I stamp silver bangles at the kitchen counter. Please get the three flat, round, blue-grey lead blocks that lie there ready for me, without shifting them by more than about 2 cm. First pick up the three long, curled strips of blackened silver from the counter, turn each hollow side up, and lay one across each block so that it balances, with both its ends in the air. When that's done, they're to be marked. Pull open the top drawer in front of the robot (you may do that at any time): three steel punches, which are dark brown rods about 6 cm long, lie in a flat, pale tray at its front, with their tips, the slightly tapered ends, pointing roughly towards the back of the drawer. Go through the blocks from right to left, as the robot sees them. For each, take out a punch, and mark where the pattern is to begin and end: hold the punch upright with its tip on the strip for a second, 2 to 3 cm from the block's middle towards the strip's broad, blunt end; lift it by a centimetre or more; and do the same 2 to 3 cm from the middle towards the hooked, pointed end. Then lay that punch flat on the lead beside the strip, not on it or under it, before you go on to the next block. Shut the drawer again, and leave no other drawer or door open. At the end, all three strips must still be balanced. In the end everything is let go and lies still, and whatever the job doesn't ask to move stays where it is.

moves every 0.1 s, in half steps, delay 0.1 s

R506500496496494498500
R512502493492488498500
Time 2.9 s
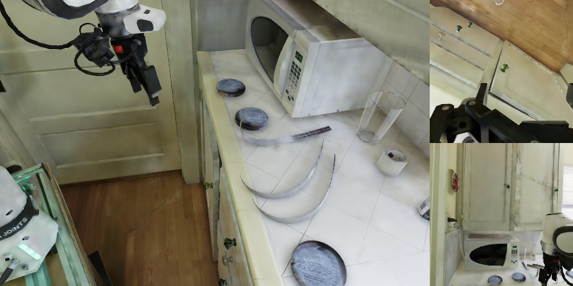C544 R458601392511599497437509577088e367498318

R529506481484474495500
R543510472476464493500
R558514462472456493500
R570516457470452493500
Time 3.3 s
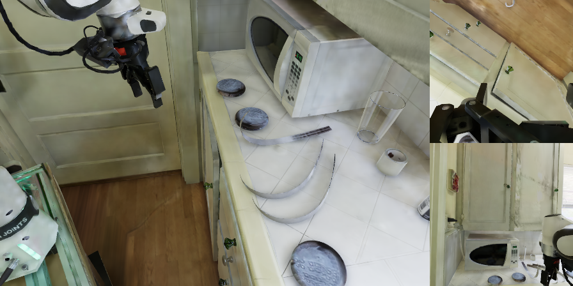C544 R461603389514598490427518566088e369497319

R582518454470450493500
R588520450470450493500
R592522448472450495494
R592524446472450495494
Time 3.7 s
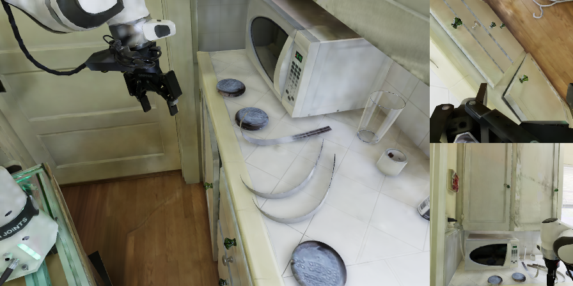C544 R471607381522595480415529544087e373496323

R572516461480464497495
R570516461480464497492
R574516457478462495492
R566510465482468495492
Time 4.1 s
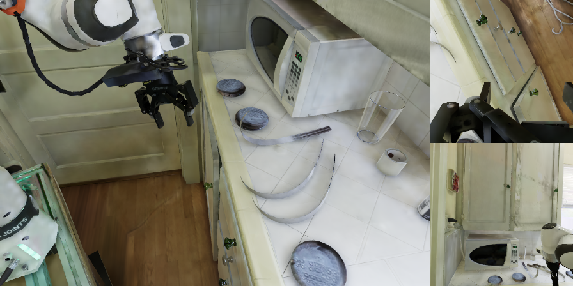C544 R479610375527593475410533526078e378495326

R570514459480466497491
R576516453478462497492
R568512461482466497494
R574514455482464497493
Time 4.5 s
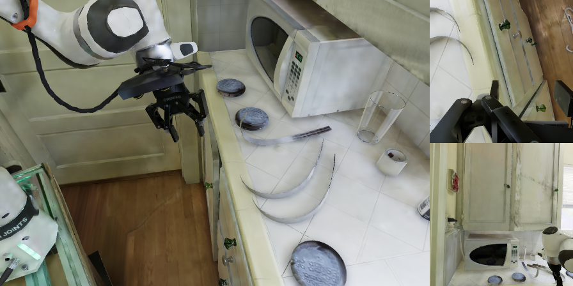C544 R489613368534589471407537505066e383495328

R578514451480462497492
R570508459482468497494
R574510455480466497492
R580510451478460497492
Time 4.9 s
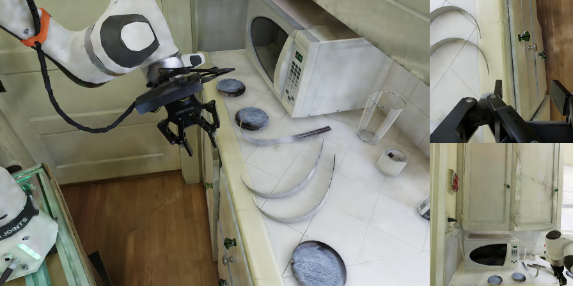C544 R497616361540586469408538487058e387494330

R570506461482466497492
R574508453480464499492
R578506451478460499492
R568502461482466499494
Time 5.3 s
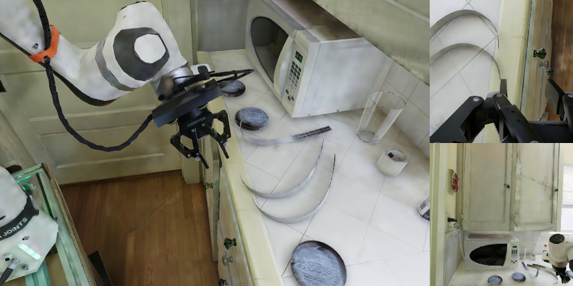C544 R505617354547582468413537467042e393495331

R572504455482464499492
R578504451478460499492
R566500463484468499494
R568502459482464499500
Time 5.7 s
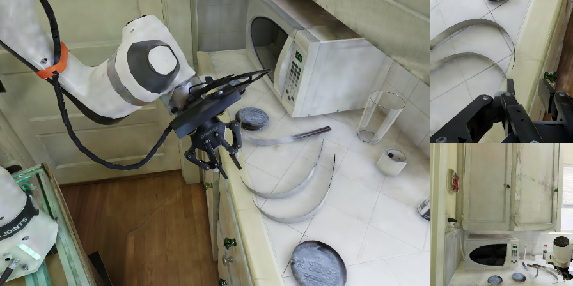C544 R513618347552579468420533450034e398495331

R574500457478460499500
R580500451474452499500
R582502446474450501500
R580502447474448501500
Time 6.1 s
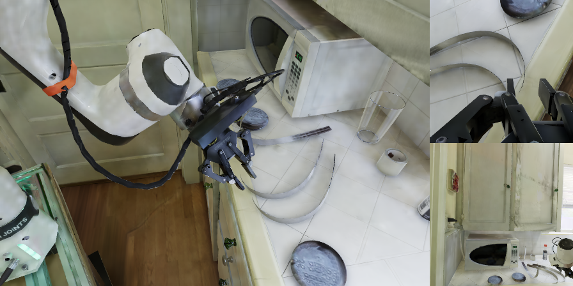C544 R521619341558576470430528434034e403496331

R576504451474448501500
R559502469480462501500
R553504474480464501500
R551504480480462501500
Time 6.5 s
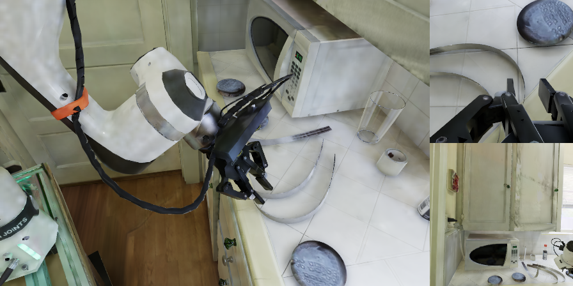C544 R529620333564573475448517417034e410498330

R545502482484466501500
R541504480484468501500
R537506482486468501500
R535506486486470501500
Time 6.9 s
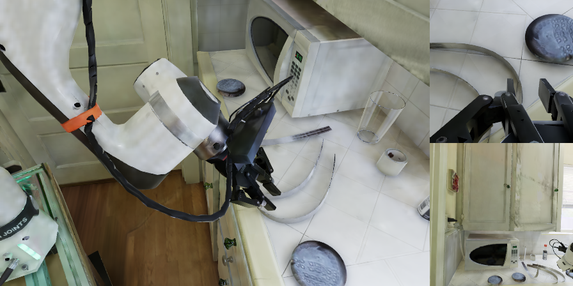C544 R533620331567571478461509409034e414499330

R530504489490476500500
R528506493492478500500
R524510495490476502500
R524512497490474502500
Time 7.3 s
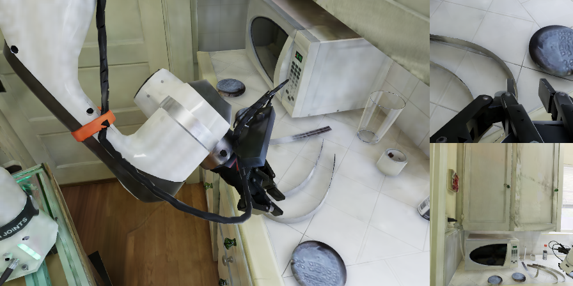C544 R535621329569570482473502404034e417500330

R522512497490476502500
R520508501496484500500
R518504503500492500500
R514500505
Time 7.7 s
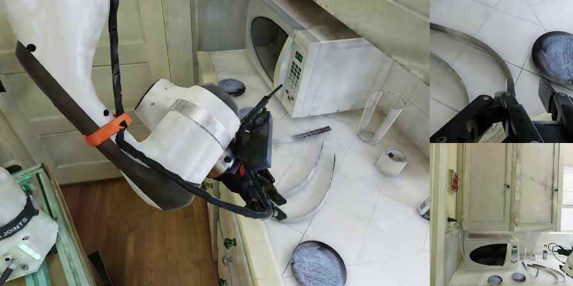C544 R537623328571569485483496402034e420501330

R512496505
R510496502
R510494502
R510496500
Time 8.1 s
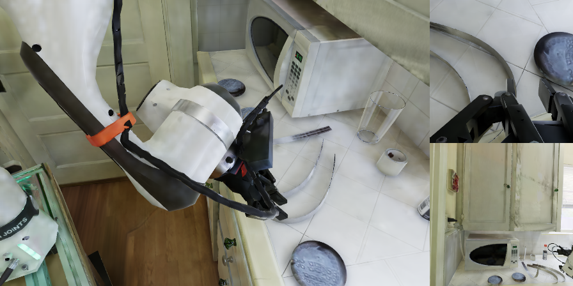C544 R538623328571569486484496401034e421501330

R508498500
R504500500
hold
hold
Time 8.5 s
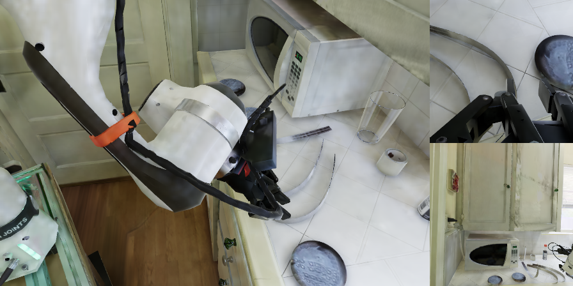C544 R539623328571569487484497401034e421502329

hold
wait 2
R500506500
R500512500
R504528502
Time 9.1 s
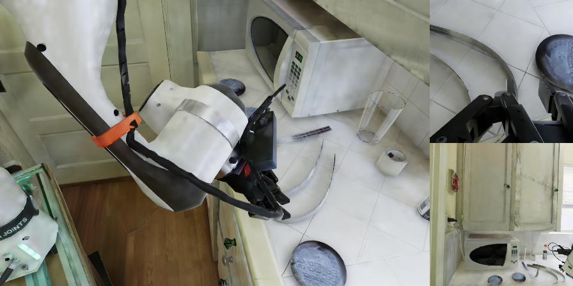C544 R538623328571569487484497401034e422502329

R508540502
R512540501
R514538499
R516532499
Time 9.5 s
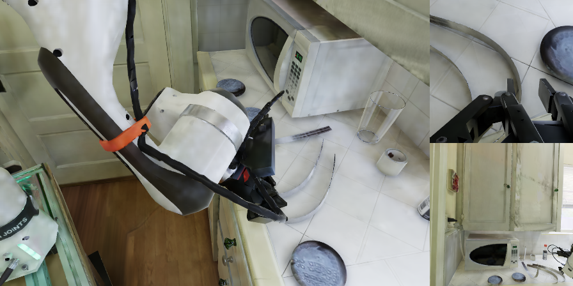C544 R538629329570571488485498401034e425504330

R514526497
R514522497
R512518497
R512518497
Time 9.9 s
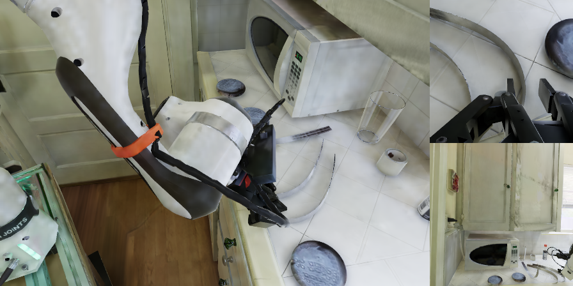C544 R539633329570571488485498401034e428505330

R510514496
R510512494
R510508494
R508504494496502496492
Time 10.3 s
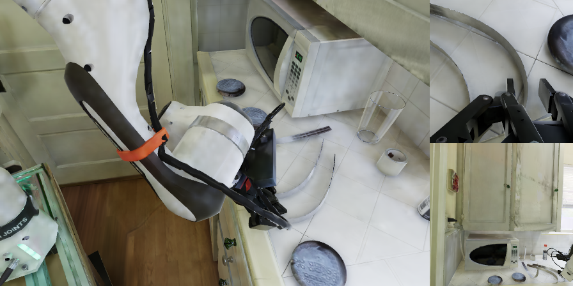C544 R539635329570571488485498401034e430506330

R508502496496502496492
R508500496496502496495
R508498496
R508498496
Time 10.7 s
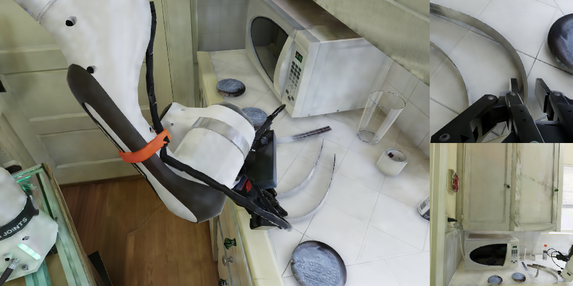C544 R540635329570570487485498401026e430506330

R504500498
hold
hold
hold
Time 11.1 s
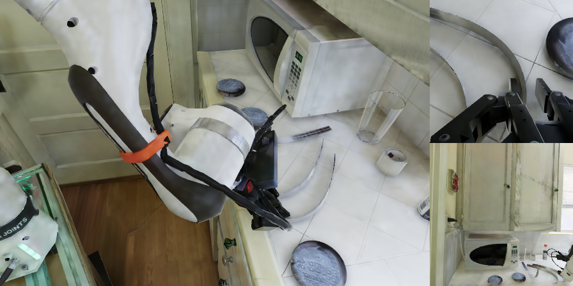C544 R541635329571569486484497401026e430507330

hold
R496498500498500500491
R496498498498500500491
R496498498498500500494
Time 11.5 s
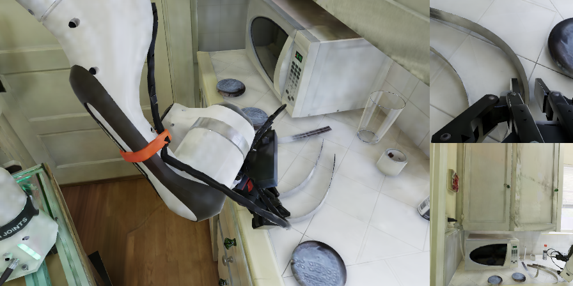C544 R541635329571569486484497401017e431507330

R494500496
R494498496
R496498498
R498496498
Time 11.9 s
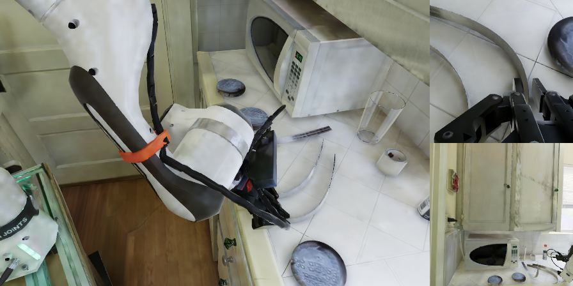C544 R541636329571569486484496401018e431507330

R500496500
R500494500
R500494500
R500496500500500500483
R500496500500500500483
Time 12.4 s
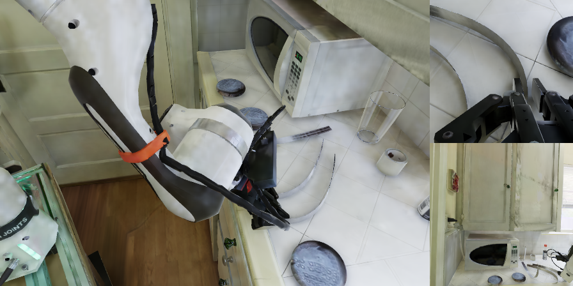C544 R541636329571569486484496401015e431507330

R498496500500500500486
R498496500500500500495
hold
hold
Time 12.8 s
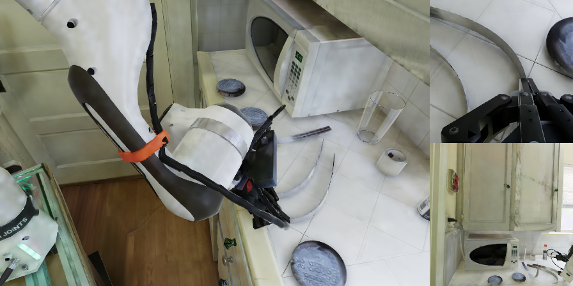C544 R541635329571569485484496401004e430506330

hold
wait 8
R500494500504506498497
R500486500508510496497
R498468500516522493497
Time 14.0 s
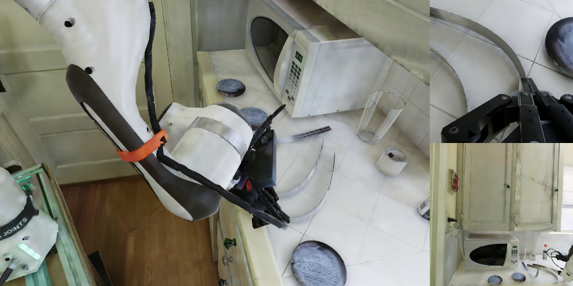C544 R540635329571569485482497402003e429506330

R496454498523532487497
R494446496529540483497
R494442494531544481497
R494448492533546479497
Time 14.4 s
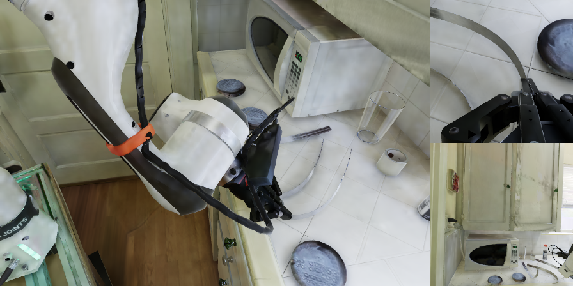C544 R541630329571568482469508405003e426504330

R496456492533546477497
R500466494533546477497
R504472496533546477497
R510478500533546477497
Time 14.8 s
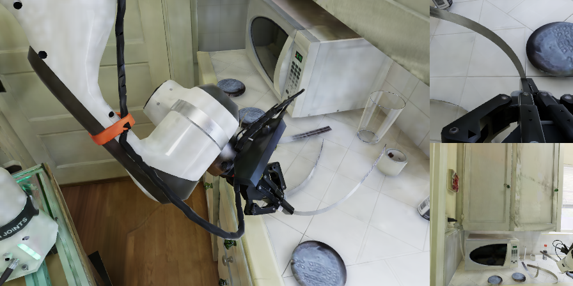C544 R540623327573564476450526417003e421502330

R514482503533546477497
R516484505533546477497
R518486507533546475497
R520486507535544476497
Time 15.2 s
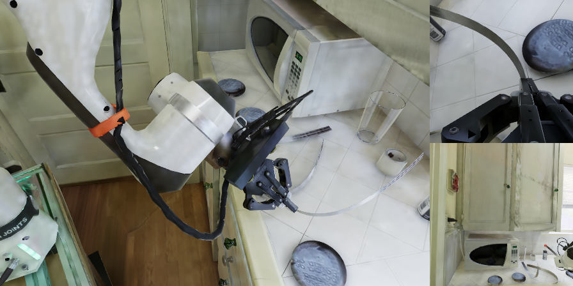C544 R542620327573562470437543436003e420501331

R522486507535544476497
R526488507535544476497
R530486507533544473497
R534486509533542471497
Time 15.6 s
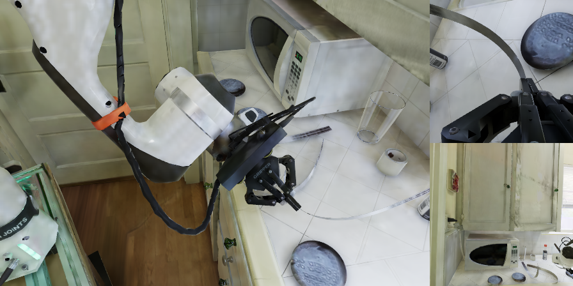C544 R543619327571560463430560462003e420501332

R538486512533542471497
R542488510533542471497
R544490510533542473497
R548494510533542471497
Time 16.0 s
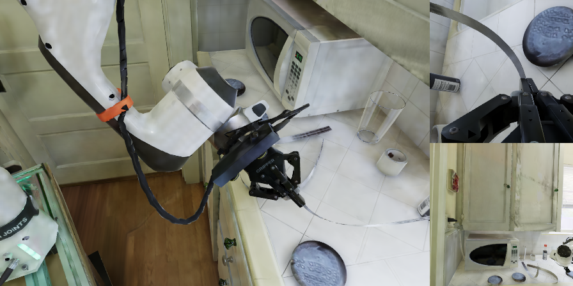C544 R546615327570557458433573487003e420501333

R550498512533542471497
R550502512533542471497
R550502512535540472497
R552502510533540471497
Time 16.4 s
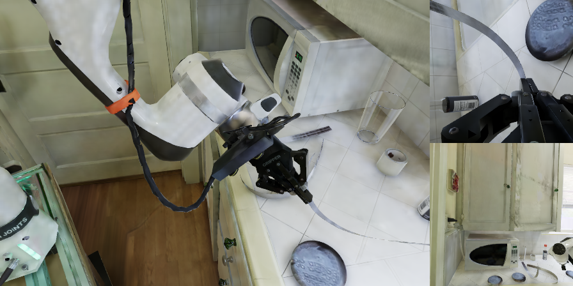C544 R549613328568556453442581513003e421502334

R552502508533540471497
R552502508533542471497
R550502510533542471497
R550504510531542469497
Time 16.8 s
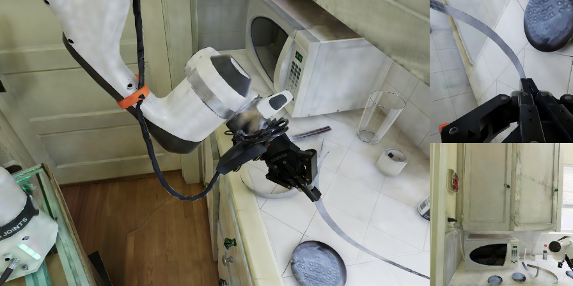C544 R552612328565556449456583535003e423503334

R550504510531542469497
R548506510531540469497
R548508510531540469497
R546508508531540469497
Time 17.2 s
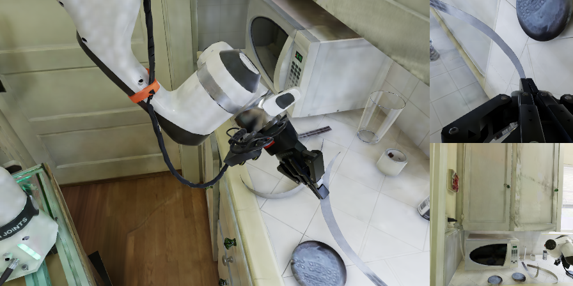C544 R555611328562556445478579557003e426504335

R546510506531542469497
R544512508531542469497
R544514508531542469497
R542518508531542469497
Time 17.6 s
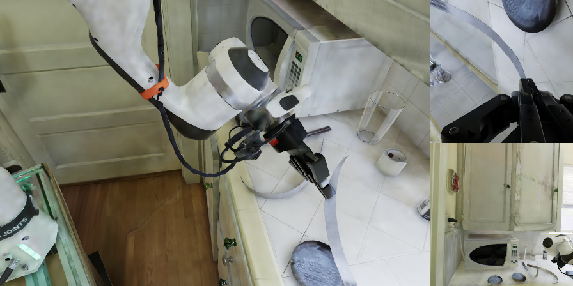C544 R558611328558558443502570572003e429506336

R542522508529542469497
R538526508529540471497
R536530508527540471497
R534526507521530477497
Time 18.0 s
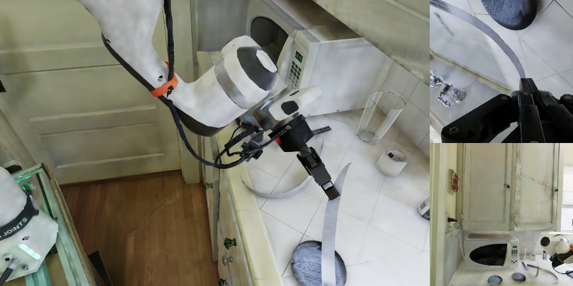C544 R560612328554559441525556579003e432508337

R530522507513520485497
R526516507504512490497
R524512505502508494497
R522510507500506496497
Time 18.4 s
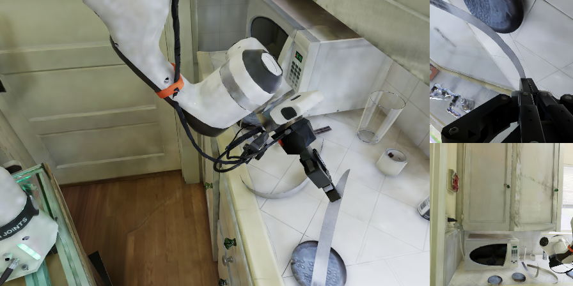C544 R561614328553560440533550580003e434509337

R522510507
R520510507
R516510505
R510506500
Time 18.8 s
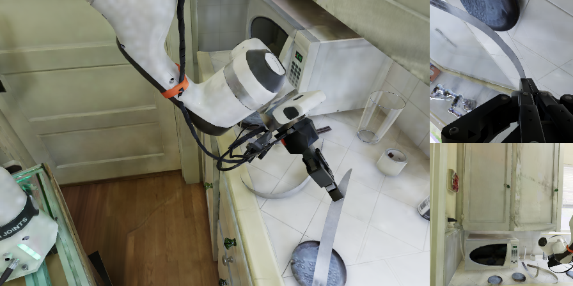C544 R563615329553559439535550579003e435510338

R504502498
R500498496
R496496496
R496496496
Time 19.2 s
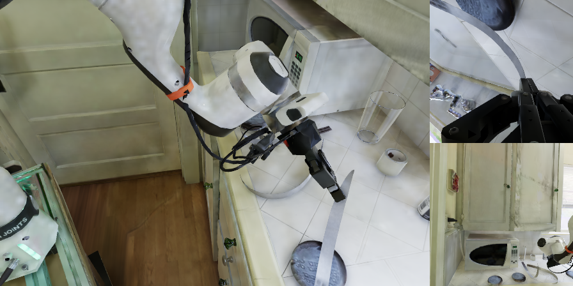C544 R564616329553559439536550579003e437512338

R496496498
R496496500
R496496500
R496496500
R496496500
R496496500
R496500500
R494504500
R494516500
R494526500
R494526500
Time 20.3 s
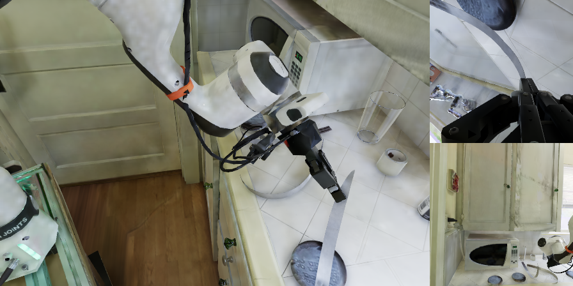C544 R564616329552559439536550579003e437512338

R496530500500496500497
R500532500
R502534502
R504532502
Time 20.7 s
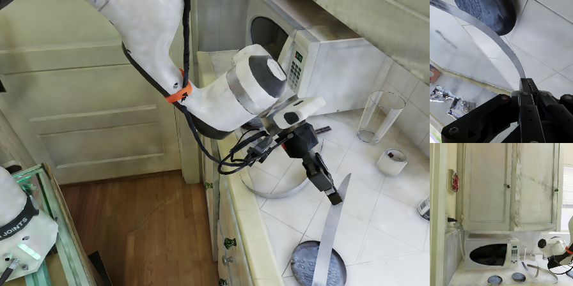C544 R563618329552559439535551579003e437512338

R504532502
R506534502
R506530502
R506528504
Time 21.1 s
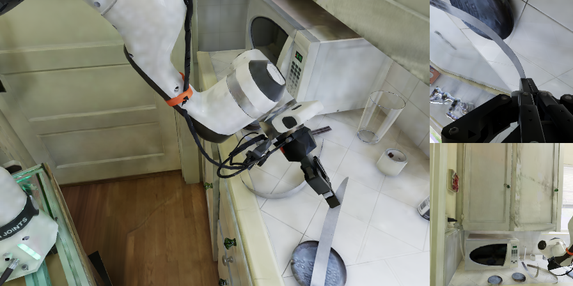C544 R563620328552559438535551579003e438512338

R506524504
R508520504
R508518504
R508516504
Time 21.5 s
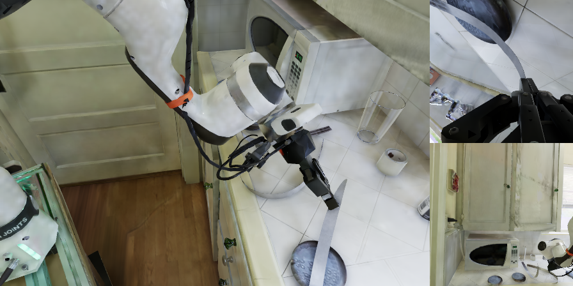C544 R562621328552559438535551579003e439513338

R508516504502496498534
R508516504502496498534
R506516502502498498531
R504512500502500498522
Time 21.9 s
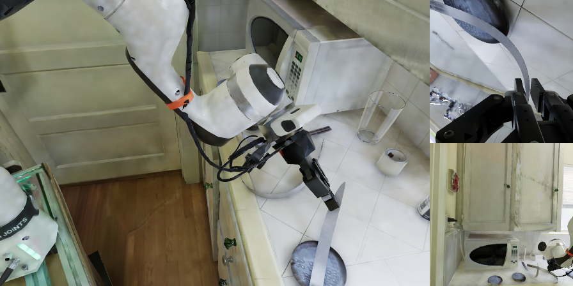C544 R563623329553559439535550579024e439513338

R504506500500500500513
R504500500
R504496502
R504496504
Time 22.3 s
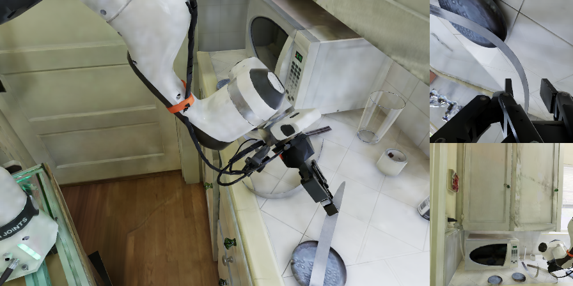C544 R563624329553559440535550580037e439514338

R504496502
R504496502
hold
hold
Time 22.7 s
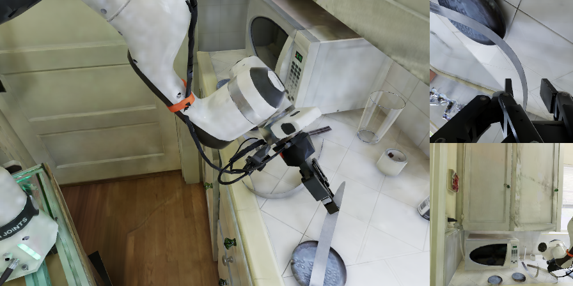C544 R563623329554559440535550580037e439514339

hold
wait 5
R494500500
R488498501
R480498507
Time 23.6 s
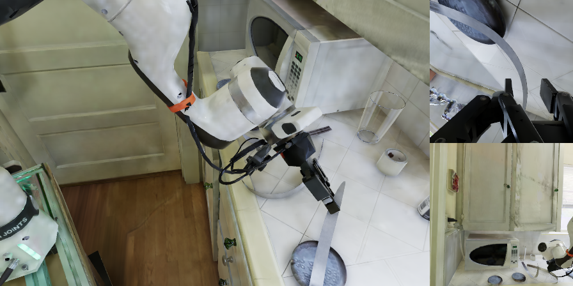C544 R564623329554559440534550580037e440514339

R470496511
R459494512492490508500
R451490512481482513500
R446484510471472519500
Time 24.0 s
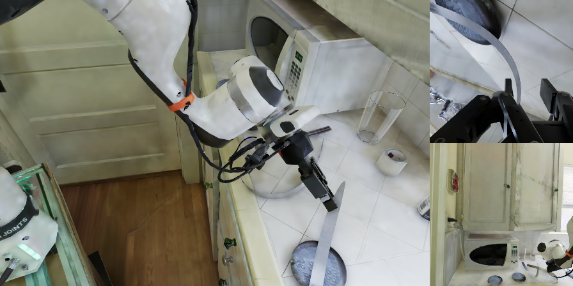C544 R562625332554559440530553580037e439513339

R444476506467466521500
R446472504465464522500
R446470500463462522500
R450468500463462522500
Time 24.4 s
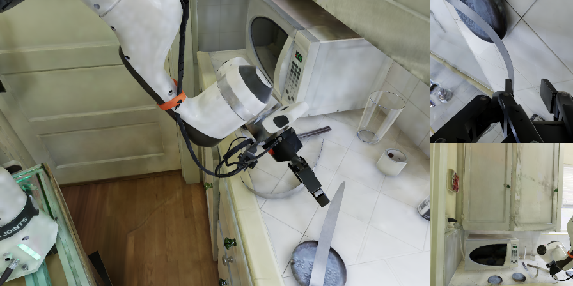C544 R558624334558556441509567573037e436512340

R452470498463460522500
R456472498463460522500
R458474498463460522500
R462478498465460524500
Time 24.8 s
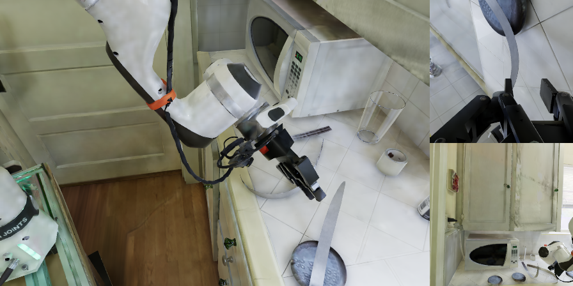C544 R555621334563553443488580559037e433509340

R466480501465460524500
R470482501467458525500
R472484503467458525500
R474486501469458525500
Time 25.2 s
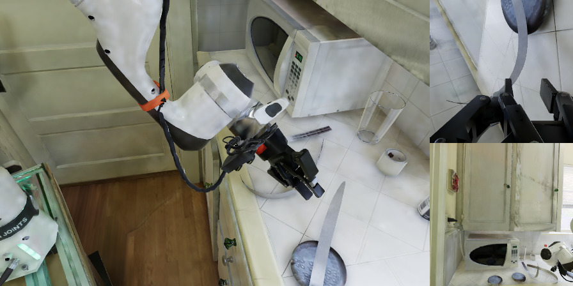C544 R554620335567550445470586542037e431508339

R474488503469458525500
R474488503469458525500
R472490503467458523500
R470490505467458523500
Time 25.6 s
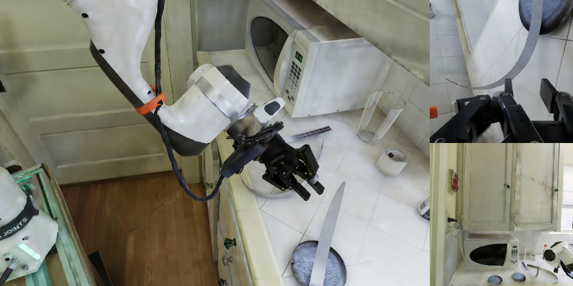C544 R554620335571550450451586516037e430507338

R468492505469458525500
R464492506469458525500
R462490506469458525500
R458490508469458525500
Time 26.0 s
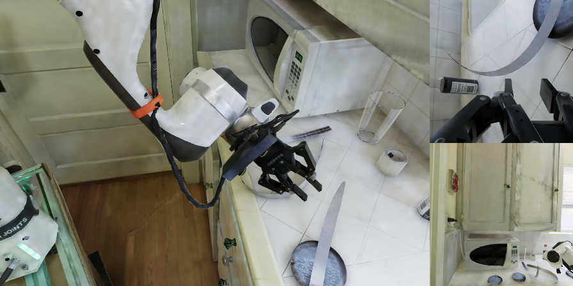C544 R553620336575550456441580490037e428506338

R454490510469458525500
R449488512469458525500
R447488512469458525500
R443486512469458525500
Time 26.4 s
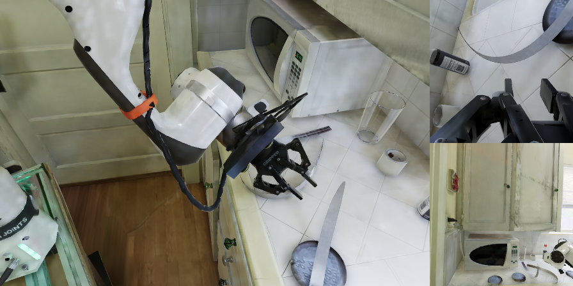C544 R550620338576552462436568464037e426504337

R441486511469458523500
R437486513469458523500
R435486513471458523500
R433486515471458525500
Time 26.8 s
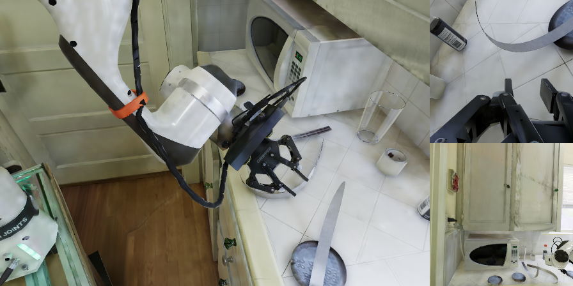C544 R546619340577555469438552441037e422502336

R433486515469458525500
R431486513469458525500
R431488513469460523500
R431492513471460523500
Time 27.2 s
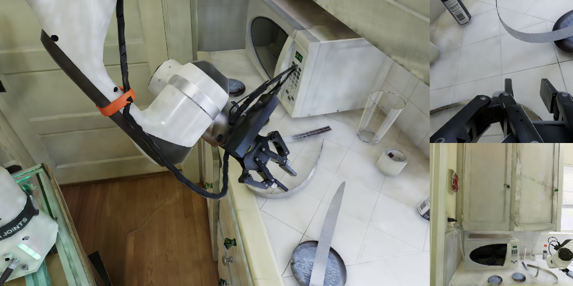C544 R542619343576559474446535424037e418501335

R433494513471460523500
R444496510481472517500
R448498506481474517500
R450502506483476517500
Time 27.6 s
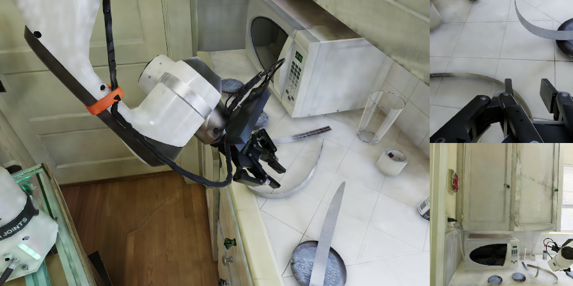C544 R536619345575563478460516410037e415499334

R452502506483476517500
R458506504485478515500
R462508502485478515500
R464512502485478515500
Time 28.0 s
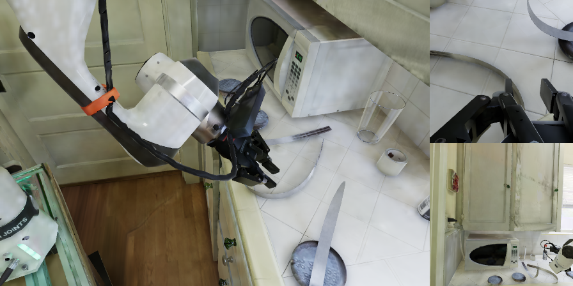C544 R534620346573566480471503404037e414499333

R466512503489482516500
R470510501495490512500
R472508501500494508500
R474506501504498506500
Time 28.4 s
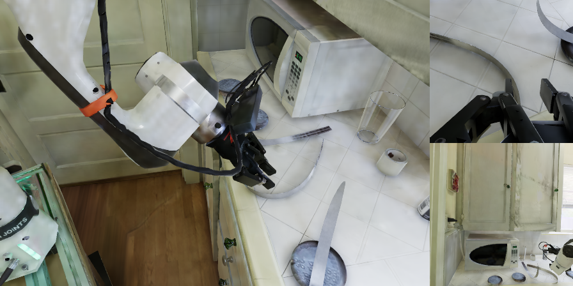C544 R533621346571568481478496403037e414499333

R474506501506500504500
R474506501506500504500
R474506501506500504500
R478504499
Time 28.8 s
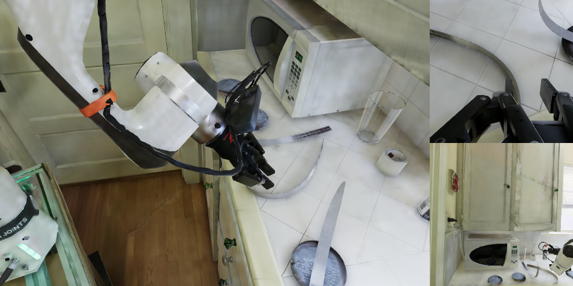C544 R532622346570569482479496402037e414499333

R484498497
R490494498
R494490498
R496492500
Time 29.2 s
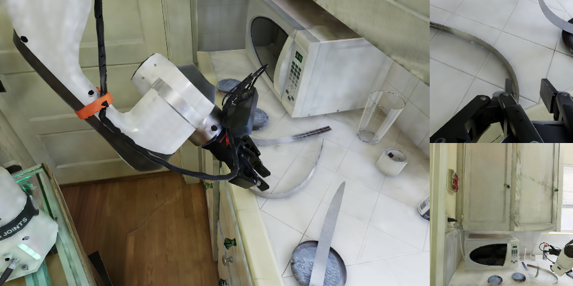C544 R530622346569570483479497402037e413499333

R498496502
hold
hold
R504502502
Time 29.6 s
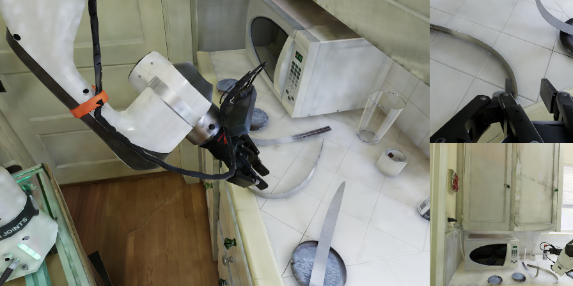C544 R530621346570570483478497402037e412498332

R504502502
R504502502
R504502502
R504502500
R504502500
R504502498
R504502498
R506510498
R508516498
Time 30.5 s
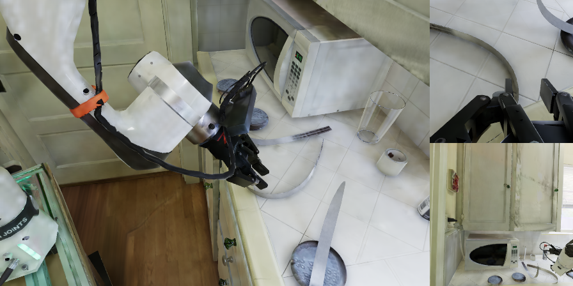C544 R529621346570570483479498402037e413498332

R514534497
R518546497
R522546497
R524546499
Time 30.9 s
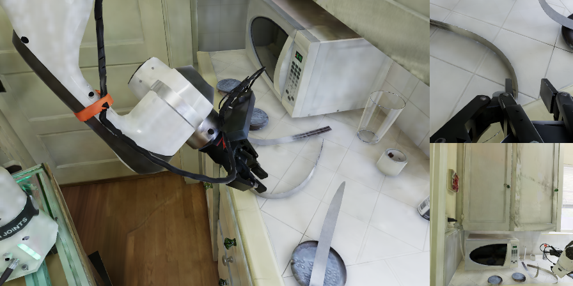C544 R529625345570570483479498402037e415499333

R526540501
R524536501
R522530501
R520522501
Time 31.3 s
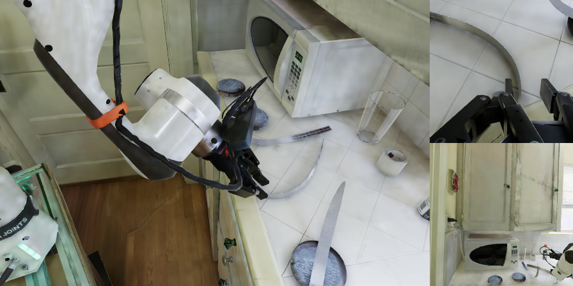C544 R531631345569570483478498402037e420501334

R518520501
R518520499
R516520499
R514520499
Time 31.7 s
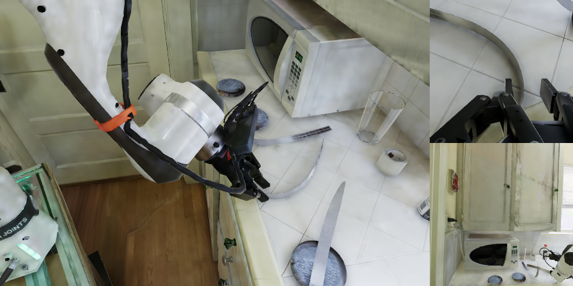C544 R532633345569570483478498402037e422502335

R514518501
R514512501498500500489
R514508501498500500489
R512506501498500498492
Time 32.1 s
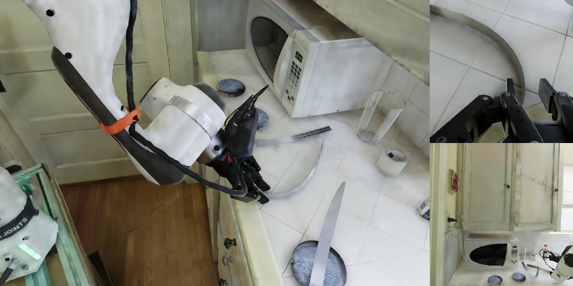C544 R532635345569570483478498402026e424503335

R512504499
R510504498
R510504500
R508504500
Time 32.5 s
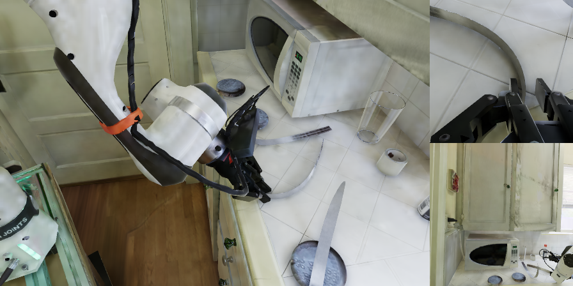C544 R533635345570570482478497402026e424503335

R504502500
hold
hold
R498498500500500500492
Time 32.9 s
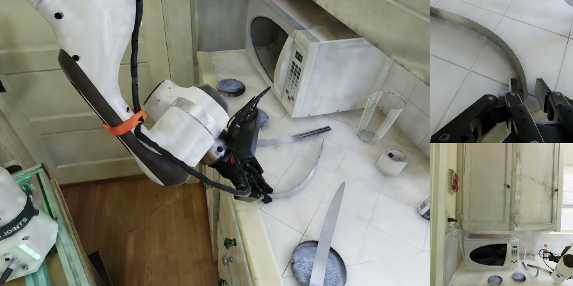C544 R534635345570570482478497402026e425504335

R498498500500500500492
R498498500500500500494
hold
hold
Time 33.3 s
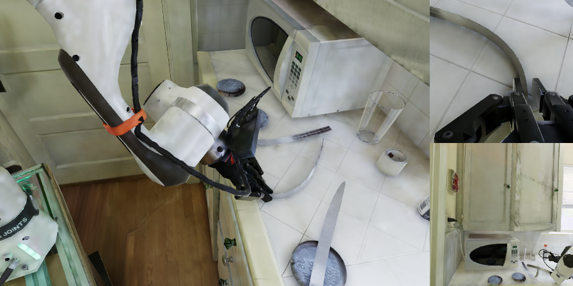C544 R534635345570570482478497402018e425504335

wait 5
R498498500500500500483
R498498500500500500483
R498498500500500500486
R498498500500500500495
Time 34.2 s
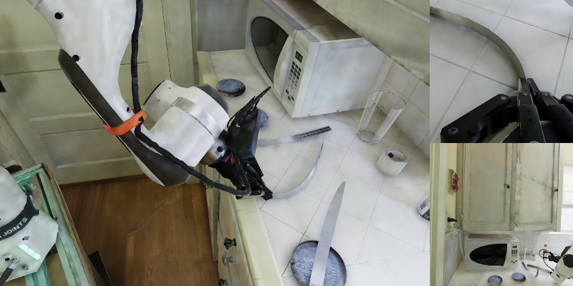C544 R534635345570570482478497402003e425504335

hold
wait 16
R500494500502500500497
R500490500506502500497
R496472502514504503497
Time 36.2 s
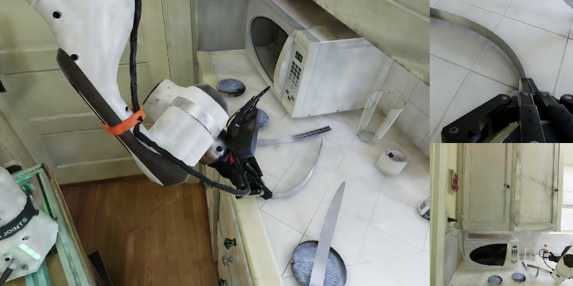C544 R533635345570569483478497402003e424503335

R492458504524506503497
R484434503534510503497
R480416503540512504497
R474402509546516502497
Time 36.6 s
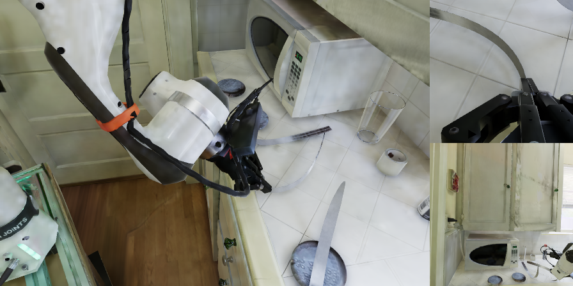C544 R532628347569572490476509403003e419501333

R467396515550518502497
R465400522554520502497
R465404528554522504497
R470414535554524504497
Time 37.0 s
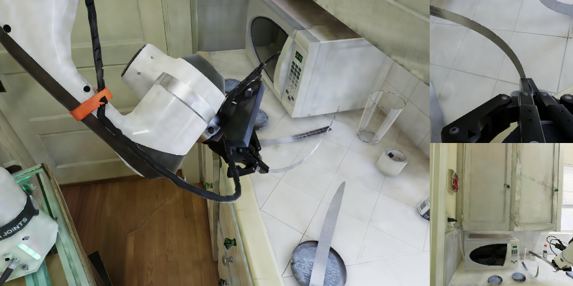C544 R529614350568574501469530410003e411498330

R474424537554524504497
R476436543552524504497
R480442547554526502497
R483448557554528502497
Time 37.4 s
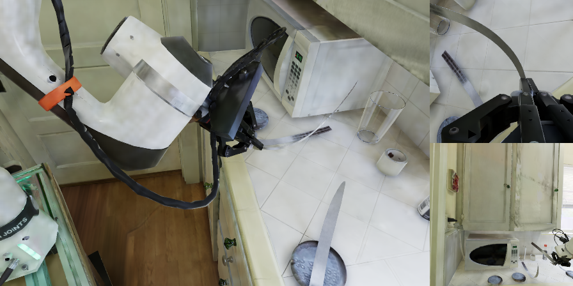C544 R525602356567573514458553427003e402496328

R485454565554528502497
R487460575552530502497
R487468573546528504497
R492478556538522500497
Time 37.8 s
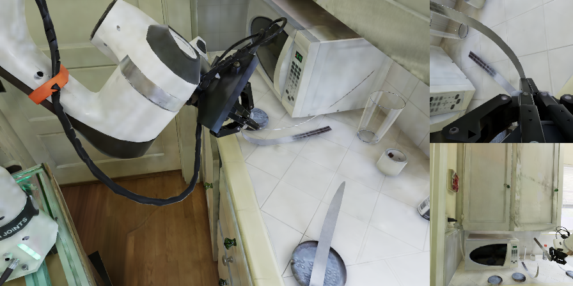C544 R523596365568570522449566446003e399495325

R497482558536526500497e507508436
R501482566540530498497e511508434
R506476586544534498497e516510445
R510472603546536498497
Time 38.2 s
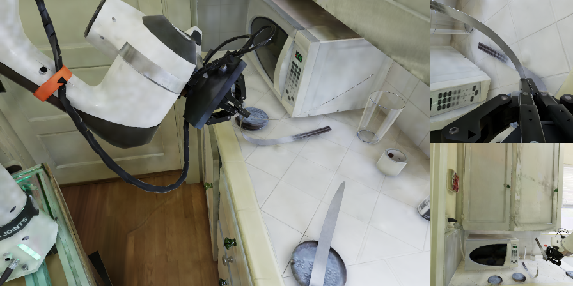C544 R519595376569567526440574468003e398496319

R514474585534528495497
R513480577528526497497
R513486573528526497497
R513488567524524499497
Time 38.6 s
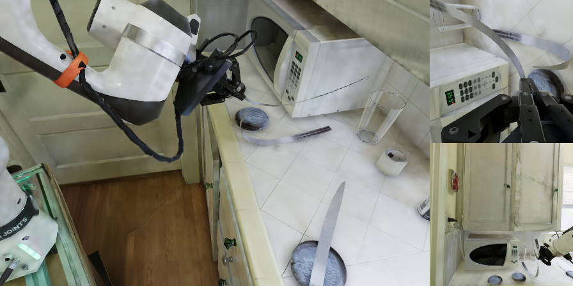C544 R517593390572563528437577491003e400496316

R511490575524524499497
R512492581524526499497
R514496581522526499497
R514500589522526499497
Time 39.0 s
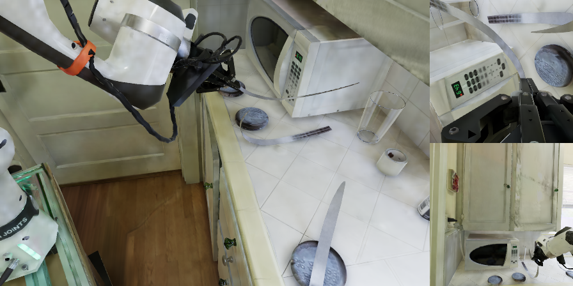C544 R515593400574561529435576507003e402497318

R514504595520526499497
R516506601518526499497
R515508607516526499497
R515510609516526499497
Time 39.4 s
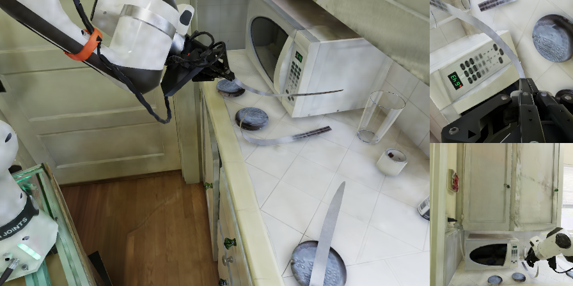C544 R512594412575559528435572524003e404496324

R515512609516526499497
R520508583510518496497
R520510583508518496497
R518510585508518496497
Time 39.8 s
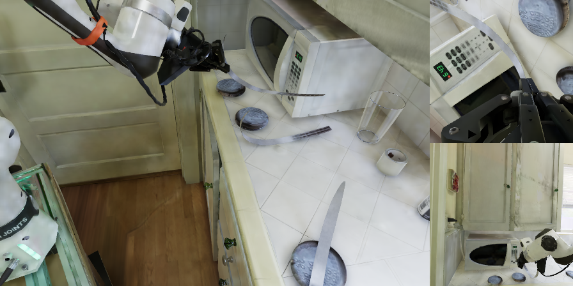C544 R510597426577559525436567538003e404497337

R514512597510520496497
R514508585508516494497
R512512589508516494497
R512516593508516496497
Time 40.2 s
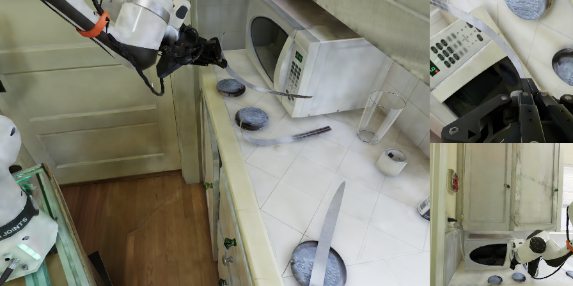C544 R508599437577559523438563547003e404498347

R508516602510518496497
R510512587506514494497
R508516592506514494497
R508518596506516494497
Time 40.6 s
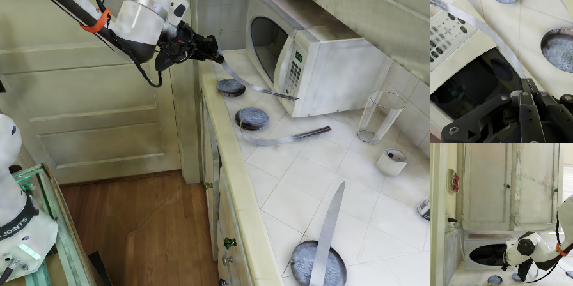C544 R506601446577560521440559554003e403500355

R505520604508516494497
R508516590504512494497
R504520594504512494497
R504524596506514494497
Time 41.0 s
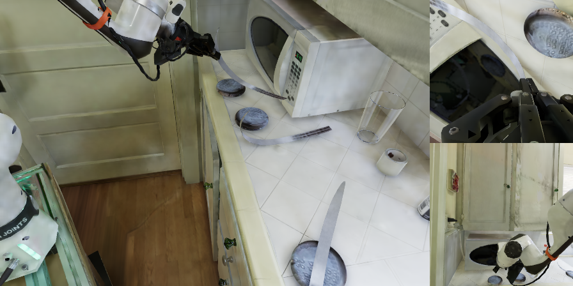C544 R503603457578560519443555560003e401504364

R499526606506514494497
R504522588504512494497e503546574
R504524588504510494497e503550572
R506526580504510494497
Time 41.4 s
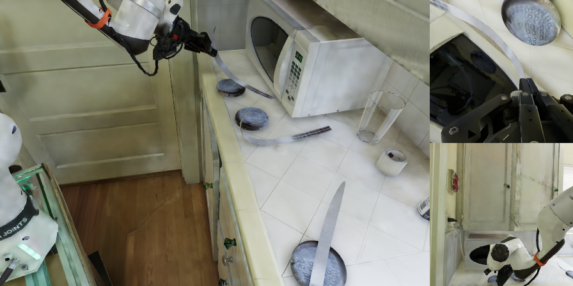C544 R500607470578560517446552566003e401508373

R509524576504508496497
R509524570502508496497
R509522558500506496497
R512522551500506494497
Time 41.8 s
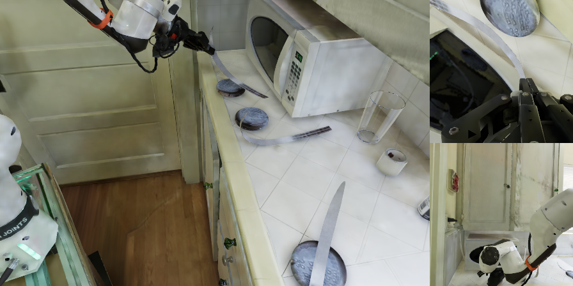C544 R499609476578560516448550569003e401512378

R514522543498504494497
R514522539498504494497
R512522537498504496497
R512522537
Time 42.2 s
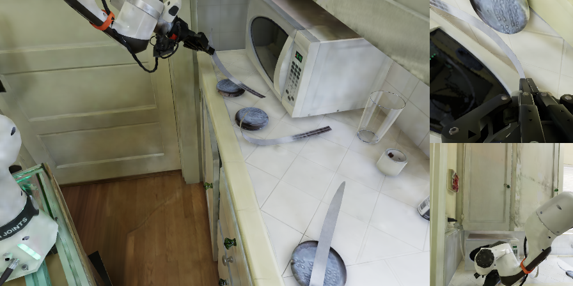C544 R499611480579560515449549570003e401515382

R512522537
R512522537498504496497
R513518531
R511514526
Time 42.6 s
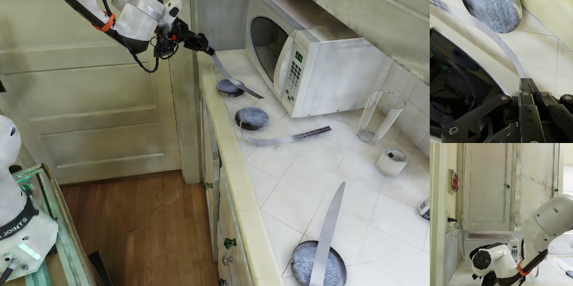C544 R498612483579560515449549571003e401516383

R511512523
R511510519
R511510519
R511510517
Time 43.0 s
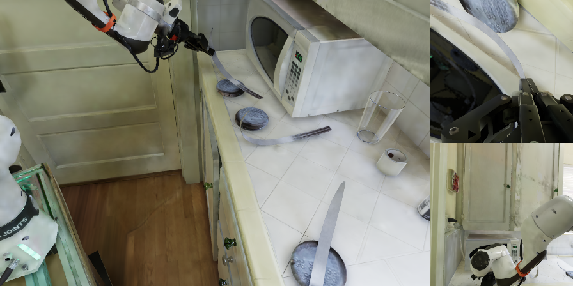C544 R499613483579560515450549571003e401517385

R509510516
R507508512
R506504508
R504500504
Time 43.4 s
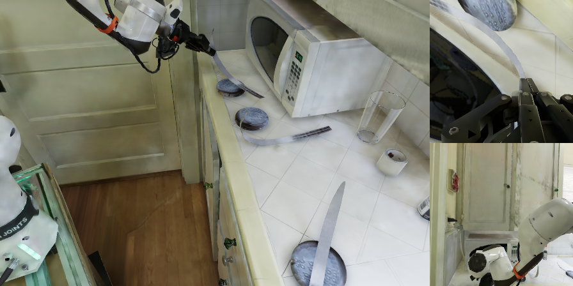C544 R500614486580558513451550572003e401520387

hold
R498496498
R498496496
R496498496
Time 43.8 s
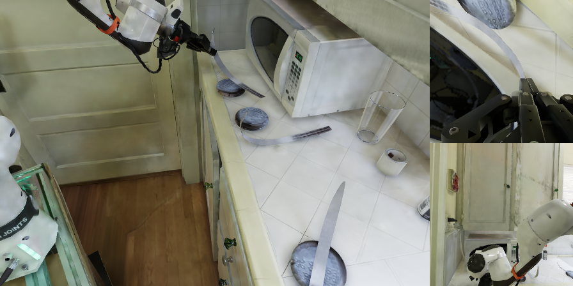C544 R500614486580558513452550572003e401520387

R496498496
R496498496
R496498496
R496498496
R496498496
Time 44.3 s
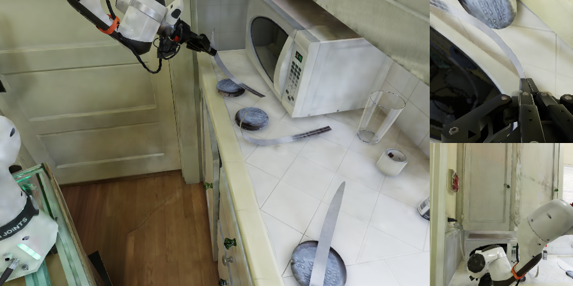C544 R500614486580558513451551571003e401520387

R496502496
R496504494
R496516494
R496526492
R496526494
R496530494502498500497
R498530498
R498532500
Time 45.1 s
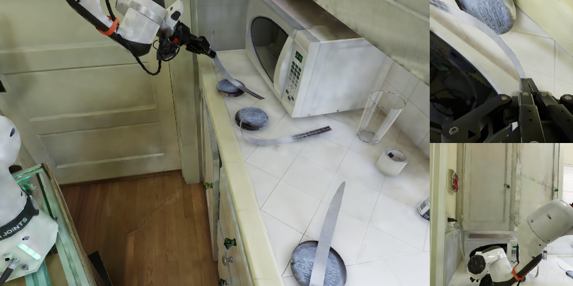C544 R500616485580559513451551571003e401520388

R500530504
R500530506506498500497
R500530506506496500497
R500528508506496500497
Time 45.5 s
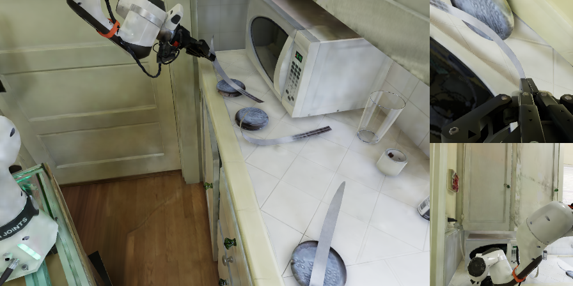C544 R499619484580559512451551571003e401521388

R502524508506496498497
R504520506506498498497
R504516506506498498497
R504514506506496498497
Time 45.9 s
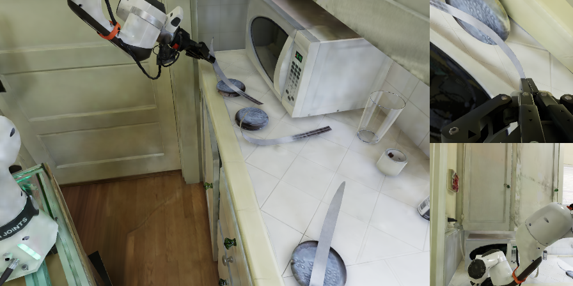C544 R499621484580559512451551571003e401522389

R504512508506496498497
R504512508506496498534
R504512504504498500534
R504508502502500500531
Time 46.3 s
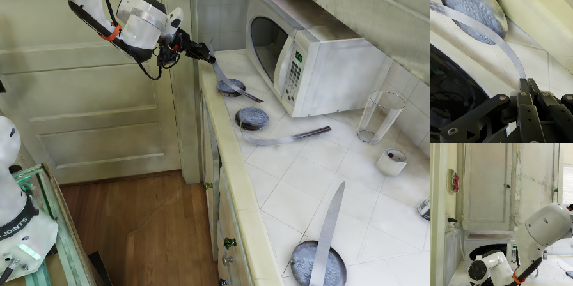C544 R499622485580559514450550571010e401522389

R502504502502500500522
R500498504500500500513
R500496504
R500496504
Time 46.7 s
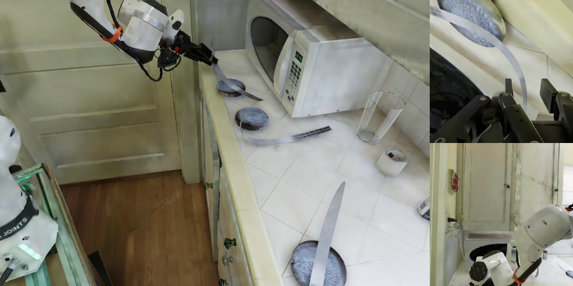C544 R500623485579559514450550571037e402523390

R500496504
R500496504
hold
hold
hold
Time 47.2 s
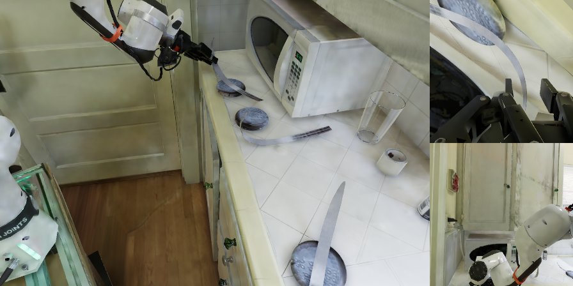C544 R500622485580559515450549571037e402523390

hold
hold
hold
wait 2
R496500496
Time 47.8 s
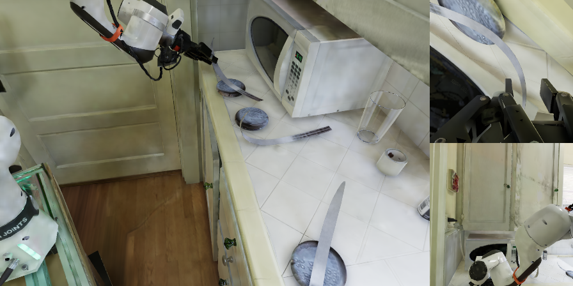C544 R500622485579559515450550571037e401523390

R492500492
R483498485
R475496479
R465494466506512498500
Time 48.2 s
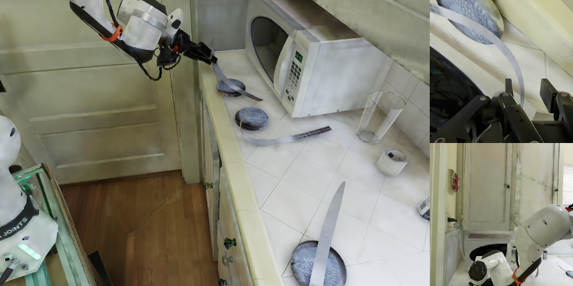C544 R498622486579559515450550570037e401523390

R458490456512524499500
R456486444518538499500
R455484438522546499500
R465484430526550499500
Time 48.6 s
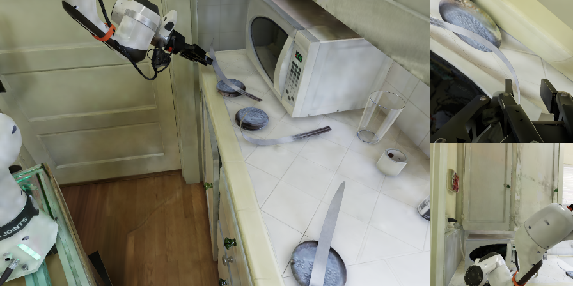C544 R494622482582557507461547579037e397522390

R475486427526552499500
R492490420528552497500
R504492416528554497500
R514492413530554495500
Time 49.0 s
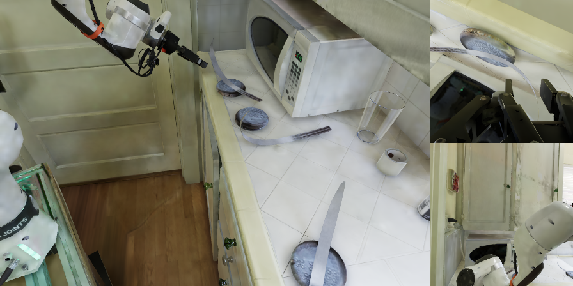C544 R492622474583555493483537591037e395521389

R518494409530554493500
R522496407528552493500
R522498403528552491500
R524498401528552491500
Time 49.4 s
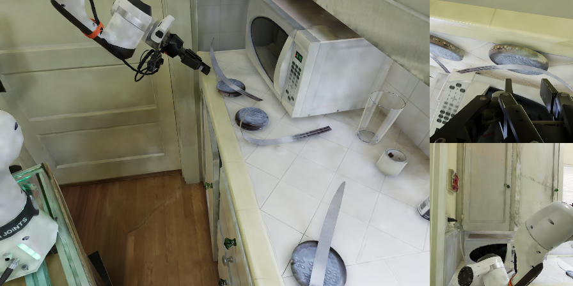C544 R496621463581555479509525596037e395521389

R526500399528552489500
R529500397528552489500
R529500395528552489500
R531502393529552487500
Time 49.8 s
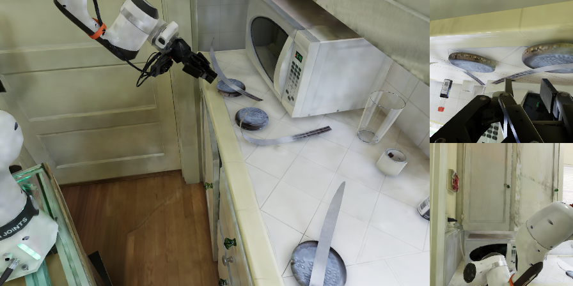C544 R501622452577554467530514594037e396521389

R531502391529552487500
R520500417522538491500
R520500417523538489500
R520500413525540489500
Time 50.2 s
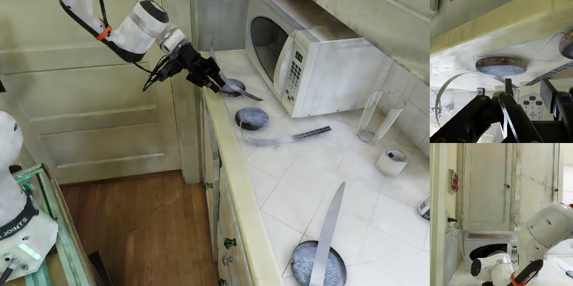C544 R506622438571555456552500585037e398521388

R513498427520534491500
R516498419520536491500
R518498411523540489500
R511496426518534491500
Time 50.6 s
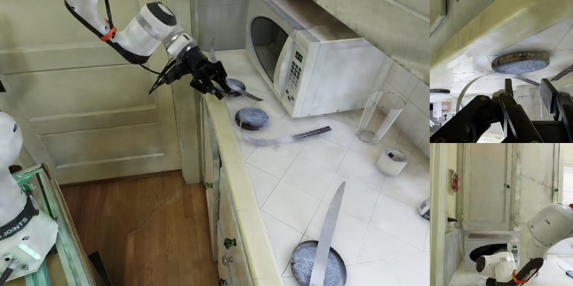C544 R509622430567555450564492576037e399520388

R513496421521536489500
R514496415523540487500
R514498407527548485500e527478471
R514498407527548485500e529478471
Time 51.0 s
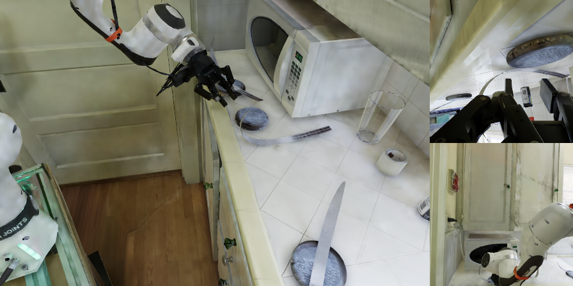C544 R513623420561556443576482563037e401520387

R509496426523538489500
R503496436520534491500
R496494446518532491500
R494494450518532491500
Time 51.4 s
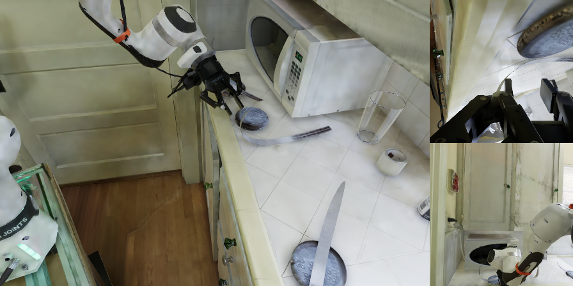C544 R517623410552558438585471545037e405520386

R496494456516526491500
R496494460514524491500
R496494464514522493500e496488490
R494496464512522493500e494490492
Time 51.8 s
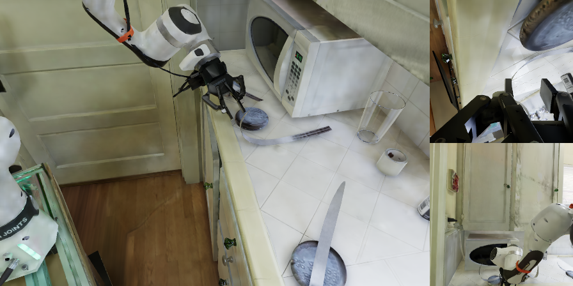C544 R518624405548560436588466534037e406520386

R495496466512522493500
R495500468510520490500
R495502470508518490500
R495502474506514492500
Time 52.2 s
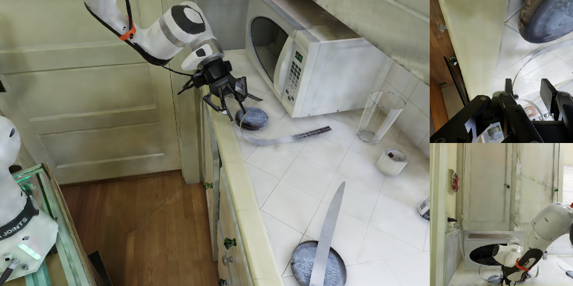C544 R518623403544562435589463526037e406520385

R495500480504510494500e490500502
R495500484504508496500e490500502
R495500486502506496500
R495502488
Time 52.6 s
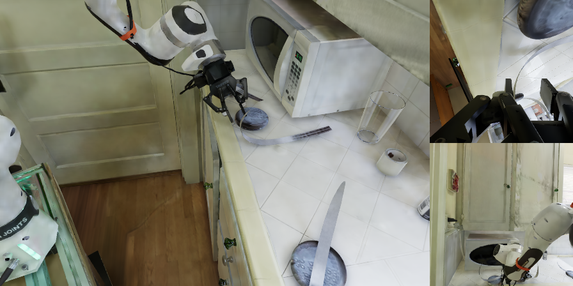C544 R518623401542562434590461521037e405520386

R497502488
R496502490
R498500494
hold
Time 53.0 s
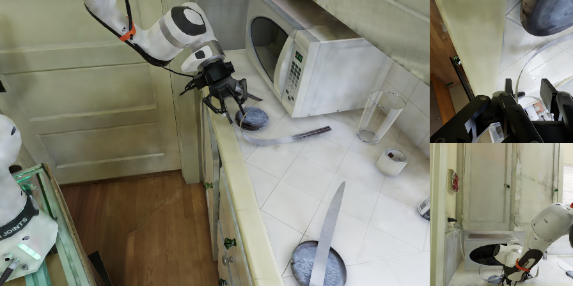C544 R517623400542562433590461521037e405520386

hold
hold
hold
hold
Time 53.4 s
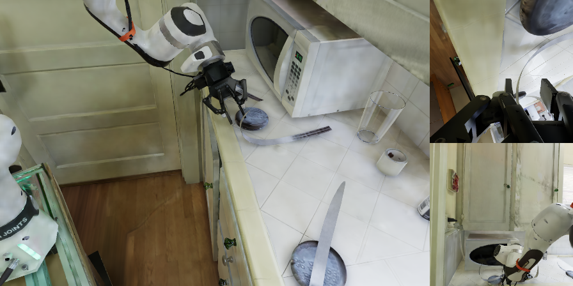C544 R517623400542562434590460520037e404520386

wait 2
R500502492
R501504484
R503506470
R506508464
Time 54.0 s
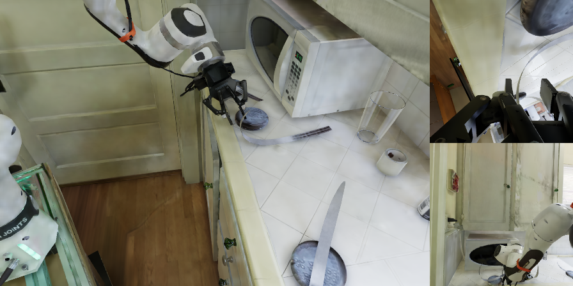C544 R518624399542562434590460520037e404520386

R505504466e490496500
R505502470e486498501
R503500474
R501502482
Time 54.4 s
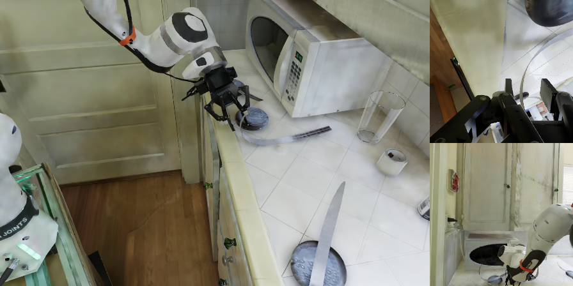C544 R519625393542562434589459519037e404519386

R503504482
R505502482
R505502482e487508511
R505500488e485510513
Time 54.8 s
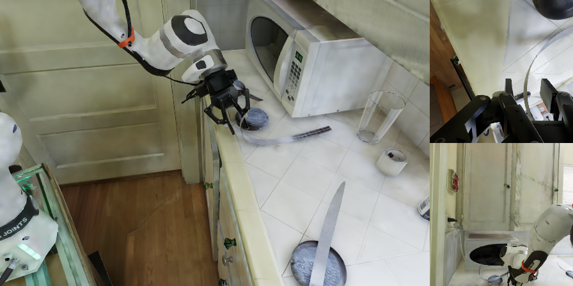C544 R519626391542563434589459518037e403519386

R504500490
R506500492
R508502494496496502489
R508502496496498502489
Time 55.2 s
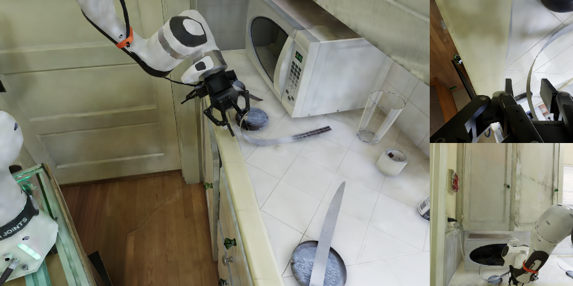C544 R518625389542563435590459518034e402519386

R508500498496498502492e493516516
R508500500
R510500502494496502500
R510500502494496500500
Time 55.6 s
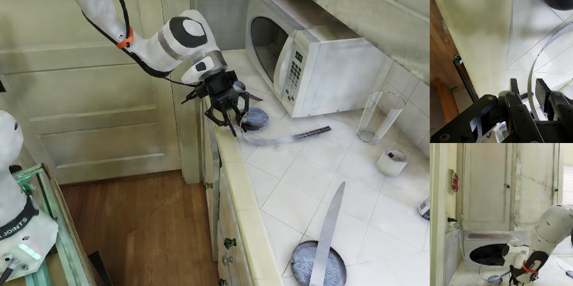C544 R519626389541564435590460518026e401519386

R508500502
R508498502
R506496504
R506494504
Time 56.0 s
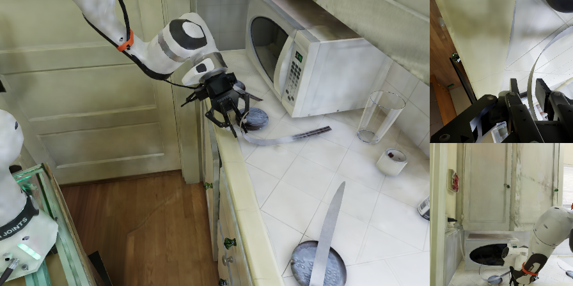C544 R519626389542562434589460520026e400521388

R502496504502500500492
R500496500502500500492
R498500500500502502494
hold
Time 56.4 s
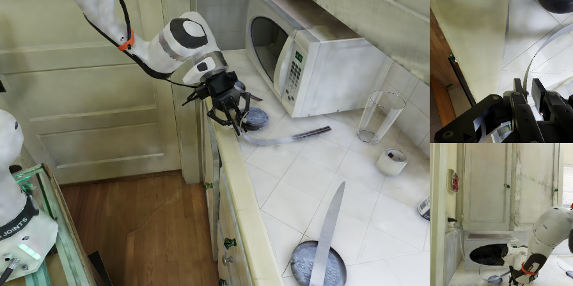C544 R520625389543562434589460520018e400521388

hold
hold
hold
hold
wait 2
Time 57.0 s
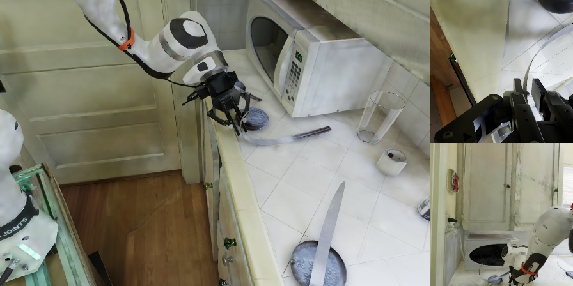C544 R520625389542562434589460520018e401521388

R498500500500500500483
R500500500500500500483
R500498500500500500486
R500498500500500500495
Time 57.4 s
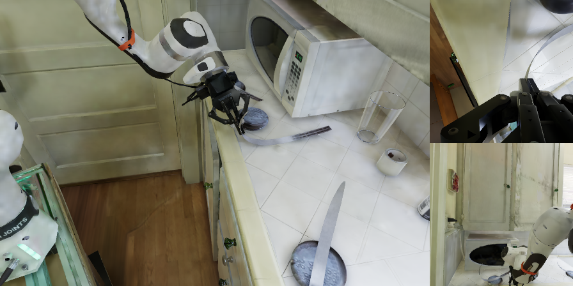C544 R520626389542562434590460520003e401521388

hold
hold
hold
hold
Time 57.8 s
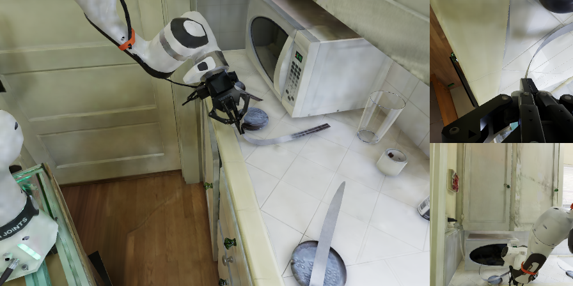C544 R520625389542562434590460519002e401521388

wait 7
R500494500
R500486500
R500470500
R498452498
R504444490500496502498
R509440482500494504498e485470473
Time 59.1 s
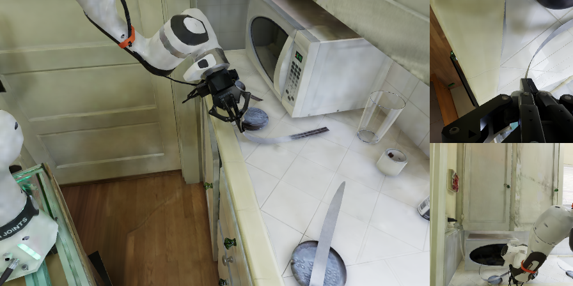C544 R520622389542562434590460519002e401519387

R517440469500490508498e491466466
R524442457498486510498
R533440439497480516498
R541438426499476520498
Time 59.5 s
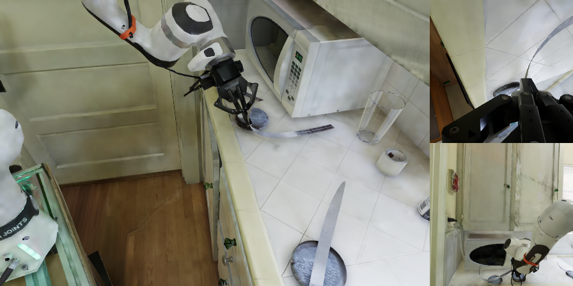C544 R525613384542563434590465525002e402515382

R550436416501470526498
R556436408503464530498
R554444414505462530498
R547454424505462528498
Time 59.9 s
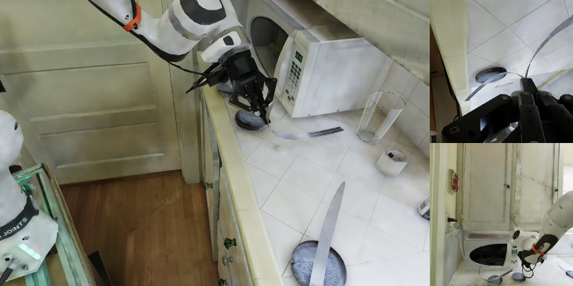C544 R533603372542565437590476536002e404510374

R537466442507464524498
R534470449505462524498
R534470449503460524498
R528478461503464520498
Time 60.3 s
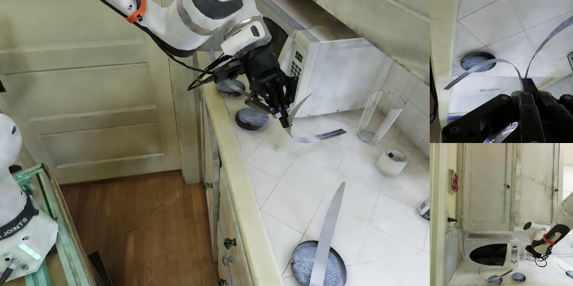C544 R541595361543571444586488550002e408504361

R532476457503460520498
R538474456503456522498
R540474456503450524498
R542474458503448524498
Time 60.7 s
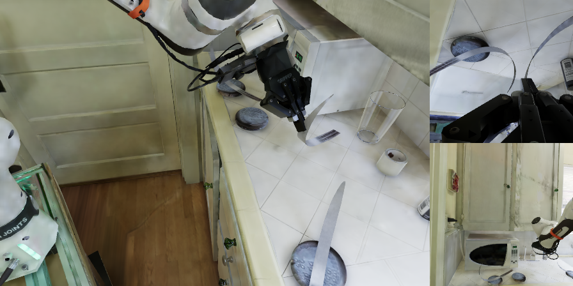C544 R547590351544576452575499567002e410501351

R537476470507446524498
R535480482507446522498
R530486493507444520498
R528490499507444516498
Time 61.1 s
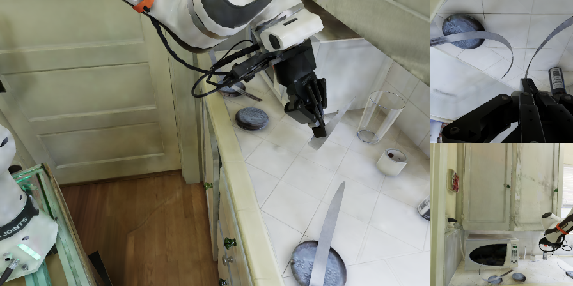C544 R552586344544583466555506583002e412499344

R524498509507444514498
R521502515509444512498
R519508523510446510498
R517512529510446508498
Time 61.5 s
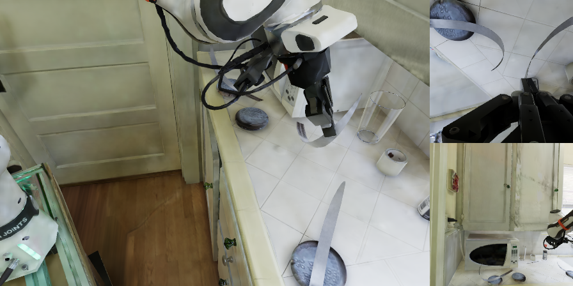C544 R555585344544588482529505595002e413499341

R514516539512446505498
R512522545514446505498
R510526550514448501498
R508530552514450501498
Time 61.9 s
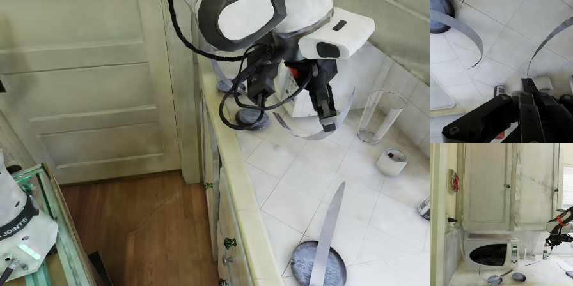C544 R556586351542591502502497600002e414499340

R507534558516452499498
R507540562516454497498
R507546566518456497498
R507554568516456499498
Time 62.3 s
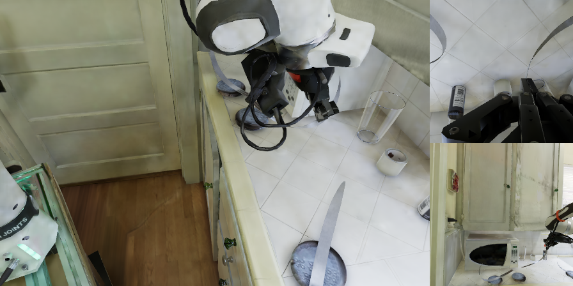C544 R555588360541589521479487597002e415500340

R507560572518458499498
R511562575518458499498
R513564577520460499498
R513566579520462497498
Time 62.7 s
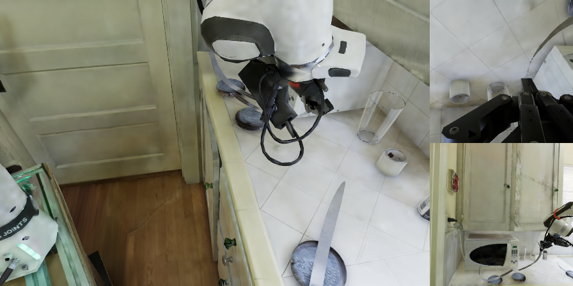C544 R553592375534583543453475585002e419502342

R516558551512476499498
R518562551512476499498
R516564557514474499498
R516558545512480501498
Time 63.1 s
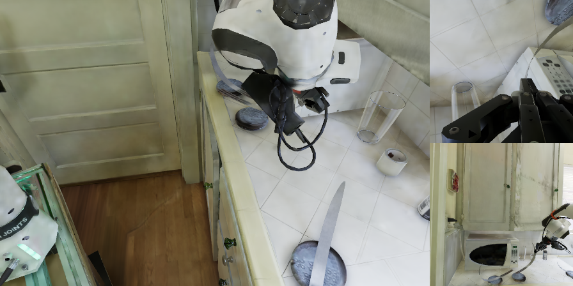C544 R553596387527578557439468573002e423504345

R518564549514480501498
R518568555516478499498
R518566547514482501498
R520570541512484501498
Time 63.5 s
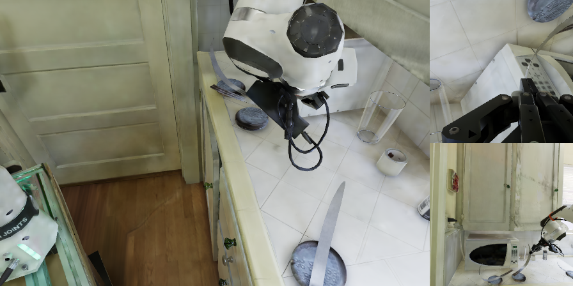C544 R552599397520571568429463560002e428508347

R522568535510486500498e559546517
R521566533508486500498e557546515
R521564527508490502498
R519558515506494502498
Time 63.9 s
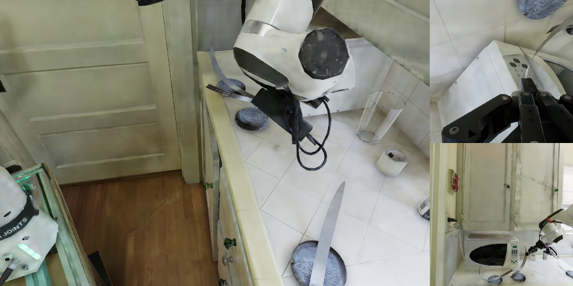C544 R553602403515567573424461551002e433511348

R520560507504496504498
R518560503502498504498
R518560503502498504498
R518562503502498504498
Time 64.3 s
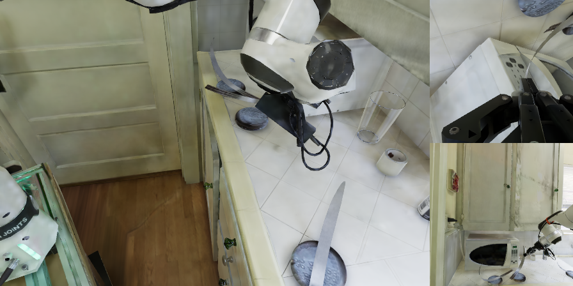C544 R553604407512563576420460546002e437514349

R518562503502498504498
R518564501502498504498
R516560497
R514556493500504506498
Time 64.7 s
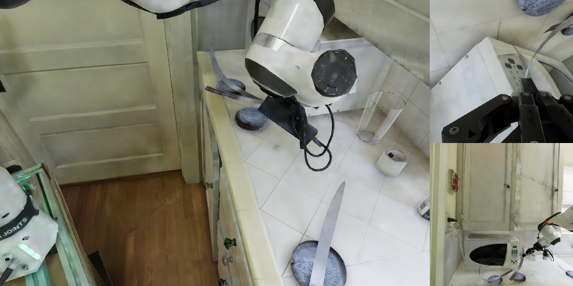C544 R554606409509562578419459542002e439516349

R514552491498504506498
R513548489498506506498
R513548489498506506498
R511548488498506506498
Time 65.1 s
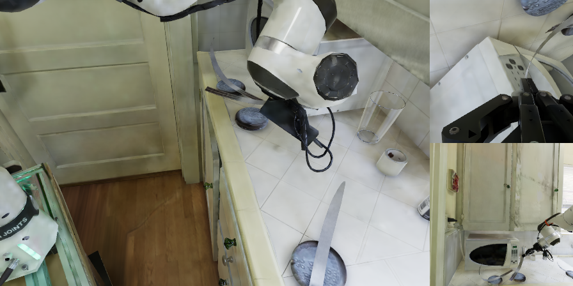C544 R554606409509561579419459541002e440517350

R511546488496504506498
R508534490
R508516494
R506500498
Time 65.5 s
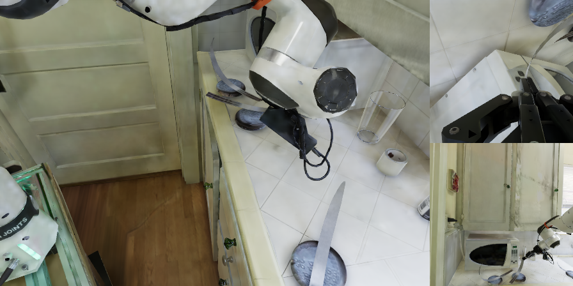C544 R555613407509562578420457543002e442519350

R502492500
R498490502
R496494502
R492496502
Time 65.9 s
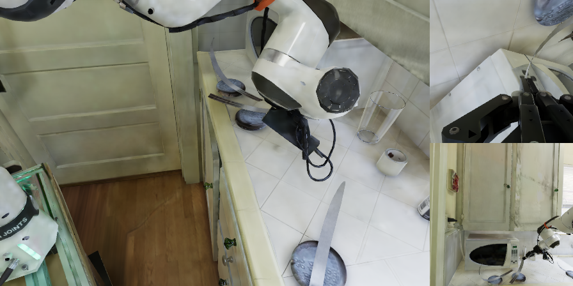C544 R557612407509563577420458543002e443520351

R492498502
R494498500
R494498498
R494498498
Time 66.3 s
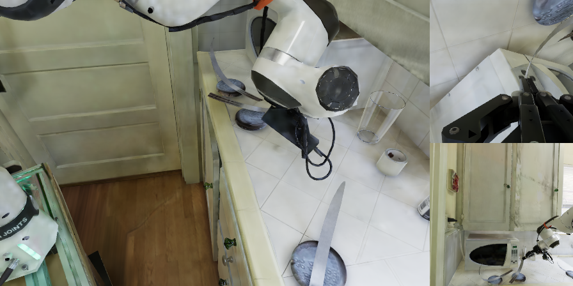C544 R556612408509563577420458544002e442520351

R494498498
R494498498
R494498498
R494498498
R494500498
R494500498
R496502498
hold
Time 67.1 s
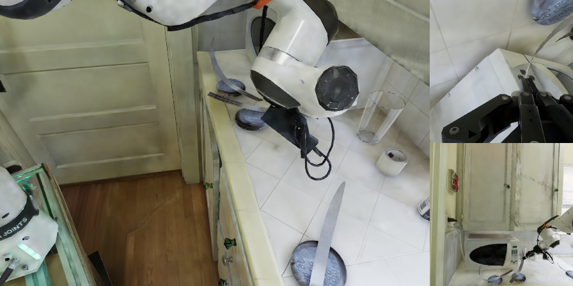C544 R556612407509563577421457544002e442519351

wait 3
R500504500
R500508502
R500520502500500498498
R500530502
R502528500
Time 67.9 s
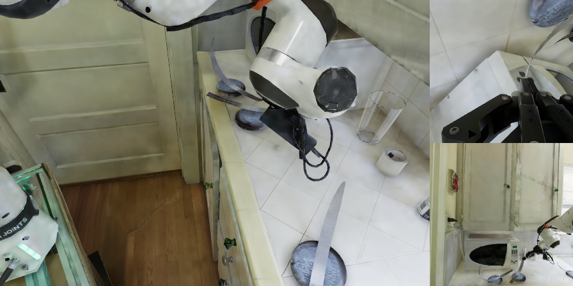C544 R555613407509563577421457544002e442519351

R506530502502500494498
R512530503502502494498
R514532505502502494498
R516530505502502494498
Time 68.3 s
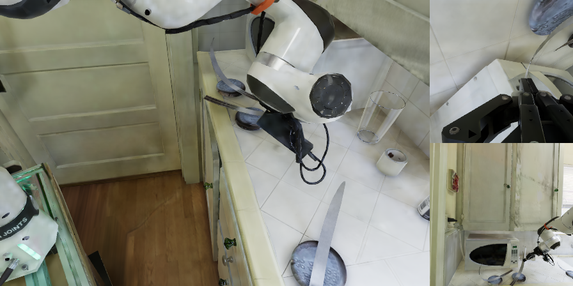C544 R553616407508563577421457543002e442519351

R518532505502502494498
R520532503502502494498
R520528503502502496498
R520524503
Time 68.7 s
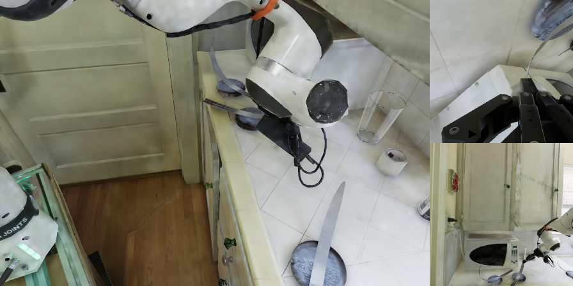C544 R553619407508563577421457543002e443520351

R520520503502502496498
R522516503502502494498
R522514503504502494498
R522512503504502494498
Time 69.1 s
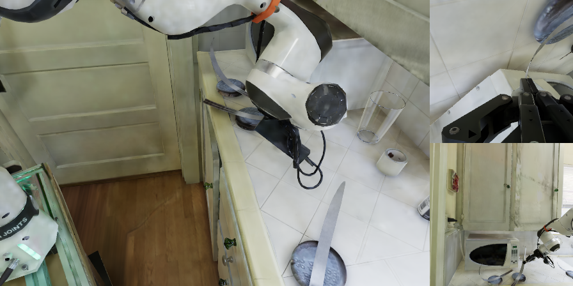C544 R553620407508563577421457543002e443520352

R522512503502502494498
R520512503502502496534
R518512503502502496534
R516508503502502498531
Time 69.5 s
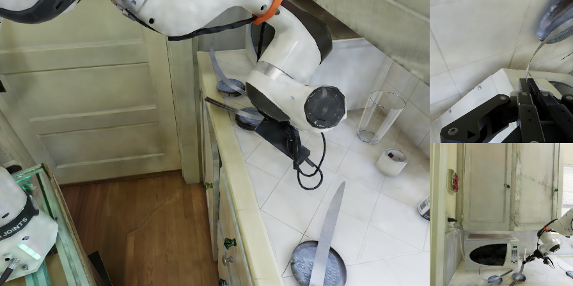C544 R553620407509562578421458543010e443521352

R514504503500500498522
R512500503500500498513
R508498502
hold
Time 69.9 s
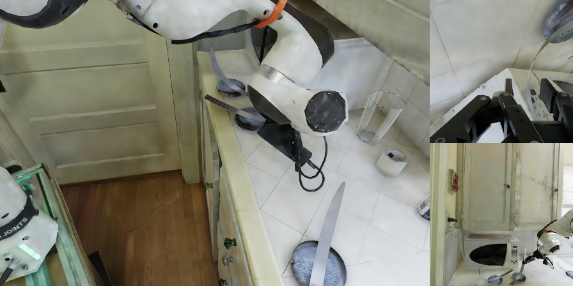C544 R555621407510562578420458544037e445522352

hold
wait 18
R494500496
R492498492
R489496481
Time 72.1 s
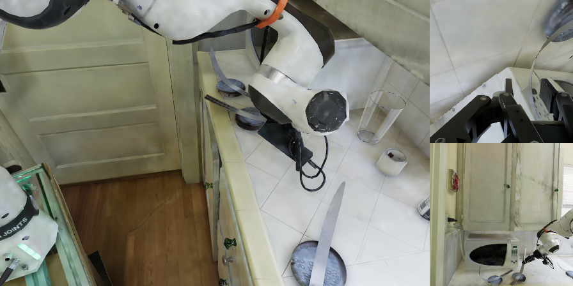C544 R555622407510562578420458544037e445522352

R485492473
R476488463500502500500
R466482456498502502500
R446476450498504502500
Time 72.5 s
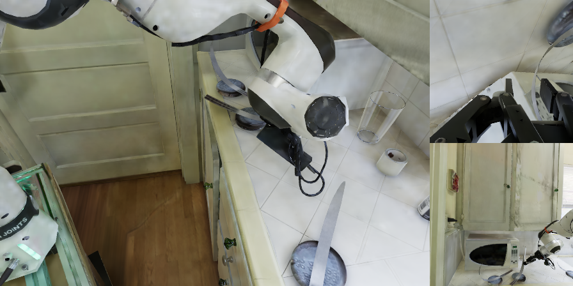C544 R555623403511562578421458545037e444521350

R432472443
R415472438498504502500
R403474436
R402476442498502502500
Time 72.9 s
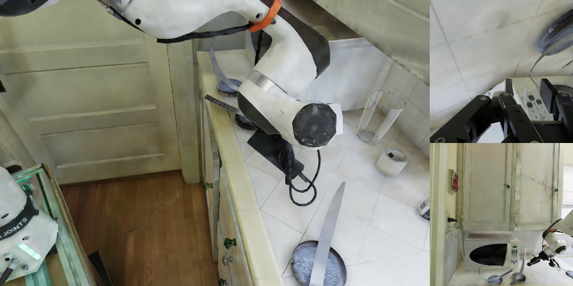C544 R548621395513562577423457548037e439516347

R398476444496502502500
R396478443
R392480441496502502500
R414482456
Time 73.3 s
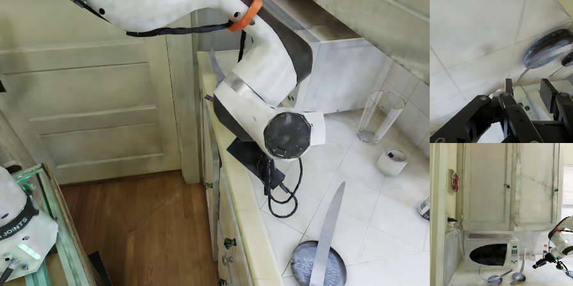C544 R536620387514563576425456550037e431509343

R414484456496502502500
R412486454
R404488448496502502500
R420486458
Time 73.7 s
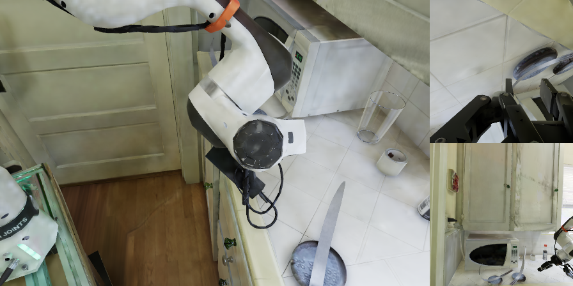C544 R528620381515564575427456552037e425504339

R418486454496502500507
R416488452496504502507
R408492444496504502505
R424490457
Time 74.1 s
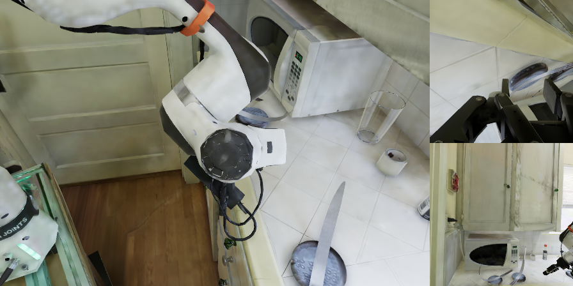C544 R516622374516566573429456555044e417500335

R424494451498504502500
R424498447496506502500
R419504438494508504500
R432498451496506502500
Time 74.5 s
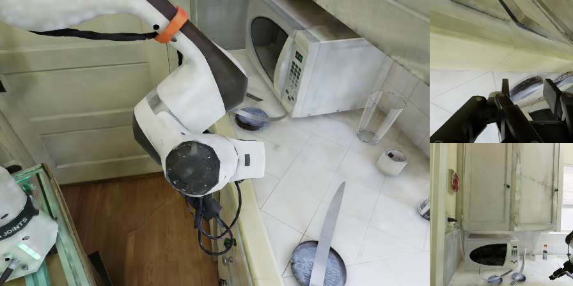C544 R508623367517568572432456558044e411498331

R436502447496510504506
R440508443494512504506
R437518433492516506500
R448512448494512506500
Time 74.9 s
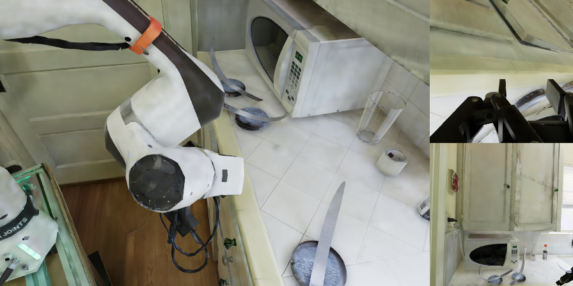C544 R499627358520571567437457565050e405496327

R458518446494516508500
R466528442492520508500
R473536437490524510500
R485548435487528511500
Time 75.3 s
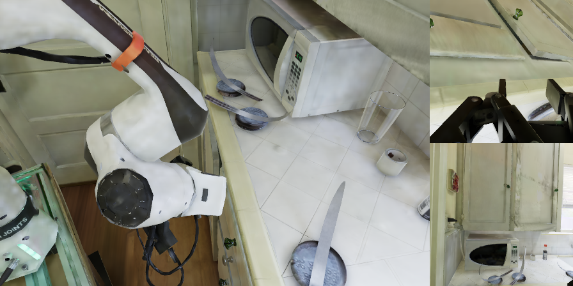C544 R494633349523575561445458572050e403496325

R499556438485532513500
R508558444485530513500
R522568447483530515500
R534578451483530515500
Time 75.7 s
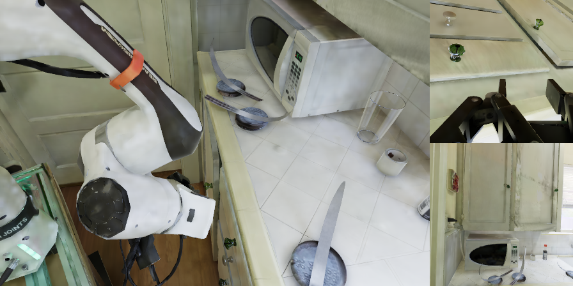C544 R493641340528581552458462582050e407497327

R544576458481530513500
R554578466481526513500
R557574474481522511500
R557568480484520509500
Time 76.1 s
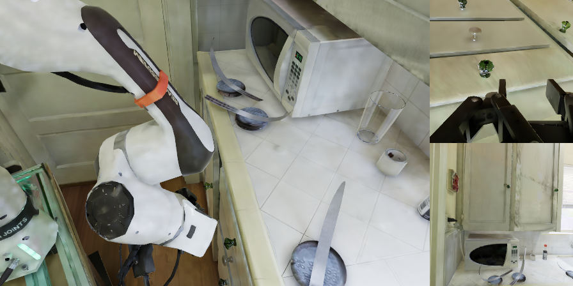C544 R496650334530586541471467590050e417500332

R553560482486518509500
R545544488490514508500
R538536492492510506500
R536528496494510502500
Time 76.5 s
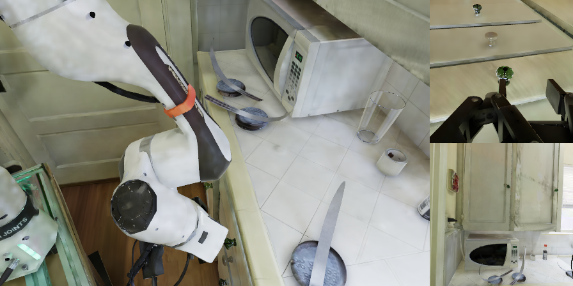C544 R500657332529589535478471593050e425504337

R534524497496508502500
R530522499496508502500
R530520499494506502500
R528520501494506502500
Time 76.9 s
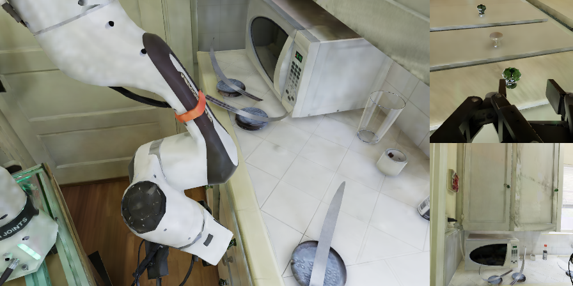C544 R502661332529590533481472594050e429507339

R528520501496506502500
R526516503496506500500
R524510501498506500500
R522506501
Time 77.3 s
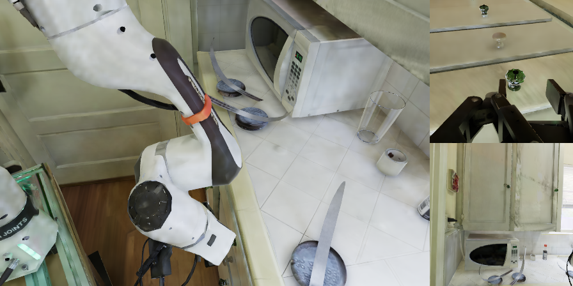C544 R503663332528591531482473595050e432508340

R520502501
R518500501
R518500501
R516500501
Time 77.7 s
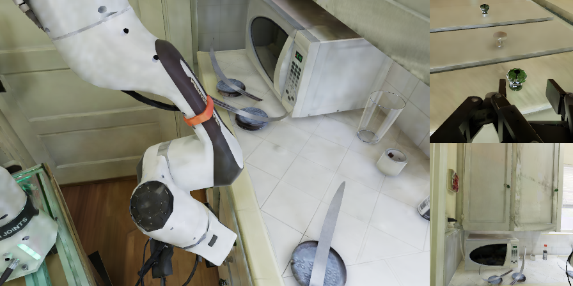C544 R504663332529591531483473595050e433509341

R510502500
R506502500
hold
hold
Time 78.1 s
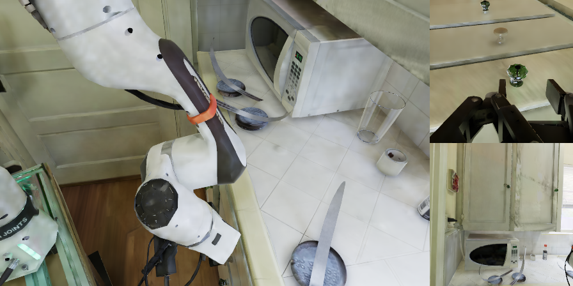C544 R506663332529591530484474595050e433510342

hold
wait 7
R500506502
R502514504
R508534508
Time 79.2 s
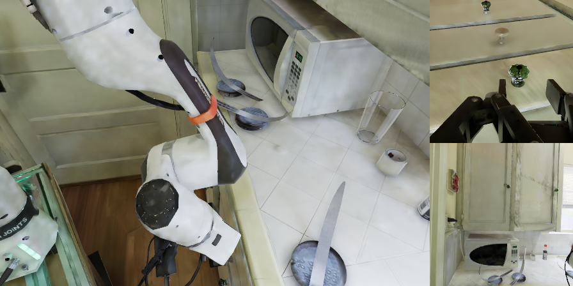C544 R506664332529591530485474595050e434510342

R513556515
R517566517
R519572519
R517560515
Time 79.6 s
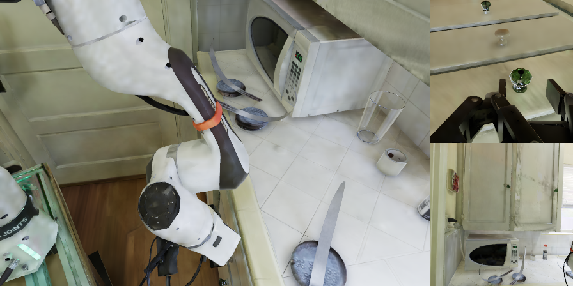C544 R507668333530591529486474596050e437513344

R515546513
R514530511500494498493
R510516508502494498493
R508508508
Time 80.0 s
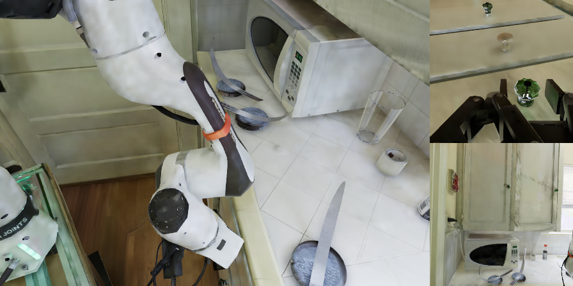C544 R509675334529592528486475596045e442518347

R506506508
R504506508
R502506508
R502506506
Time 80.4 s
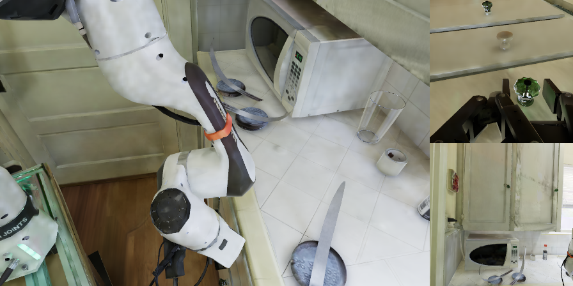C544 R509675335529591529485475596043e442518347

R502504502
hold
hold
R500500498500502498460
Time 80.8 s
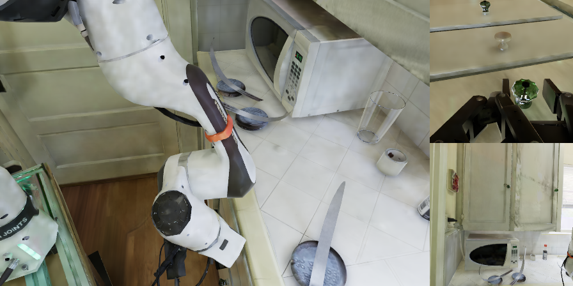C544 R509676335529591530483474595043e443519347

R500500498500502500460
R498500500500500500461
R498500500500500500470
R498500500500500500472
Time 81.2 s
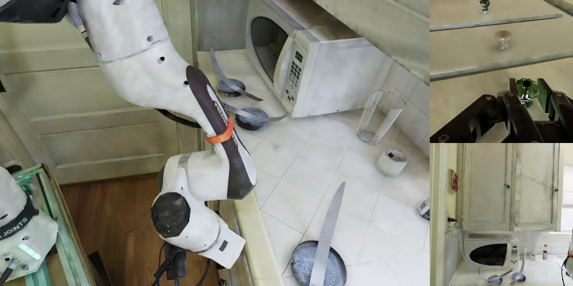C544 R510676335529591530483474595029e443519347

R498500500500500500472
R498500500500500500472
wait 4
R488500497498500502490
R478500495498500504490
R450500490498498510490
R423500487497496514490
R393500481495496520490
R367500476495494524490
R379500479495496522490
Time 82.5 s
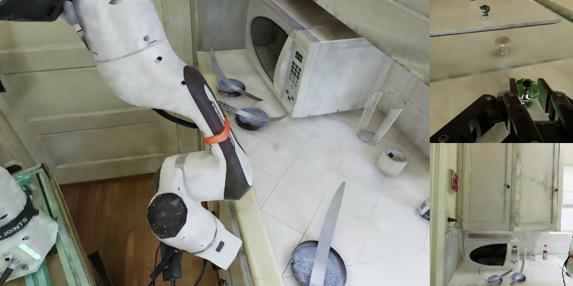C544 R504676334526592530483473595029e442517346

R373500476495496524490
R371500476493496524490
R391498481493496522490
R385498479493496522490
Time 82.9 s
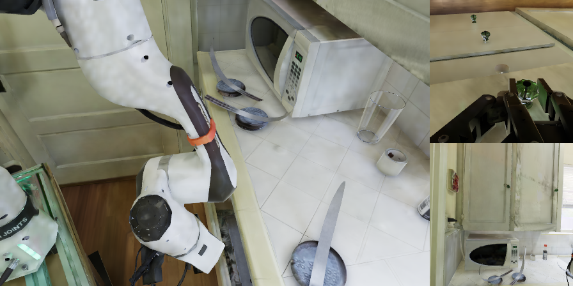C544 R492676332519594530483473595029e439514344

R387498479493496522490
R393498481493498520490
R399498482493498520490
R407498484493498518490
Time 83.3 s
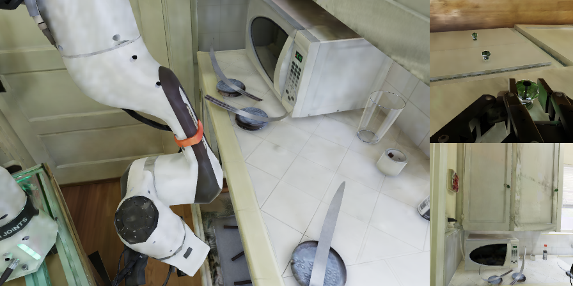C544 R483676330513595530482473595029e437512343

R417498484493498518490
R425498487493498516490
R433498487493500514490
R438498489493500514490
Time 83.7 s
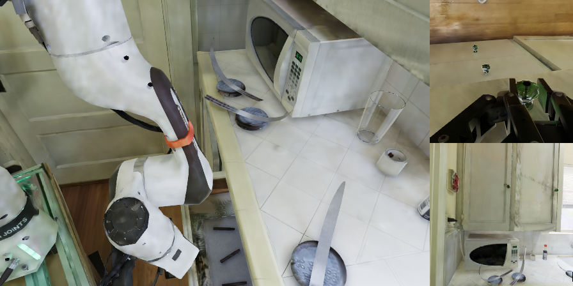C544 R475676329509595529482473595029e435511342

R442498489493500514490
R444498490493500512490
R444498490493500512490
R446498490493500512490
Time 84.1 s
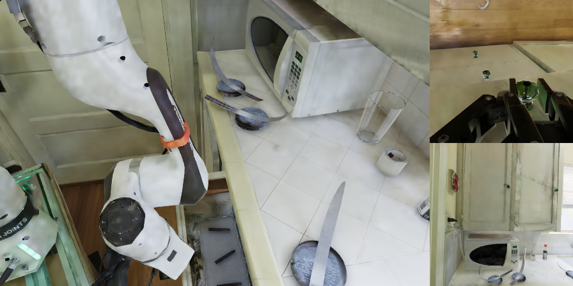C544 R473676329507595529482472595029e434510342

R452498492493500512490
R456498492494500510490
R462498492494500510490
R464498492494500508490
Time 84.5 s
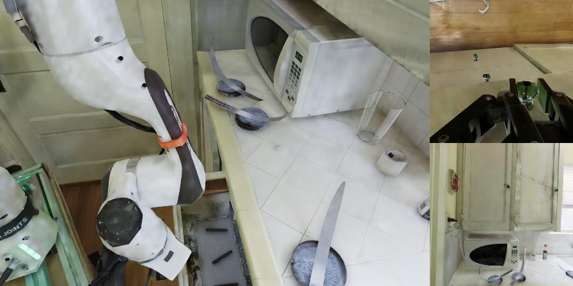C544 R471676328506596529483473595029e434510342

R464498492494500508490
R468498495496500508490
R474498495496502506490
R486496497
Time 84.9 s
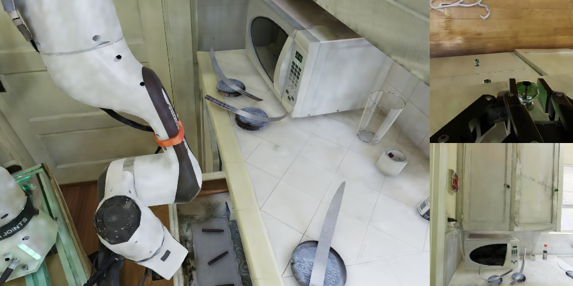C544 R467676328503596527483474595029e433510342

hold
R506496500
R512496503
R514496503
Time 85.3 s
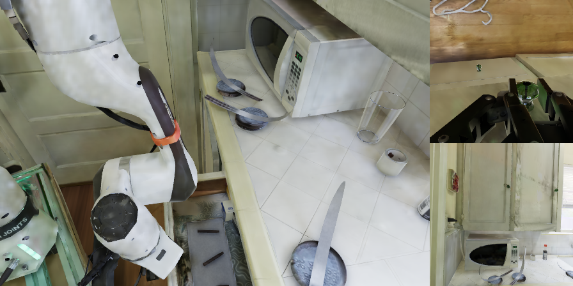C544 R465676327501597526483475595029e433509343

R514496503
R514496503
R512496503
R512496503
R512496503
R506500502502500498490
R500502500500500500490
R500502500500500500517
R500502500500500500517
R500502500500500500517
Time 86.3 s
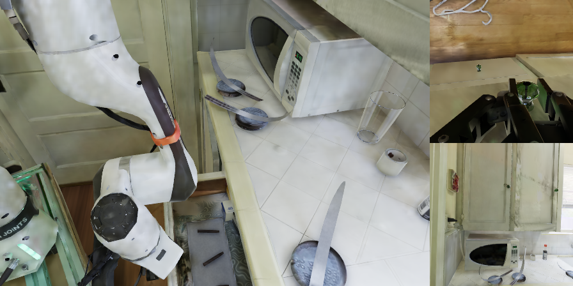C544 R465676327501597526484475595032e432509343

R500502500500496500510
hold
hold
hold
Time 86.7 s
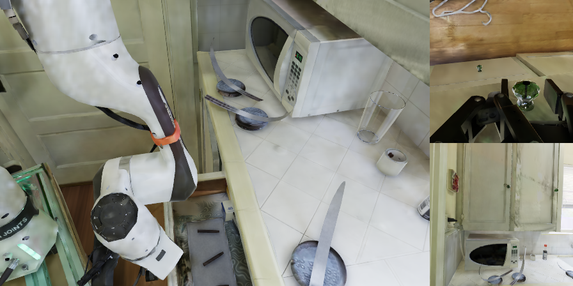C544 R465676327501597526485475596045e432509342

hold
hold
hold
hold
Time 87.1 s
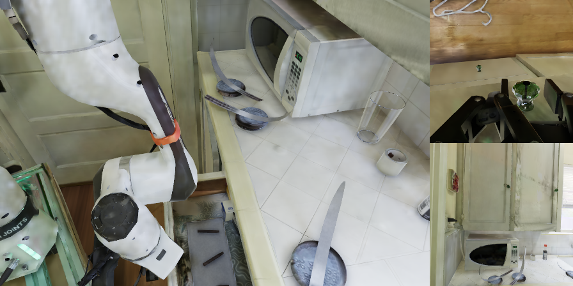C544 R465676327501597526484475595045e432509342

R498492500
R498480500
R496450500
R494422500
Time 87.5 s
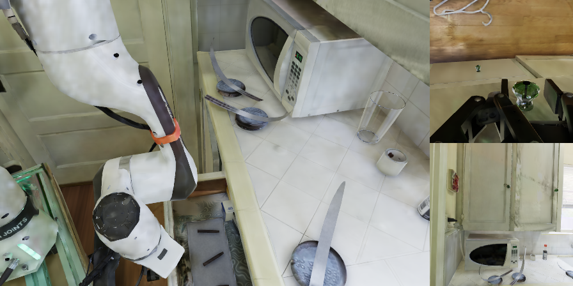C544 R465675327499597525481475595045e430507341

R488394503502508498500
R481376511504508496500
R487378519506510496500
R495384526508510494500
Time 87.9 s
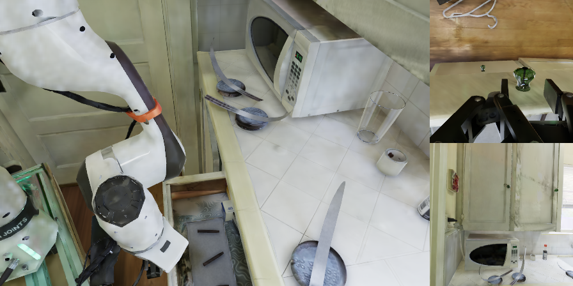C544 R466664324497598522480478595045e419501335

R527414533510510494488
R551444530510510494488
R551472524508508498491
R561496519504508504492
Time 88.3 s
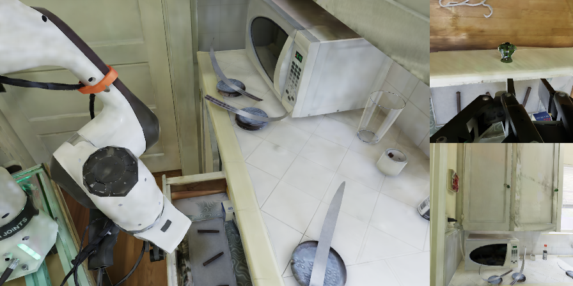C544 R471651327503597524480477595033e403496324

R569510519504508506492
R571518519504506506492
R563532515502504504500
R552540512502504502500
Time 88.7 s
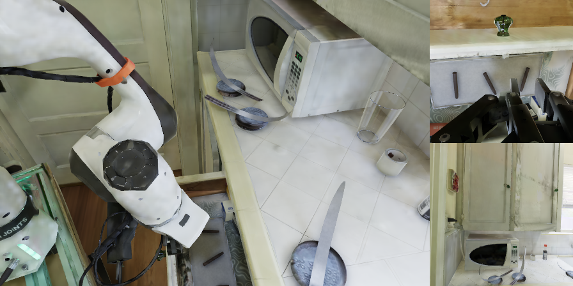C544 R481649330506596526482475595025e407497327

R540544510
R532540507502502502500
R528534505504502502500
R522528507
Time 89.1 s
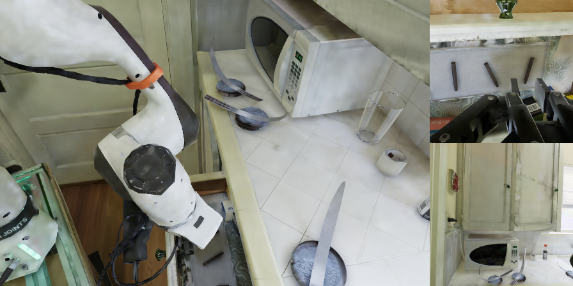C544 R487654331507596525483476596025e415499333

R520526507504502500500
R518524507
R518524507504504498500
R518524505
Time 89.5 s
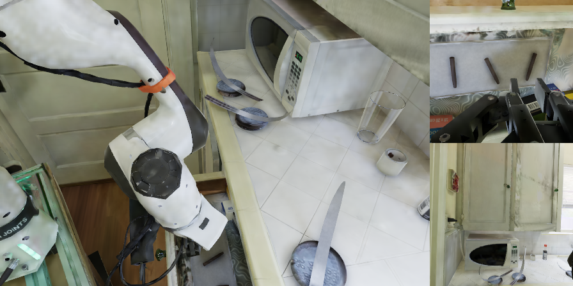C544 R489655331508596526482476595025e419501335

R512520503
R508518498
R506514498
R504512498
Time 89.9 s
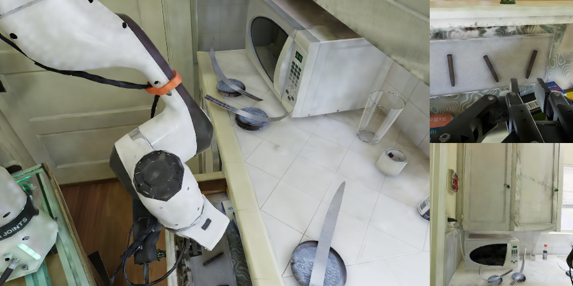C544 R491657332509596526483476595025e421502337

R504512498
R504512498
R504510498
R502508500
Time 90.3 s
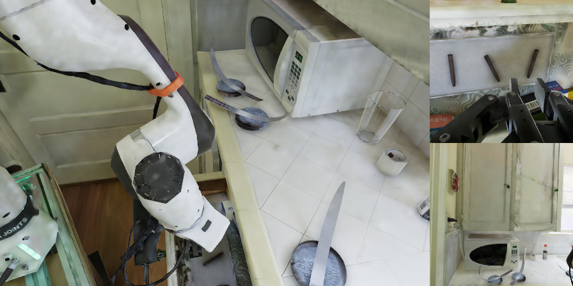C544 R491657332510596526484476596025e422502337

R502504502
hold
hold
hold
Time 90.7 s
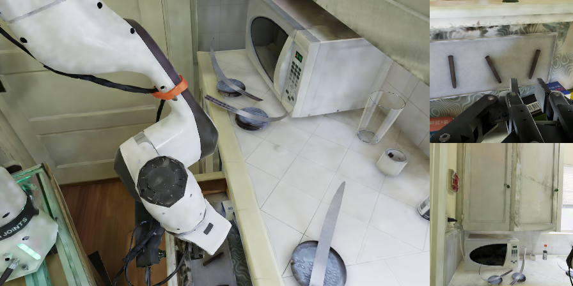C544 R492658332509596527484475595025e423503338

hold
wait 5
R500504498500496498500
R504510496498490494500
R510530490492482490500
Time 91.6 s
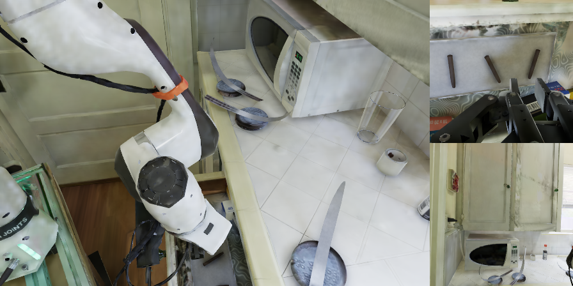C544 R492658332510596527482475595025e424503338

R517548485487476487500
R521572477479468485500
R525588471471462483500
R523596469469460485500
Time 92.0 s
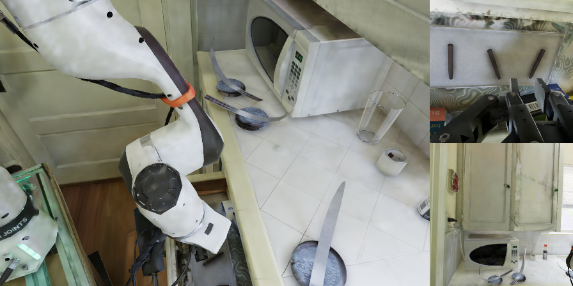C544 R494664331515596525467480592025e429507341

R521598471467462487500
R517576473474472491500
R513564477476478493500
R511554476478480493500
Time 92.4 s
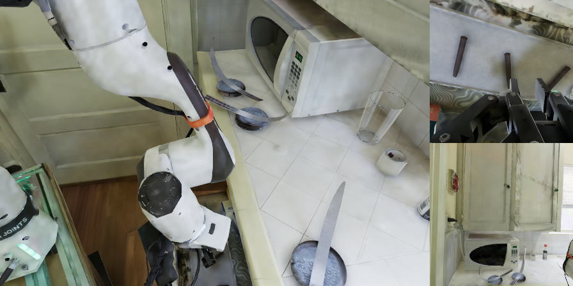C544 R495674330517597519453491588025e437513345

R509544478482486495500
R505540480486492497500
R503536482488496499500
R501534484490498502500
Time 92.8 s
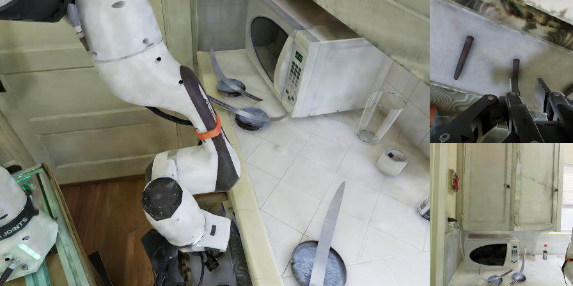C544 R497680329519597516446497584025e443519348

R501526484490500502500
R501526486492500502500
R501524486492500502500
R499522486492500502500
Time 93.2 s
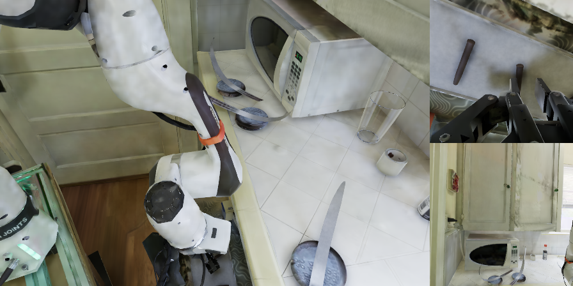C544 R497683329519597515446497584025e445521349

R499522488492500502500
R497522488494500502500
R497520488494500502500
R497518488494500502500
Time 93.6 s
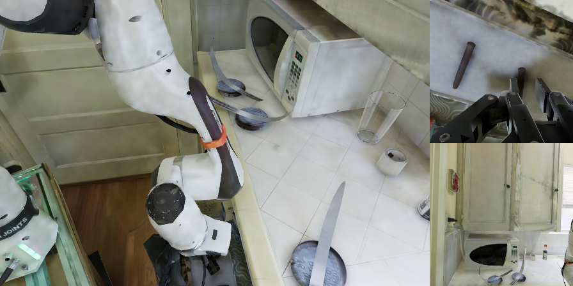C544 R497685329519597515446498584025e446523349

R498514490
R498512490
R498510490
R496508490
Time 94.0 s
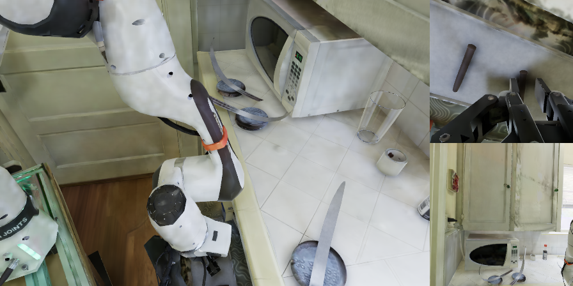C544 R497685329519597514446498584025e447524350

R496508490
R496506492
R498504492
R498502494
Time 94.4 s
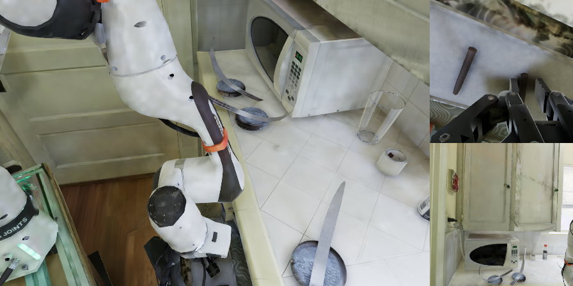C544 R497686328518597514446498584025e447524350

R500500496
hold
hold
R498500498500500500475
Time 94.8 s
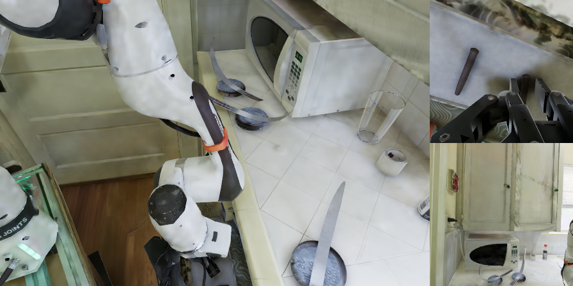C544 R497686328518598512446499584025e447524350

R498500500500500500475
R498500500500500500478
R498502498500500500488
R498500500500500500493
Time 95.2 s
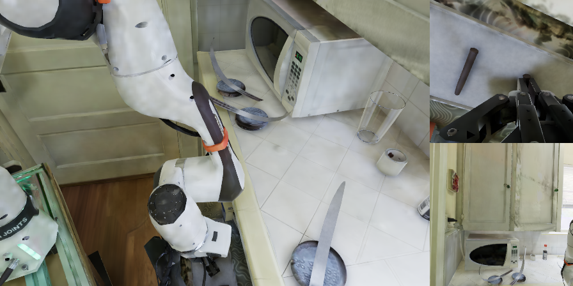C544 R497686327518598512446500584007e447524350

R498500500500500500493
R498500500500500500493
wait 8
R498494500
R498486500
R498464496
R496442494
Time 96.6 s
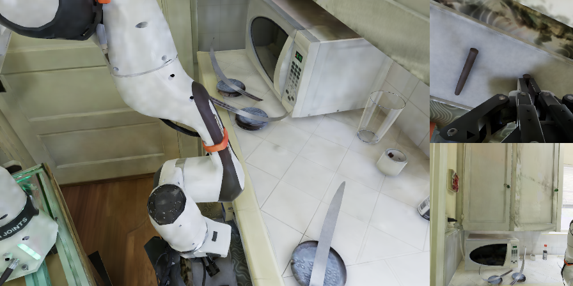C544 R497686327518598512446500584007e447524350

R493412488
R489382483502500498493
R479358471502494498493
R470342459502488496493
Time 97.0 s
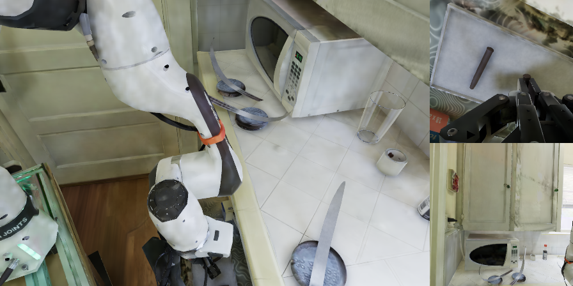C544 R497677321517598509444502583007e441517346

R466340450500478496493
R464342450498470494493
R474358463494462496493
R483374479492458496493
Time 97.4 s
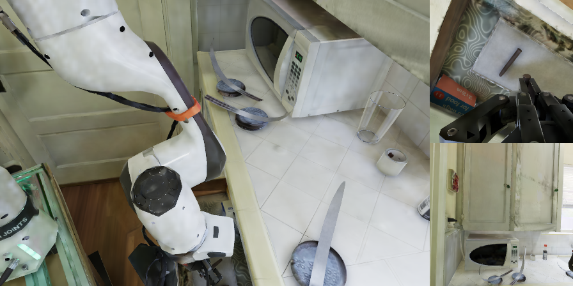C544 R496658308516599505432508573007e426505337

R496392498488456495493
R508404506486454495493
R515414515482456495493
R521422517480458495493
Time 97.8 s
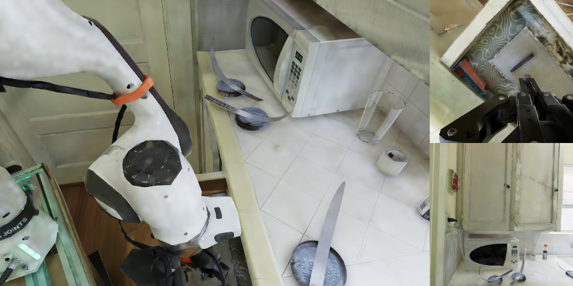C544 R498645304517599499418515555007e414499329

R525428519478460497493
R525432515474462499493
R531432513470464501493
R538432510466464501493
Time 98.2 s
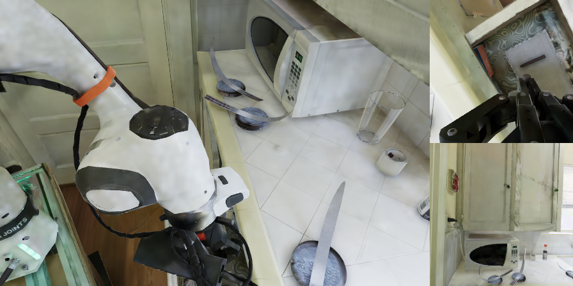C544 R504636306521597489407523528007e406497324

R544432510464466500493
R546434508460468498493
R546436508458470496493
R546438506456472496493
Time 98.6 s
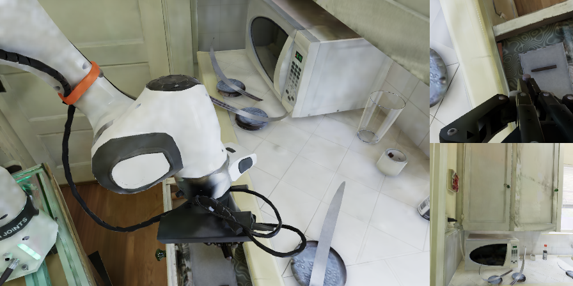C544 R510629308524594478404527507007e405496324

R546440506454474494493
R546442506452476494493
R548444506450476492493
R548448508450476490493
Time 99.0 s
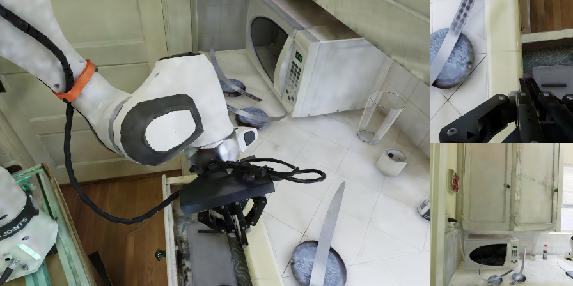C544 R516623311531588463405527485007e405496326

R550452508448478488493
R552458510448478488493
R552462512449480486493
R553464514449480486493
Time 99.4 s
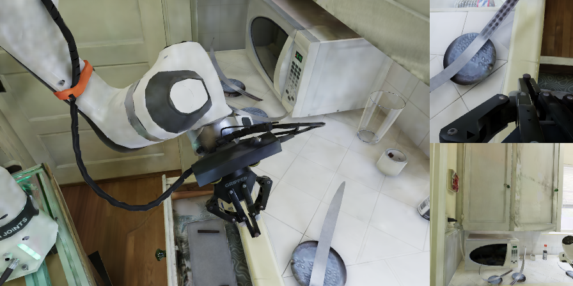C544 R521618313539576449409523465007e406497329

R551466514449480484493
R551468514449480482493
R542474510463486484493
R540476508463486484493
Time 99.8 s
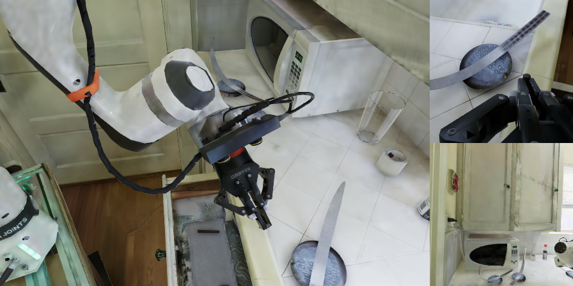C544 R526616315549559437416515448007e411498333

R538474506463484482493
R536474504469486483493
R534478505467484483493
R536478506461482480493
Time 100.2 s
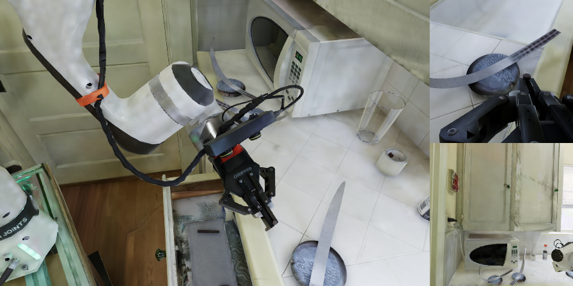C544 R529616315555549433420508441007e414499336

R536480504459482480493
R532486503459480478493
R526488505473486481493
R520486507485490483493
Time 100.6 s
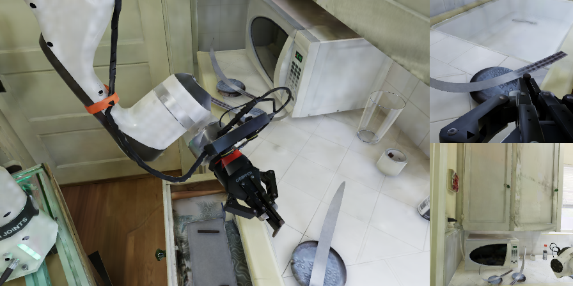C544 R532616314563533430426499433007e418501340

R516480509493494486493
R516472511497496486493
R516470511499496486493
R514472511499496486493
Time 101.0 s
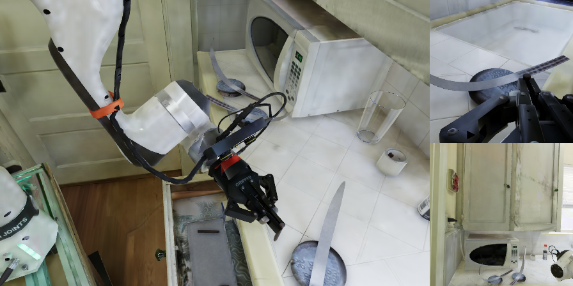C544 R533616314565529429427497432007e421503342

R512478509500496490493
R506484506500498494493
R502490502
R498492500
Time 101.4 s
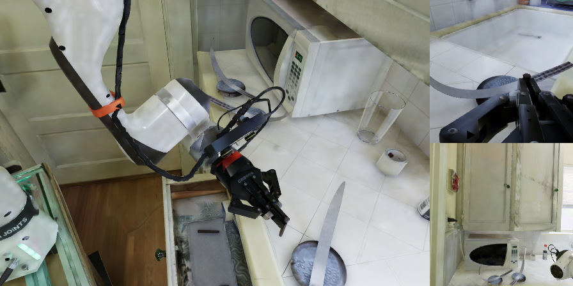C544 R534614315567526430428500431007e421503342

R498496500
R496498500
R496500500
R496500498
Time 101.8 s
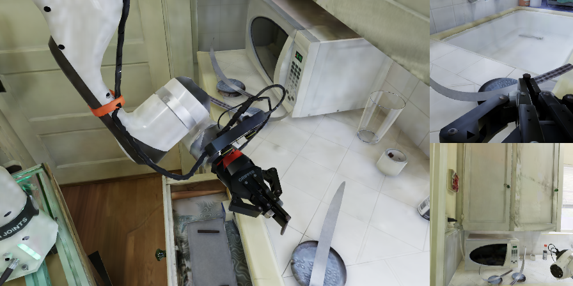C544 R535613315567525430428500431007e420502342

R496502498
R496502498
R496502498
R496502498
R496502498
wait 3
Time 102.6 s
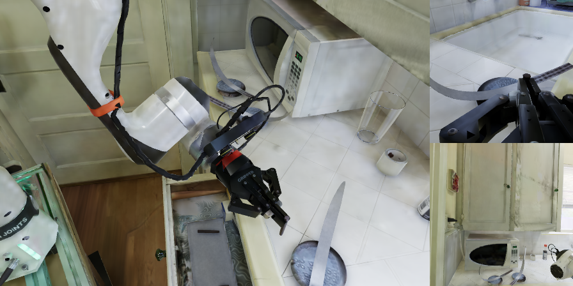C544 R534613315567526430428500431007e420502342

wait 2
R506502492
R513504487
R534508465
R552512448
R571518435
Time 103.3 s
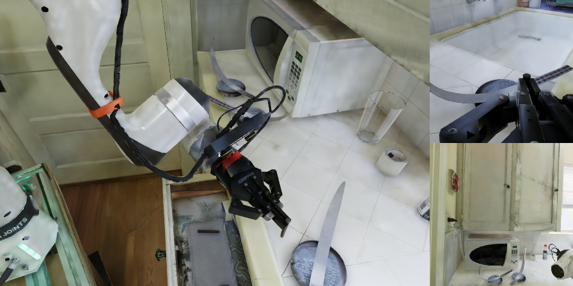C544 R535613312567525430428500431007e421503341

R583526428
R574530445
R574534451
R574538457
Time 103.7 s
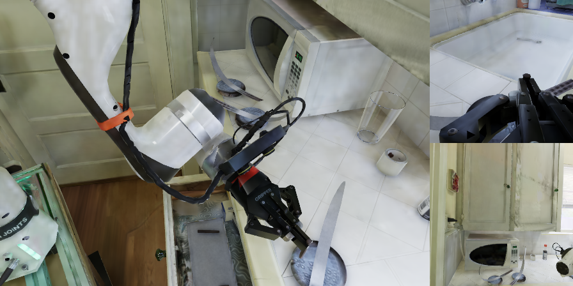C544 R543613302567525430428499431007e425504340

R561540471
R547540482
R534542493
R528540501
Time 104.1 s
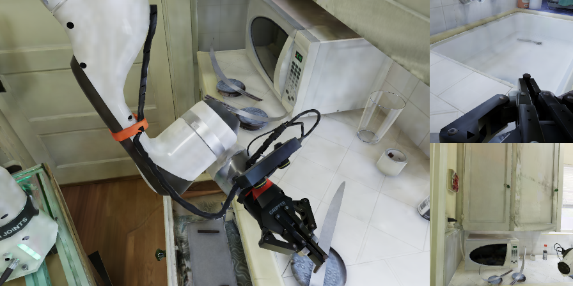C544 R547615298566525430428498431007e430507341

R526540503
R524538503
R524538503
R522536503
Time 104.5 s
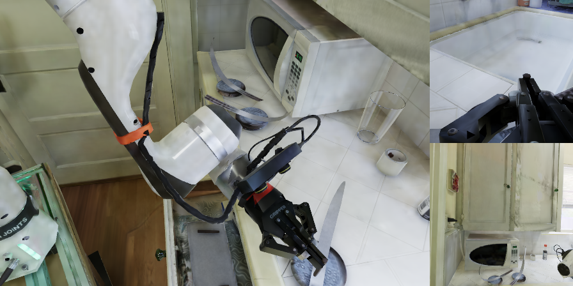C544 R547618298566525430428498431007e432508342

R522534503
R522530505
R522526505
R522524505
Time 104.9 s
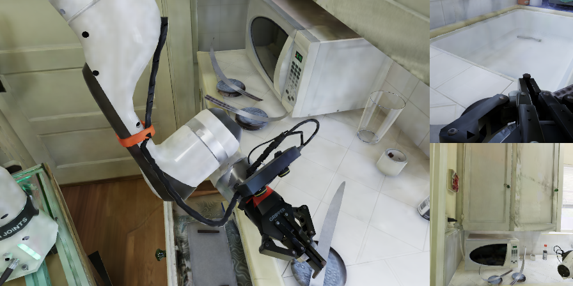C544 R547620297566526430428498431007e433509342

R522522505
R522522505
R520520503
R514516501
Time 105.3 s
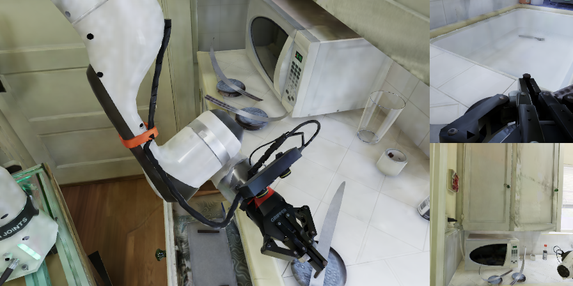C544 R549621298567526430428499431007e434510343

R508510500
R502506500
R496506498
R494506498
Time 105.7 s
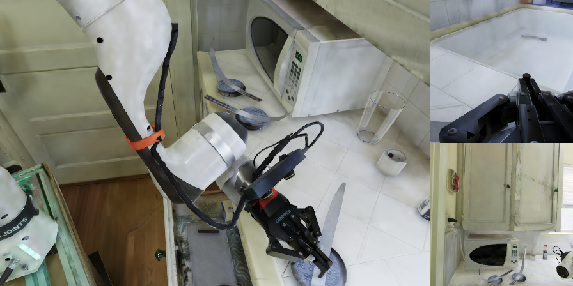C544 R551622298567525430428500431007e436512344

R494506498
R494506498
R494506498
R494506498
R494506498
R494506498
R494500498
R494494500
R494482500
R494468500
R499464512
R507458526
R514460543
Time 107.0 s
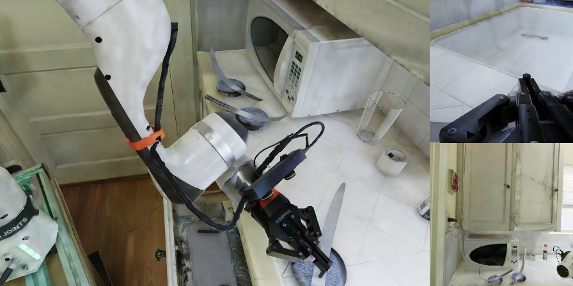C544 R551622298567526431428501430007e435511343

R522460555
R520462549
R522464545
R520468537
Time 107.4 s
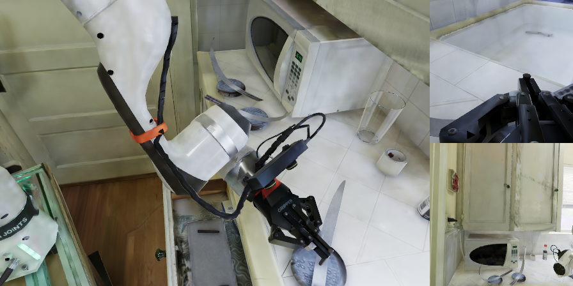C544 R553621305568528432429501430007e435511344

R519470527494502498493
R517476521494502498493
R515480517494504498493
R512482511494504498493
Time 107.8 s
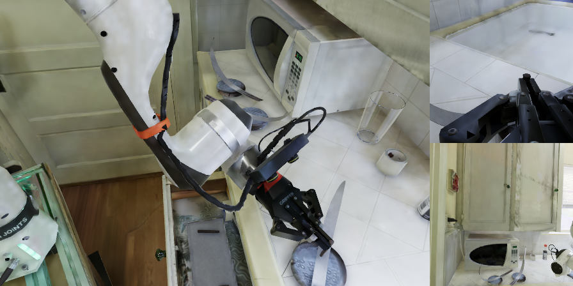C544 R554621308568528432429502429007e435512345

R512484511494504498493
R510486508492504498493
R508490508494504498493
R508494508494504498493
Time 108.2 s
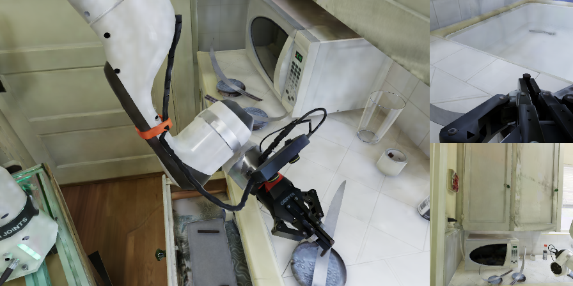C544 R555622308568528432429502430007e436512346

R506498508494504498493
R506500508494504500493
R506504508494504500493
R504506508494504500493
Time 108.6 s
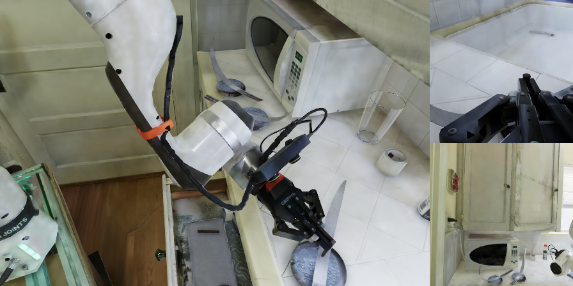C544 R555622308568527432429501430007e436513346

R504506508
R502506508
R502506508
R502506508
R502506508
R502506508
R502506508
R502506508
R502506508
R502506508
R502506508
R502506508
R502506508
R502506508
R502506508
R502506508
R500506508
R500506508
R500506508
R500506510
R500506508
R500506508
R500506510
R500506510
R502500510
R502492510
R502484510
R502476510
R502476510
R502474510
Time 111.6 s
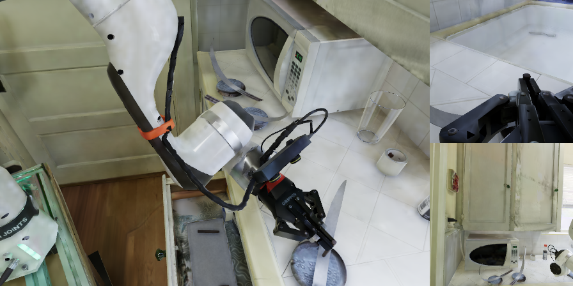C544 R555622308568527432429501430007e437513346

R502474510
R502474510
R502474510
R502474510
R504474510
R502476504
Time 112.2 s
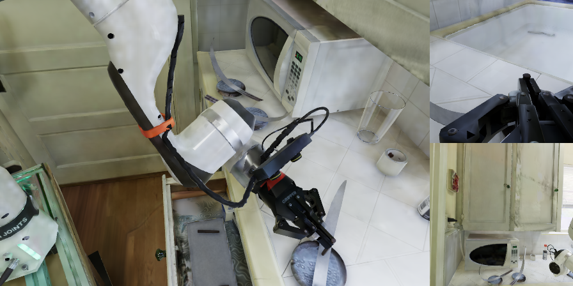C544 R556621309567528431428500430007e437513346

R500478498
R498482494
R496488494
R496494496
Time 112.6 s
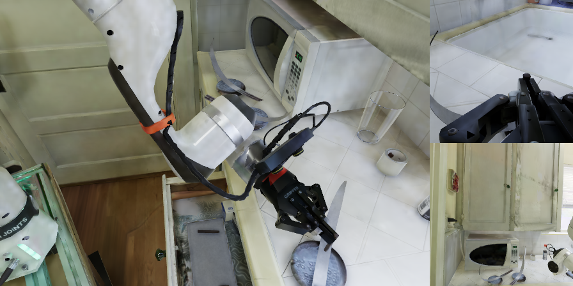C544 R556619310567526430428500431007e436513347

R494500498
R494502500
R494504500
R494504500
R496502500
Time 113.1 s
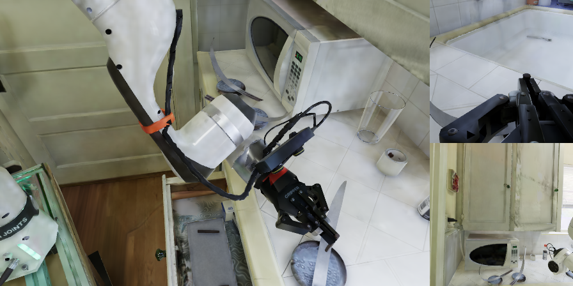C544 R556618309567526430428499431007e436512347

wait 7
R502504500
R504508502
R504512502
R504516502
R504520502
R506522502
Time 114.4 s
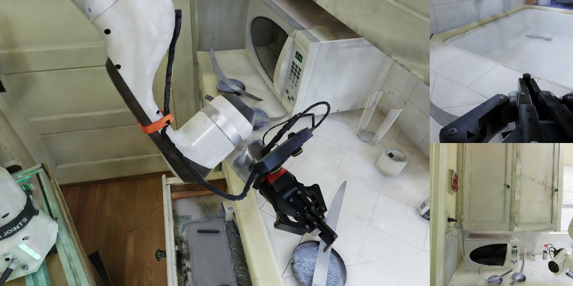C544 R555619309567526430428499431007e435512347

R506524502
R508524502
R510524502
R510524502
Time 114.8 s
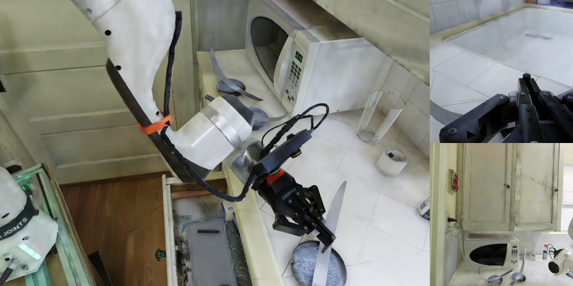C544 R555620309566526430428499431007e436512347

R510520502
R512518503
R512516503
R512516503
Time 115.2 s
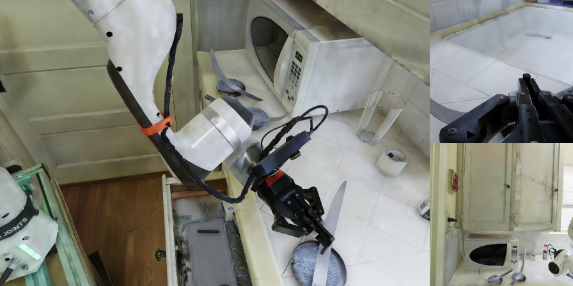C544 R555621309566526430428499431007e436513347

R512514503
R512514503
R514508505
R514506505
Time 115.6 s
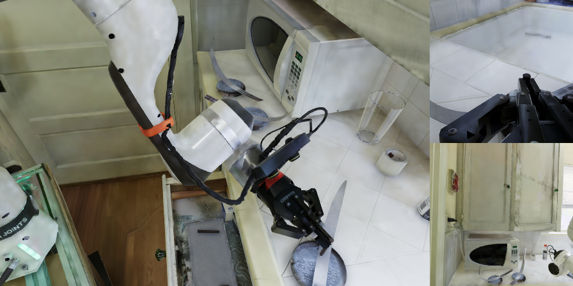C544 R555622309566526430427500431007e437514348

R510506504
R506506502
R502506502
R498506500
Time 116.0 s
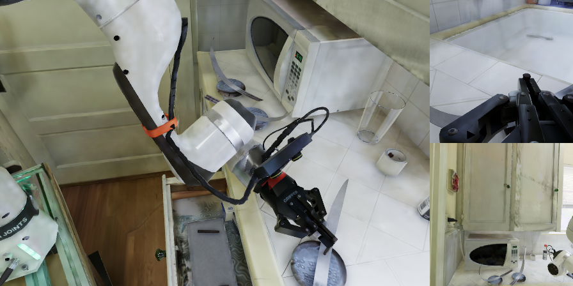C544 R557622309567525430428500431007e438514348

R498506500
R498506500
R498506500
R498506500
R498506500
R498506500
R498506500
R498506500
R498506500
R498506500
R498506500
R498500500
R496494500
R496482500
R496470500
R496462500508502502493
R494454498512506503493
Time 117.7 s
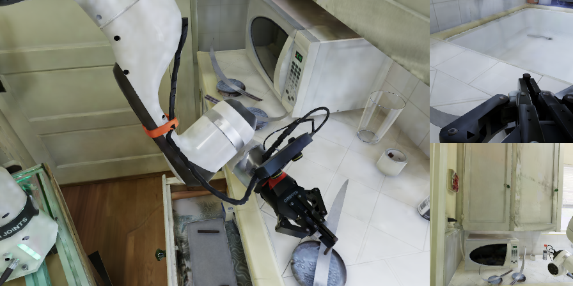C544 R557622309567526430428500431007e437514347

R488448495520514505493
R484442489526522505493
R483440487534526507493
R481442487538528508493
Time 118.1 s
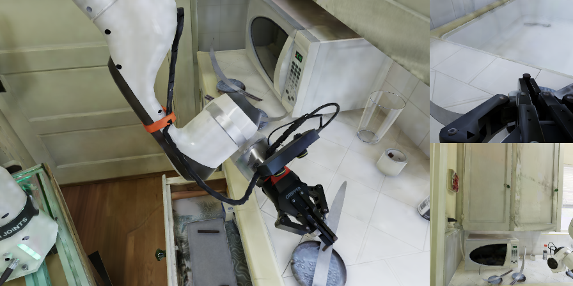C544 R556620309562535430424507436007e435512345

R479448487542530510493
R477456487542530510493
R478462489544530510493
R478468491544530510493
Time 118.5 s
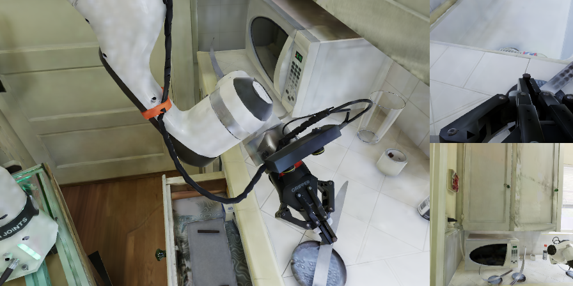C544 R554617308550552431414517451007e432509341

R478474491544530512493
R480476493544528512493
R480480493546526510493
R482484495546526510493
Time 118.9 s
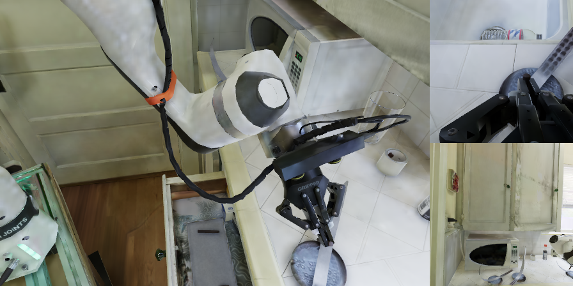C544 R552617307535572440407523473007e430507337

R480488495546526510493
R480490497546526510493
R480494497546524510493
R480496499548522510493
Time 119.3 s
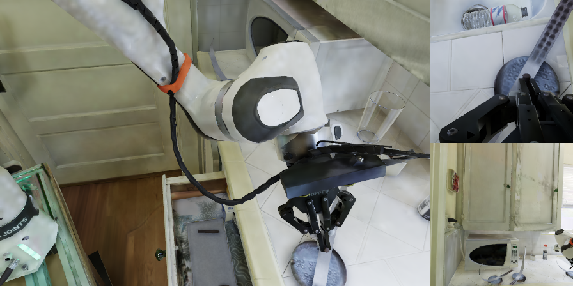C544 R550619305524586454403524494007e431507333

R482498499548522510493
R482500499548522510493
R482504499548522510493
R482508499550522510493
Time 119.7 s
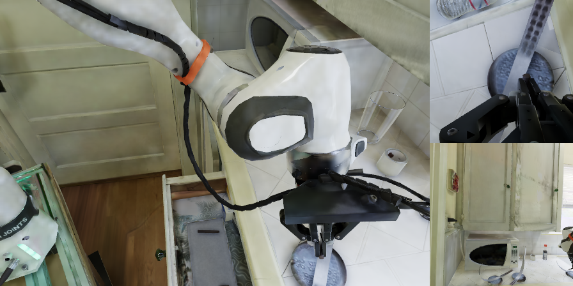C544 R548621304518595474403522513007e431507330

R482514501550520512493
R484514505548518512493
R488508509536510512493
R489504514534508509493
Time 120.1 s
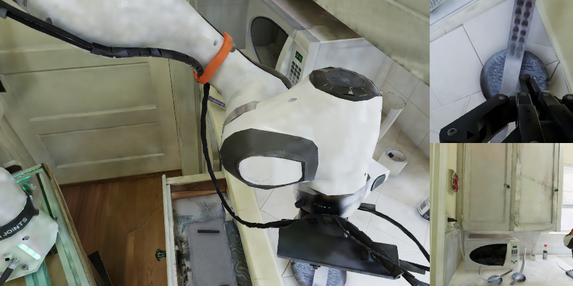C544 R546625301513599494406515530007e433508326

R491504520536508510493
R491502522536508510493
R491502518538508508493
R493502518540508508493
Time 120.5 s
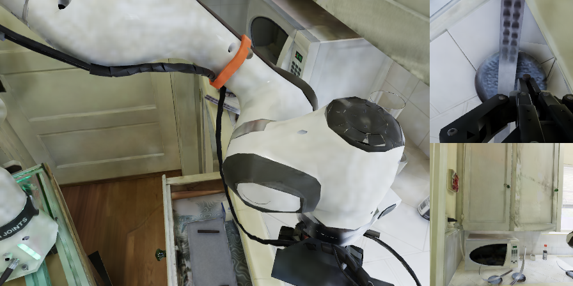C544 R545627301511599507409508540007e434510323

R495496520532502505493
R497490522522496505493
R499486526514492503493
R499482530510492502493
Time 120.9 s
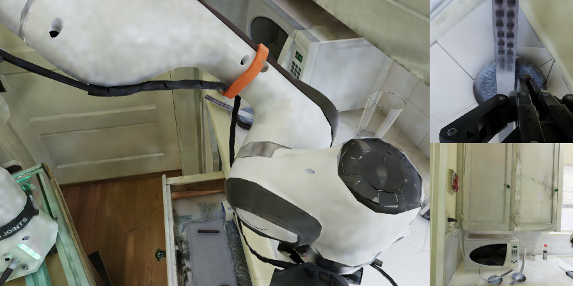C544 R545629299511598516411503545007e436511320

R499482530510490502493
R497482526508492502493
R497484520508492502493
R495488514504494502493
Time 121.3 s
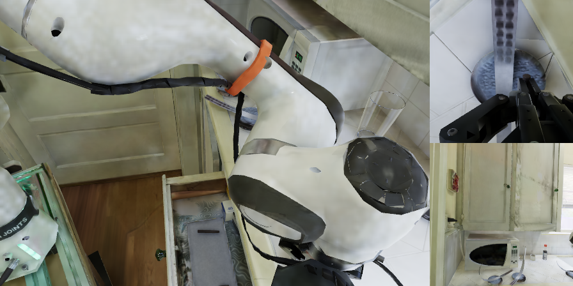C544 R545628302510598519410501543007e436511320

R494494510
R494496504
R494498502
R496498498
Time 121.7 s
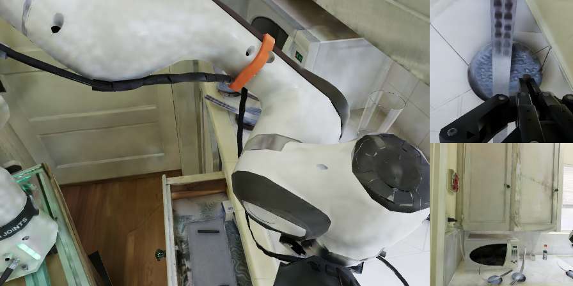C544 R545627303509597521409500541007e436511320

R496498498
R496498498
R496498500
R496498500
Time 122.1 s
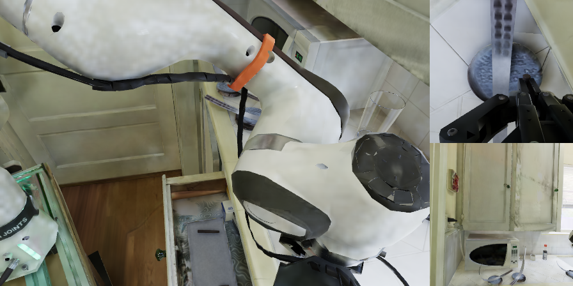C544 R545627303509598520409500541007e436511321

R496498500
R496500500
R496500502
R496500502
R496502502
R496508502
R496514504
R498520502
R502524502
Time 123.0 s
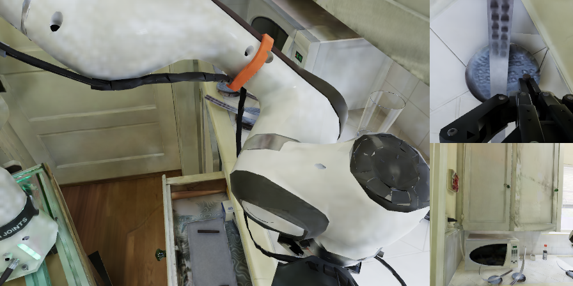C544 R544627303508598520409499541007e436511321

R506520500
R510522498
R512526497
R514526495
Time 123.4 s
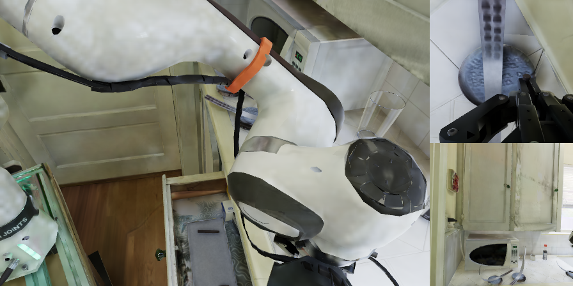C544 R543629304507597521409498541007e436511321

R516528493
R518530493
R518530493
R518530493
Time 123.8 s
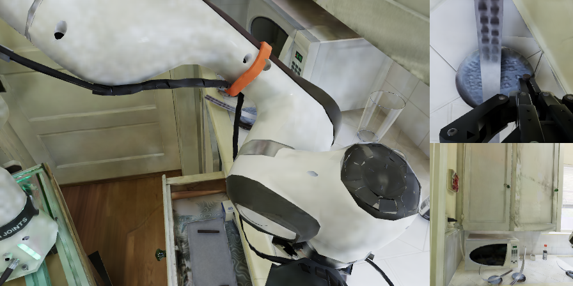C544 R542631304507597521409498541007e436511321

R518526495
R518522495
R518518495498502496514
R518516495498502496510
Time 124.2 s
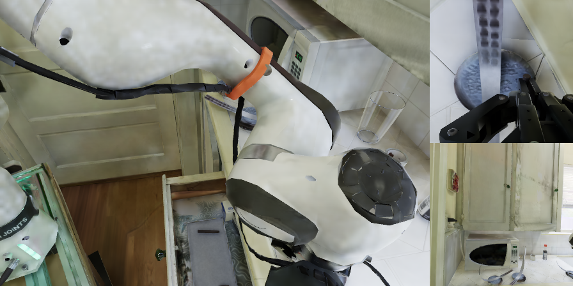C544 R543632304507597521409498541008e437512321

R516514495498502496509
R512512497
R510506498
R506498500
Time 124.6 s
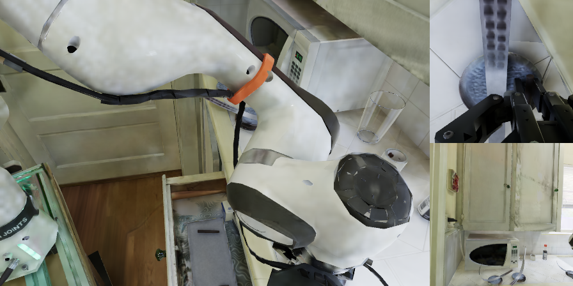C544 R544634304509598520409500542017e438512321

R504498500
R504498500
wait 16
R498496500
R498492500
R498482500
R498472502
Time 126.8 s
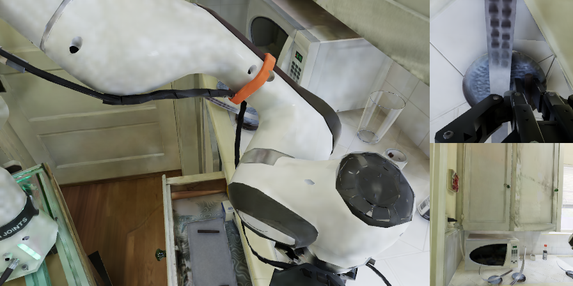C544 R545633303510597520409501542017e438513321

R490460502
R480450503502502502500
R460446504504510500500
R442446505506516496500
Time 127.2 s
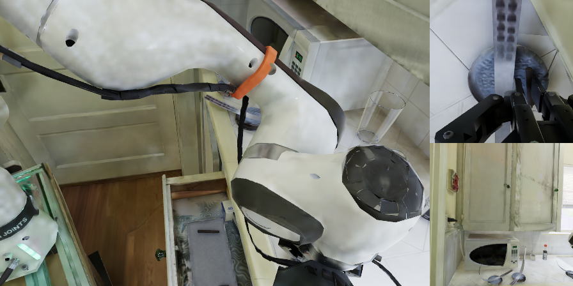C544 R546629303511597520409502542017e436511321

R413456510508524494500
R389466513508530492500
R373480512508536490500
R365490512506538490500
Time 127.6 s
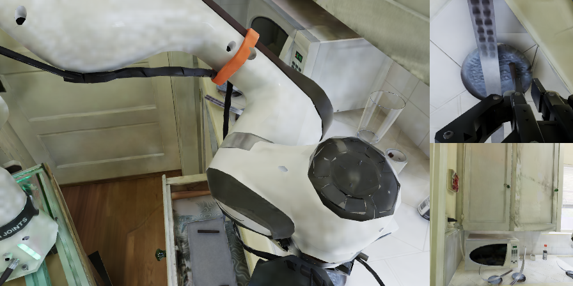C544 R540625304516596524414502550017e430507322

R373496512504534490500
R375506513504536492500
R375512513504538492500
R385514513504536494500
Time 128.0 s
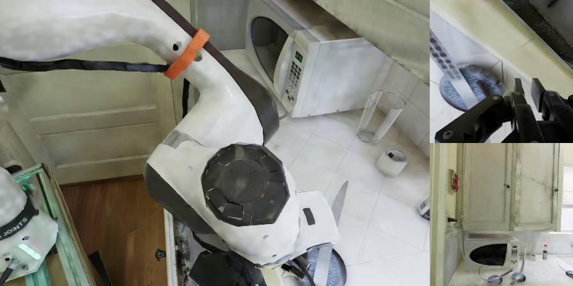C544 R525627305525594524425503566017e418500323

R385524513502536496506
R387532513502538496506
R399532512502536496500
R405544512500536498500
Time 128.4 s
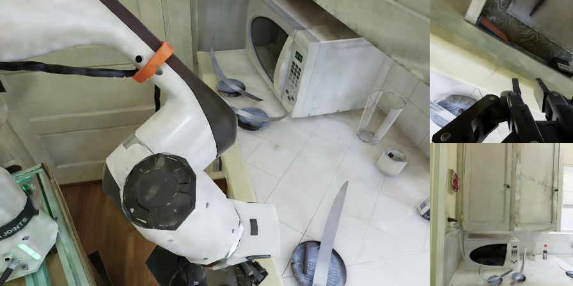C544 R512633306531593522438502579023e411498325

R413554510500536500500
R428552509498532502500
R442564507496532506500
R456578506494532508500
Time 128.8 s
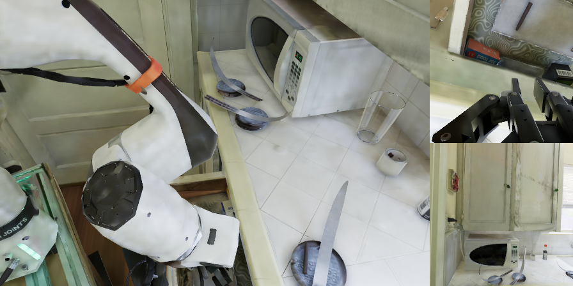C544 R504640308534592518454500589023e412498326

R466578505494528510500
R474590503493528514500
R484596501493528516500
R494592498491526514500
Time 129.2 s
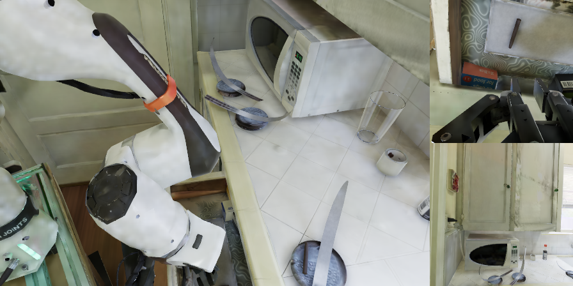C544 R499651310532594513468498595023e420502328

R496592496491524514500
R496586492491520514500
R496576490491516512500
R497564488492512510500
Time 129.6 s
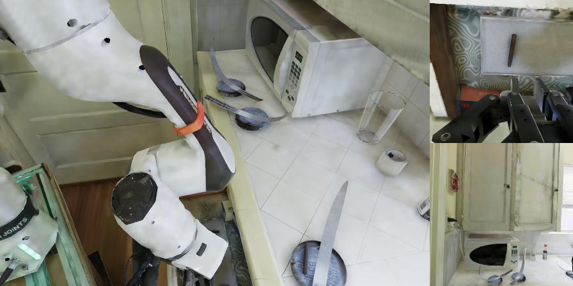C544 R499662312528596509478497598023e431507329

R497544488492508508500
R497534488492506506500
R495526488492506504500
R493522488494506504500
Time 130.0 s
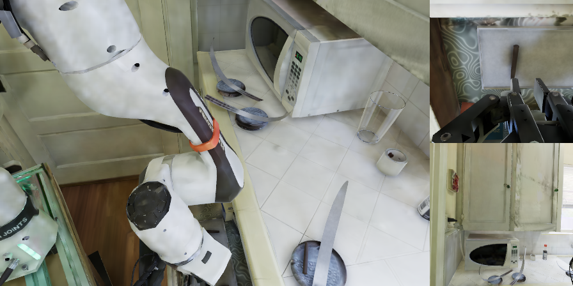C544 R499670312525597507483497599023e439513330

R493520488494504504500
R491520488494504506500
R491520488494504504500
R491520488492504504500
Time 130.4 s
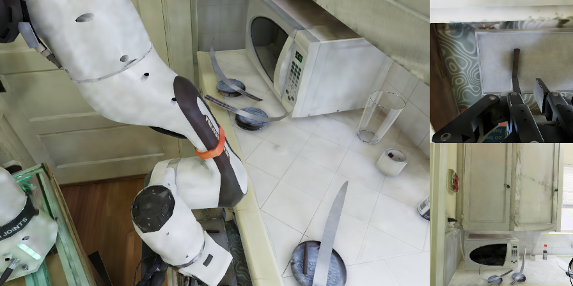C544 R499673312524597507485497599023e441515330

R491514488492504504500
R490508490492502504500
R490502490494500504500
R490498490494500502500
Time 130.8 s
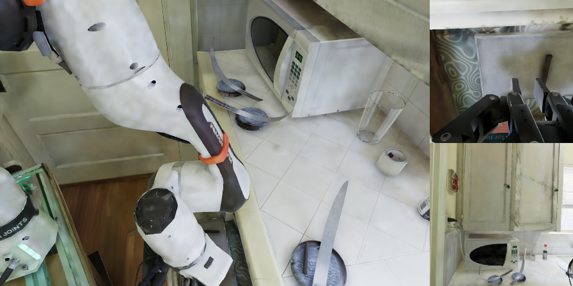C544 R499675312523597506486497599023e443516330

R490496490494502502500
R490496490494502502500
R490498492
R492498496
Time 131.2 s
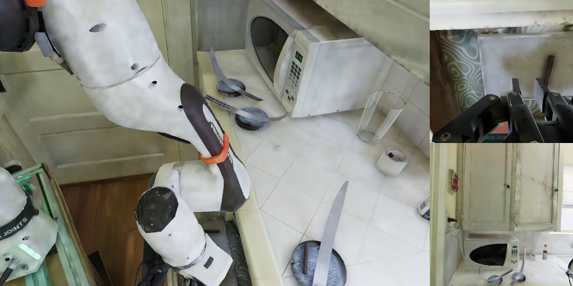C544 R499675311522597504486500599023e443517330

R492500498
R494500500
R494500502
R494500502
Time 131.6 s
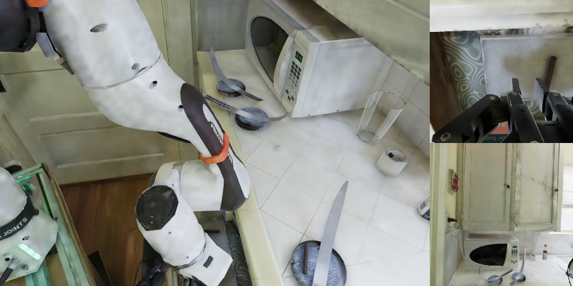C544 R499675310522597503487500599023e444517330

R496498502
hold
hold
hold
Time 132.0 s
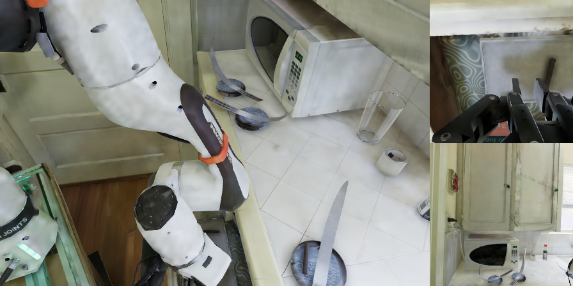C544 R498675310522598503487500599023e444517330

hold
R500496504
R500496510
R497496526
R496496540500504500500
R496502552
R497508558
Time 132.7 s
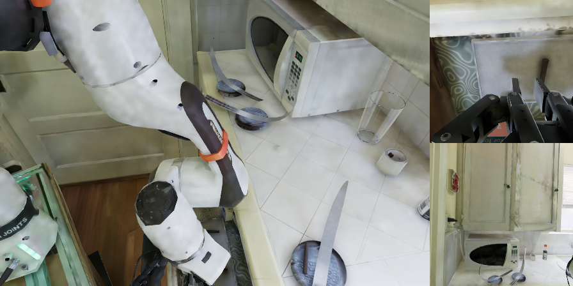C544 R498675314522598503489499599023e444517331

R500518546500498500500
R505528530498494498500
R510534508498494498500
R514538495496494498500
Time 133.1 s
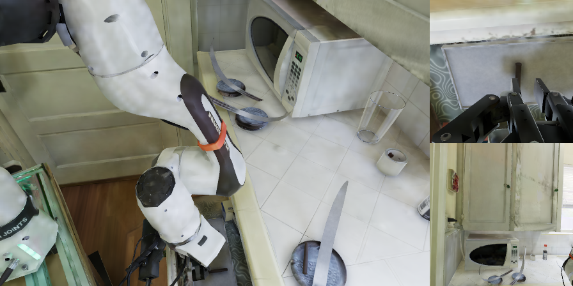C544 R495677322521598503490499599023e444518336

R520540493498494498500
R522540495
R522532497
R522528497
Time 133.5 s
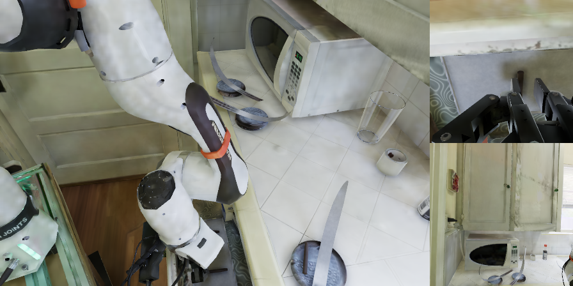C544 R495680321520598502490500599023e446520338

R522528499500496496500
R522524499502496496500
R520524499502494496500
R520524499500494496500
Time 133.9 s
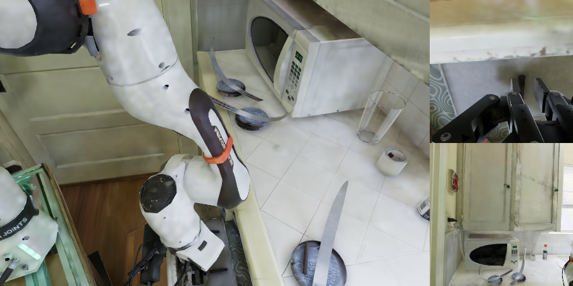C544 R495683321520598502490500599023e448522339

R520522497500494496500
R520520497500496496500
R522516499500496496500
R522514499500496496500
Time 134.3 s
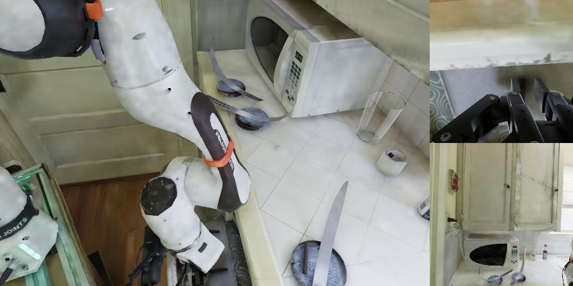C544 R495684321520598502490500599023e449524340

R522510499500494496500
R520510499500494496500
R520510497500494496500
R516510497
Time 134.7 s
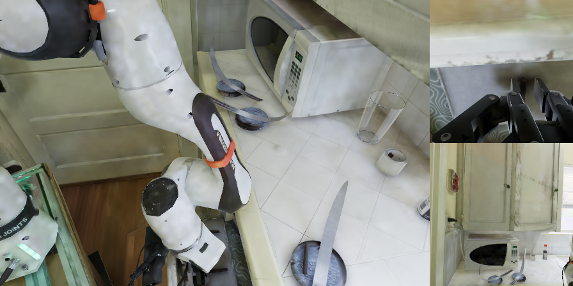C544 R496685321521598502488500599023e450524340

R510508498
R504506500
hold
hold
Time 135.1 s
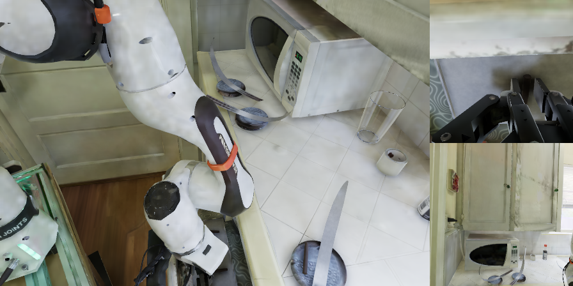C544 R498686321522598502487500599023e451525341

hold
R498498500502502500477
R498498500502502500477
R498498500502502500481
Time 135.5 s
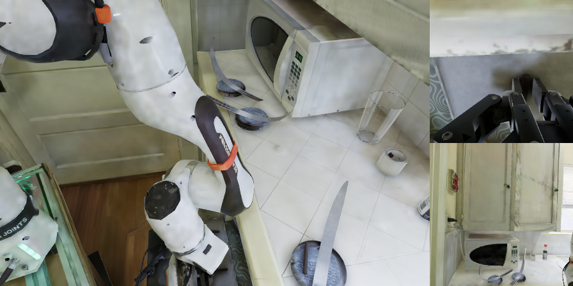C544 R498686321522598503487500599009e451526341

R498498498502502500491
R498498498500502500493
R498498498500502500493
R498498500500502500493
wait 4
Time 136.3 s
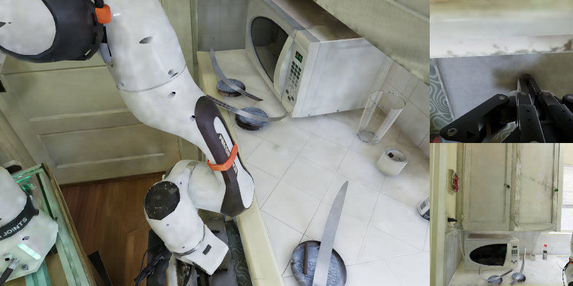C544 R498686321522598503488500599007e450525341

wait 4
R498490500
R498484500502500502493
R498462500506504504493
R498442500508504506493
R496424500510508506493
R492420502510508506493
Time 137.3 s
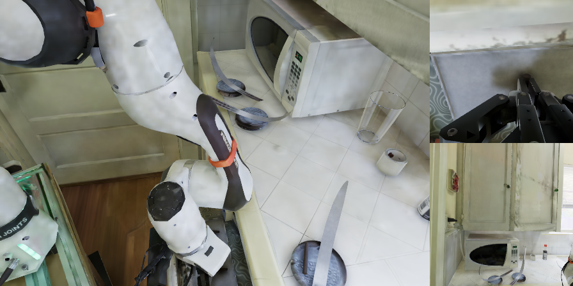C544 R498683321519598506490496599007e448522336

R482408505514512509493
R475424511512510509493
R463426528519516515493
R452428538527520521493
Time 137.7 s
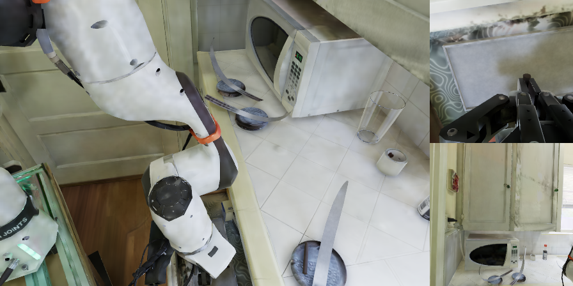C544 R498675320516598509497491600007e441515332

R450428548533526525493
R450426552535528528493
R456424556535530528493
R459426560535532530493
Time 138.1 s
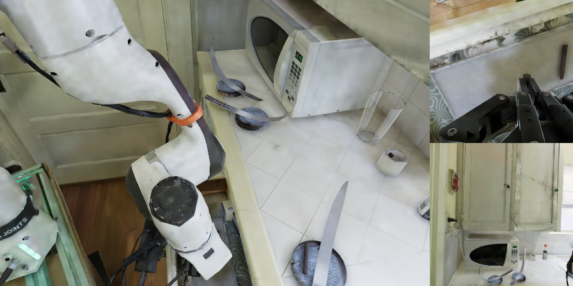C544 R492667326506597524512476596007e432508332

R467426563535532530493
R473426565533532529493
R479424565533530529493
R485422567531530531493
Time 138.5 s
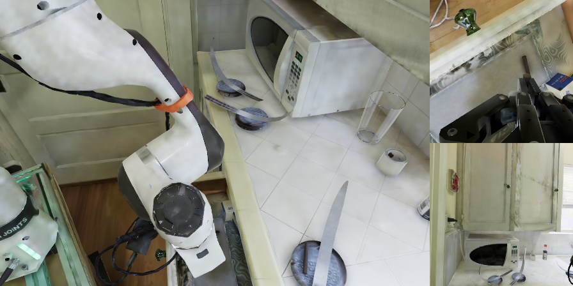C544 R488657336497590543535461585007e424503330

R493420568531530531493
R501418566531532531493
R509418566531532531493
R513418567531534531493
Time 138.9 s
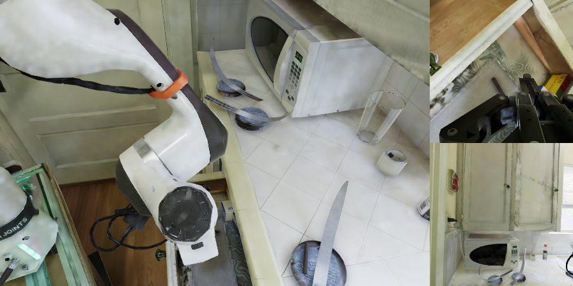C544 R486648345492582556553455572007e420501329

R521418571531534531493
R525418571533534531493
R531418573533534531493
R535420574531536533493
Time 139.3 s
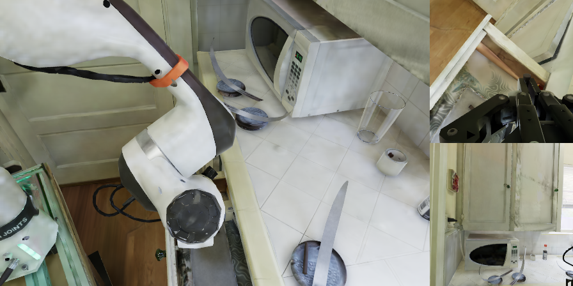C544 R488637356492571570571454554007e417500328

R541422574531536533493
R545424578531534533493
R548426582529534533493
R552430586528532535493
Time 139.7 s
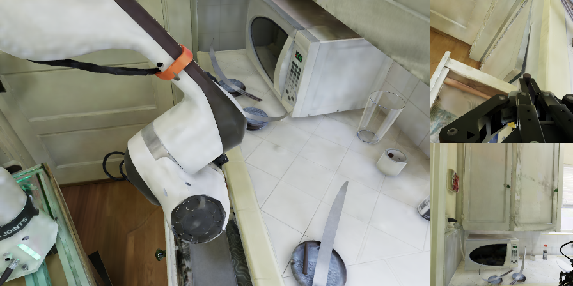C544 R494625368497556583587460529007e417500329

R554436584526532535493
R556442583527530533493
R547460564521522527493
R551468562521520527493
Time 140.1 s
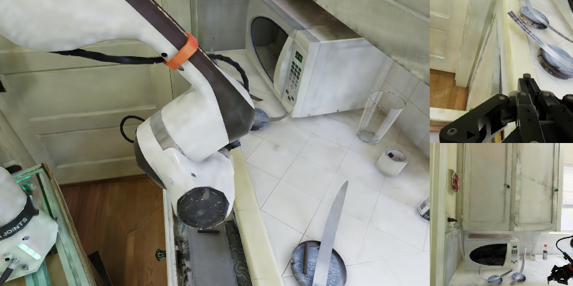C544 R501617378504545589595470511007e417500330

R557474567521522529493
R553482558519518527493
R553490560517518525493
R550496556515516523493
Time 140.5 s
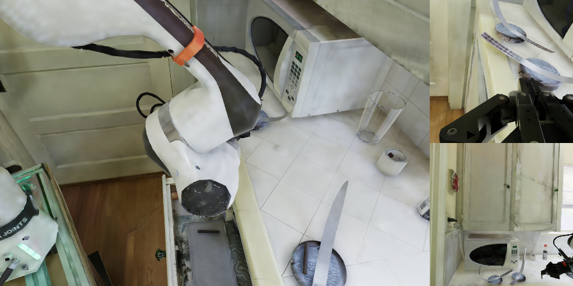C544 R508612386510537592598480497007e418500331

R548498552515514523493
R544502546513512521493
R535504534507508514493
R529508529507506514493
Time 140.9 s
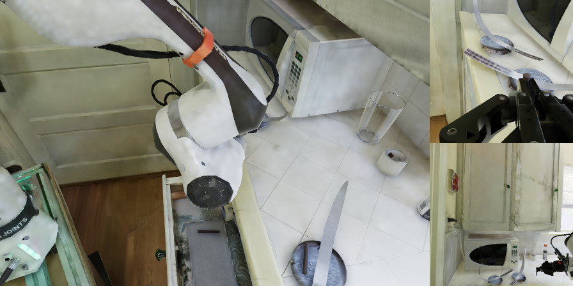C544 R514610393516530594599489487007e422502333

R527510527507506514493
R525510527507506514493
R523512529507506512493
R521512529507506512493
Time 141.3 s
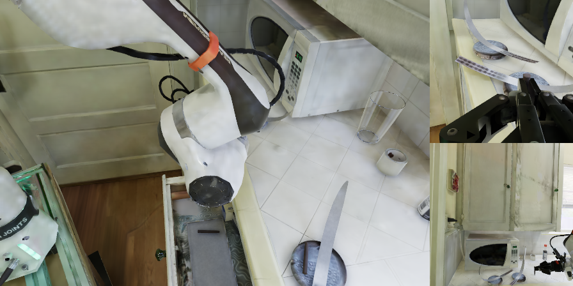C544 R516610394518528594598493483007e423503334

R521512529505506512493
R521510527505504512493
R517510521504502510493
R515510517502500508493
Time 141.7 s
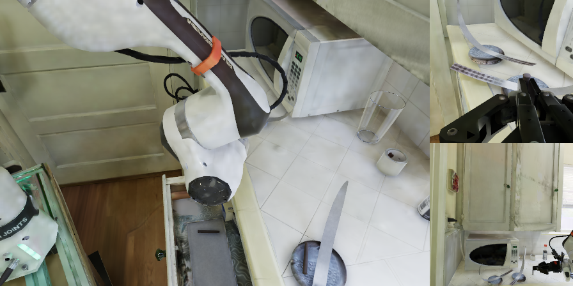C544 R518611397521525594598498479007e425504335

R511510513
R509508512
R509508512
R509508512
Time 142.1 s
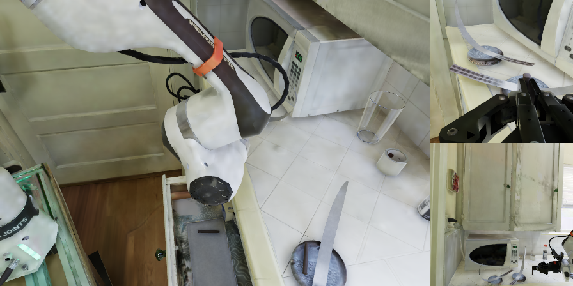C544 R518611397521525594598499479007e426504335

R507508512
R506506508
R504504504
hold
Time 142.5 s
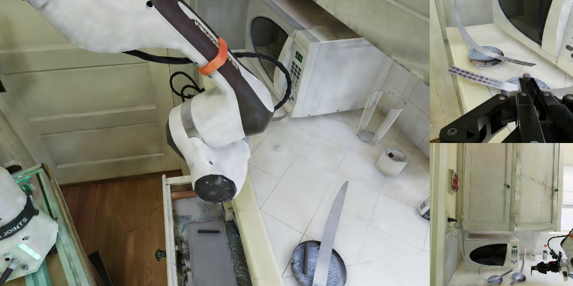C544 R519612399520526595598501479007e427505336

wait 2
R496498498
R496498498
R496498498
R496498498
R496498498
R496498498
R496498498
R498500508
R501502520
R506506548
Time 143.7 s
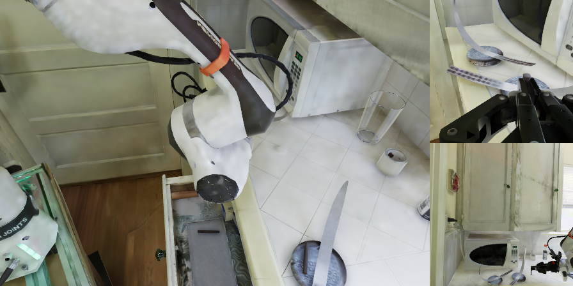C544 R519612399520526595598501480007e427505336

R513510575
R517512567
R523518577
R527522575
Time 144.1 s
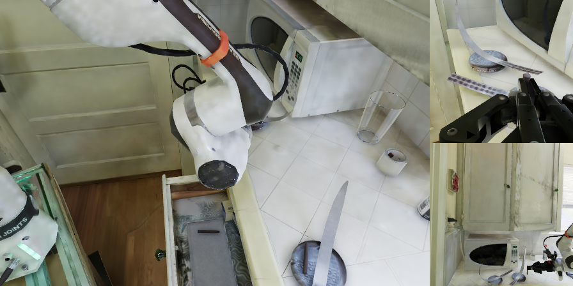C544 R519612407519526595598501481007e428505338

R529522569
R527526565
R528526557
R526524547
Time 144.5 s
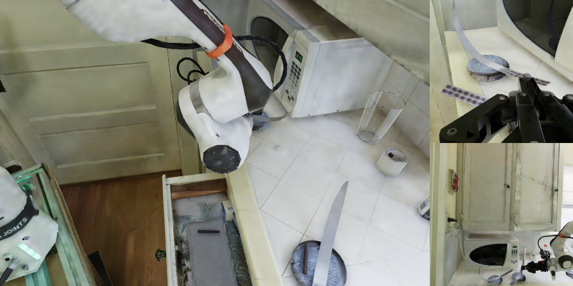C544 R520613417518526595598501481007e430507341

R523520531
R519522519
R518524511
R516526507
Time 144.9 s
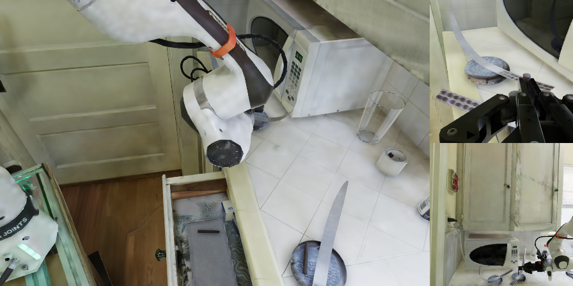C544 R522615421518526595598501481007e432509343

R516528507
R514528507
R514528507
R514528507
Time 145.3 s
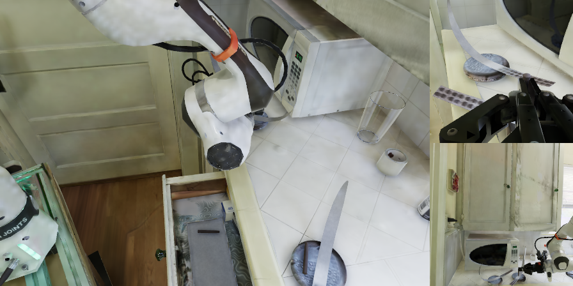C544 R522617421518526595598502480007e433510344

R514526507
R514524507
R514520507
R512516507500502494493
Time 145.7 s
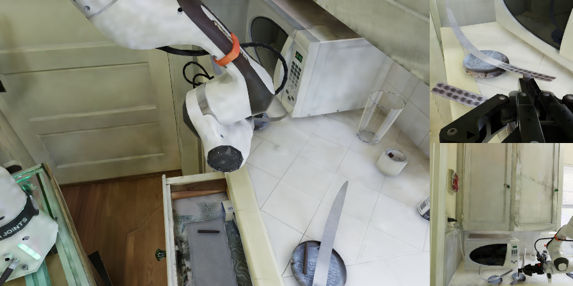C544 R522619421518527595598503480007e434511344

R512514507500502494493
R512512507
R512510507
R512510507
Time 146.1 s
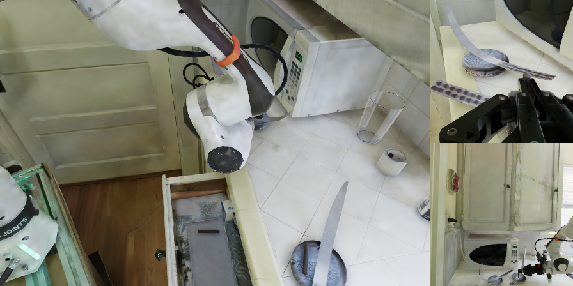C544 R522620421519526595598502480007e435511344

R510510506
R506510506
R504506504
hold
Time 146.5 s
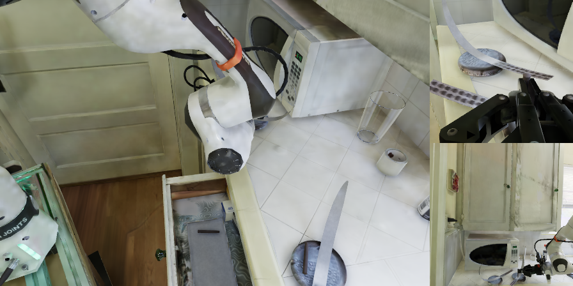C544 R523621422520526595598500479007e436512345

hold
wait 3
R498494498
R498488498
R498474498
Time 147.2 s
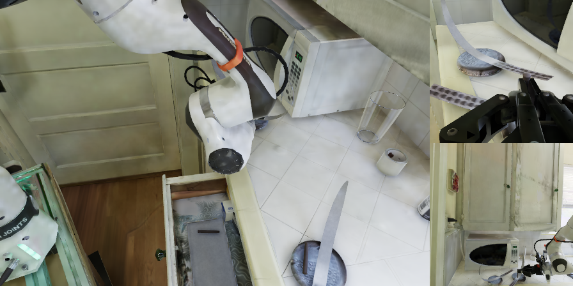C544 R524621422520526595598500479007e436512345

R498462498
R508458492
R519458485
R533468475
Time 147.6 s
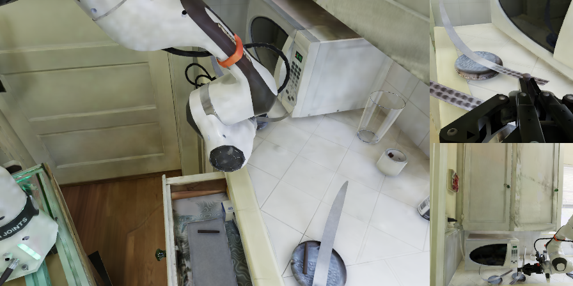C544 R526618422521525594598499479007e435512345

R541480468
R531488471
R529498473500498506493
R527504479502496506493
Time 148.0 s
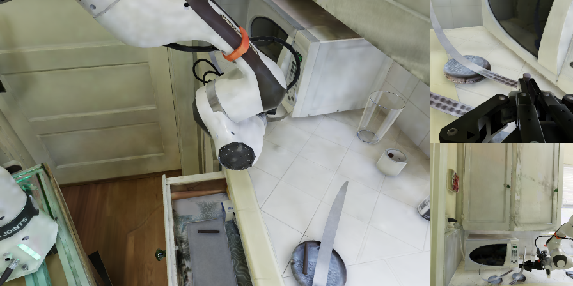C544 R532615419522526594597498477007e436512344

R519506485502496506493
R515508489502496506493
R506510490502494506493
R502510492502494506493
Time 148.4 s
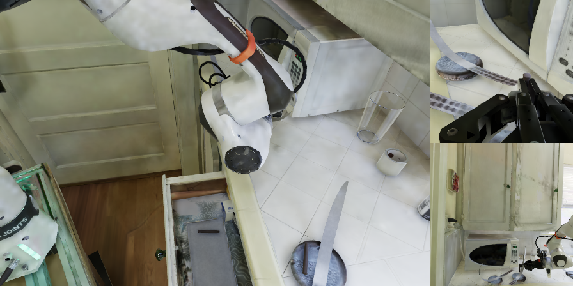C544 R535616417523526594597498477007e438513344

R498510494504494506493
R498508494504494506493
R496508494504494506493
R496506494504494506493
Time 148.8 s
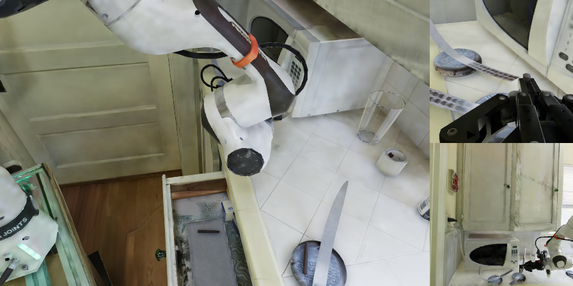C544 R535619417523527594597498477007e439514344

R494504494504494504493
R494504494504494504493
R494502494504494504493
R494502494504494504493
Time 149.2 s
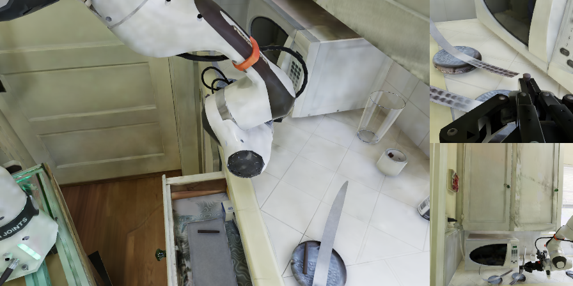C544 R535620417522527593597499477007e440515344

R494502494506494504493
R494502496506494502493
R496500494506494502493
R496500494504496502493
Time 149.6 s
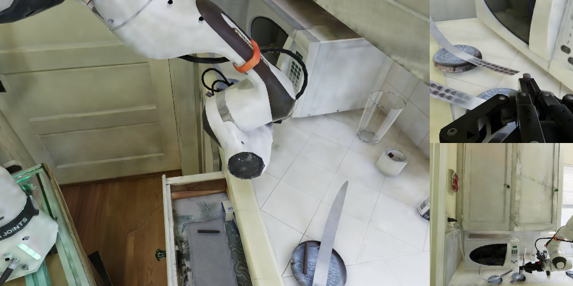C544 R535621417522527594597499477007e440516344

R496498494504496502493
R494498494504496502493
R494498494504496502493
R494498494504496502493
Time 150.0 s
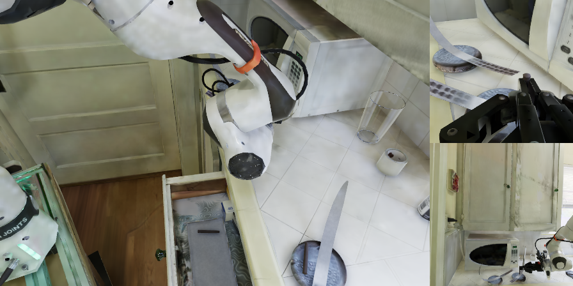C544 R535621417522527594597499477007e440516344

R494498494
R496500496
R496500498
hold
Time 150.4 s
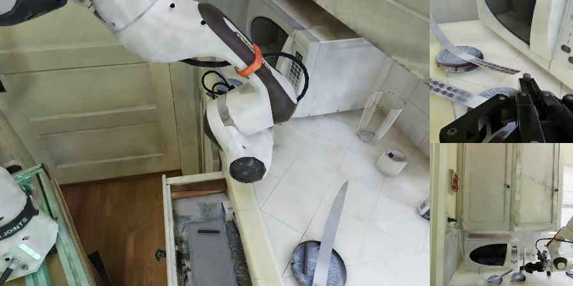C544 R535621416521525594598500479007e441516344

hold
hold
hold
R500494502
R500488502
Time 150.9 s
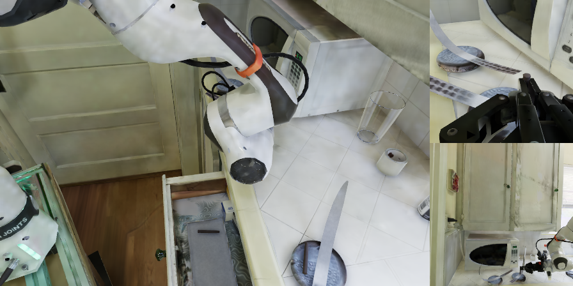C544 R534621416520526595598500479007e441516344

R500476502
R500464502
R498460500494496498493
R494456500490494496493
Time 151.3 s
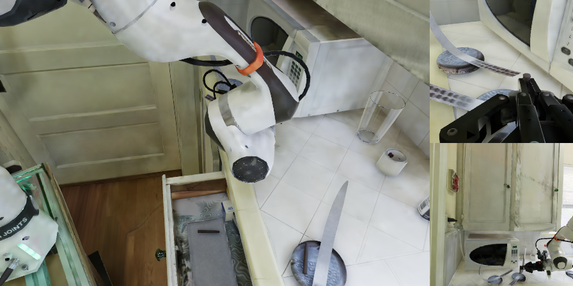C544 R535620417519526595598501480007e441516344

R488456499480488491493
R486460499475484487493
R482466499467482483493
R482470501461480480493
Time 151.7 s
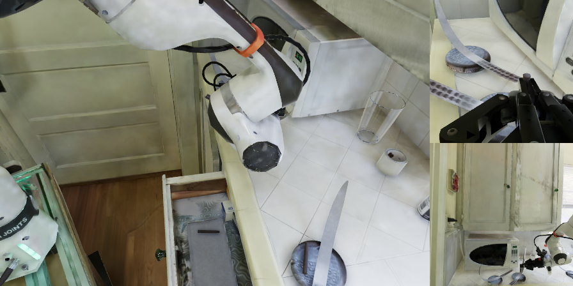C544 R533615416511534593599494490007e438513344

R482476501459478478493
R484480499457476476493
R486484499459476476493
R488488497459476476493
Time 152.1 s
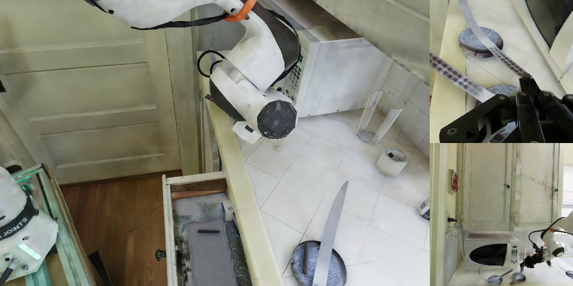C544 R531614417503549587599485505007e434511345

R488490497459476476493
R490492498459476476493
R492492498459476474493
R492492498461476474493
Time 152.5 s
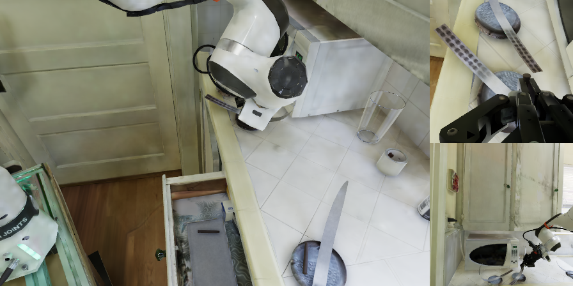C544 R528615416497569573594477526007e431509347

R492494498461476474493
R492494498461474474493
R494496500461474474493
R494496500463474474493
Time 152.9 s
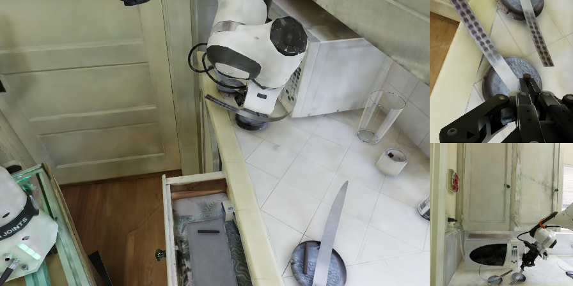C544 R527617415495583556586475545007e428508349

R494498500463474474493
R492500500463474476493
R490500502463474476493
R490500504465474476493
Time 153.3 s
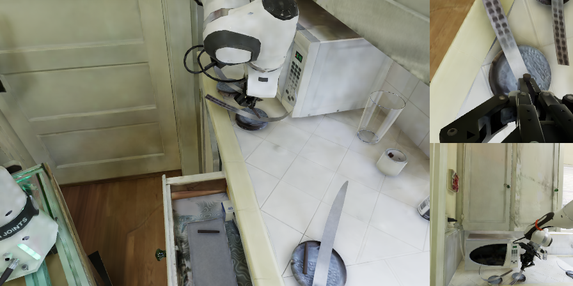C544 R526620414497593536576478561007e426508352

R490500504465472474493
R488502503465472474493
R486506503465472474493
R484510503467474477493
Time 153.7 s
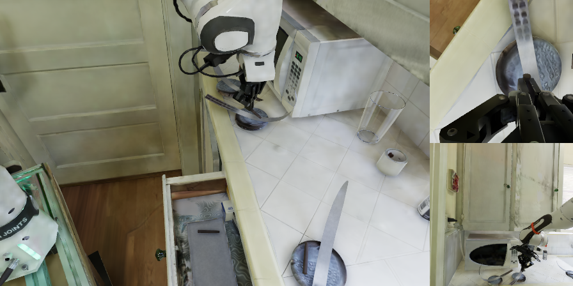C544 R525621413504599516564485575007e424508356

R486508505477480483493
R486510505477480483493
R490510504475478483493
R492508504481480485493
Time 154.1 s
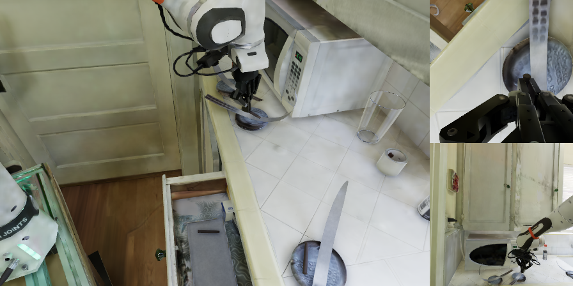C544 R524623412511599501555493583007e422508359

R490508510481480485493
R492510510479478485493
R492506508485484487493
R491504512492488492493
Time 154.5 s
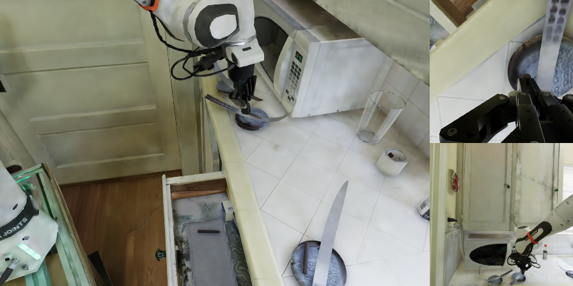C544 R524625412518598490547501588007e421509361

R491500512500494496493
R494496508502496498493
R494496508504496498493
R494496510504496498493
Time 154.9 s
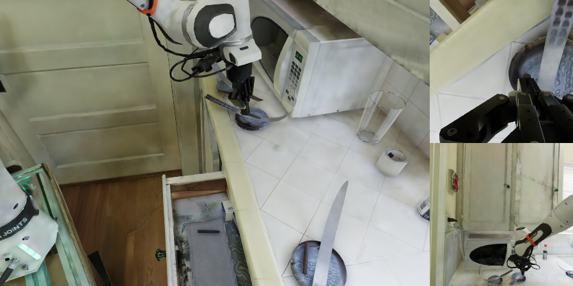C544 R524625412519597488546502589007e421509362

R491496512504496498493
R490496508
R492496504
R492496500
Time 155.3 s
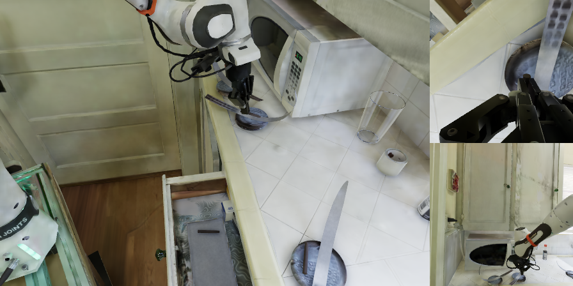C544 R523626414520597489545501589007e421509362

R494494498
R496494498
R496494498
hold
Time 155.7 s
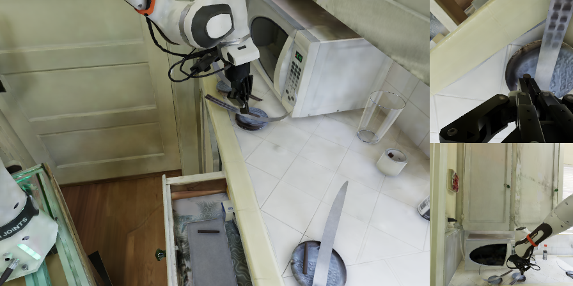C544 R523625413520597490545500589007e420509362

hold
hold
hold
hold
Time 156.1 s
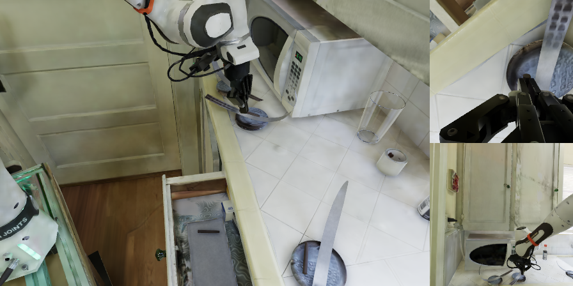C544 R522625413520597490545500590007e420508361

hold
hold
hold
hold
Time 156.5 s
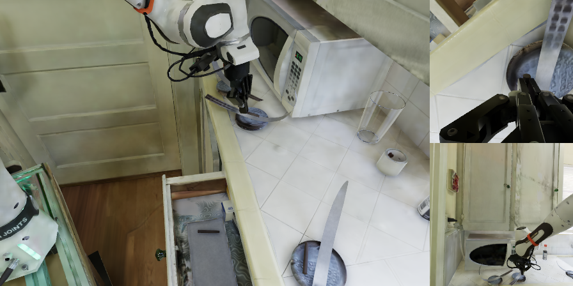C544 R522625413520598490545500590007e420508361

hold
R500508502
R498514502
R498522502
R500528504
R502526506
R504526506
R506526506
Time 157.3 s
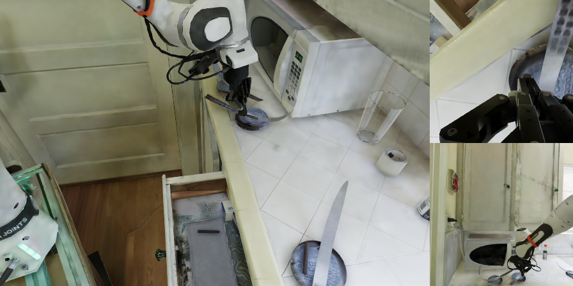C544 R521627413519598490545500589007e420509362

R506524506
R506524506
R506524506
R506522506
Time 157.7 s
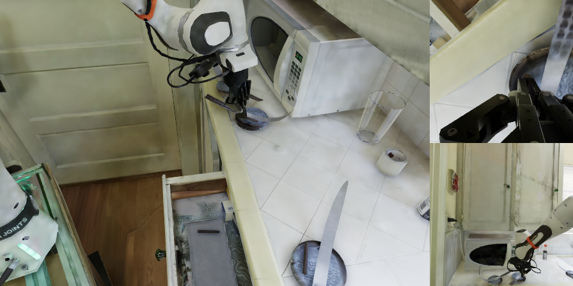C544 R521630413519598490545500589007e421509363

R506522506
R506516506
R504514506
R504510506500500498514
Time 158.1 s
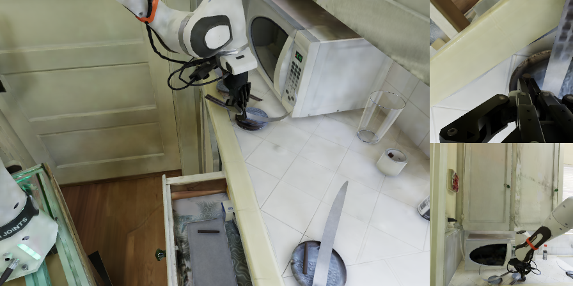C544 R521631413519598490545501590007e421510363

R504508506500500498510
R504508506500500498509
R504508506
R504508504
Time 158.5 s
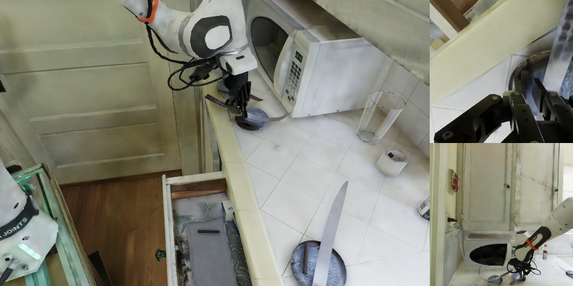C544 R522631413520598490544500590016e421510364

R504508502
R502504502
hold
hold
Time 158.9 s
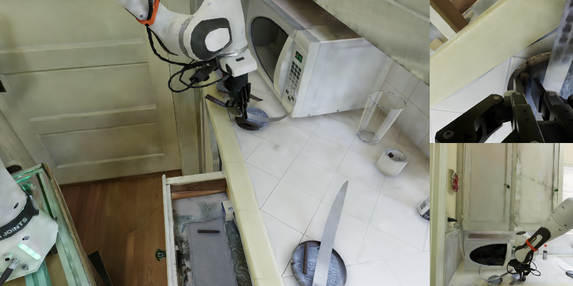C544 R522633413520598490544500590016e422511364

hold
hold
hold
hold
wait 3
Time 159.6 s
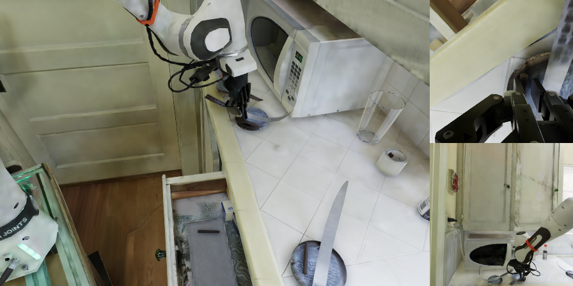C544 R522632414520597490545500589016e422511364

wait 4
R500496498
R500492498
R500482498
R500474498
R494466494504498502500
R491460488506496502500
R481458477512492503500
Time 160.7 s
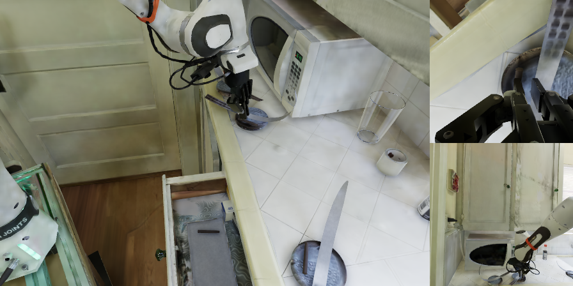C544 R523629415522597492545498589016e421510363

R469460467516488503500
R452468448522482503500
R441474437528478501500
R425484425530476501500
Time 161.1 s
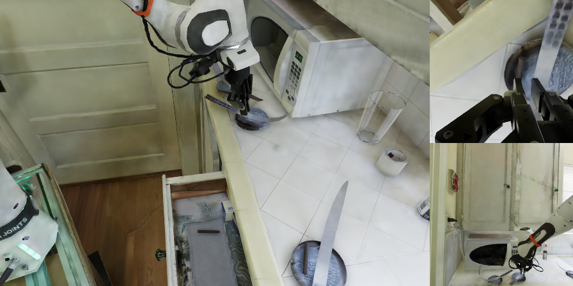C544 R523625412522597498541492591016e419506358

R416492416530476501500
R415494422526478501500
R415502420522480499500
R415506420518482499500
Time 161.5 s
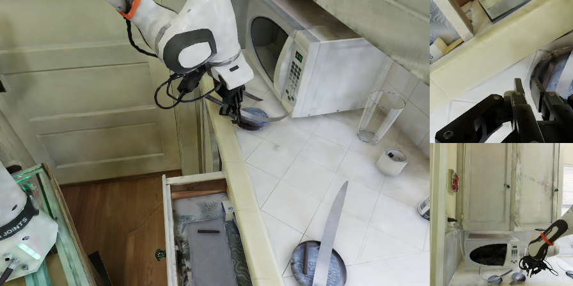C544 R515625401521597512532482593016e413501348

R417512418518482497500
R420518416514482497505
R424522413512484497505
R428524411510486496505
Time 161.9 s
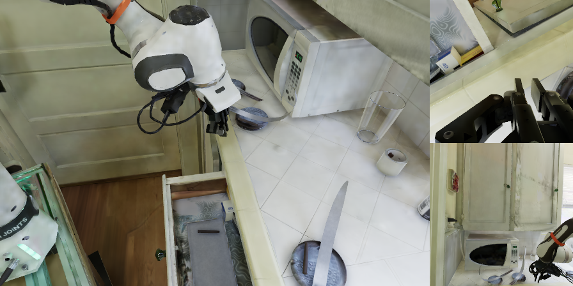C544 R506628391520596520525475593019e408498340

R434530411508486496500
R440536411506488494500
R444540411504488494500
R452546414502488494500
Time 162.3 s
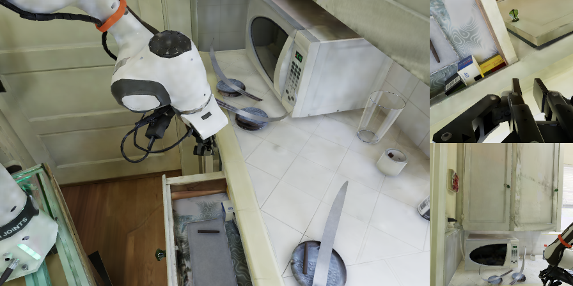C544 R497634377519595525520472594021e405497336

R458552416500488494500
R464556418498488494500
R477564421492488494500
R490574419486488493500
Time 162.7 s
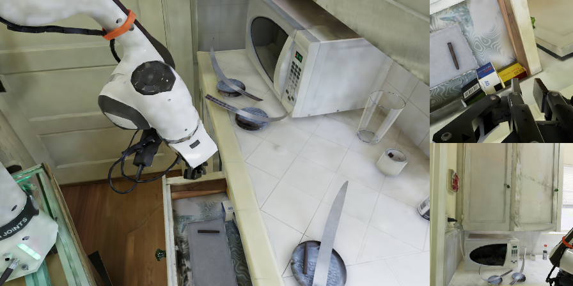C544 R492641367519594528515470594021e407497337

R500582420482486495500
R507592424474486495500
R517596427468486493500
R521594433464488492500
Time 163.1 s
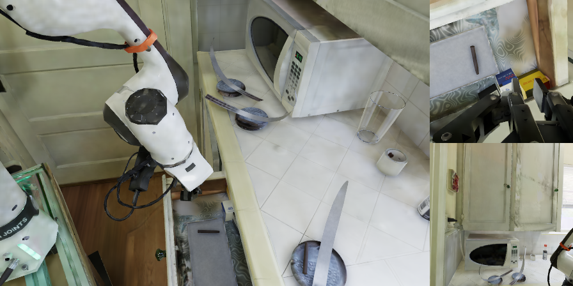C544 R491652359519596522509476597021e413500344

R519594443464490494500
R514588451466492497500
R512578456470494497500
R510566460474496497500
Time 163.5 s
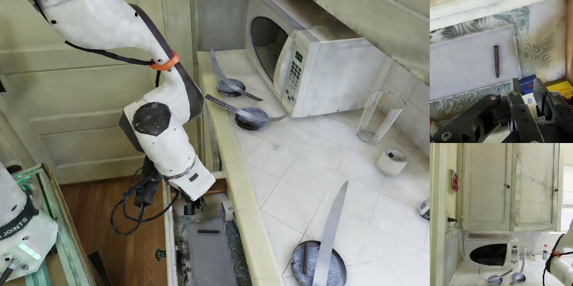C544 R491663354520597510504489599021e422507356

R510548464480496495500
R509538468484498495500
R507530470488498495500e533530519
R505526472488498497500e527526515
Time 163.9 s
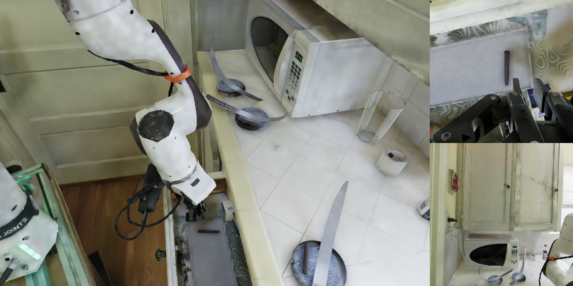C544 R492669353521598506503494600021e427512362

R503524474488498497500
R501524472488500497500
R501524474488500497500
R499524474488500497500
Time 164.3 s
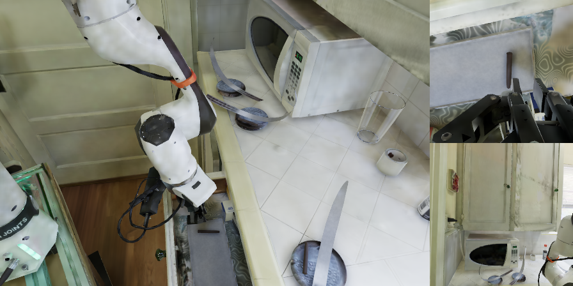C544 R493672352522598504502495600021e430516364

R499518476490500500500
R497512476490500500500
R497506478492500500500
R497502478492500498500
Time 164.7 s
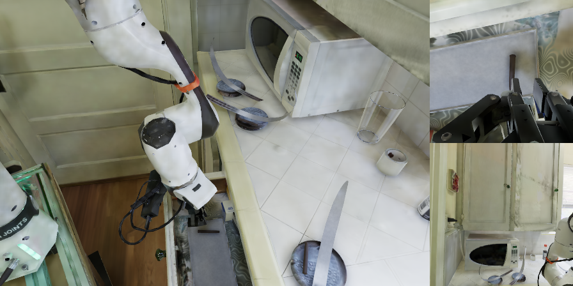C544 R493674352522598503502497600021e431517366

R497502480492500498500
R497502480492500498500
R497502480494500500500
R499502486
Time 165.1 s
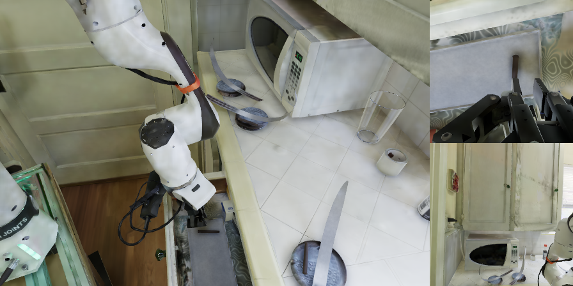C544 R492675350522598501502499600021e431518366

R500500492
R500498496
R502498498
hold
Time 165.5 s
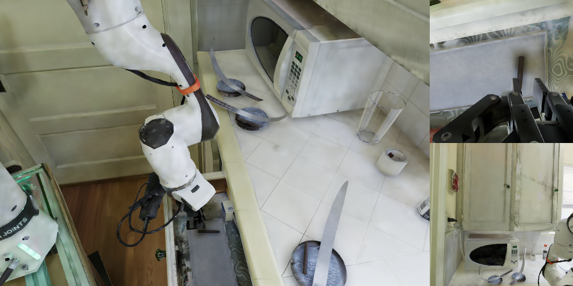C544 R492675349522598499502500600021e431518367

hold
R500510500
R500520500
R498530502
R500538502
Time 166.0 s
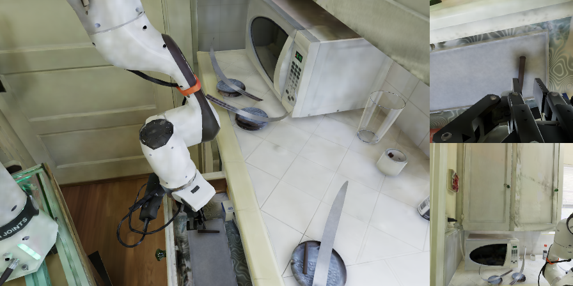C544 R492676349522597499502501600021e432519367

R502542504
R504540504
R504534506
R504530508
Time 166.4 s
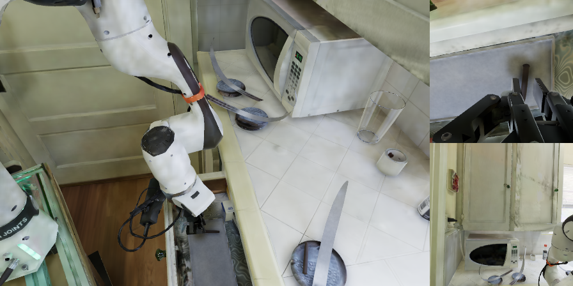C544 R492680348522598499503501600021e434523370

R504526508
R504522508
R502518508
R502518506
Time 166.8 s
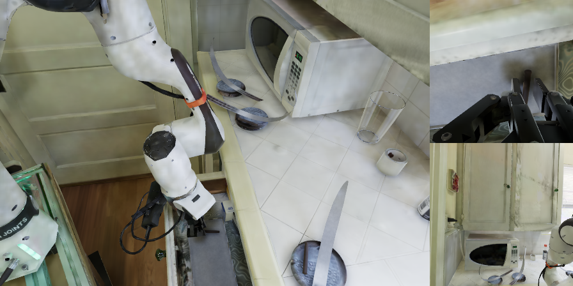C544 R492684349522598498503501600021e435526372

R502514506
R502512506
R504508508
R502506508
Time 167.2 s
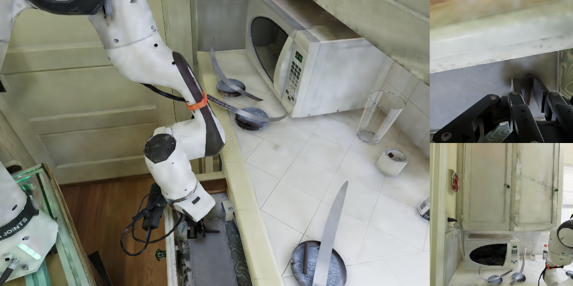C544 R492685348521598498503501600021e436527374

R502504508
R502504508
R500502506
R500502504
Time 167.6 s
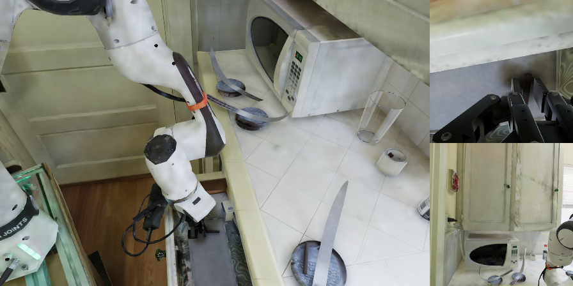C544 R492686349522598500502500600021e436528374

hold
hold
hold
hold
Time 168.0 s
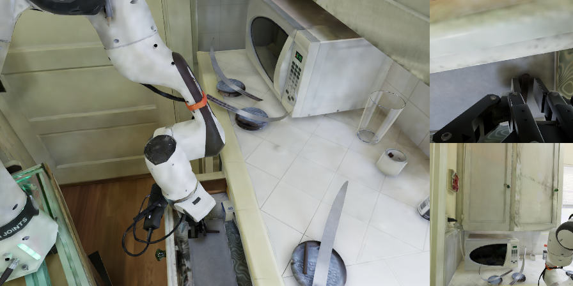C544 R492686349522598500502500600021e435528375

hold
R498500500500500500479
R498500500500500500479
R498500500500500500482
R498500500500498500492
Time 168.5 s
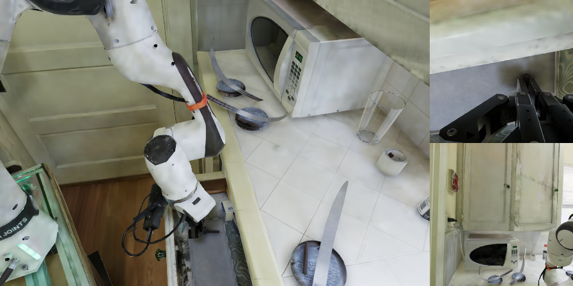C544 R492686349522598500502500600007e435528375

R498500500500498500493
R498500500500498500493
hold
hold
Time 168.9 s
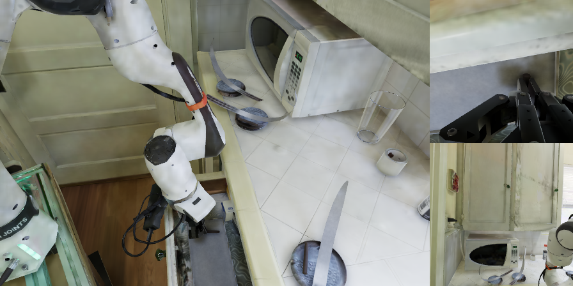C544 R493686349522597500502500600007e435528375

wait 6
R498492500
R498484500
R498462498
R498440498
R492408498500494502493
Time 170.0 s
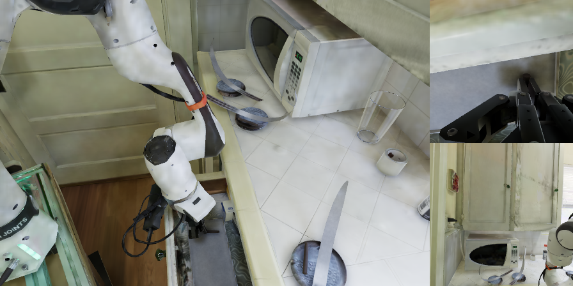C544 R492685349522598500501500600007e435527374

R488384499500488504493
R485384513502474508493
R485392525504464508493
R484404535502456510493
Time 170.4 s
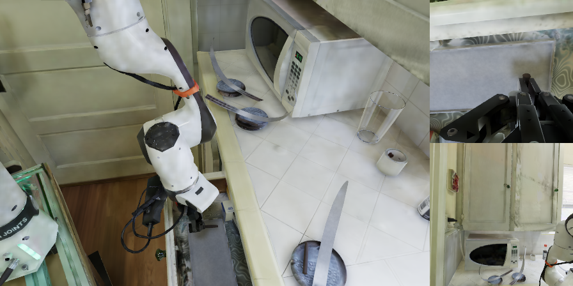C544 R491675349517598499490502599007e431518367

R484416543500454510493
R486426553499452512493
R485434559497452512493
R489436564496450510493
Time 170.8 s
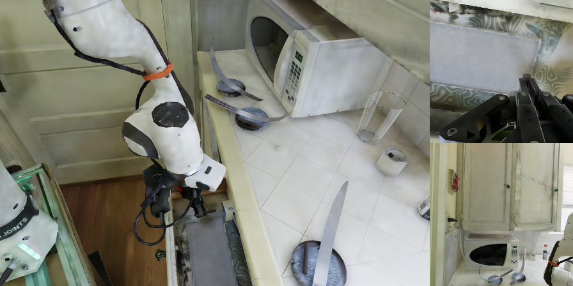C544 R490666353511599501465503593007e423509360

R495436566496450508493
R497436568494450508493
R501436570494452508493
R503434572492452506493
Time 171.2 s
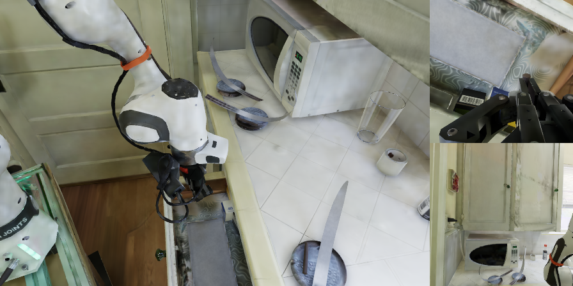C544 R489659361505600497440505580007e415505358

R509432574490452504493
R513428577488452501493
R515428579488452501493
R516426581486452499493
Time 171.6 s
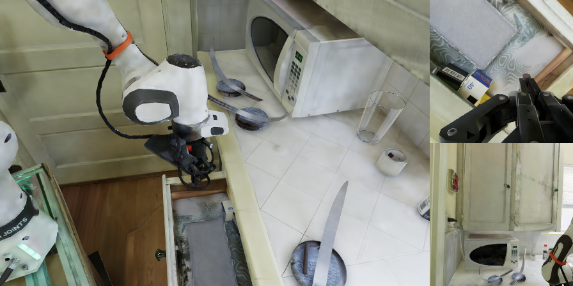C544 R488650371503599490418508557007e409502356

R516426581484452497493
R516424581482452495493
R516422581482454493493
R516422583480454491493
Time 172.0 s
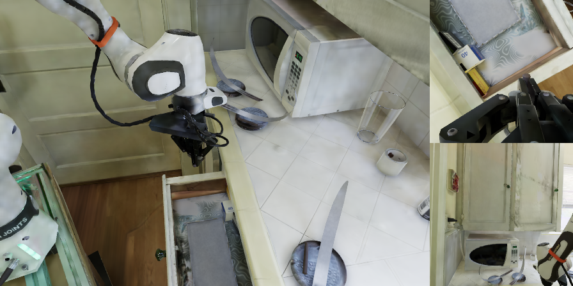C544 R488643381506598482406512532007e406500354

R516422581480454489493
R514422581479456487493e493492476
R514422583479456485493
R514422583479456483493
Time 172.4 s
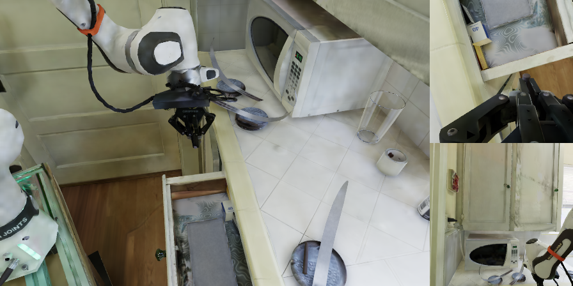C544 R488635391515595473402517505007e404499353

R516420583481456481493
R514420583481458479493
R510422585479458479493
R508424586479458477493
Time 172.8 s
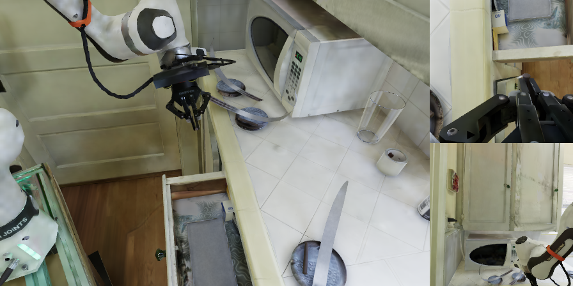C544 R488627401528590467405523480007e402499353

R508426586479456475493
R508428584479456475493
R508430584479456473493
R508434582479456473493
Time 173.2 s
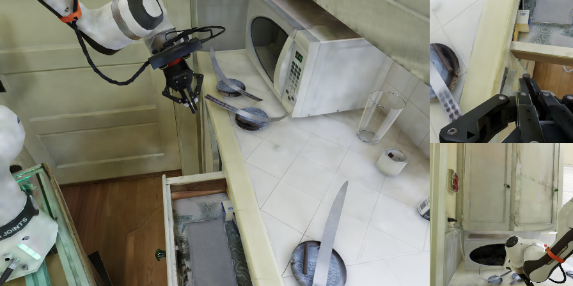C544 R487621410542584465413527460007e399499354

R510436585477456473493
R508440584477456473493
R510442585477456471493
R510446587477456469493
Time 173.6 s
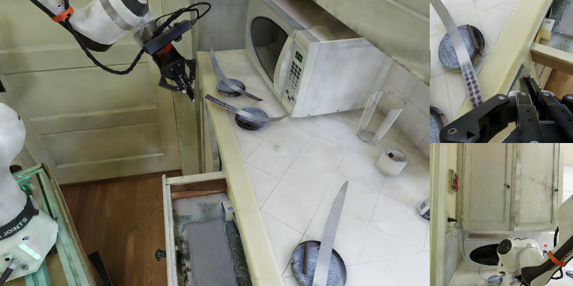C544 R485614421559574467429529436007e397500356

R508450586479456469493
R508454586479456469493
R506456584479456469493
R506460582479456469493
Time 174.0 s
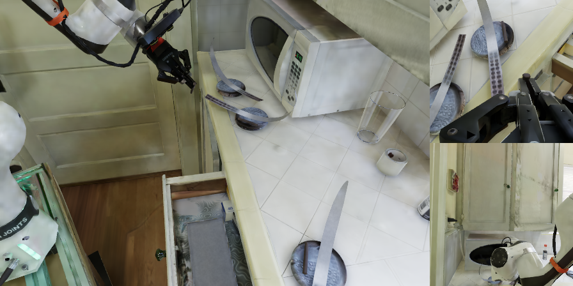C544 R485611429574562473448527419007e394500360

R506462582479456469493
R508468582481456471493
R508472580481456471493
R510480581481456473493
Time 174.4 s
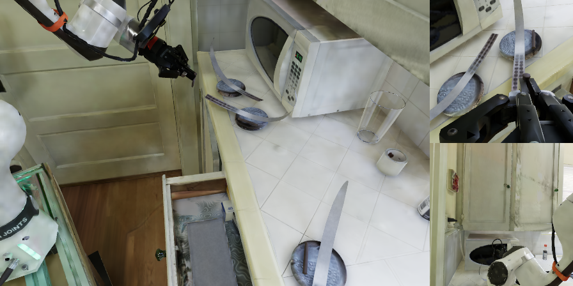C544 R485608436584551482466523409007e391502363

R511488579481454475493
R515498577483454475493e499516532
R517506575483454477493e501518534
R523514567485456481493
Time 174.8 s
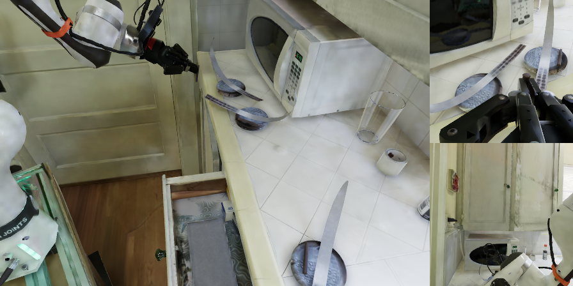C544 R488606445593536496491512401007e390504367

R526520557489462485493
R526520549493466488493
R514516543498476494493
R512514539502480496493
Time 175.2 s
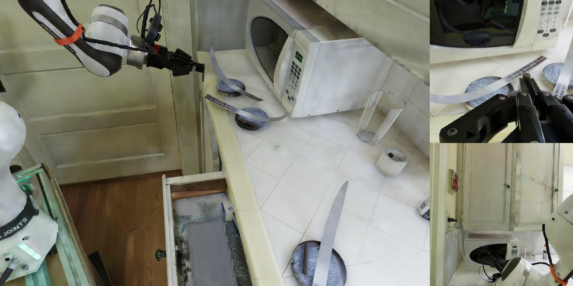C544 R492609448596529507506502400007e390506371

R510512538504482498493
R512510539504482498493
R514510537504484498493
R516510537504484498493
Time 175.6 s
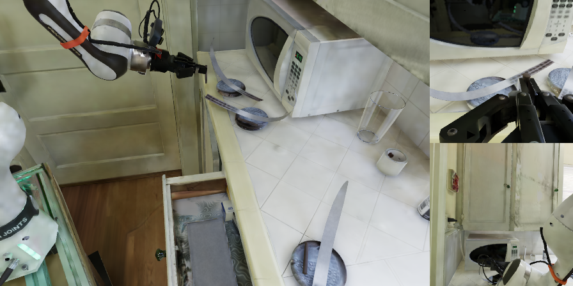C544 R494610449596526511512499401007e390507373

R516510537504484498493
R512508537506486500493
R507506534506488502493
R503504534508490504493
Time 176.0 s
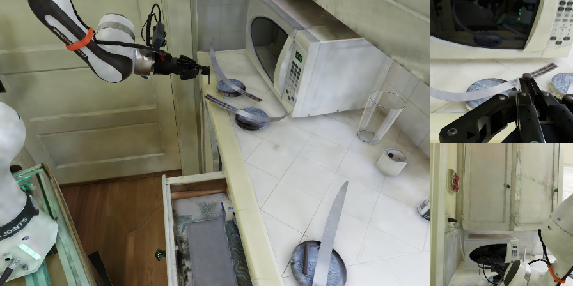C544 R496611449596525514515496401007e390508375

R501502534510492504493
R501500534510492504493
R501500532510492504493
R501500526508494502493
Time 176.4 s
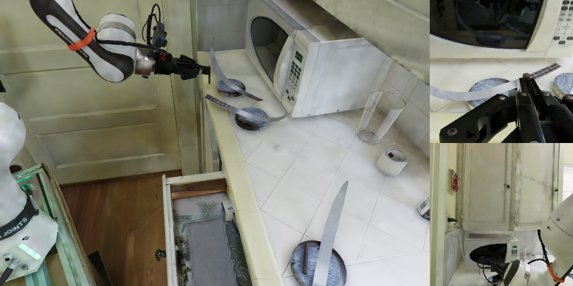C544 R496611452595525516517498401007e390508375

R499502518504496502493
R498504510
R496504506
hold
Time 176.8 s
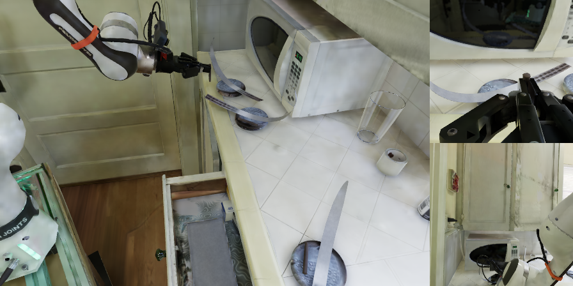C544 R496612454595526518519500402007e390509376

hold
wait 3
R512500501
R522500503
R550506508
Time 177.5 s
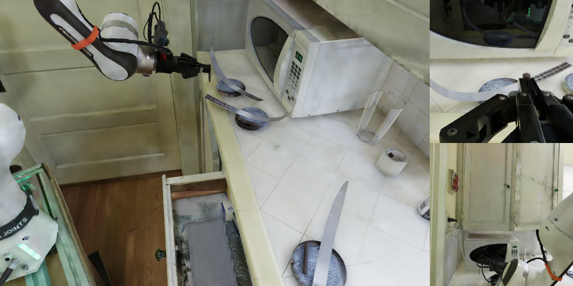C544 R497612454595526518519500402007e391510377

R573512515
R563512515
R571514519
R567516523
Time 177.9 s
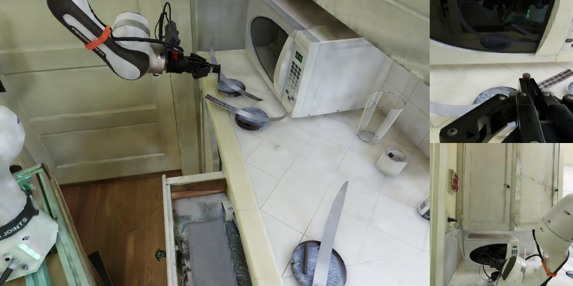C544 R505612454595526518518500402007e393512379

R565514525
R561516523
R553516522
R543514520
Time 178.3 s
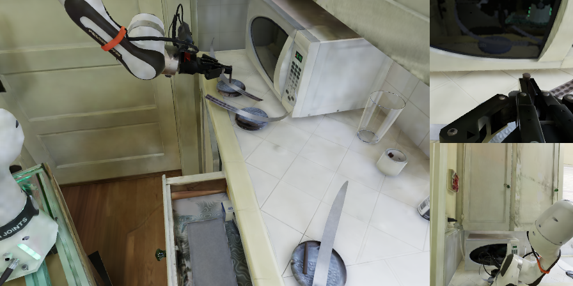C544 R516614456595526517518500402007e397517385

R527514519
R513516515
R503516512
R500516510
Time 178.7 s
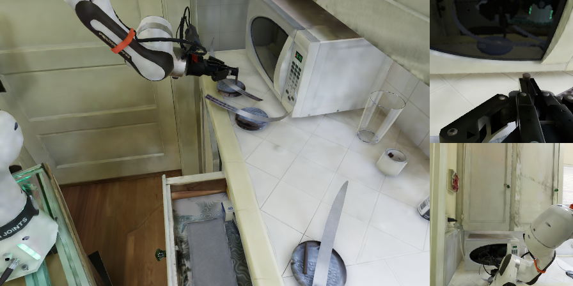C544 R519616457595526517518500402007e398520387

R500516510
R502514508
R502512508
R502512506
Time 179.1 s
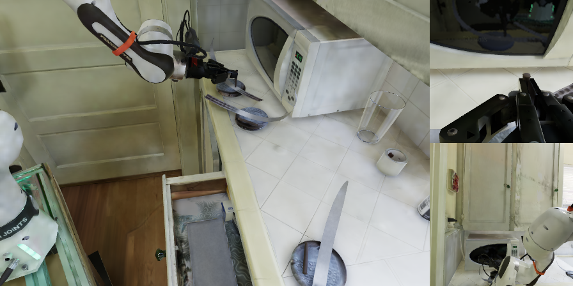C544 R519619457595526518518499402007e398521389

R502510506
R502506506
R502502506
R502502506
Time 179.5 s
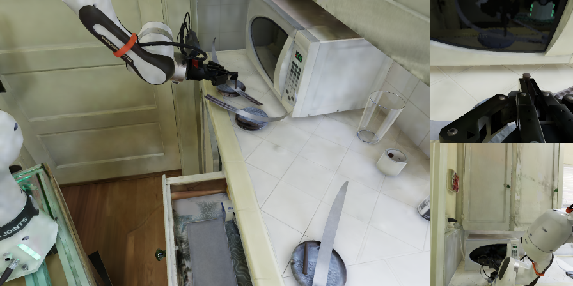C544 R519621458595526518519500402007e398522390

R500502506
R500502504
hold
hold
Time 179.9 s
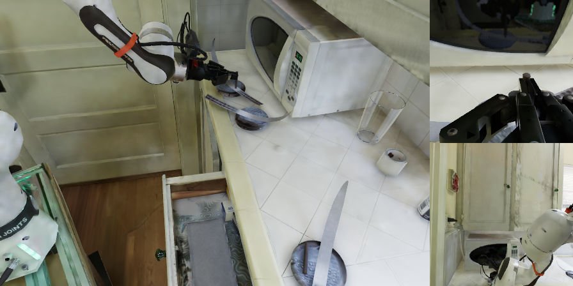C544 R519621458595526518519500402007e399523390

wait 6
R500494500
R500488500
R500476500
R500462500
R491458512
R483456521
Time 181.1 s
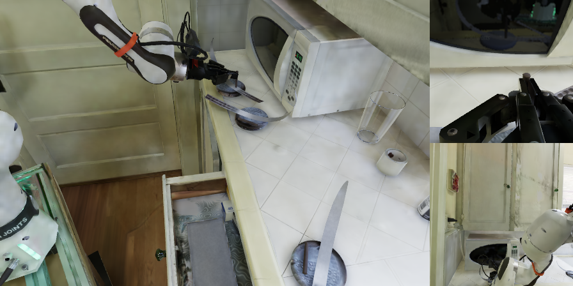C544 R519619459595525519519501402007e398523390

R471462533
R462470538
R467478529
R471482523
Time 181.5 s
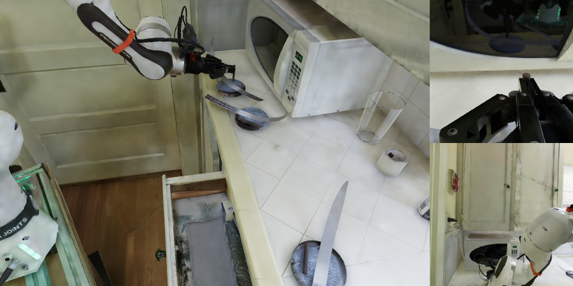C544 R516617464595526520520502402007e397522390

R479484517
R486484509
R492486506
R494490502496504496493
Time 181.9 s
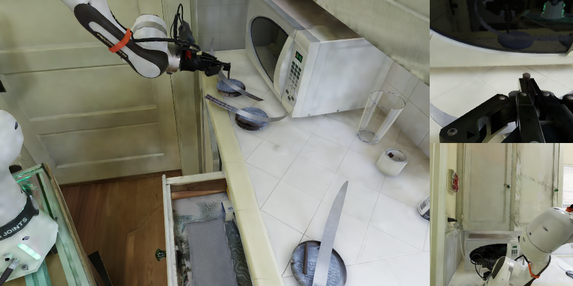C544 R513618468594527521521502402007e397522390

R498492498496504496493
R500496496496506496493
R500496496496506496493
R502496496498506496493
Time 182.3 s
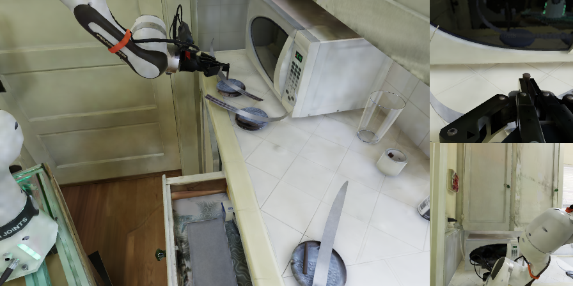C544 R512619469594528521521502402007e396523391

R502496496498504496493
R504494496498504496493
R504494496498504496493
R504496496500506496493
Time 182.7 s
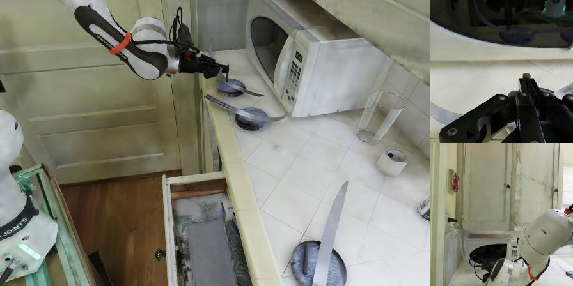C544 R512620469594528520521501402007e396524391

R502496496500506496493
R502500494500506496493
R502500494500506496493
R502502494500506496493
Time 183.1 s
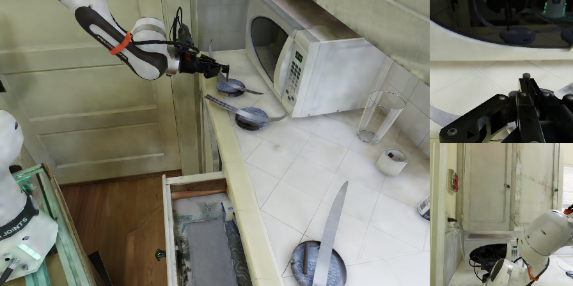C544 R512620469594527520521501402007e396524392

R502502494
R502502492
R502502492
R500502492
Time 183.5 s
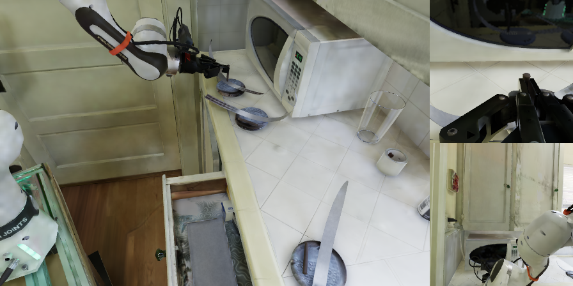C544 R512620469594526520521501402007e396524392

R500502492
R500502492
R500502494
R500502494
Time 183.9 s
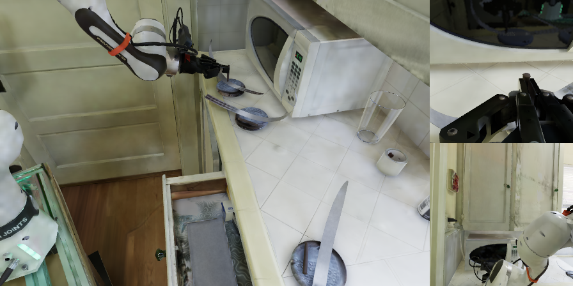C544 R512620469595525518519502402007e396525392

R498502496
R498502496
R498502496
R498502496
R498502496
R498502496
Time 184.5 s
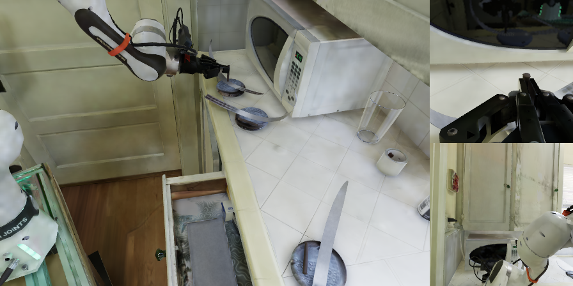C544 R512620469595525518519501402007e396525392

R498502496
R498502496
R498502496
R498502496
R498502496
R498502496
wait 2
R498498498
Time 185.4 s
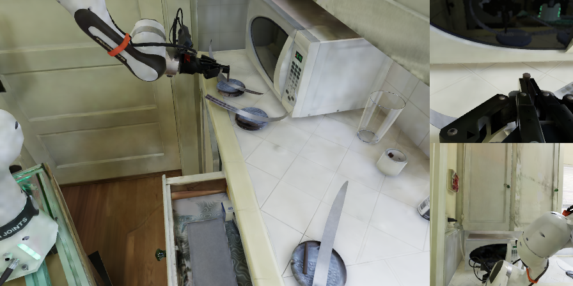C544 R512620468595525518518500402007e396525393

R498492498
R498480498
R498468500
R498460500504504508493
R498452500507506512493
R496446498513514521493
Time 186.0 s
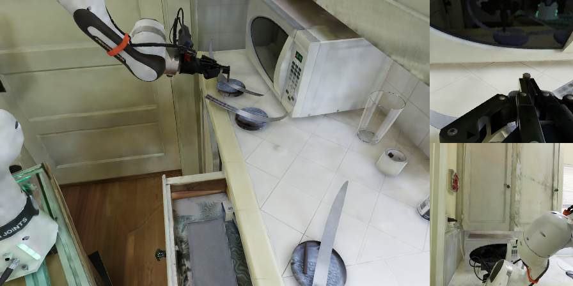C544 R512620467595527516517500401007e395524392

R498442496517520525493
R500442494521524531493
R500446494522526535493
R500452496524528539493
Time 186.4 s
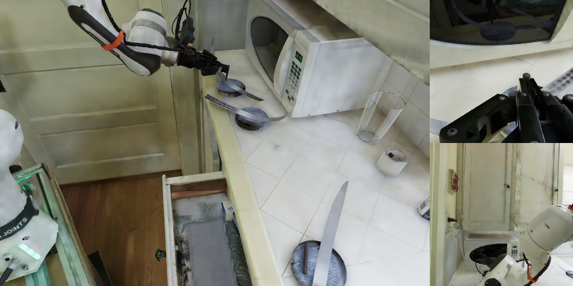C544 R511618464592540505502509400007e397520388

R502456500526528539493
R504458504526528539493
R506458508526526539493
R506462508526526539493
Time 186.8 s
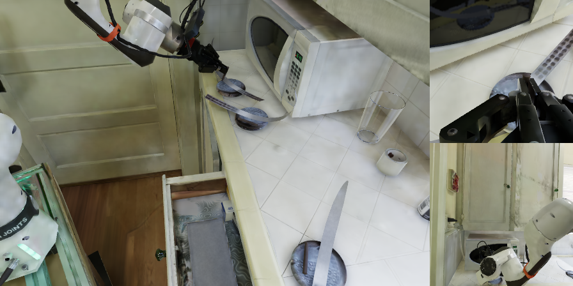C544 R510618461581559496481519404007e402516383

R508462508526526537493
R508464508526526537493
R508466508524528537493
R508468506524528537493
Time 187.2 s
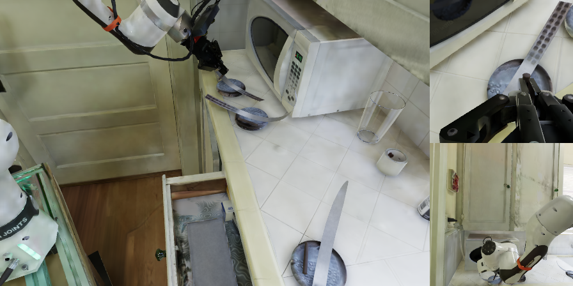C544 R510619460567574493465524410007e406515380

R510470504522528537493
R510474502522528539493
R510476502522526539493
R512476501522526539493
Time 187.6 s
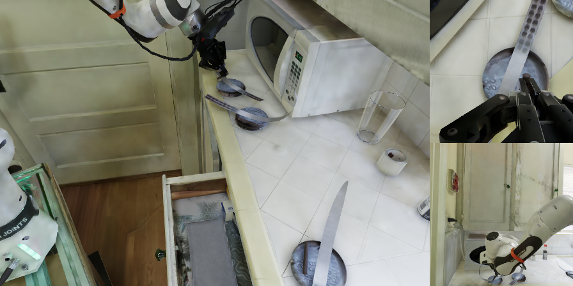C544 R509621459546589495444525421007e412515377

R512478501522526541493
R512480501522524541493
R514484501522524541493
R516486501522522541493
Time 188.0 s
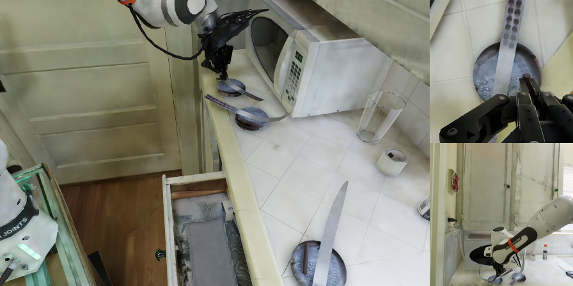C544 R509623456525597501428519433007e418515375

R518488505520520539493
R520486509515514529493
R519488513515512527493
R517490517515514529493
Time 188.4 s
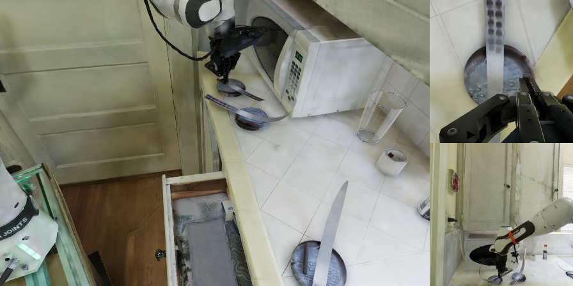C544 R509625454509599508419512442007e423516372

R515488517515512527493
R519486515515512527493
R519486515517512527493
R519480515513506521493
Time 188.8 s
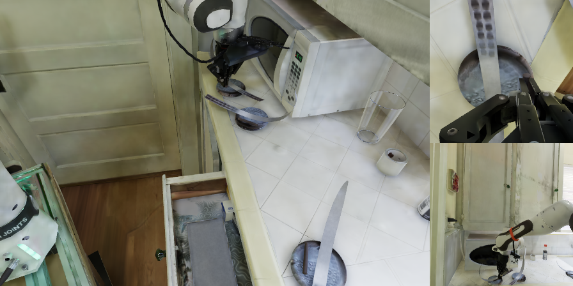C544 R509627454495599515414503450007e427519372

R519476515507502512493
R519474517504498504493
R515472519
R513472519
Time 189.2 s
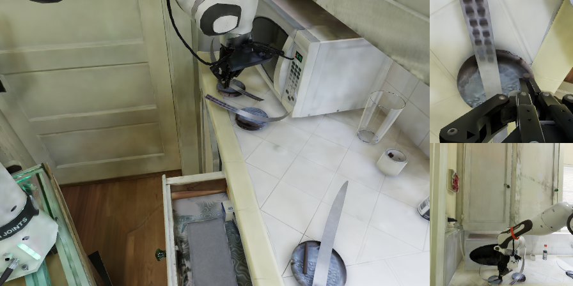C544 R509628454489598519412499453007e430520371

R515472515
R518474511
R516480507
R512490503
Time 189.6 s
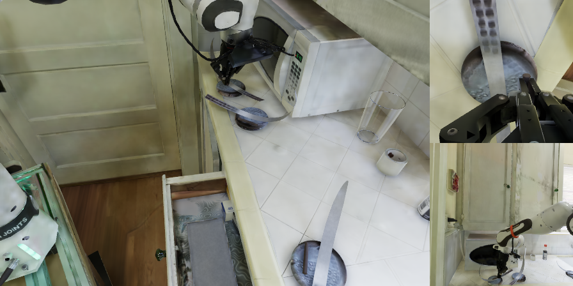C544 R510625456489597520412499452007e430521371

R506498500
hold
R498504498
hold
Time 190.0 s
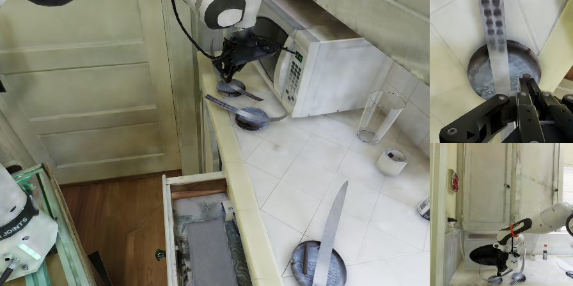C544 R511625456488597520412499452007e431521371

hold
hold
hold
hold
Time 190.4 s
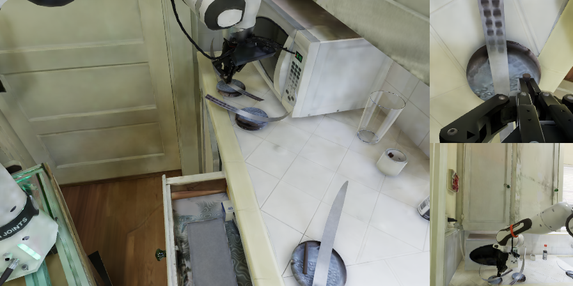C544 R511625456489597519413499451007e431521371

hold
R498504500
R498508498
R498516498
R498524498
R498524500
R500526500
R500526500
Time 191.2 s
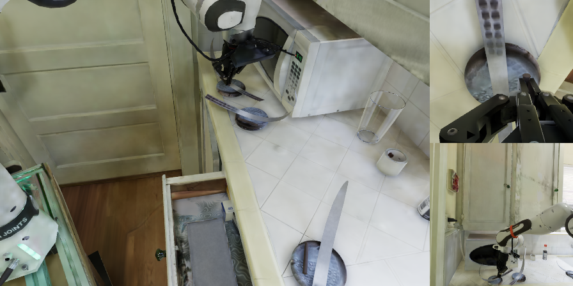C544 R511627456488598518413499451007e431522372

R502522502
R502522502
R502524502
R500522502
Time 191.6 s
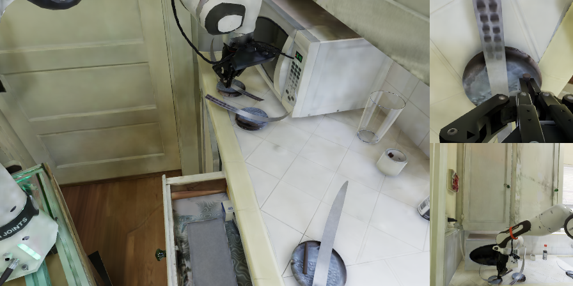C544 R511629456488598518413498451007e432523372

R500522502
R500516502
R500512502
R500510502504498498514
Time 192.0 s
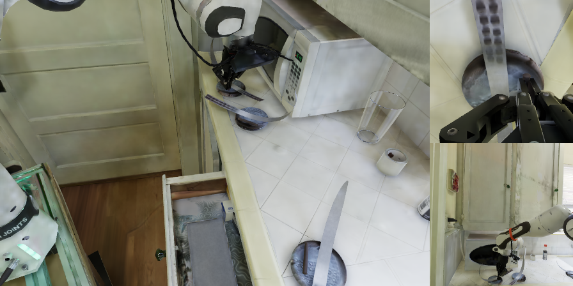C544 R511631456488598518413498451007e432523373

R500508502504498498510
R500508502504500498509
R500508500
R498506500
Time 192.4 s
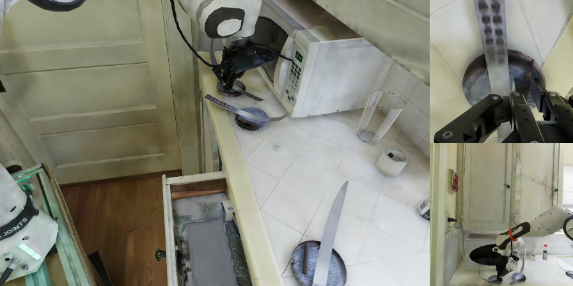C544 R511632456489598518413499451017e432524373

hold
hold
hold
R496498500
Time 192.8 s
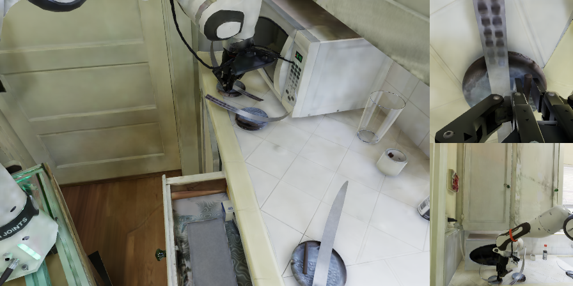C544 R511632456489597519413500451016e432523373

R496498500
hold
hold
hold
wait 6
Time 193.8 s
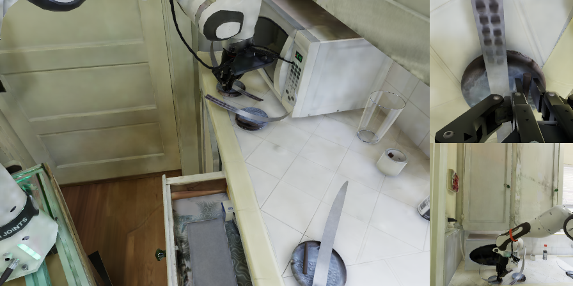C544 R511632456489597520413500451016e432523373

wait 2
R502494500
R502490500
R502480500
R502472500
R498462490498504504500
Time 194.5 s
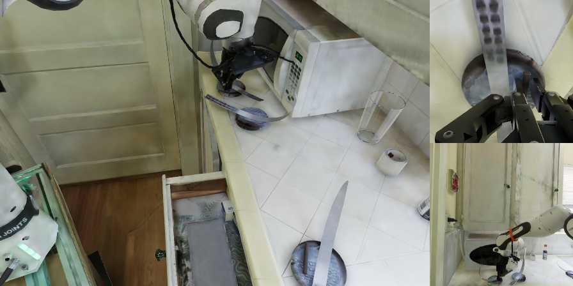C544 R511631456489597520413501451016e432522372

R493454482498508508500
R482450455495516514500
R475450435495522518500
R466460414495524518500
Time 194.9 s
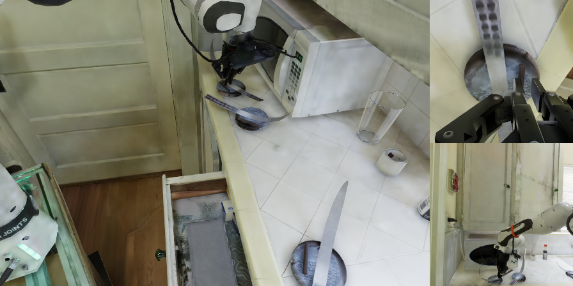C544 R510625454488597521411499454016e431520370

R458468402493524518500
R454476404493522518500
R448484404493524518500
R448488404495524518500
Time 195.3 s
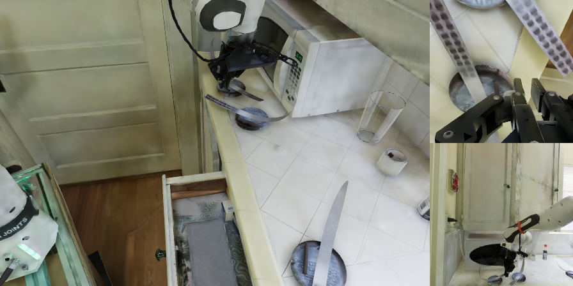C544 R506621441482596521407491464016e427513363

R446492402495524518500
R457492424495520514500
R459496424495520514500
R457498424495520514500
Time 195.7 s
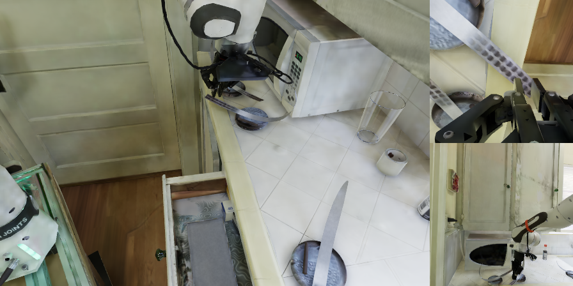C544 R500622428478595522405485472016e422507357

R456502414495522514500
R465500430495520512500
R465502428496520510500
R463504428498522510500
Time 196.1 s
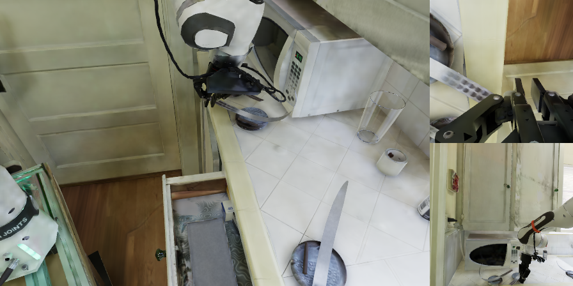C544 R495623418475594522404479479016e419504352

R461510420497524512500
R471506437498522508500
R473508435496522508500
R473510433496524508500
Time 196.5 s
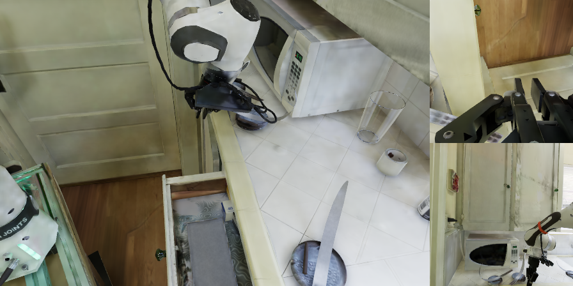C544 R489626407471593524404473488016e416502347

R467516424496526508500
R477512439498522506500
R477514437498522506500
R475514437496524506500
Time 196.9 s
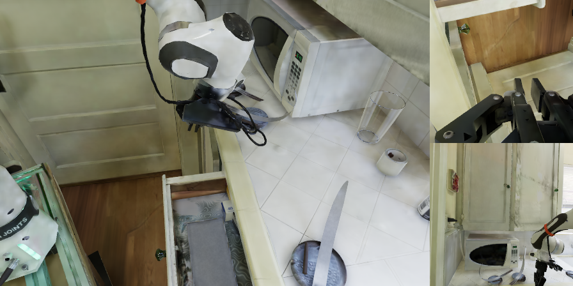C544 R484629397469592525405469496016e414500344

R471520429496526508500
R478514443496522506500
R479516441496524506500
R479518439496524506500
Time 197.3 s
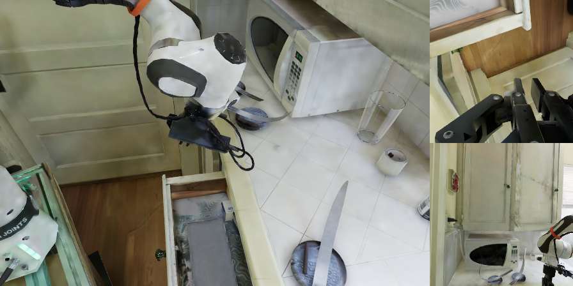C544 R479634388468591526406465505016e412499340

R475524431496528508500
R482516443496522506500
R483518441496524506500
R481522441496526506500
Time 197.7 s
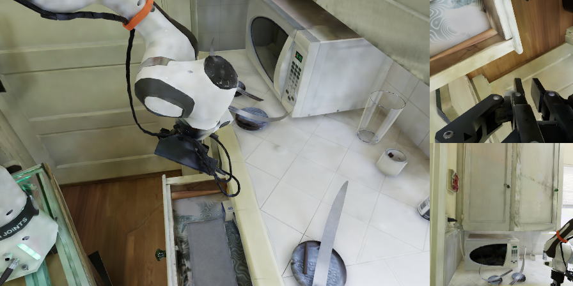C544 R473639377466590528409461516016e410498338

R477528433496528506500
R484520447496524504500
R484522443496524504500
R484524443494526504500
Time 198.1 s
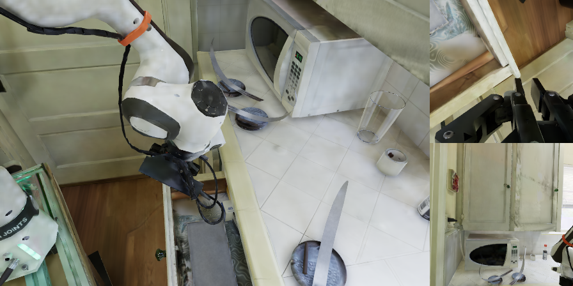C544 R468644369466589530412458525016e410498336

R479530433494528506500
R488522447496524504500
R486526445494524504500
R489530441494526504500
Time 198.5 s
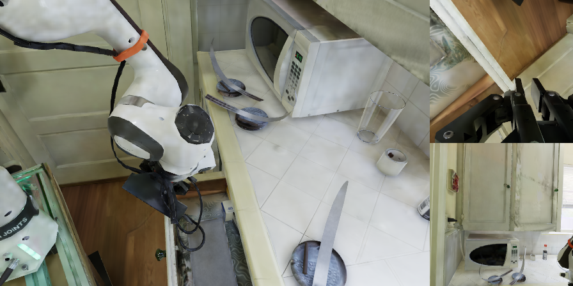C544 R463649360466589531417456535016e410498334

R483538433492528504500
R492530446494524504500
R493536440494524504500
R493542436492526504500
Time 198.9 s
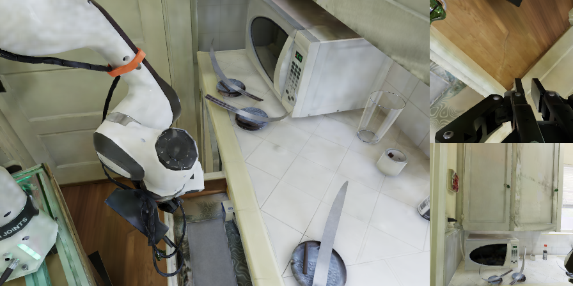C544 R458654352468589534424455547016e412498333

R487552425490528506500
R484558417488532505500
R484562413488534505500
R488558417488532505500e560524503
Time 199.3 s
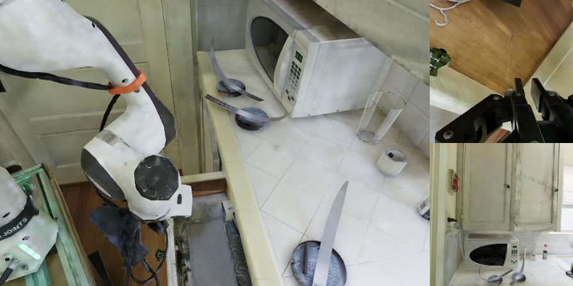C544 R453660344471589535432455558016e415499333

R490554415484536505500e560526501
R496550420484538505500
R503540438486532503500
R512530446486534503500
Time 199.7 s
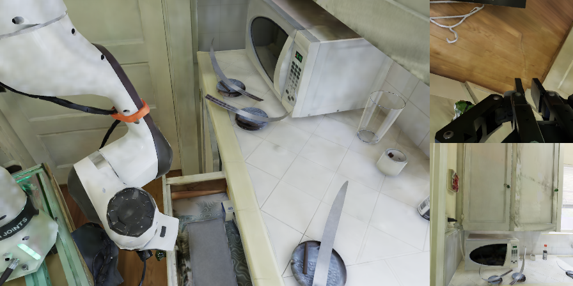C544 R448667332475591534447458574016e421502333

R520522449482540503500
R536516458478546503500
R543512468478548503500
R543508478482538503500
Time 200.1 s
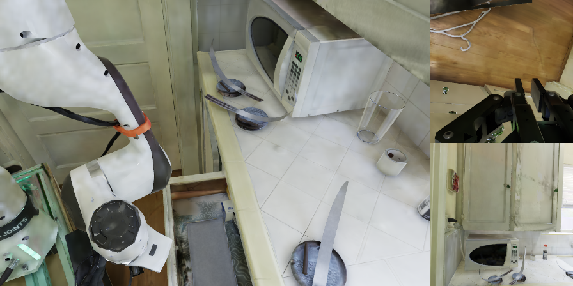C544 R448669327480593531460463584016e423503333

R541514488484530501500
R538518494486524501500
R538522496486522501500
R536524496488520501500
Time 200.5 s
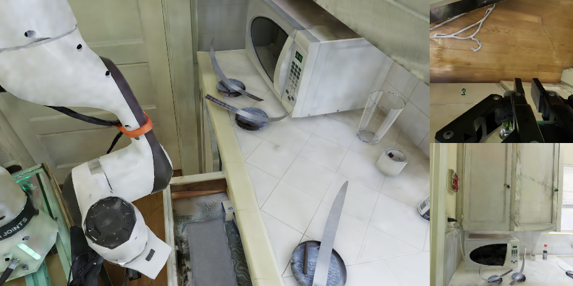C544 R451670326484594529473468591016e424503333

R538526494488520501500
R542524494488518501500
R540520492490512502500
R538516494492508502500
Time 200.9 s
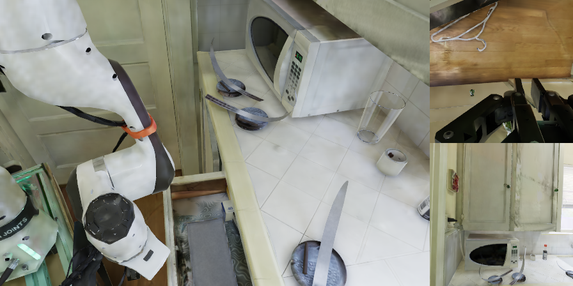C544 R451672326486595526481471594016e426504335

R536514494494506500500
R534512495496506500500
R534510495496504500500
R534510495
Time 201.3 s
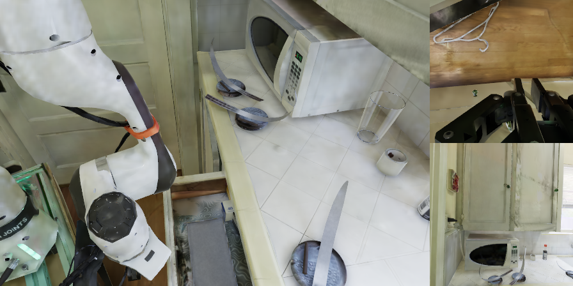C544 R452673325486596525482472595016e427505336

R528510495
R518510497
R508506498
hold
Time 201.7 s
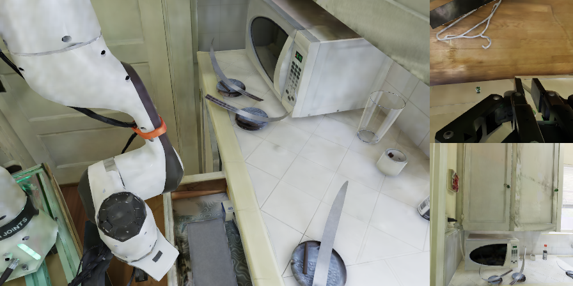C544 R456674325487596524483474595016e429506337

hold
R498496502
R498496502
R498496502
R498496502
R498496502
R498496502
R498496502
R498496502
R502496502
R506496504
R520496505
R534496507
R554496512502502496500
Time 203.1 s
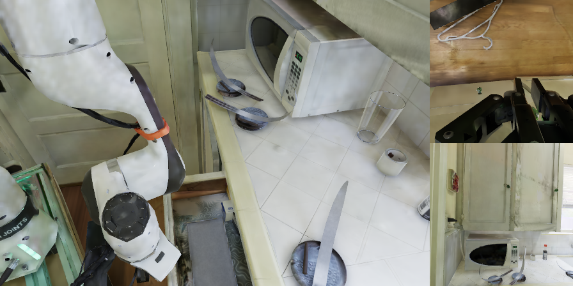C544 R458674325487596523484475595016e430507338

R567498515502502494500
R583502520505504486500
R601504522505506480500
R601506520505504478500
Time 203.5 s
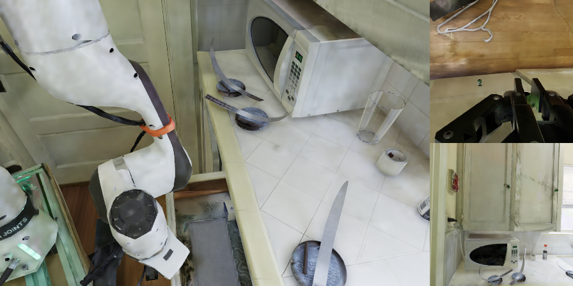C544 R465673327492596525485474595016e431507338

R613508517505504474500
R620510513503504472500
R606512509501502476500
R612514509501502474500
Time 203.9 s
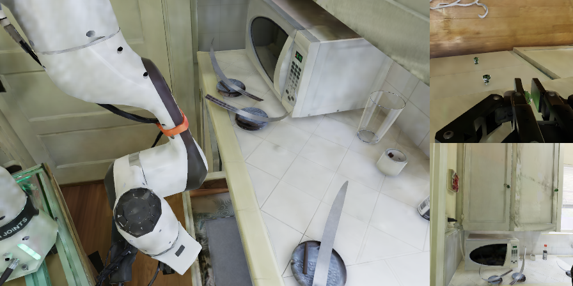C544 R476673330502596528486473595016e433509338

R616514509501502472500
R604514507501502474500
R600514506501500478500
R592514504499500482500
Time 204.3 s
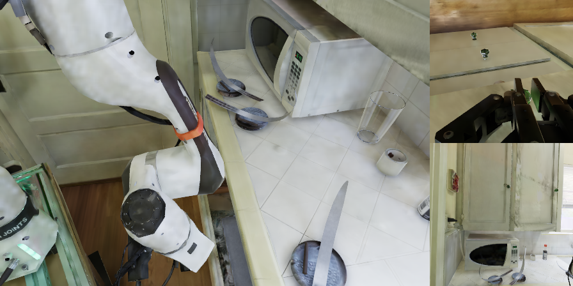C544 R489673332516594530486472595016e436511339

R574512501499500488500
R566512499498498492500
R560512499498498494500
R548512496
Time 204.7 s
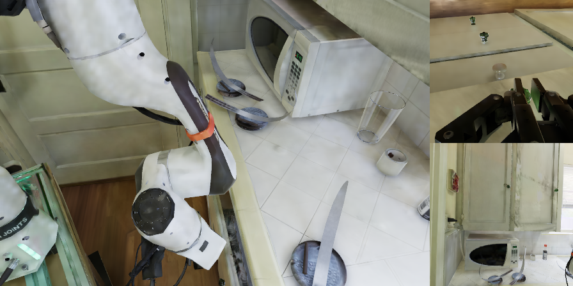C544 R496673334520593530485473595016e438513340

R546512498
R544512498
R542512498
R540512496
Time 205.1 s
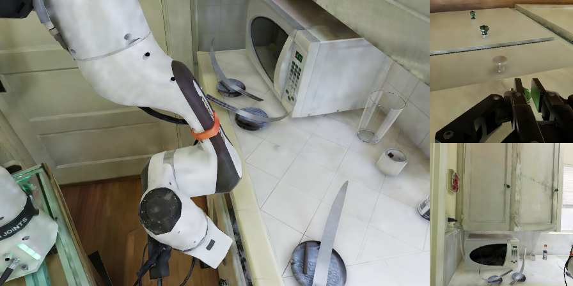C544 R499673334521593530484473595016e439514340

R538512496
R536512496
R534512497
R534512497
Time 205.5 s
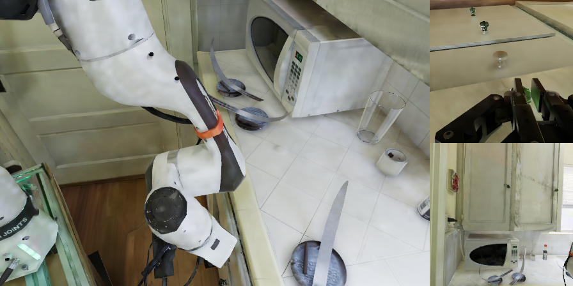C544 R501673334521593530484473595016e440514340

R534512497
R532512497
R530512497
R526514495
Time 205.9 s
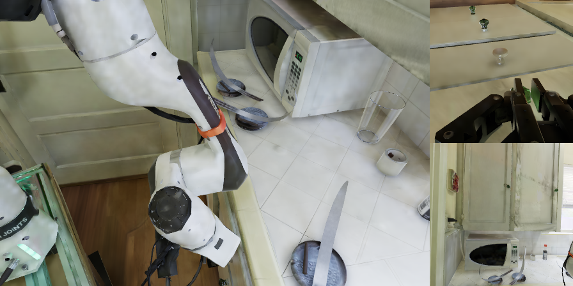C544 R503673335521593530484473595016e440515340

R522514495
R520514495
R520512495
R518512495
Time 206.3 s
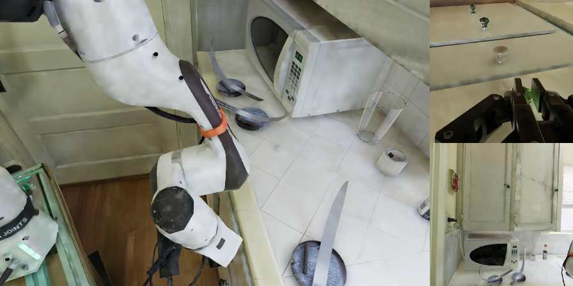C544 R504674335521593530484473595016e441515341

R514512495
R508512494
R508510492
R508508492
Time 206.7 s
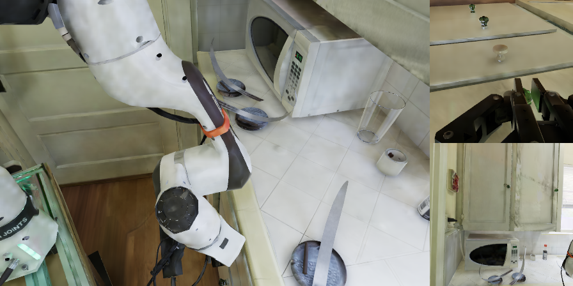C544 R505674335520593530483473595017e442516341

R508506490
R508504490
R508504490
R508504490
R508504490
R508504490
R508504490
R493500488
R477496485
R451486480
R423474475
R417472476
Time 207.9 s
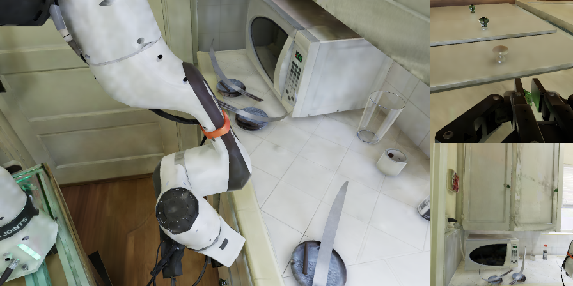C544 R503675334520593530484473595017e441515340

R419450484498498498516
R428428495500498496516
R436412501500498496531
R438402503500496498522
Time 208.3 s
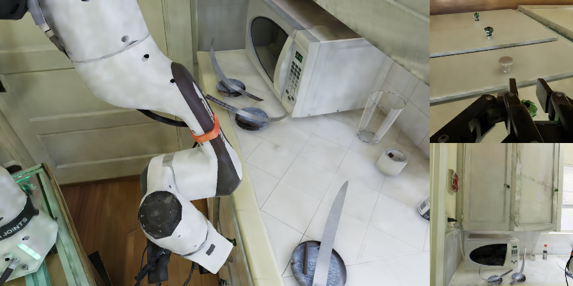C544 R498671331520594529485474595033e436512338

R438400503500498498535
R436402505500498500530
R436408509502500500535
R433414511502500500527
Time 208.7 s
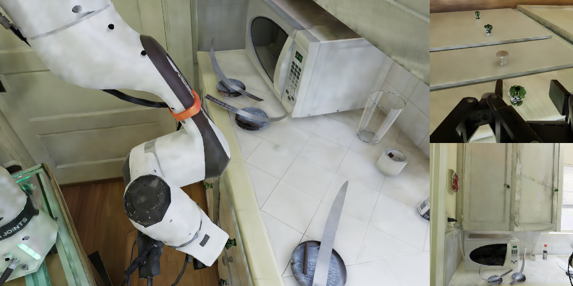C544 R496659329521594528484475595066e426504335

R437430513502500500523
R441446513502500500513
R447466514502498500505
R451480512
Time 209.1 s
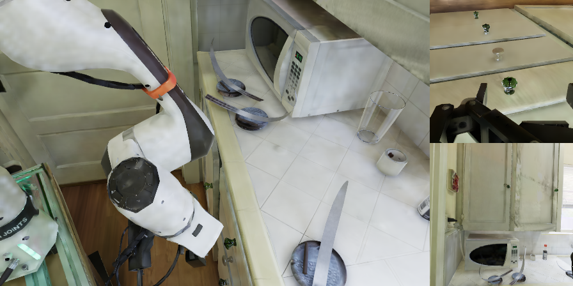C544 R493651329521593529484474595088e417500332

R455490512
R457494512
R459494512
R459494512
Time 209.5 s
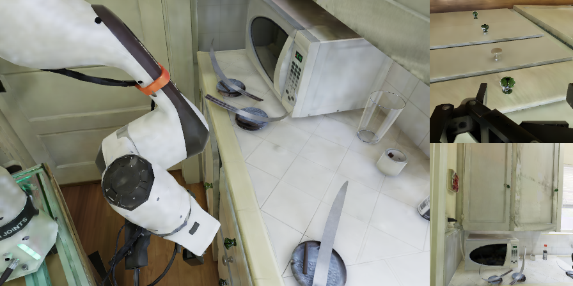C544 R492651329521593529484474595088e414499331

R466492511
R474492507
R484492503
R494496500
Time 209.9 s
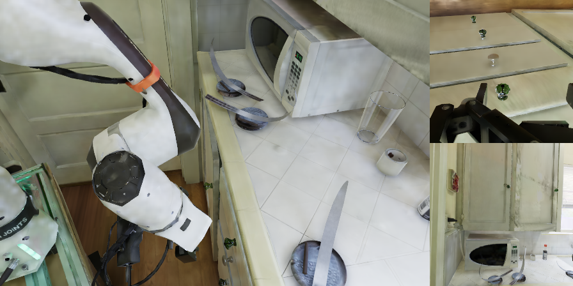C544 R488650331520593529483474595088e411498330

hold
R504502498
R504506498
R504506498
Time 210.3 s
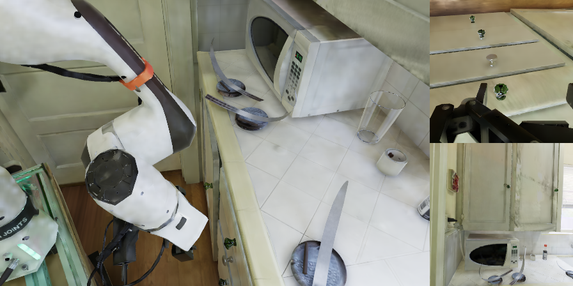C544 R487649331521593530483473595088e410497330

R504506498
R504506498
R504506498
R504506498
R504506498
R504504498
R506504498
R506502498
R504500500
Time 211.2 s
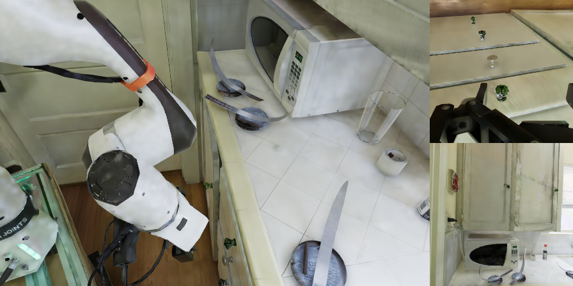C544 R487650331520593529484474595088e410498330

hold
hold
hold
hold
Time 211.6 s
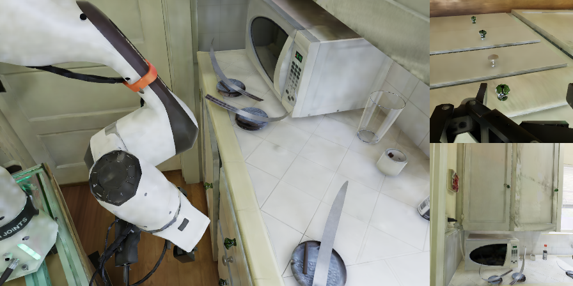C544 R488650331520593529484474595088e411498330

hold
hold
hold
hold
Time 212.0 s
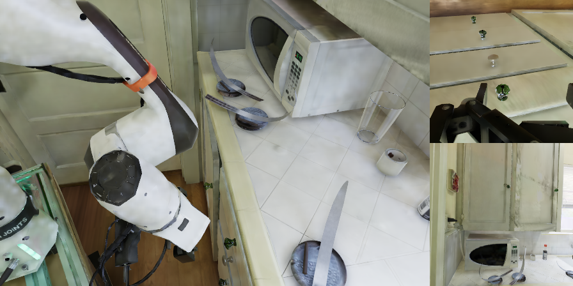C544 R488650331520593529484474595088e411498330

hold
hold
hold
hold
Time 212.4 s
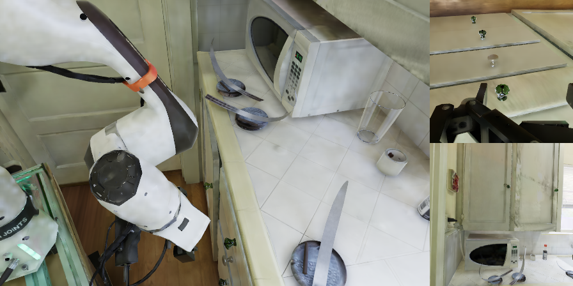C544 R488650331520593529483474595088e411498330

hold
hold
hold
hold
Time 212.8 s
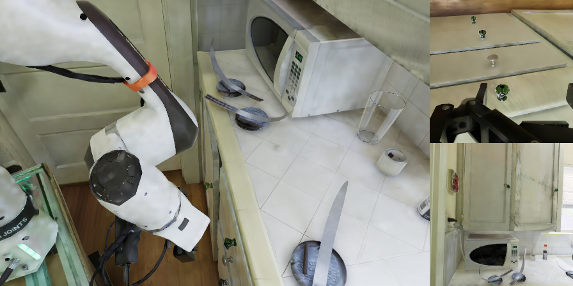C544 R488650331520593529483474595088e411498330

done
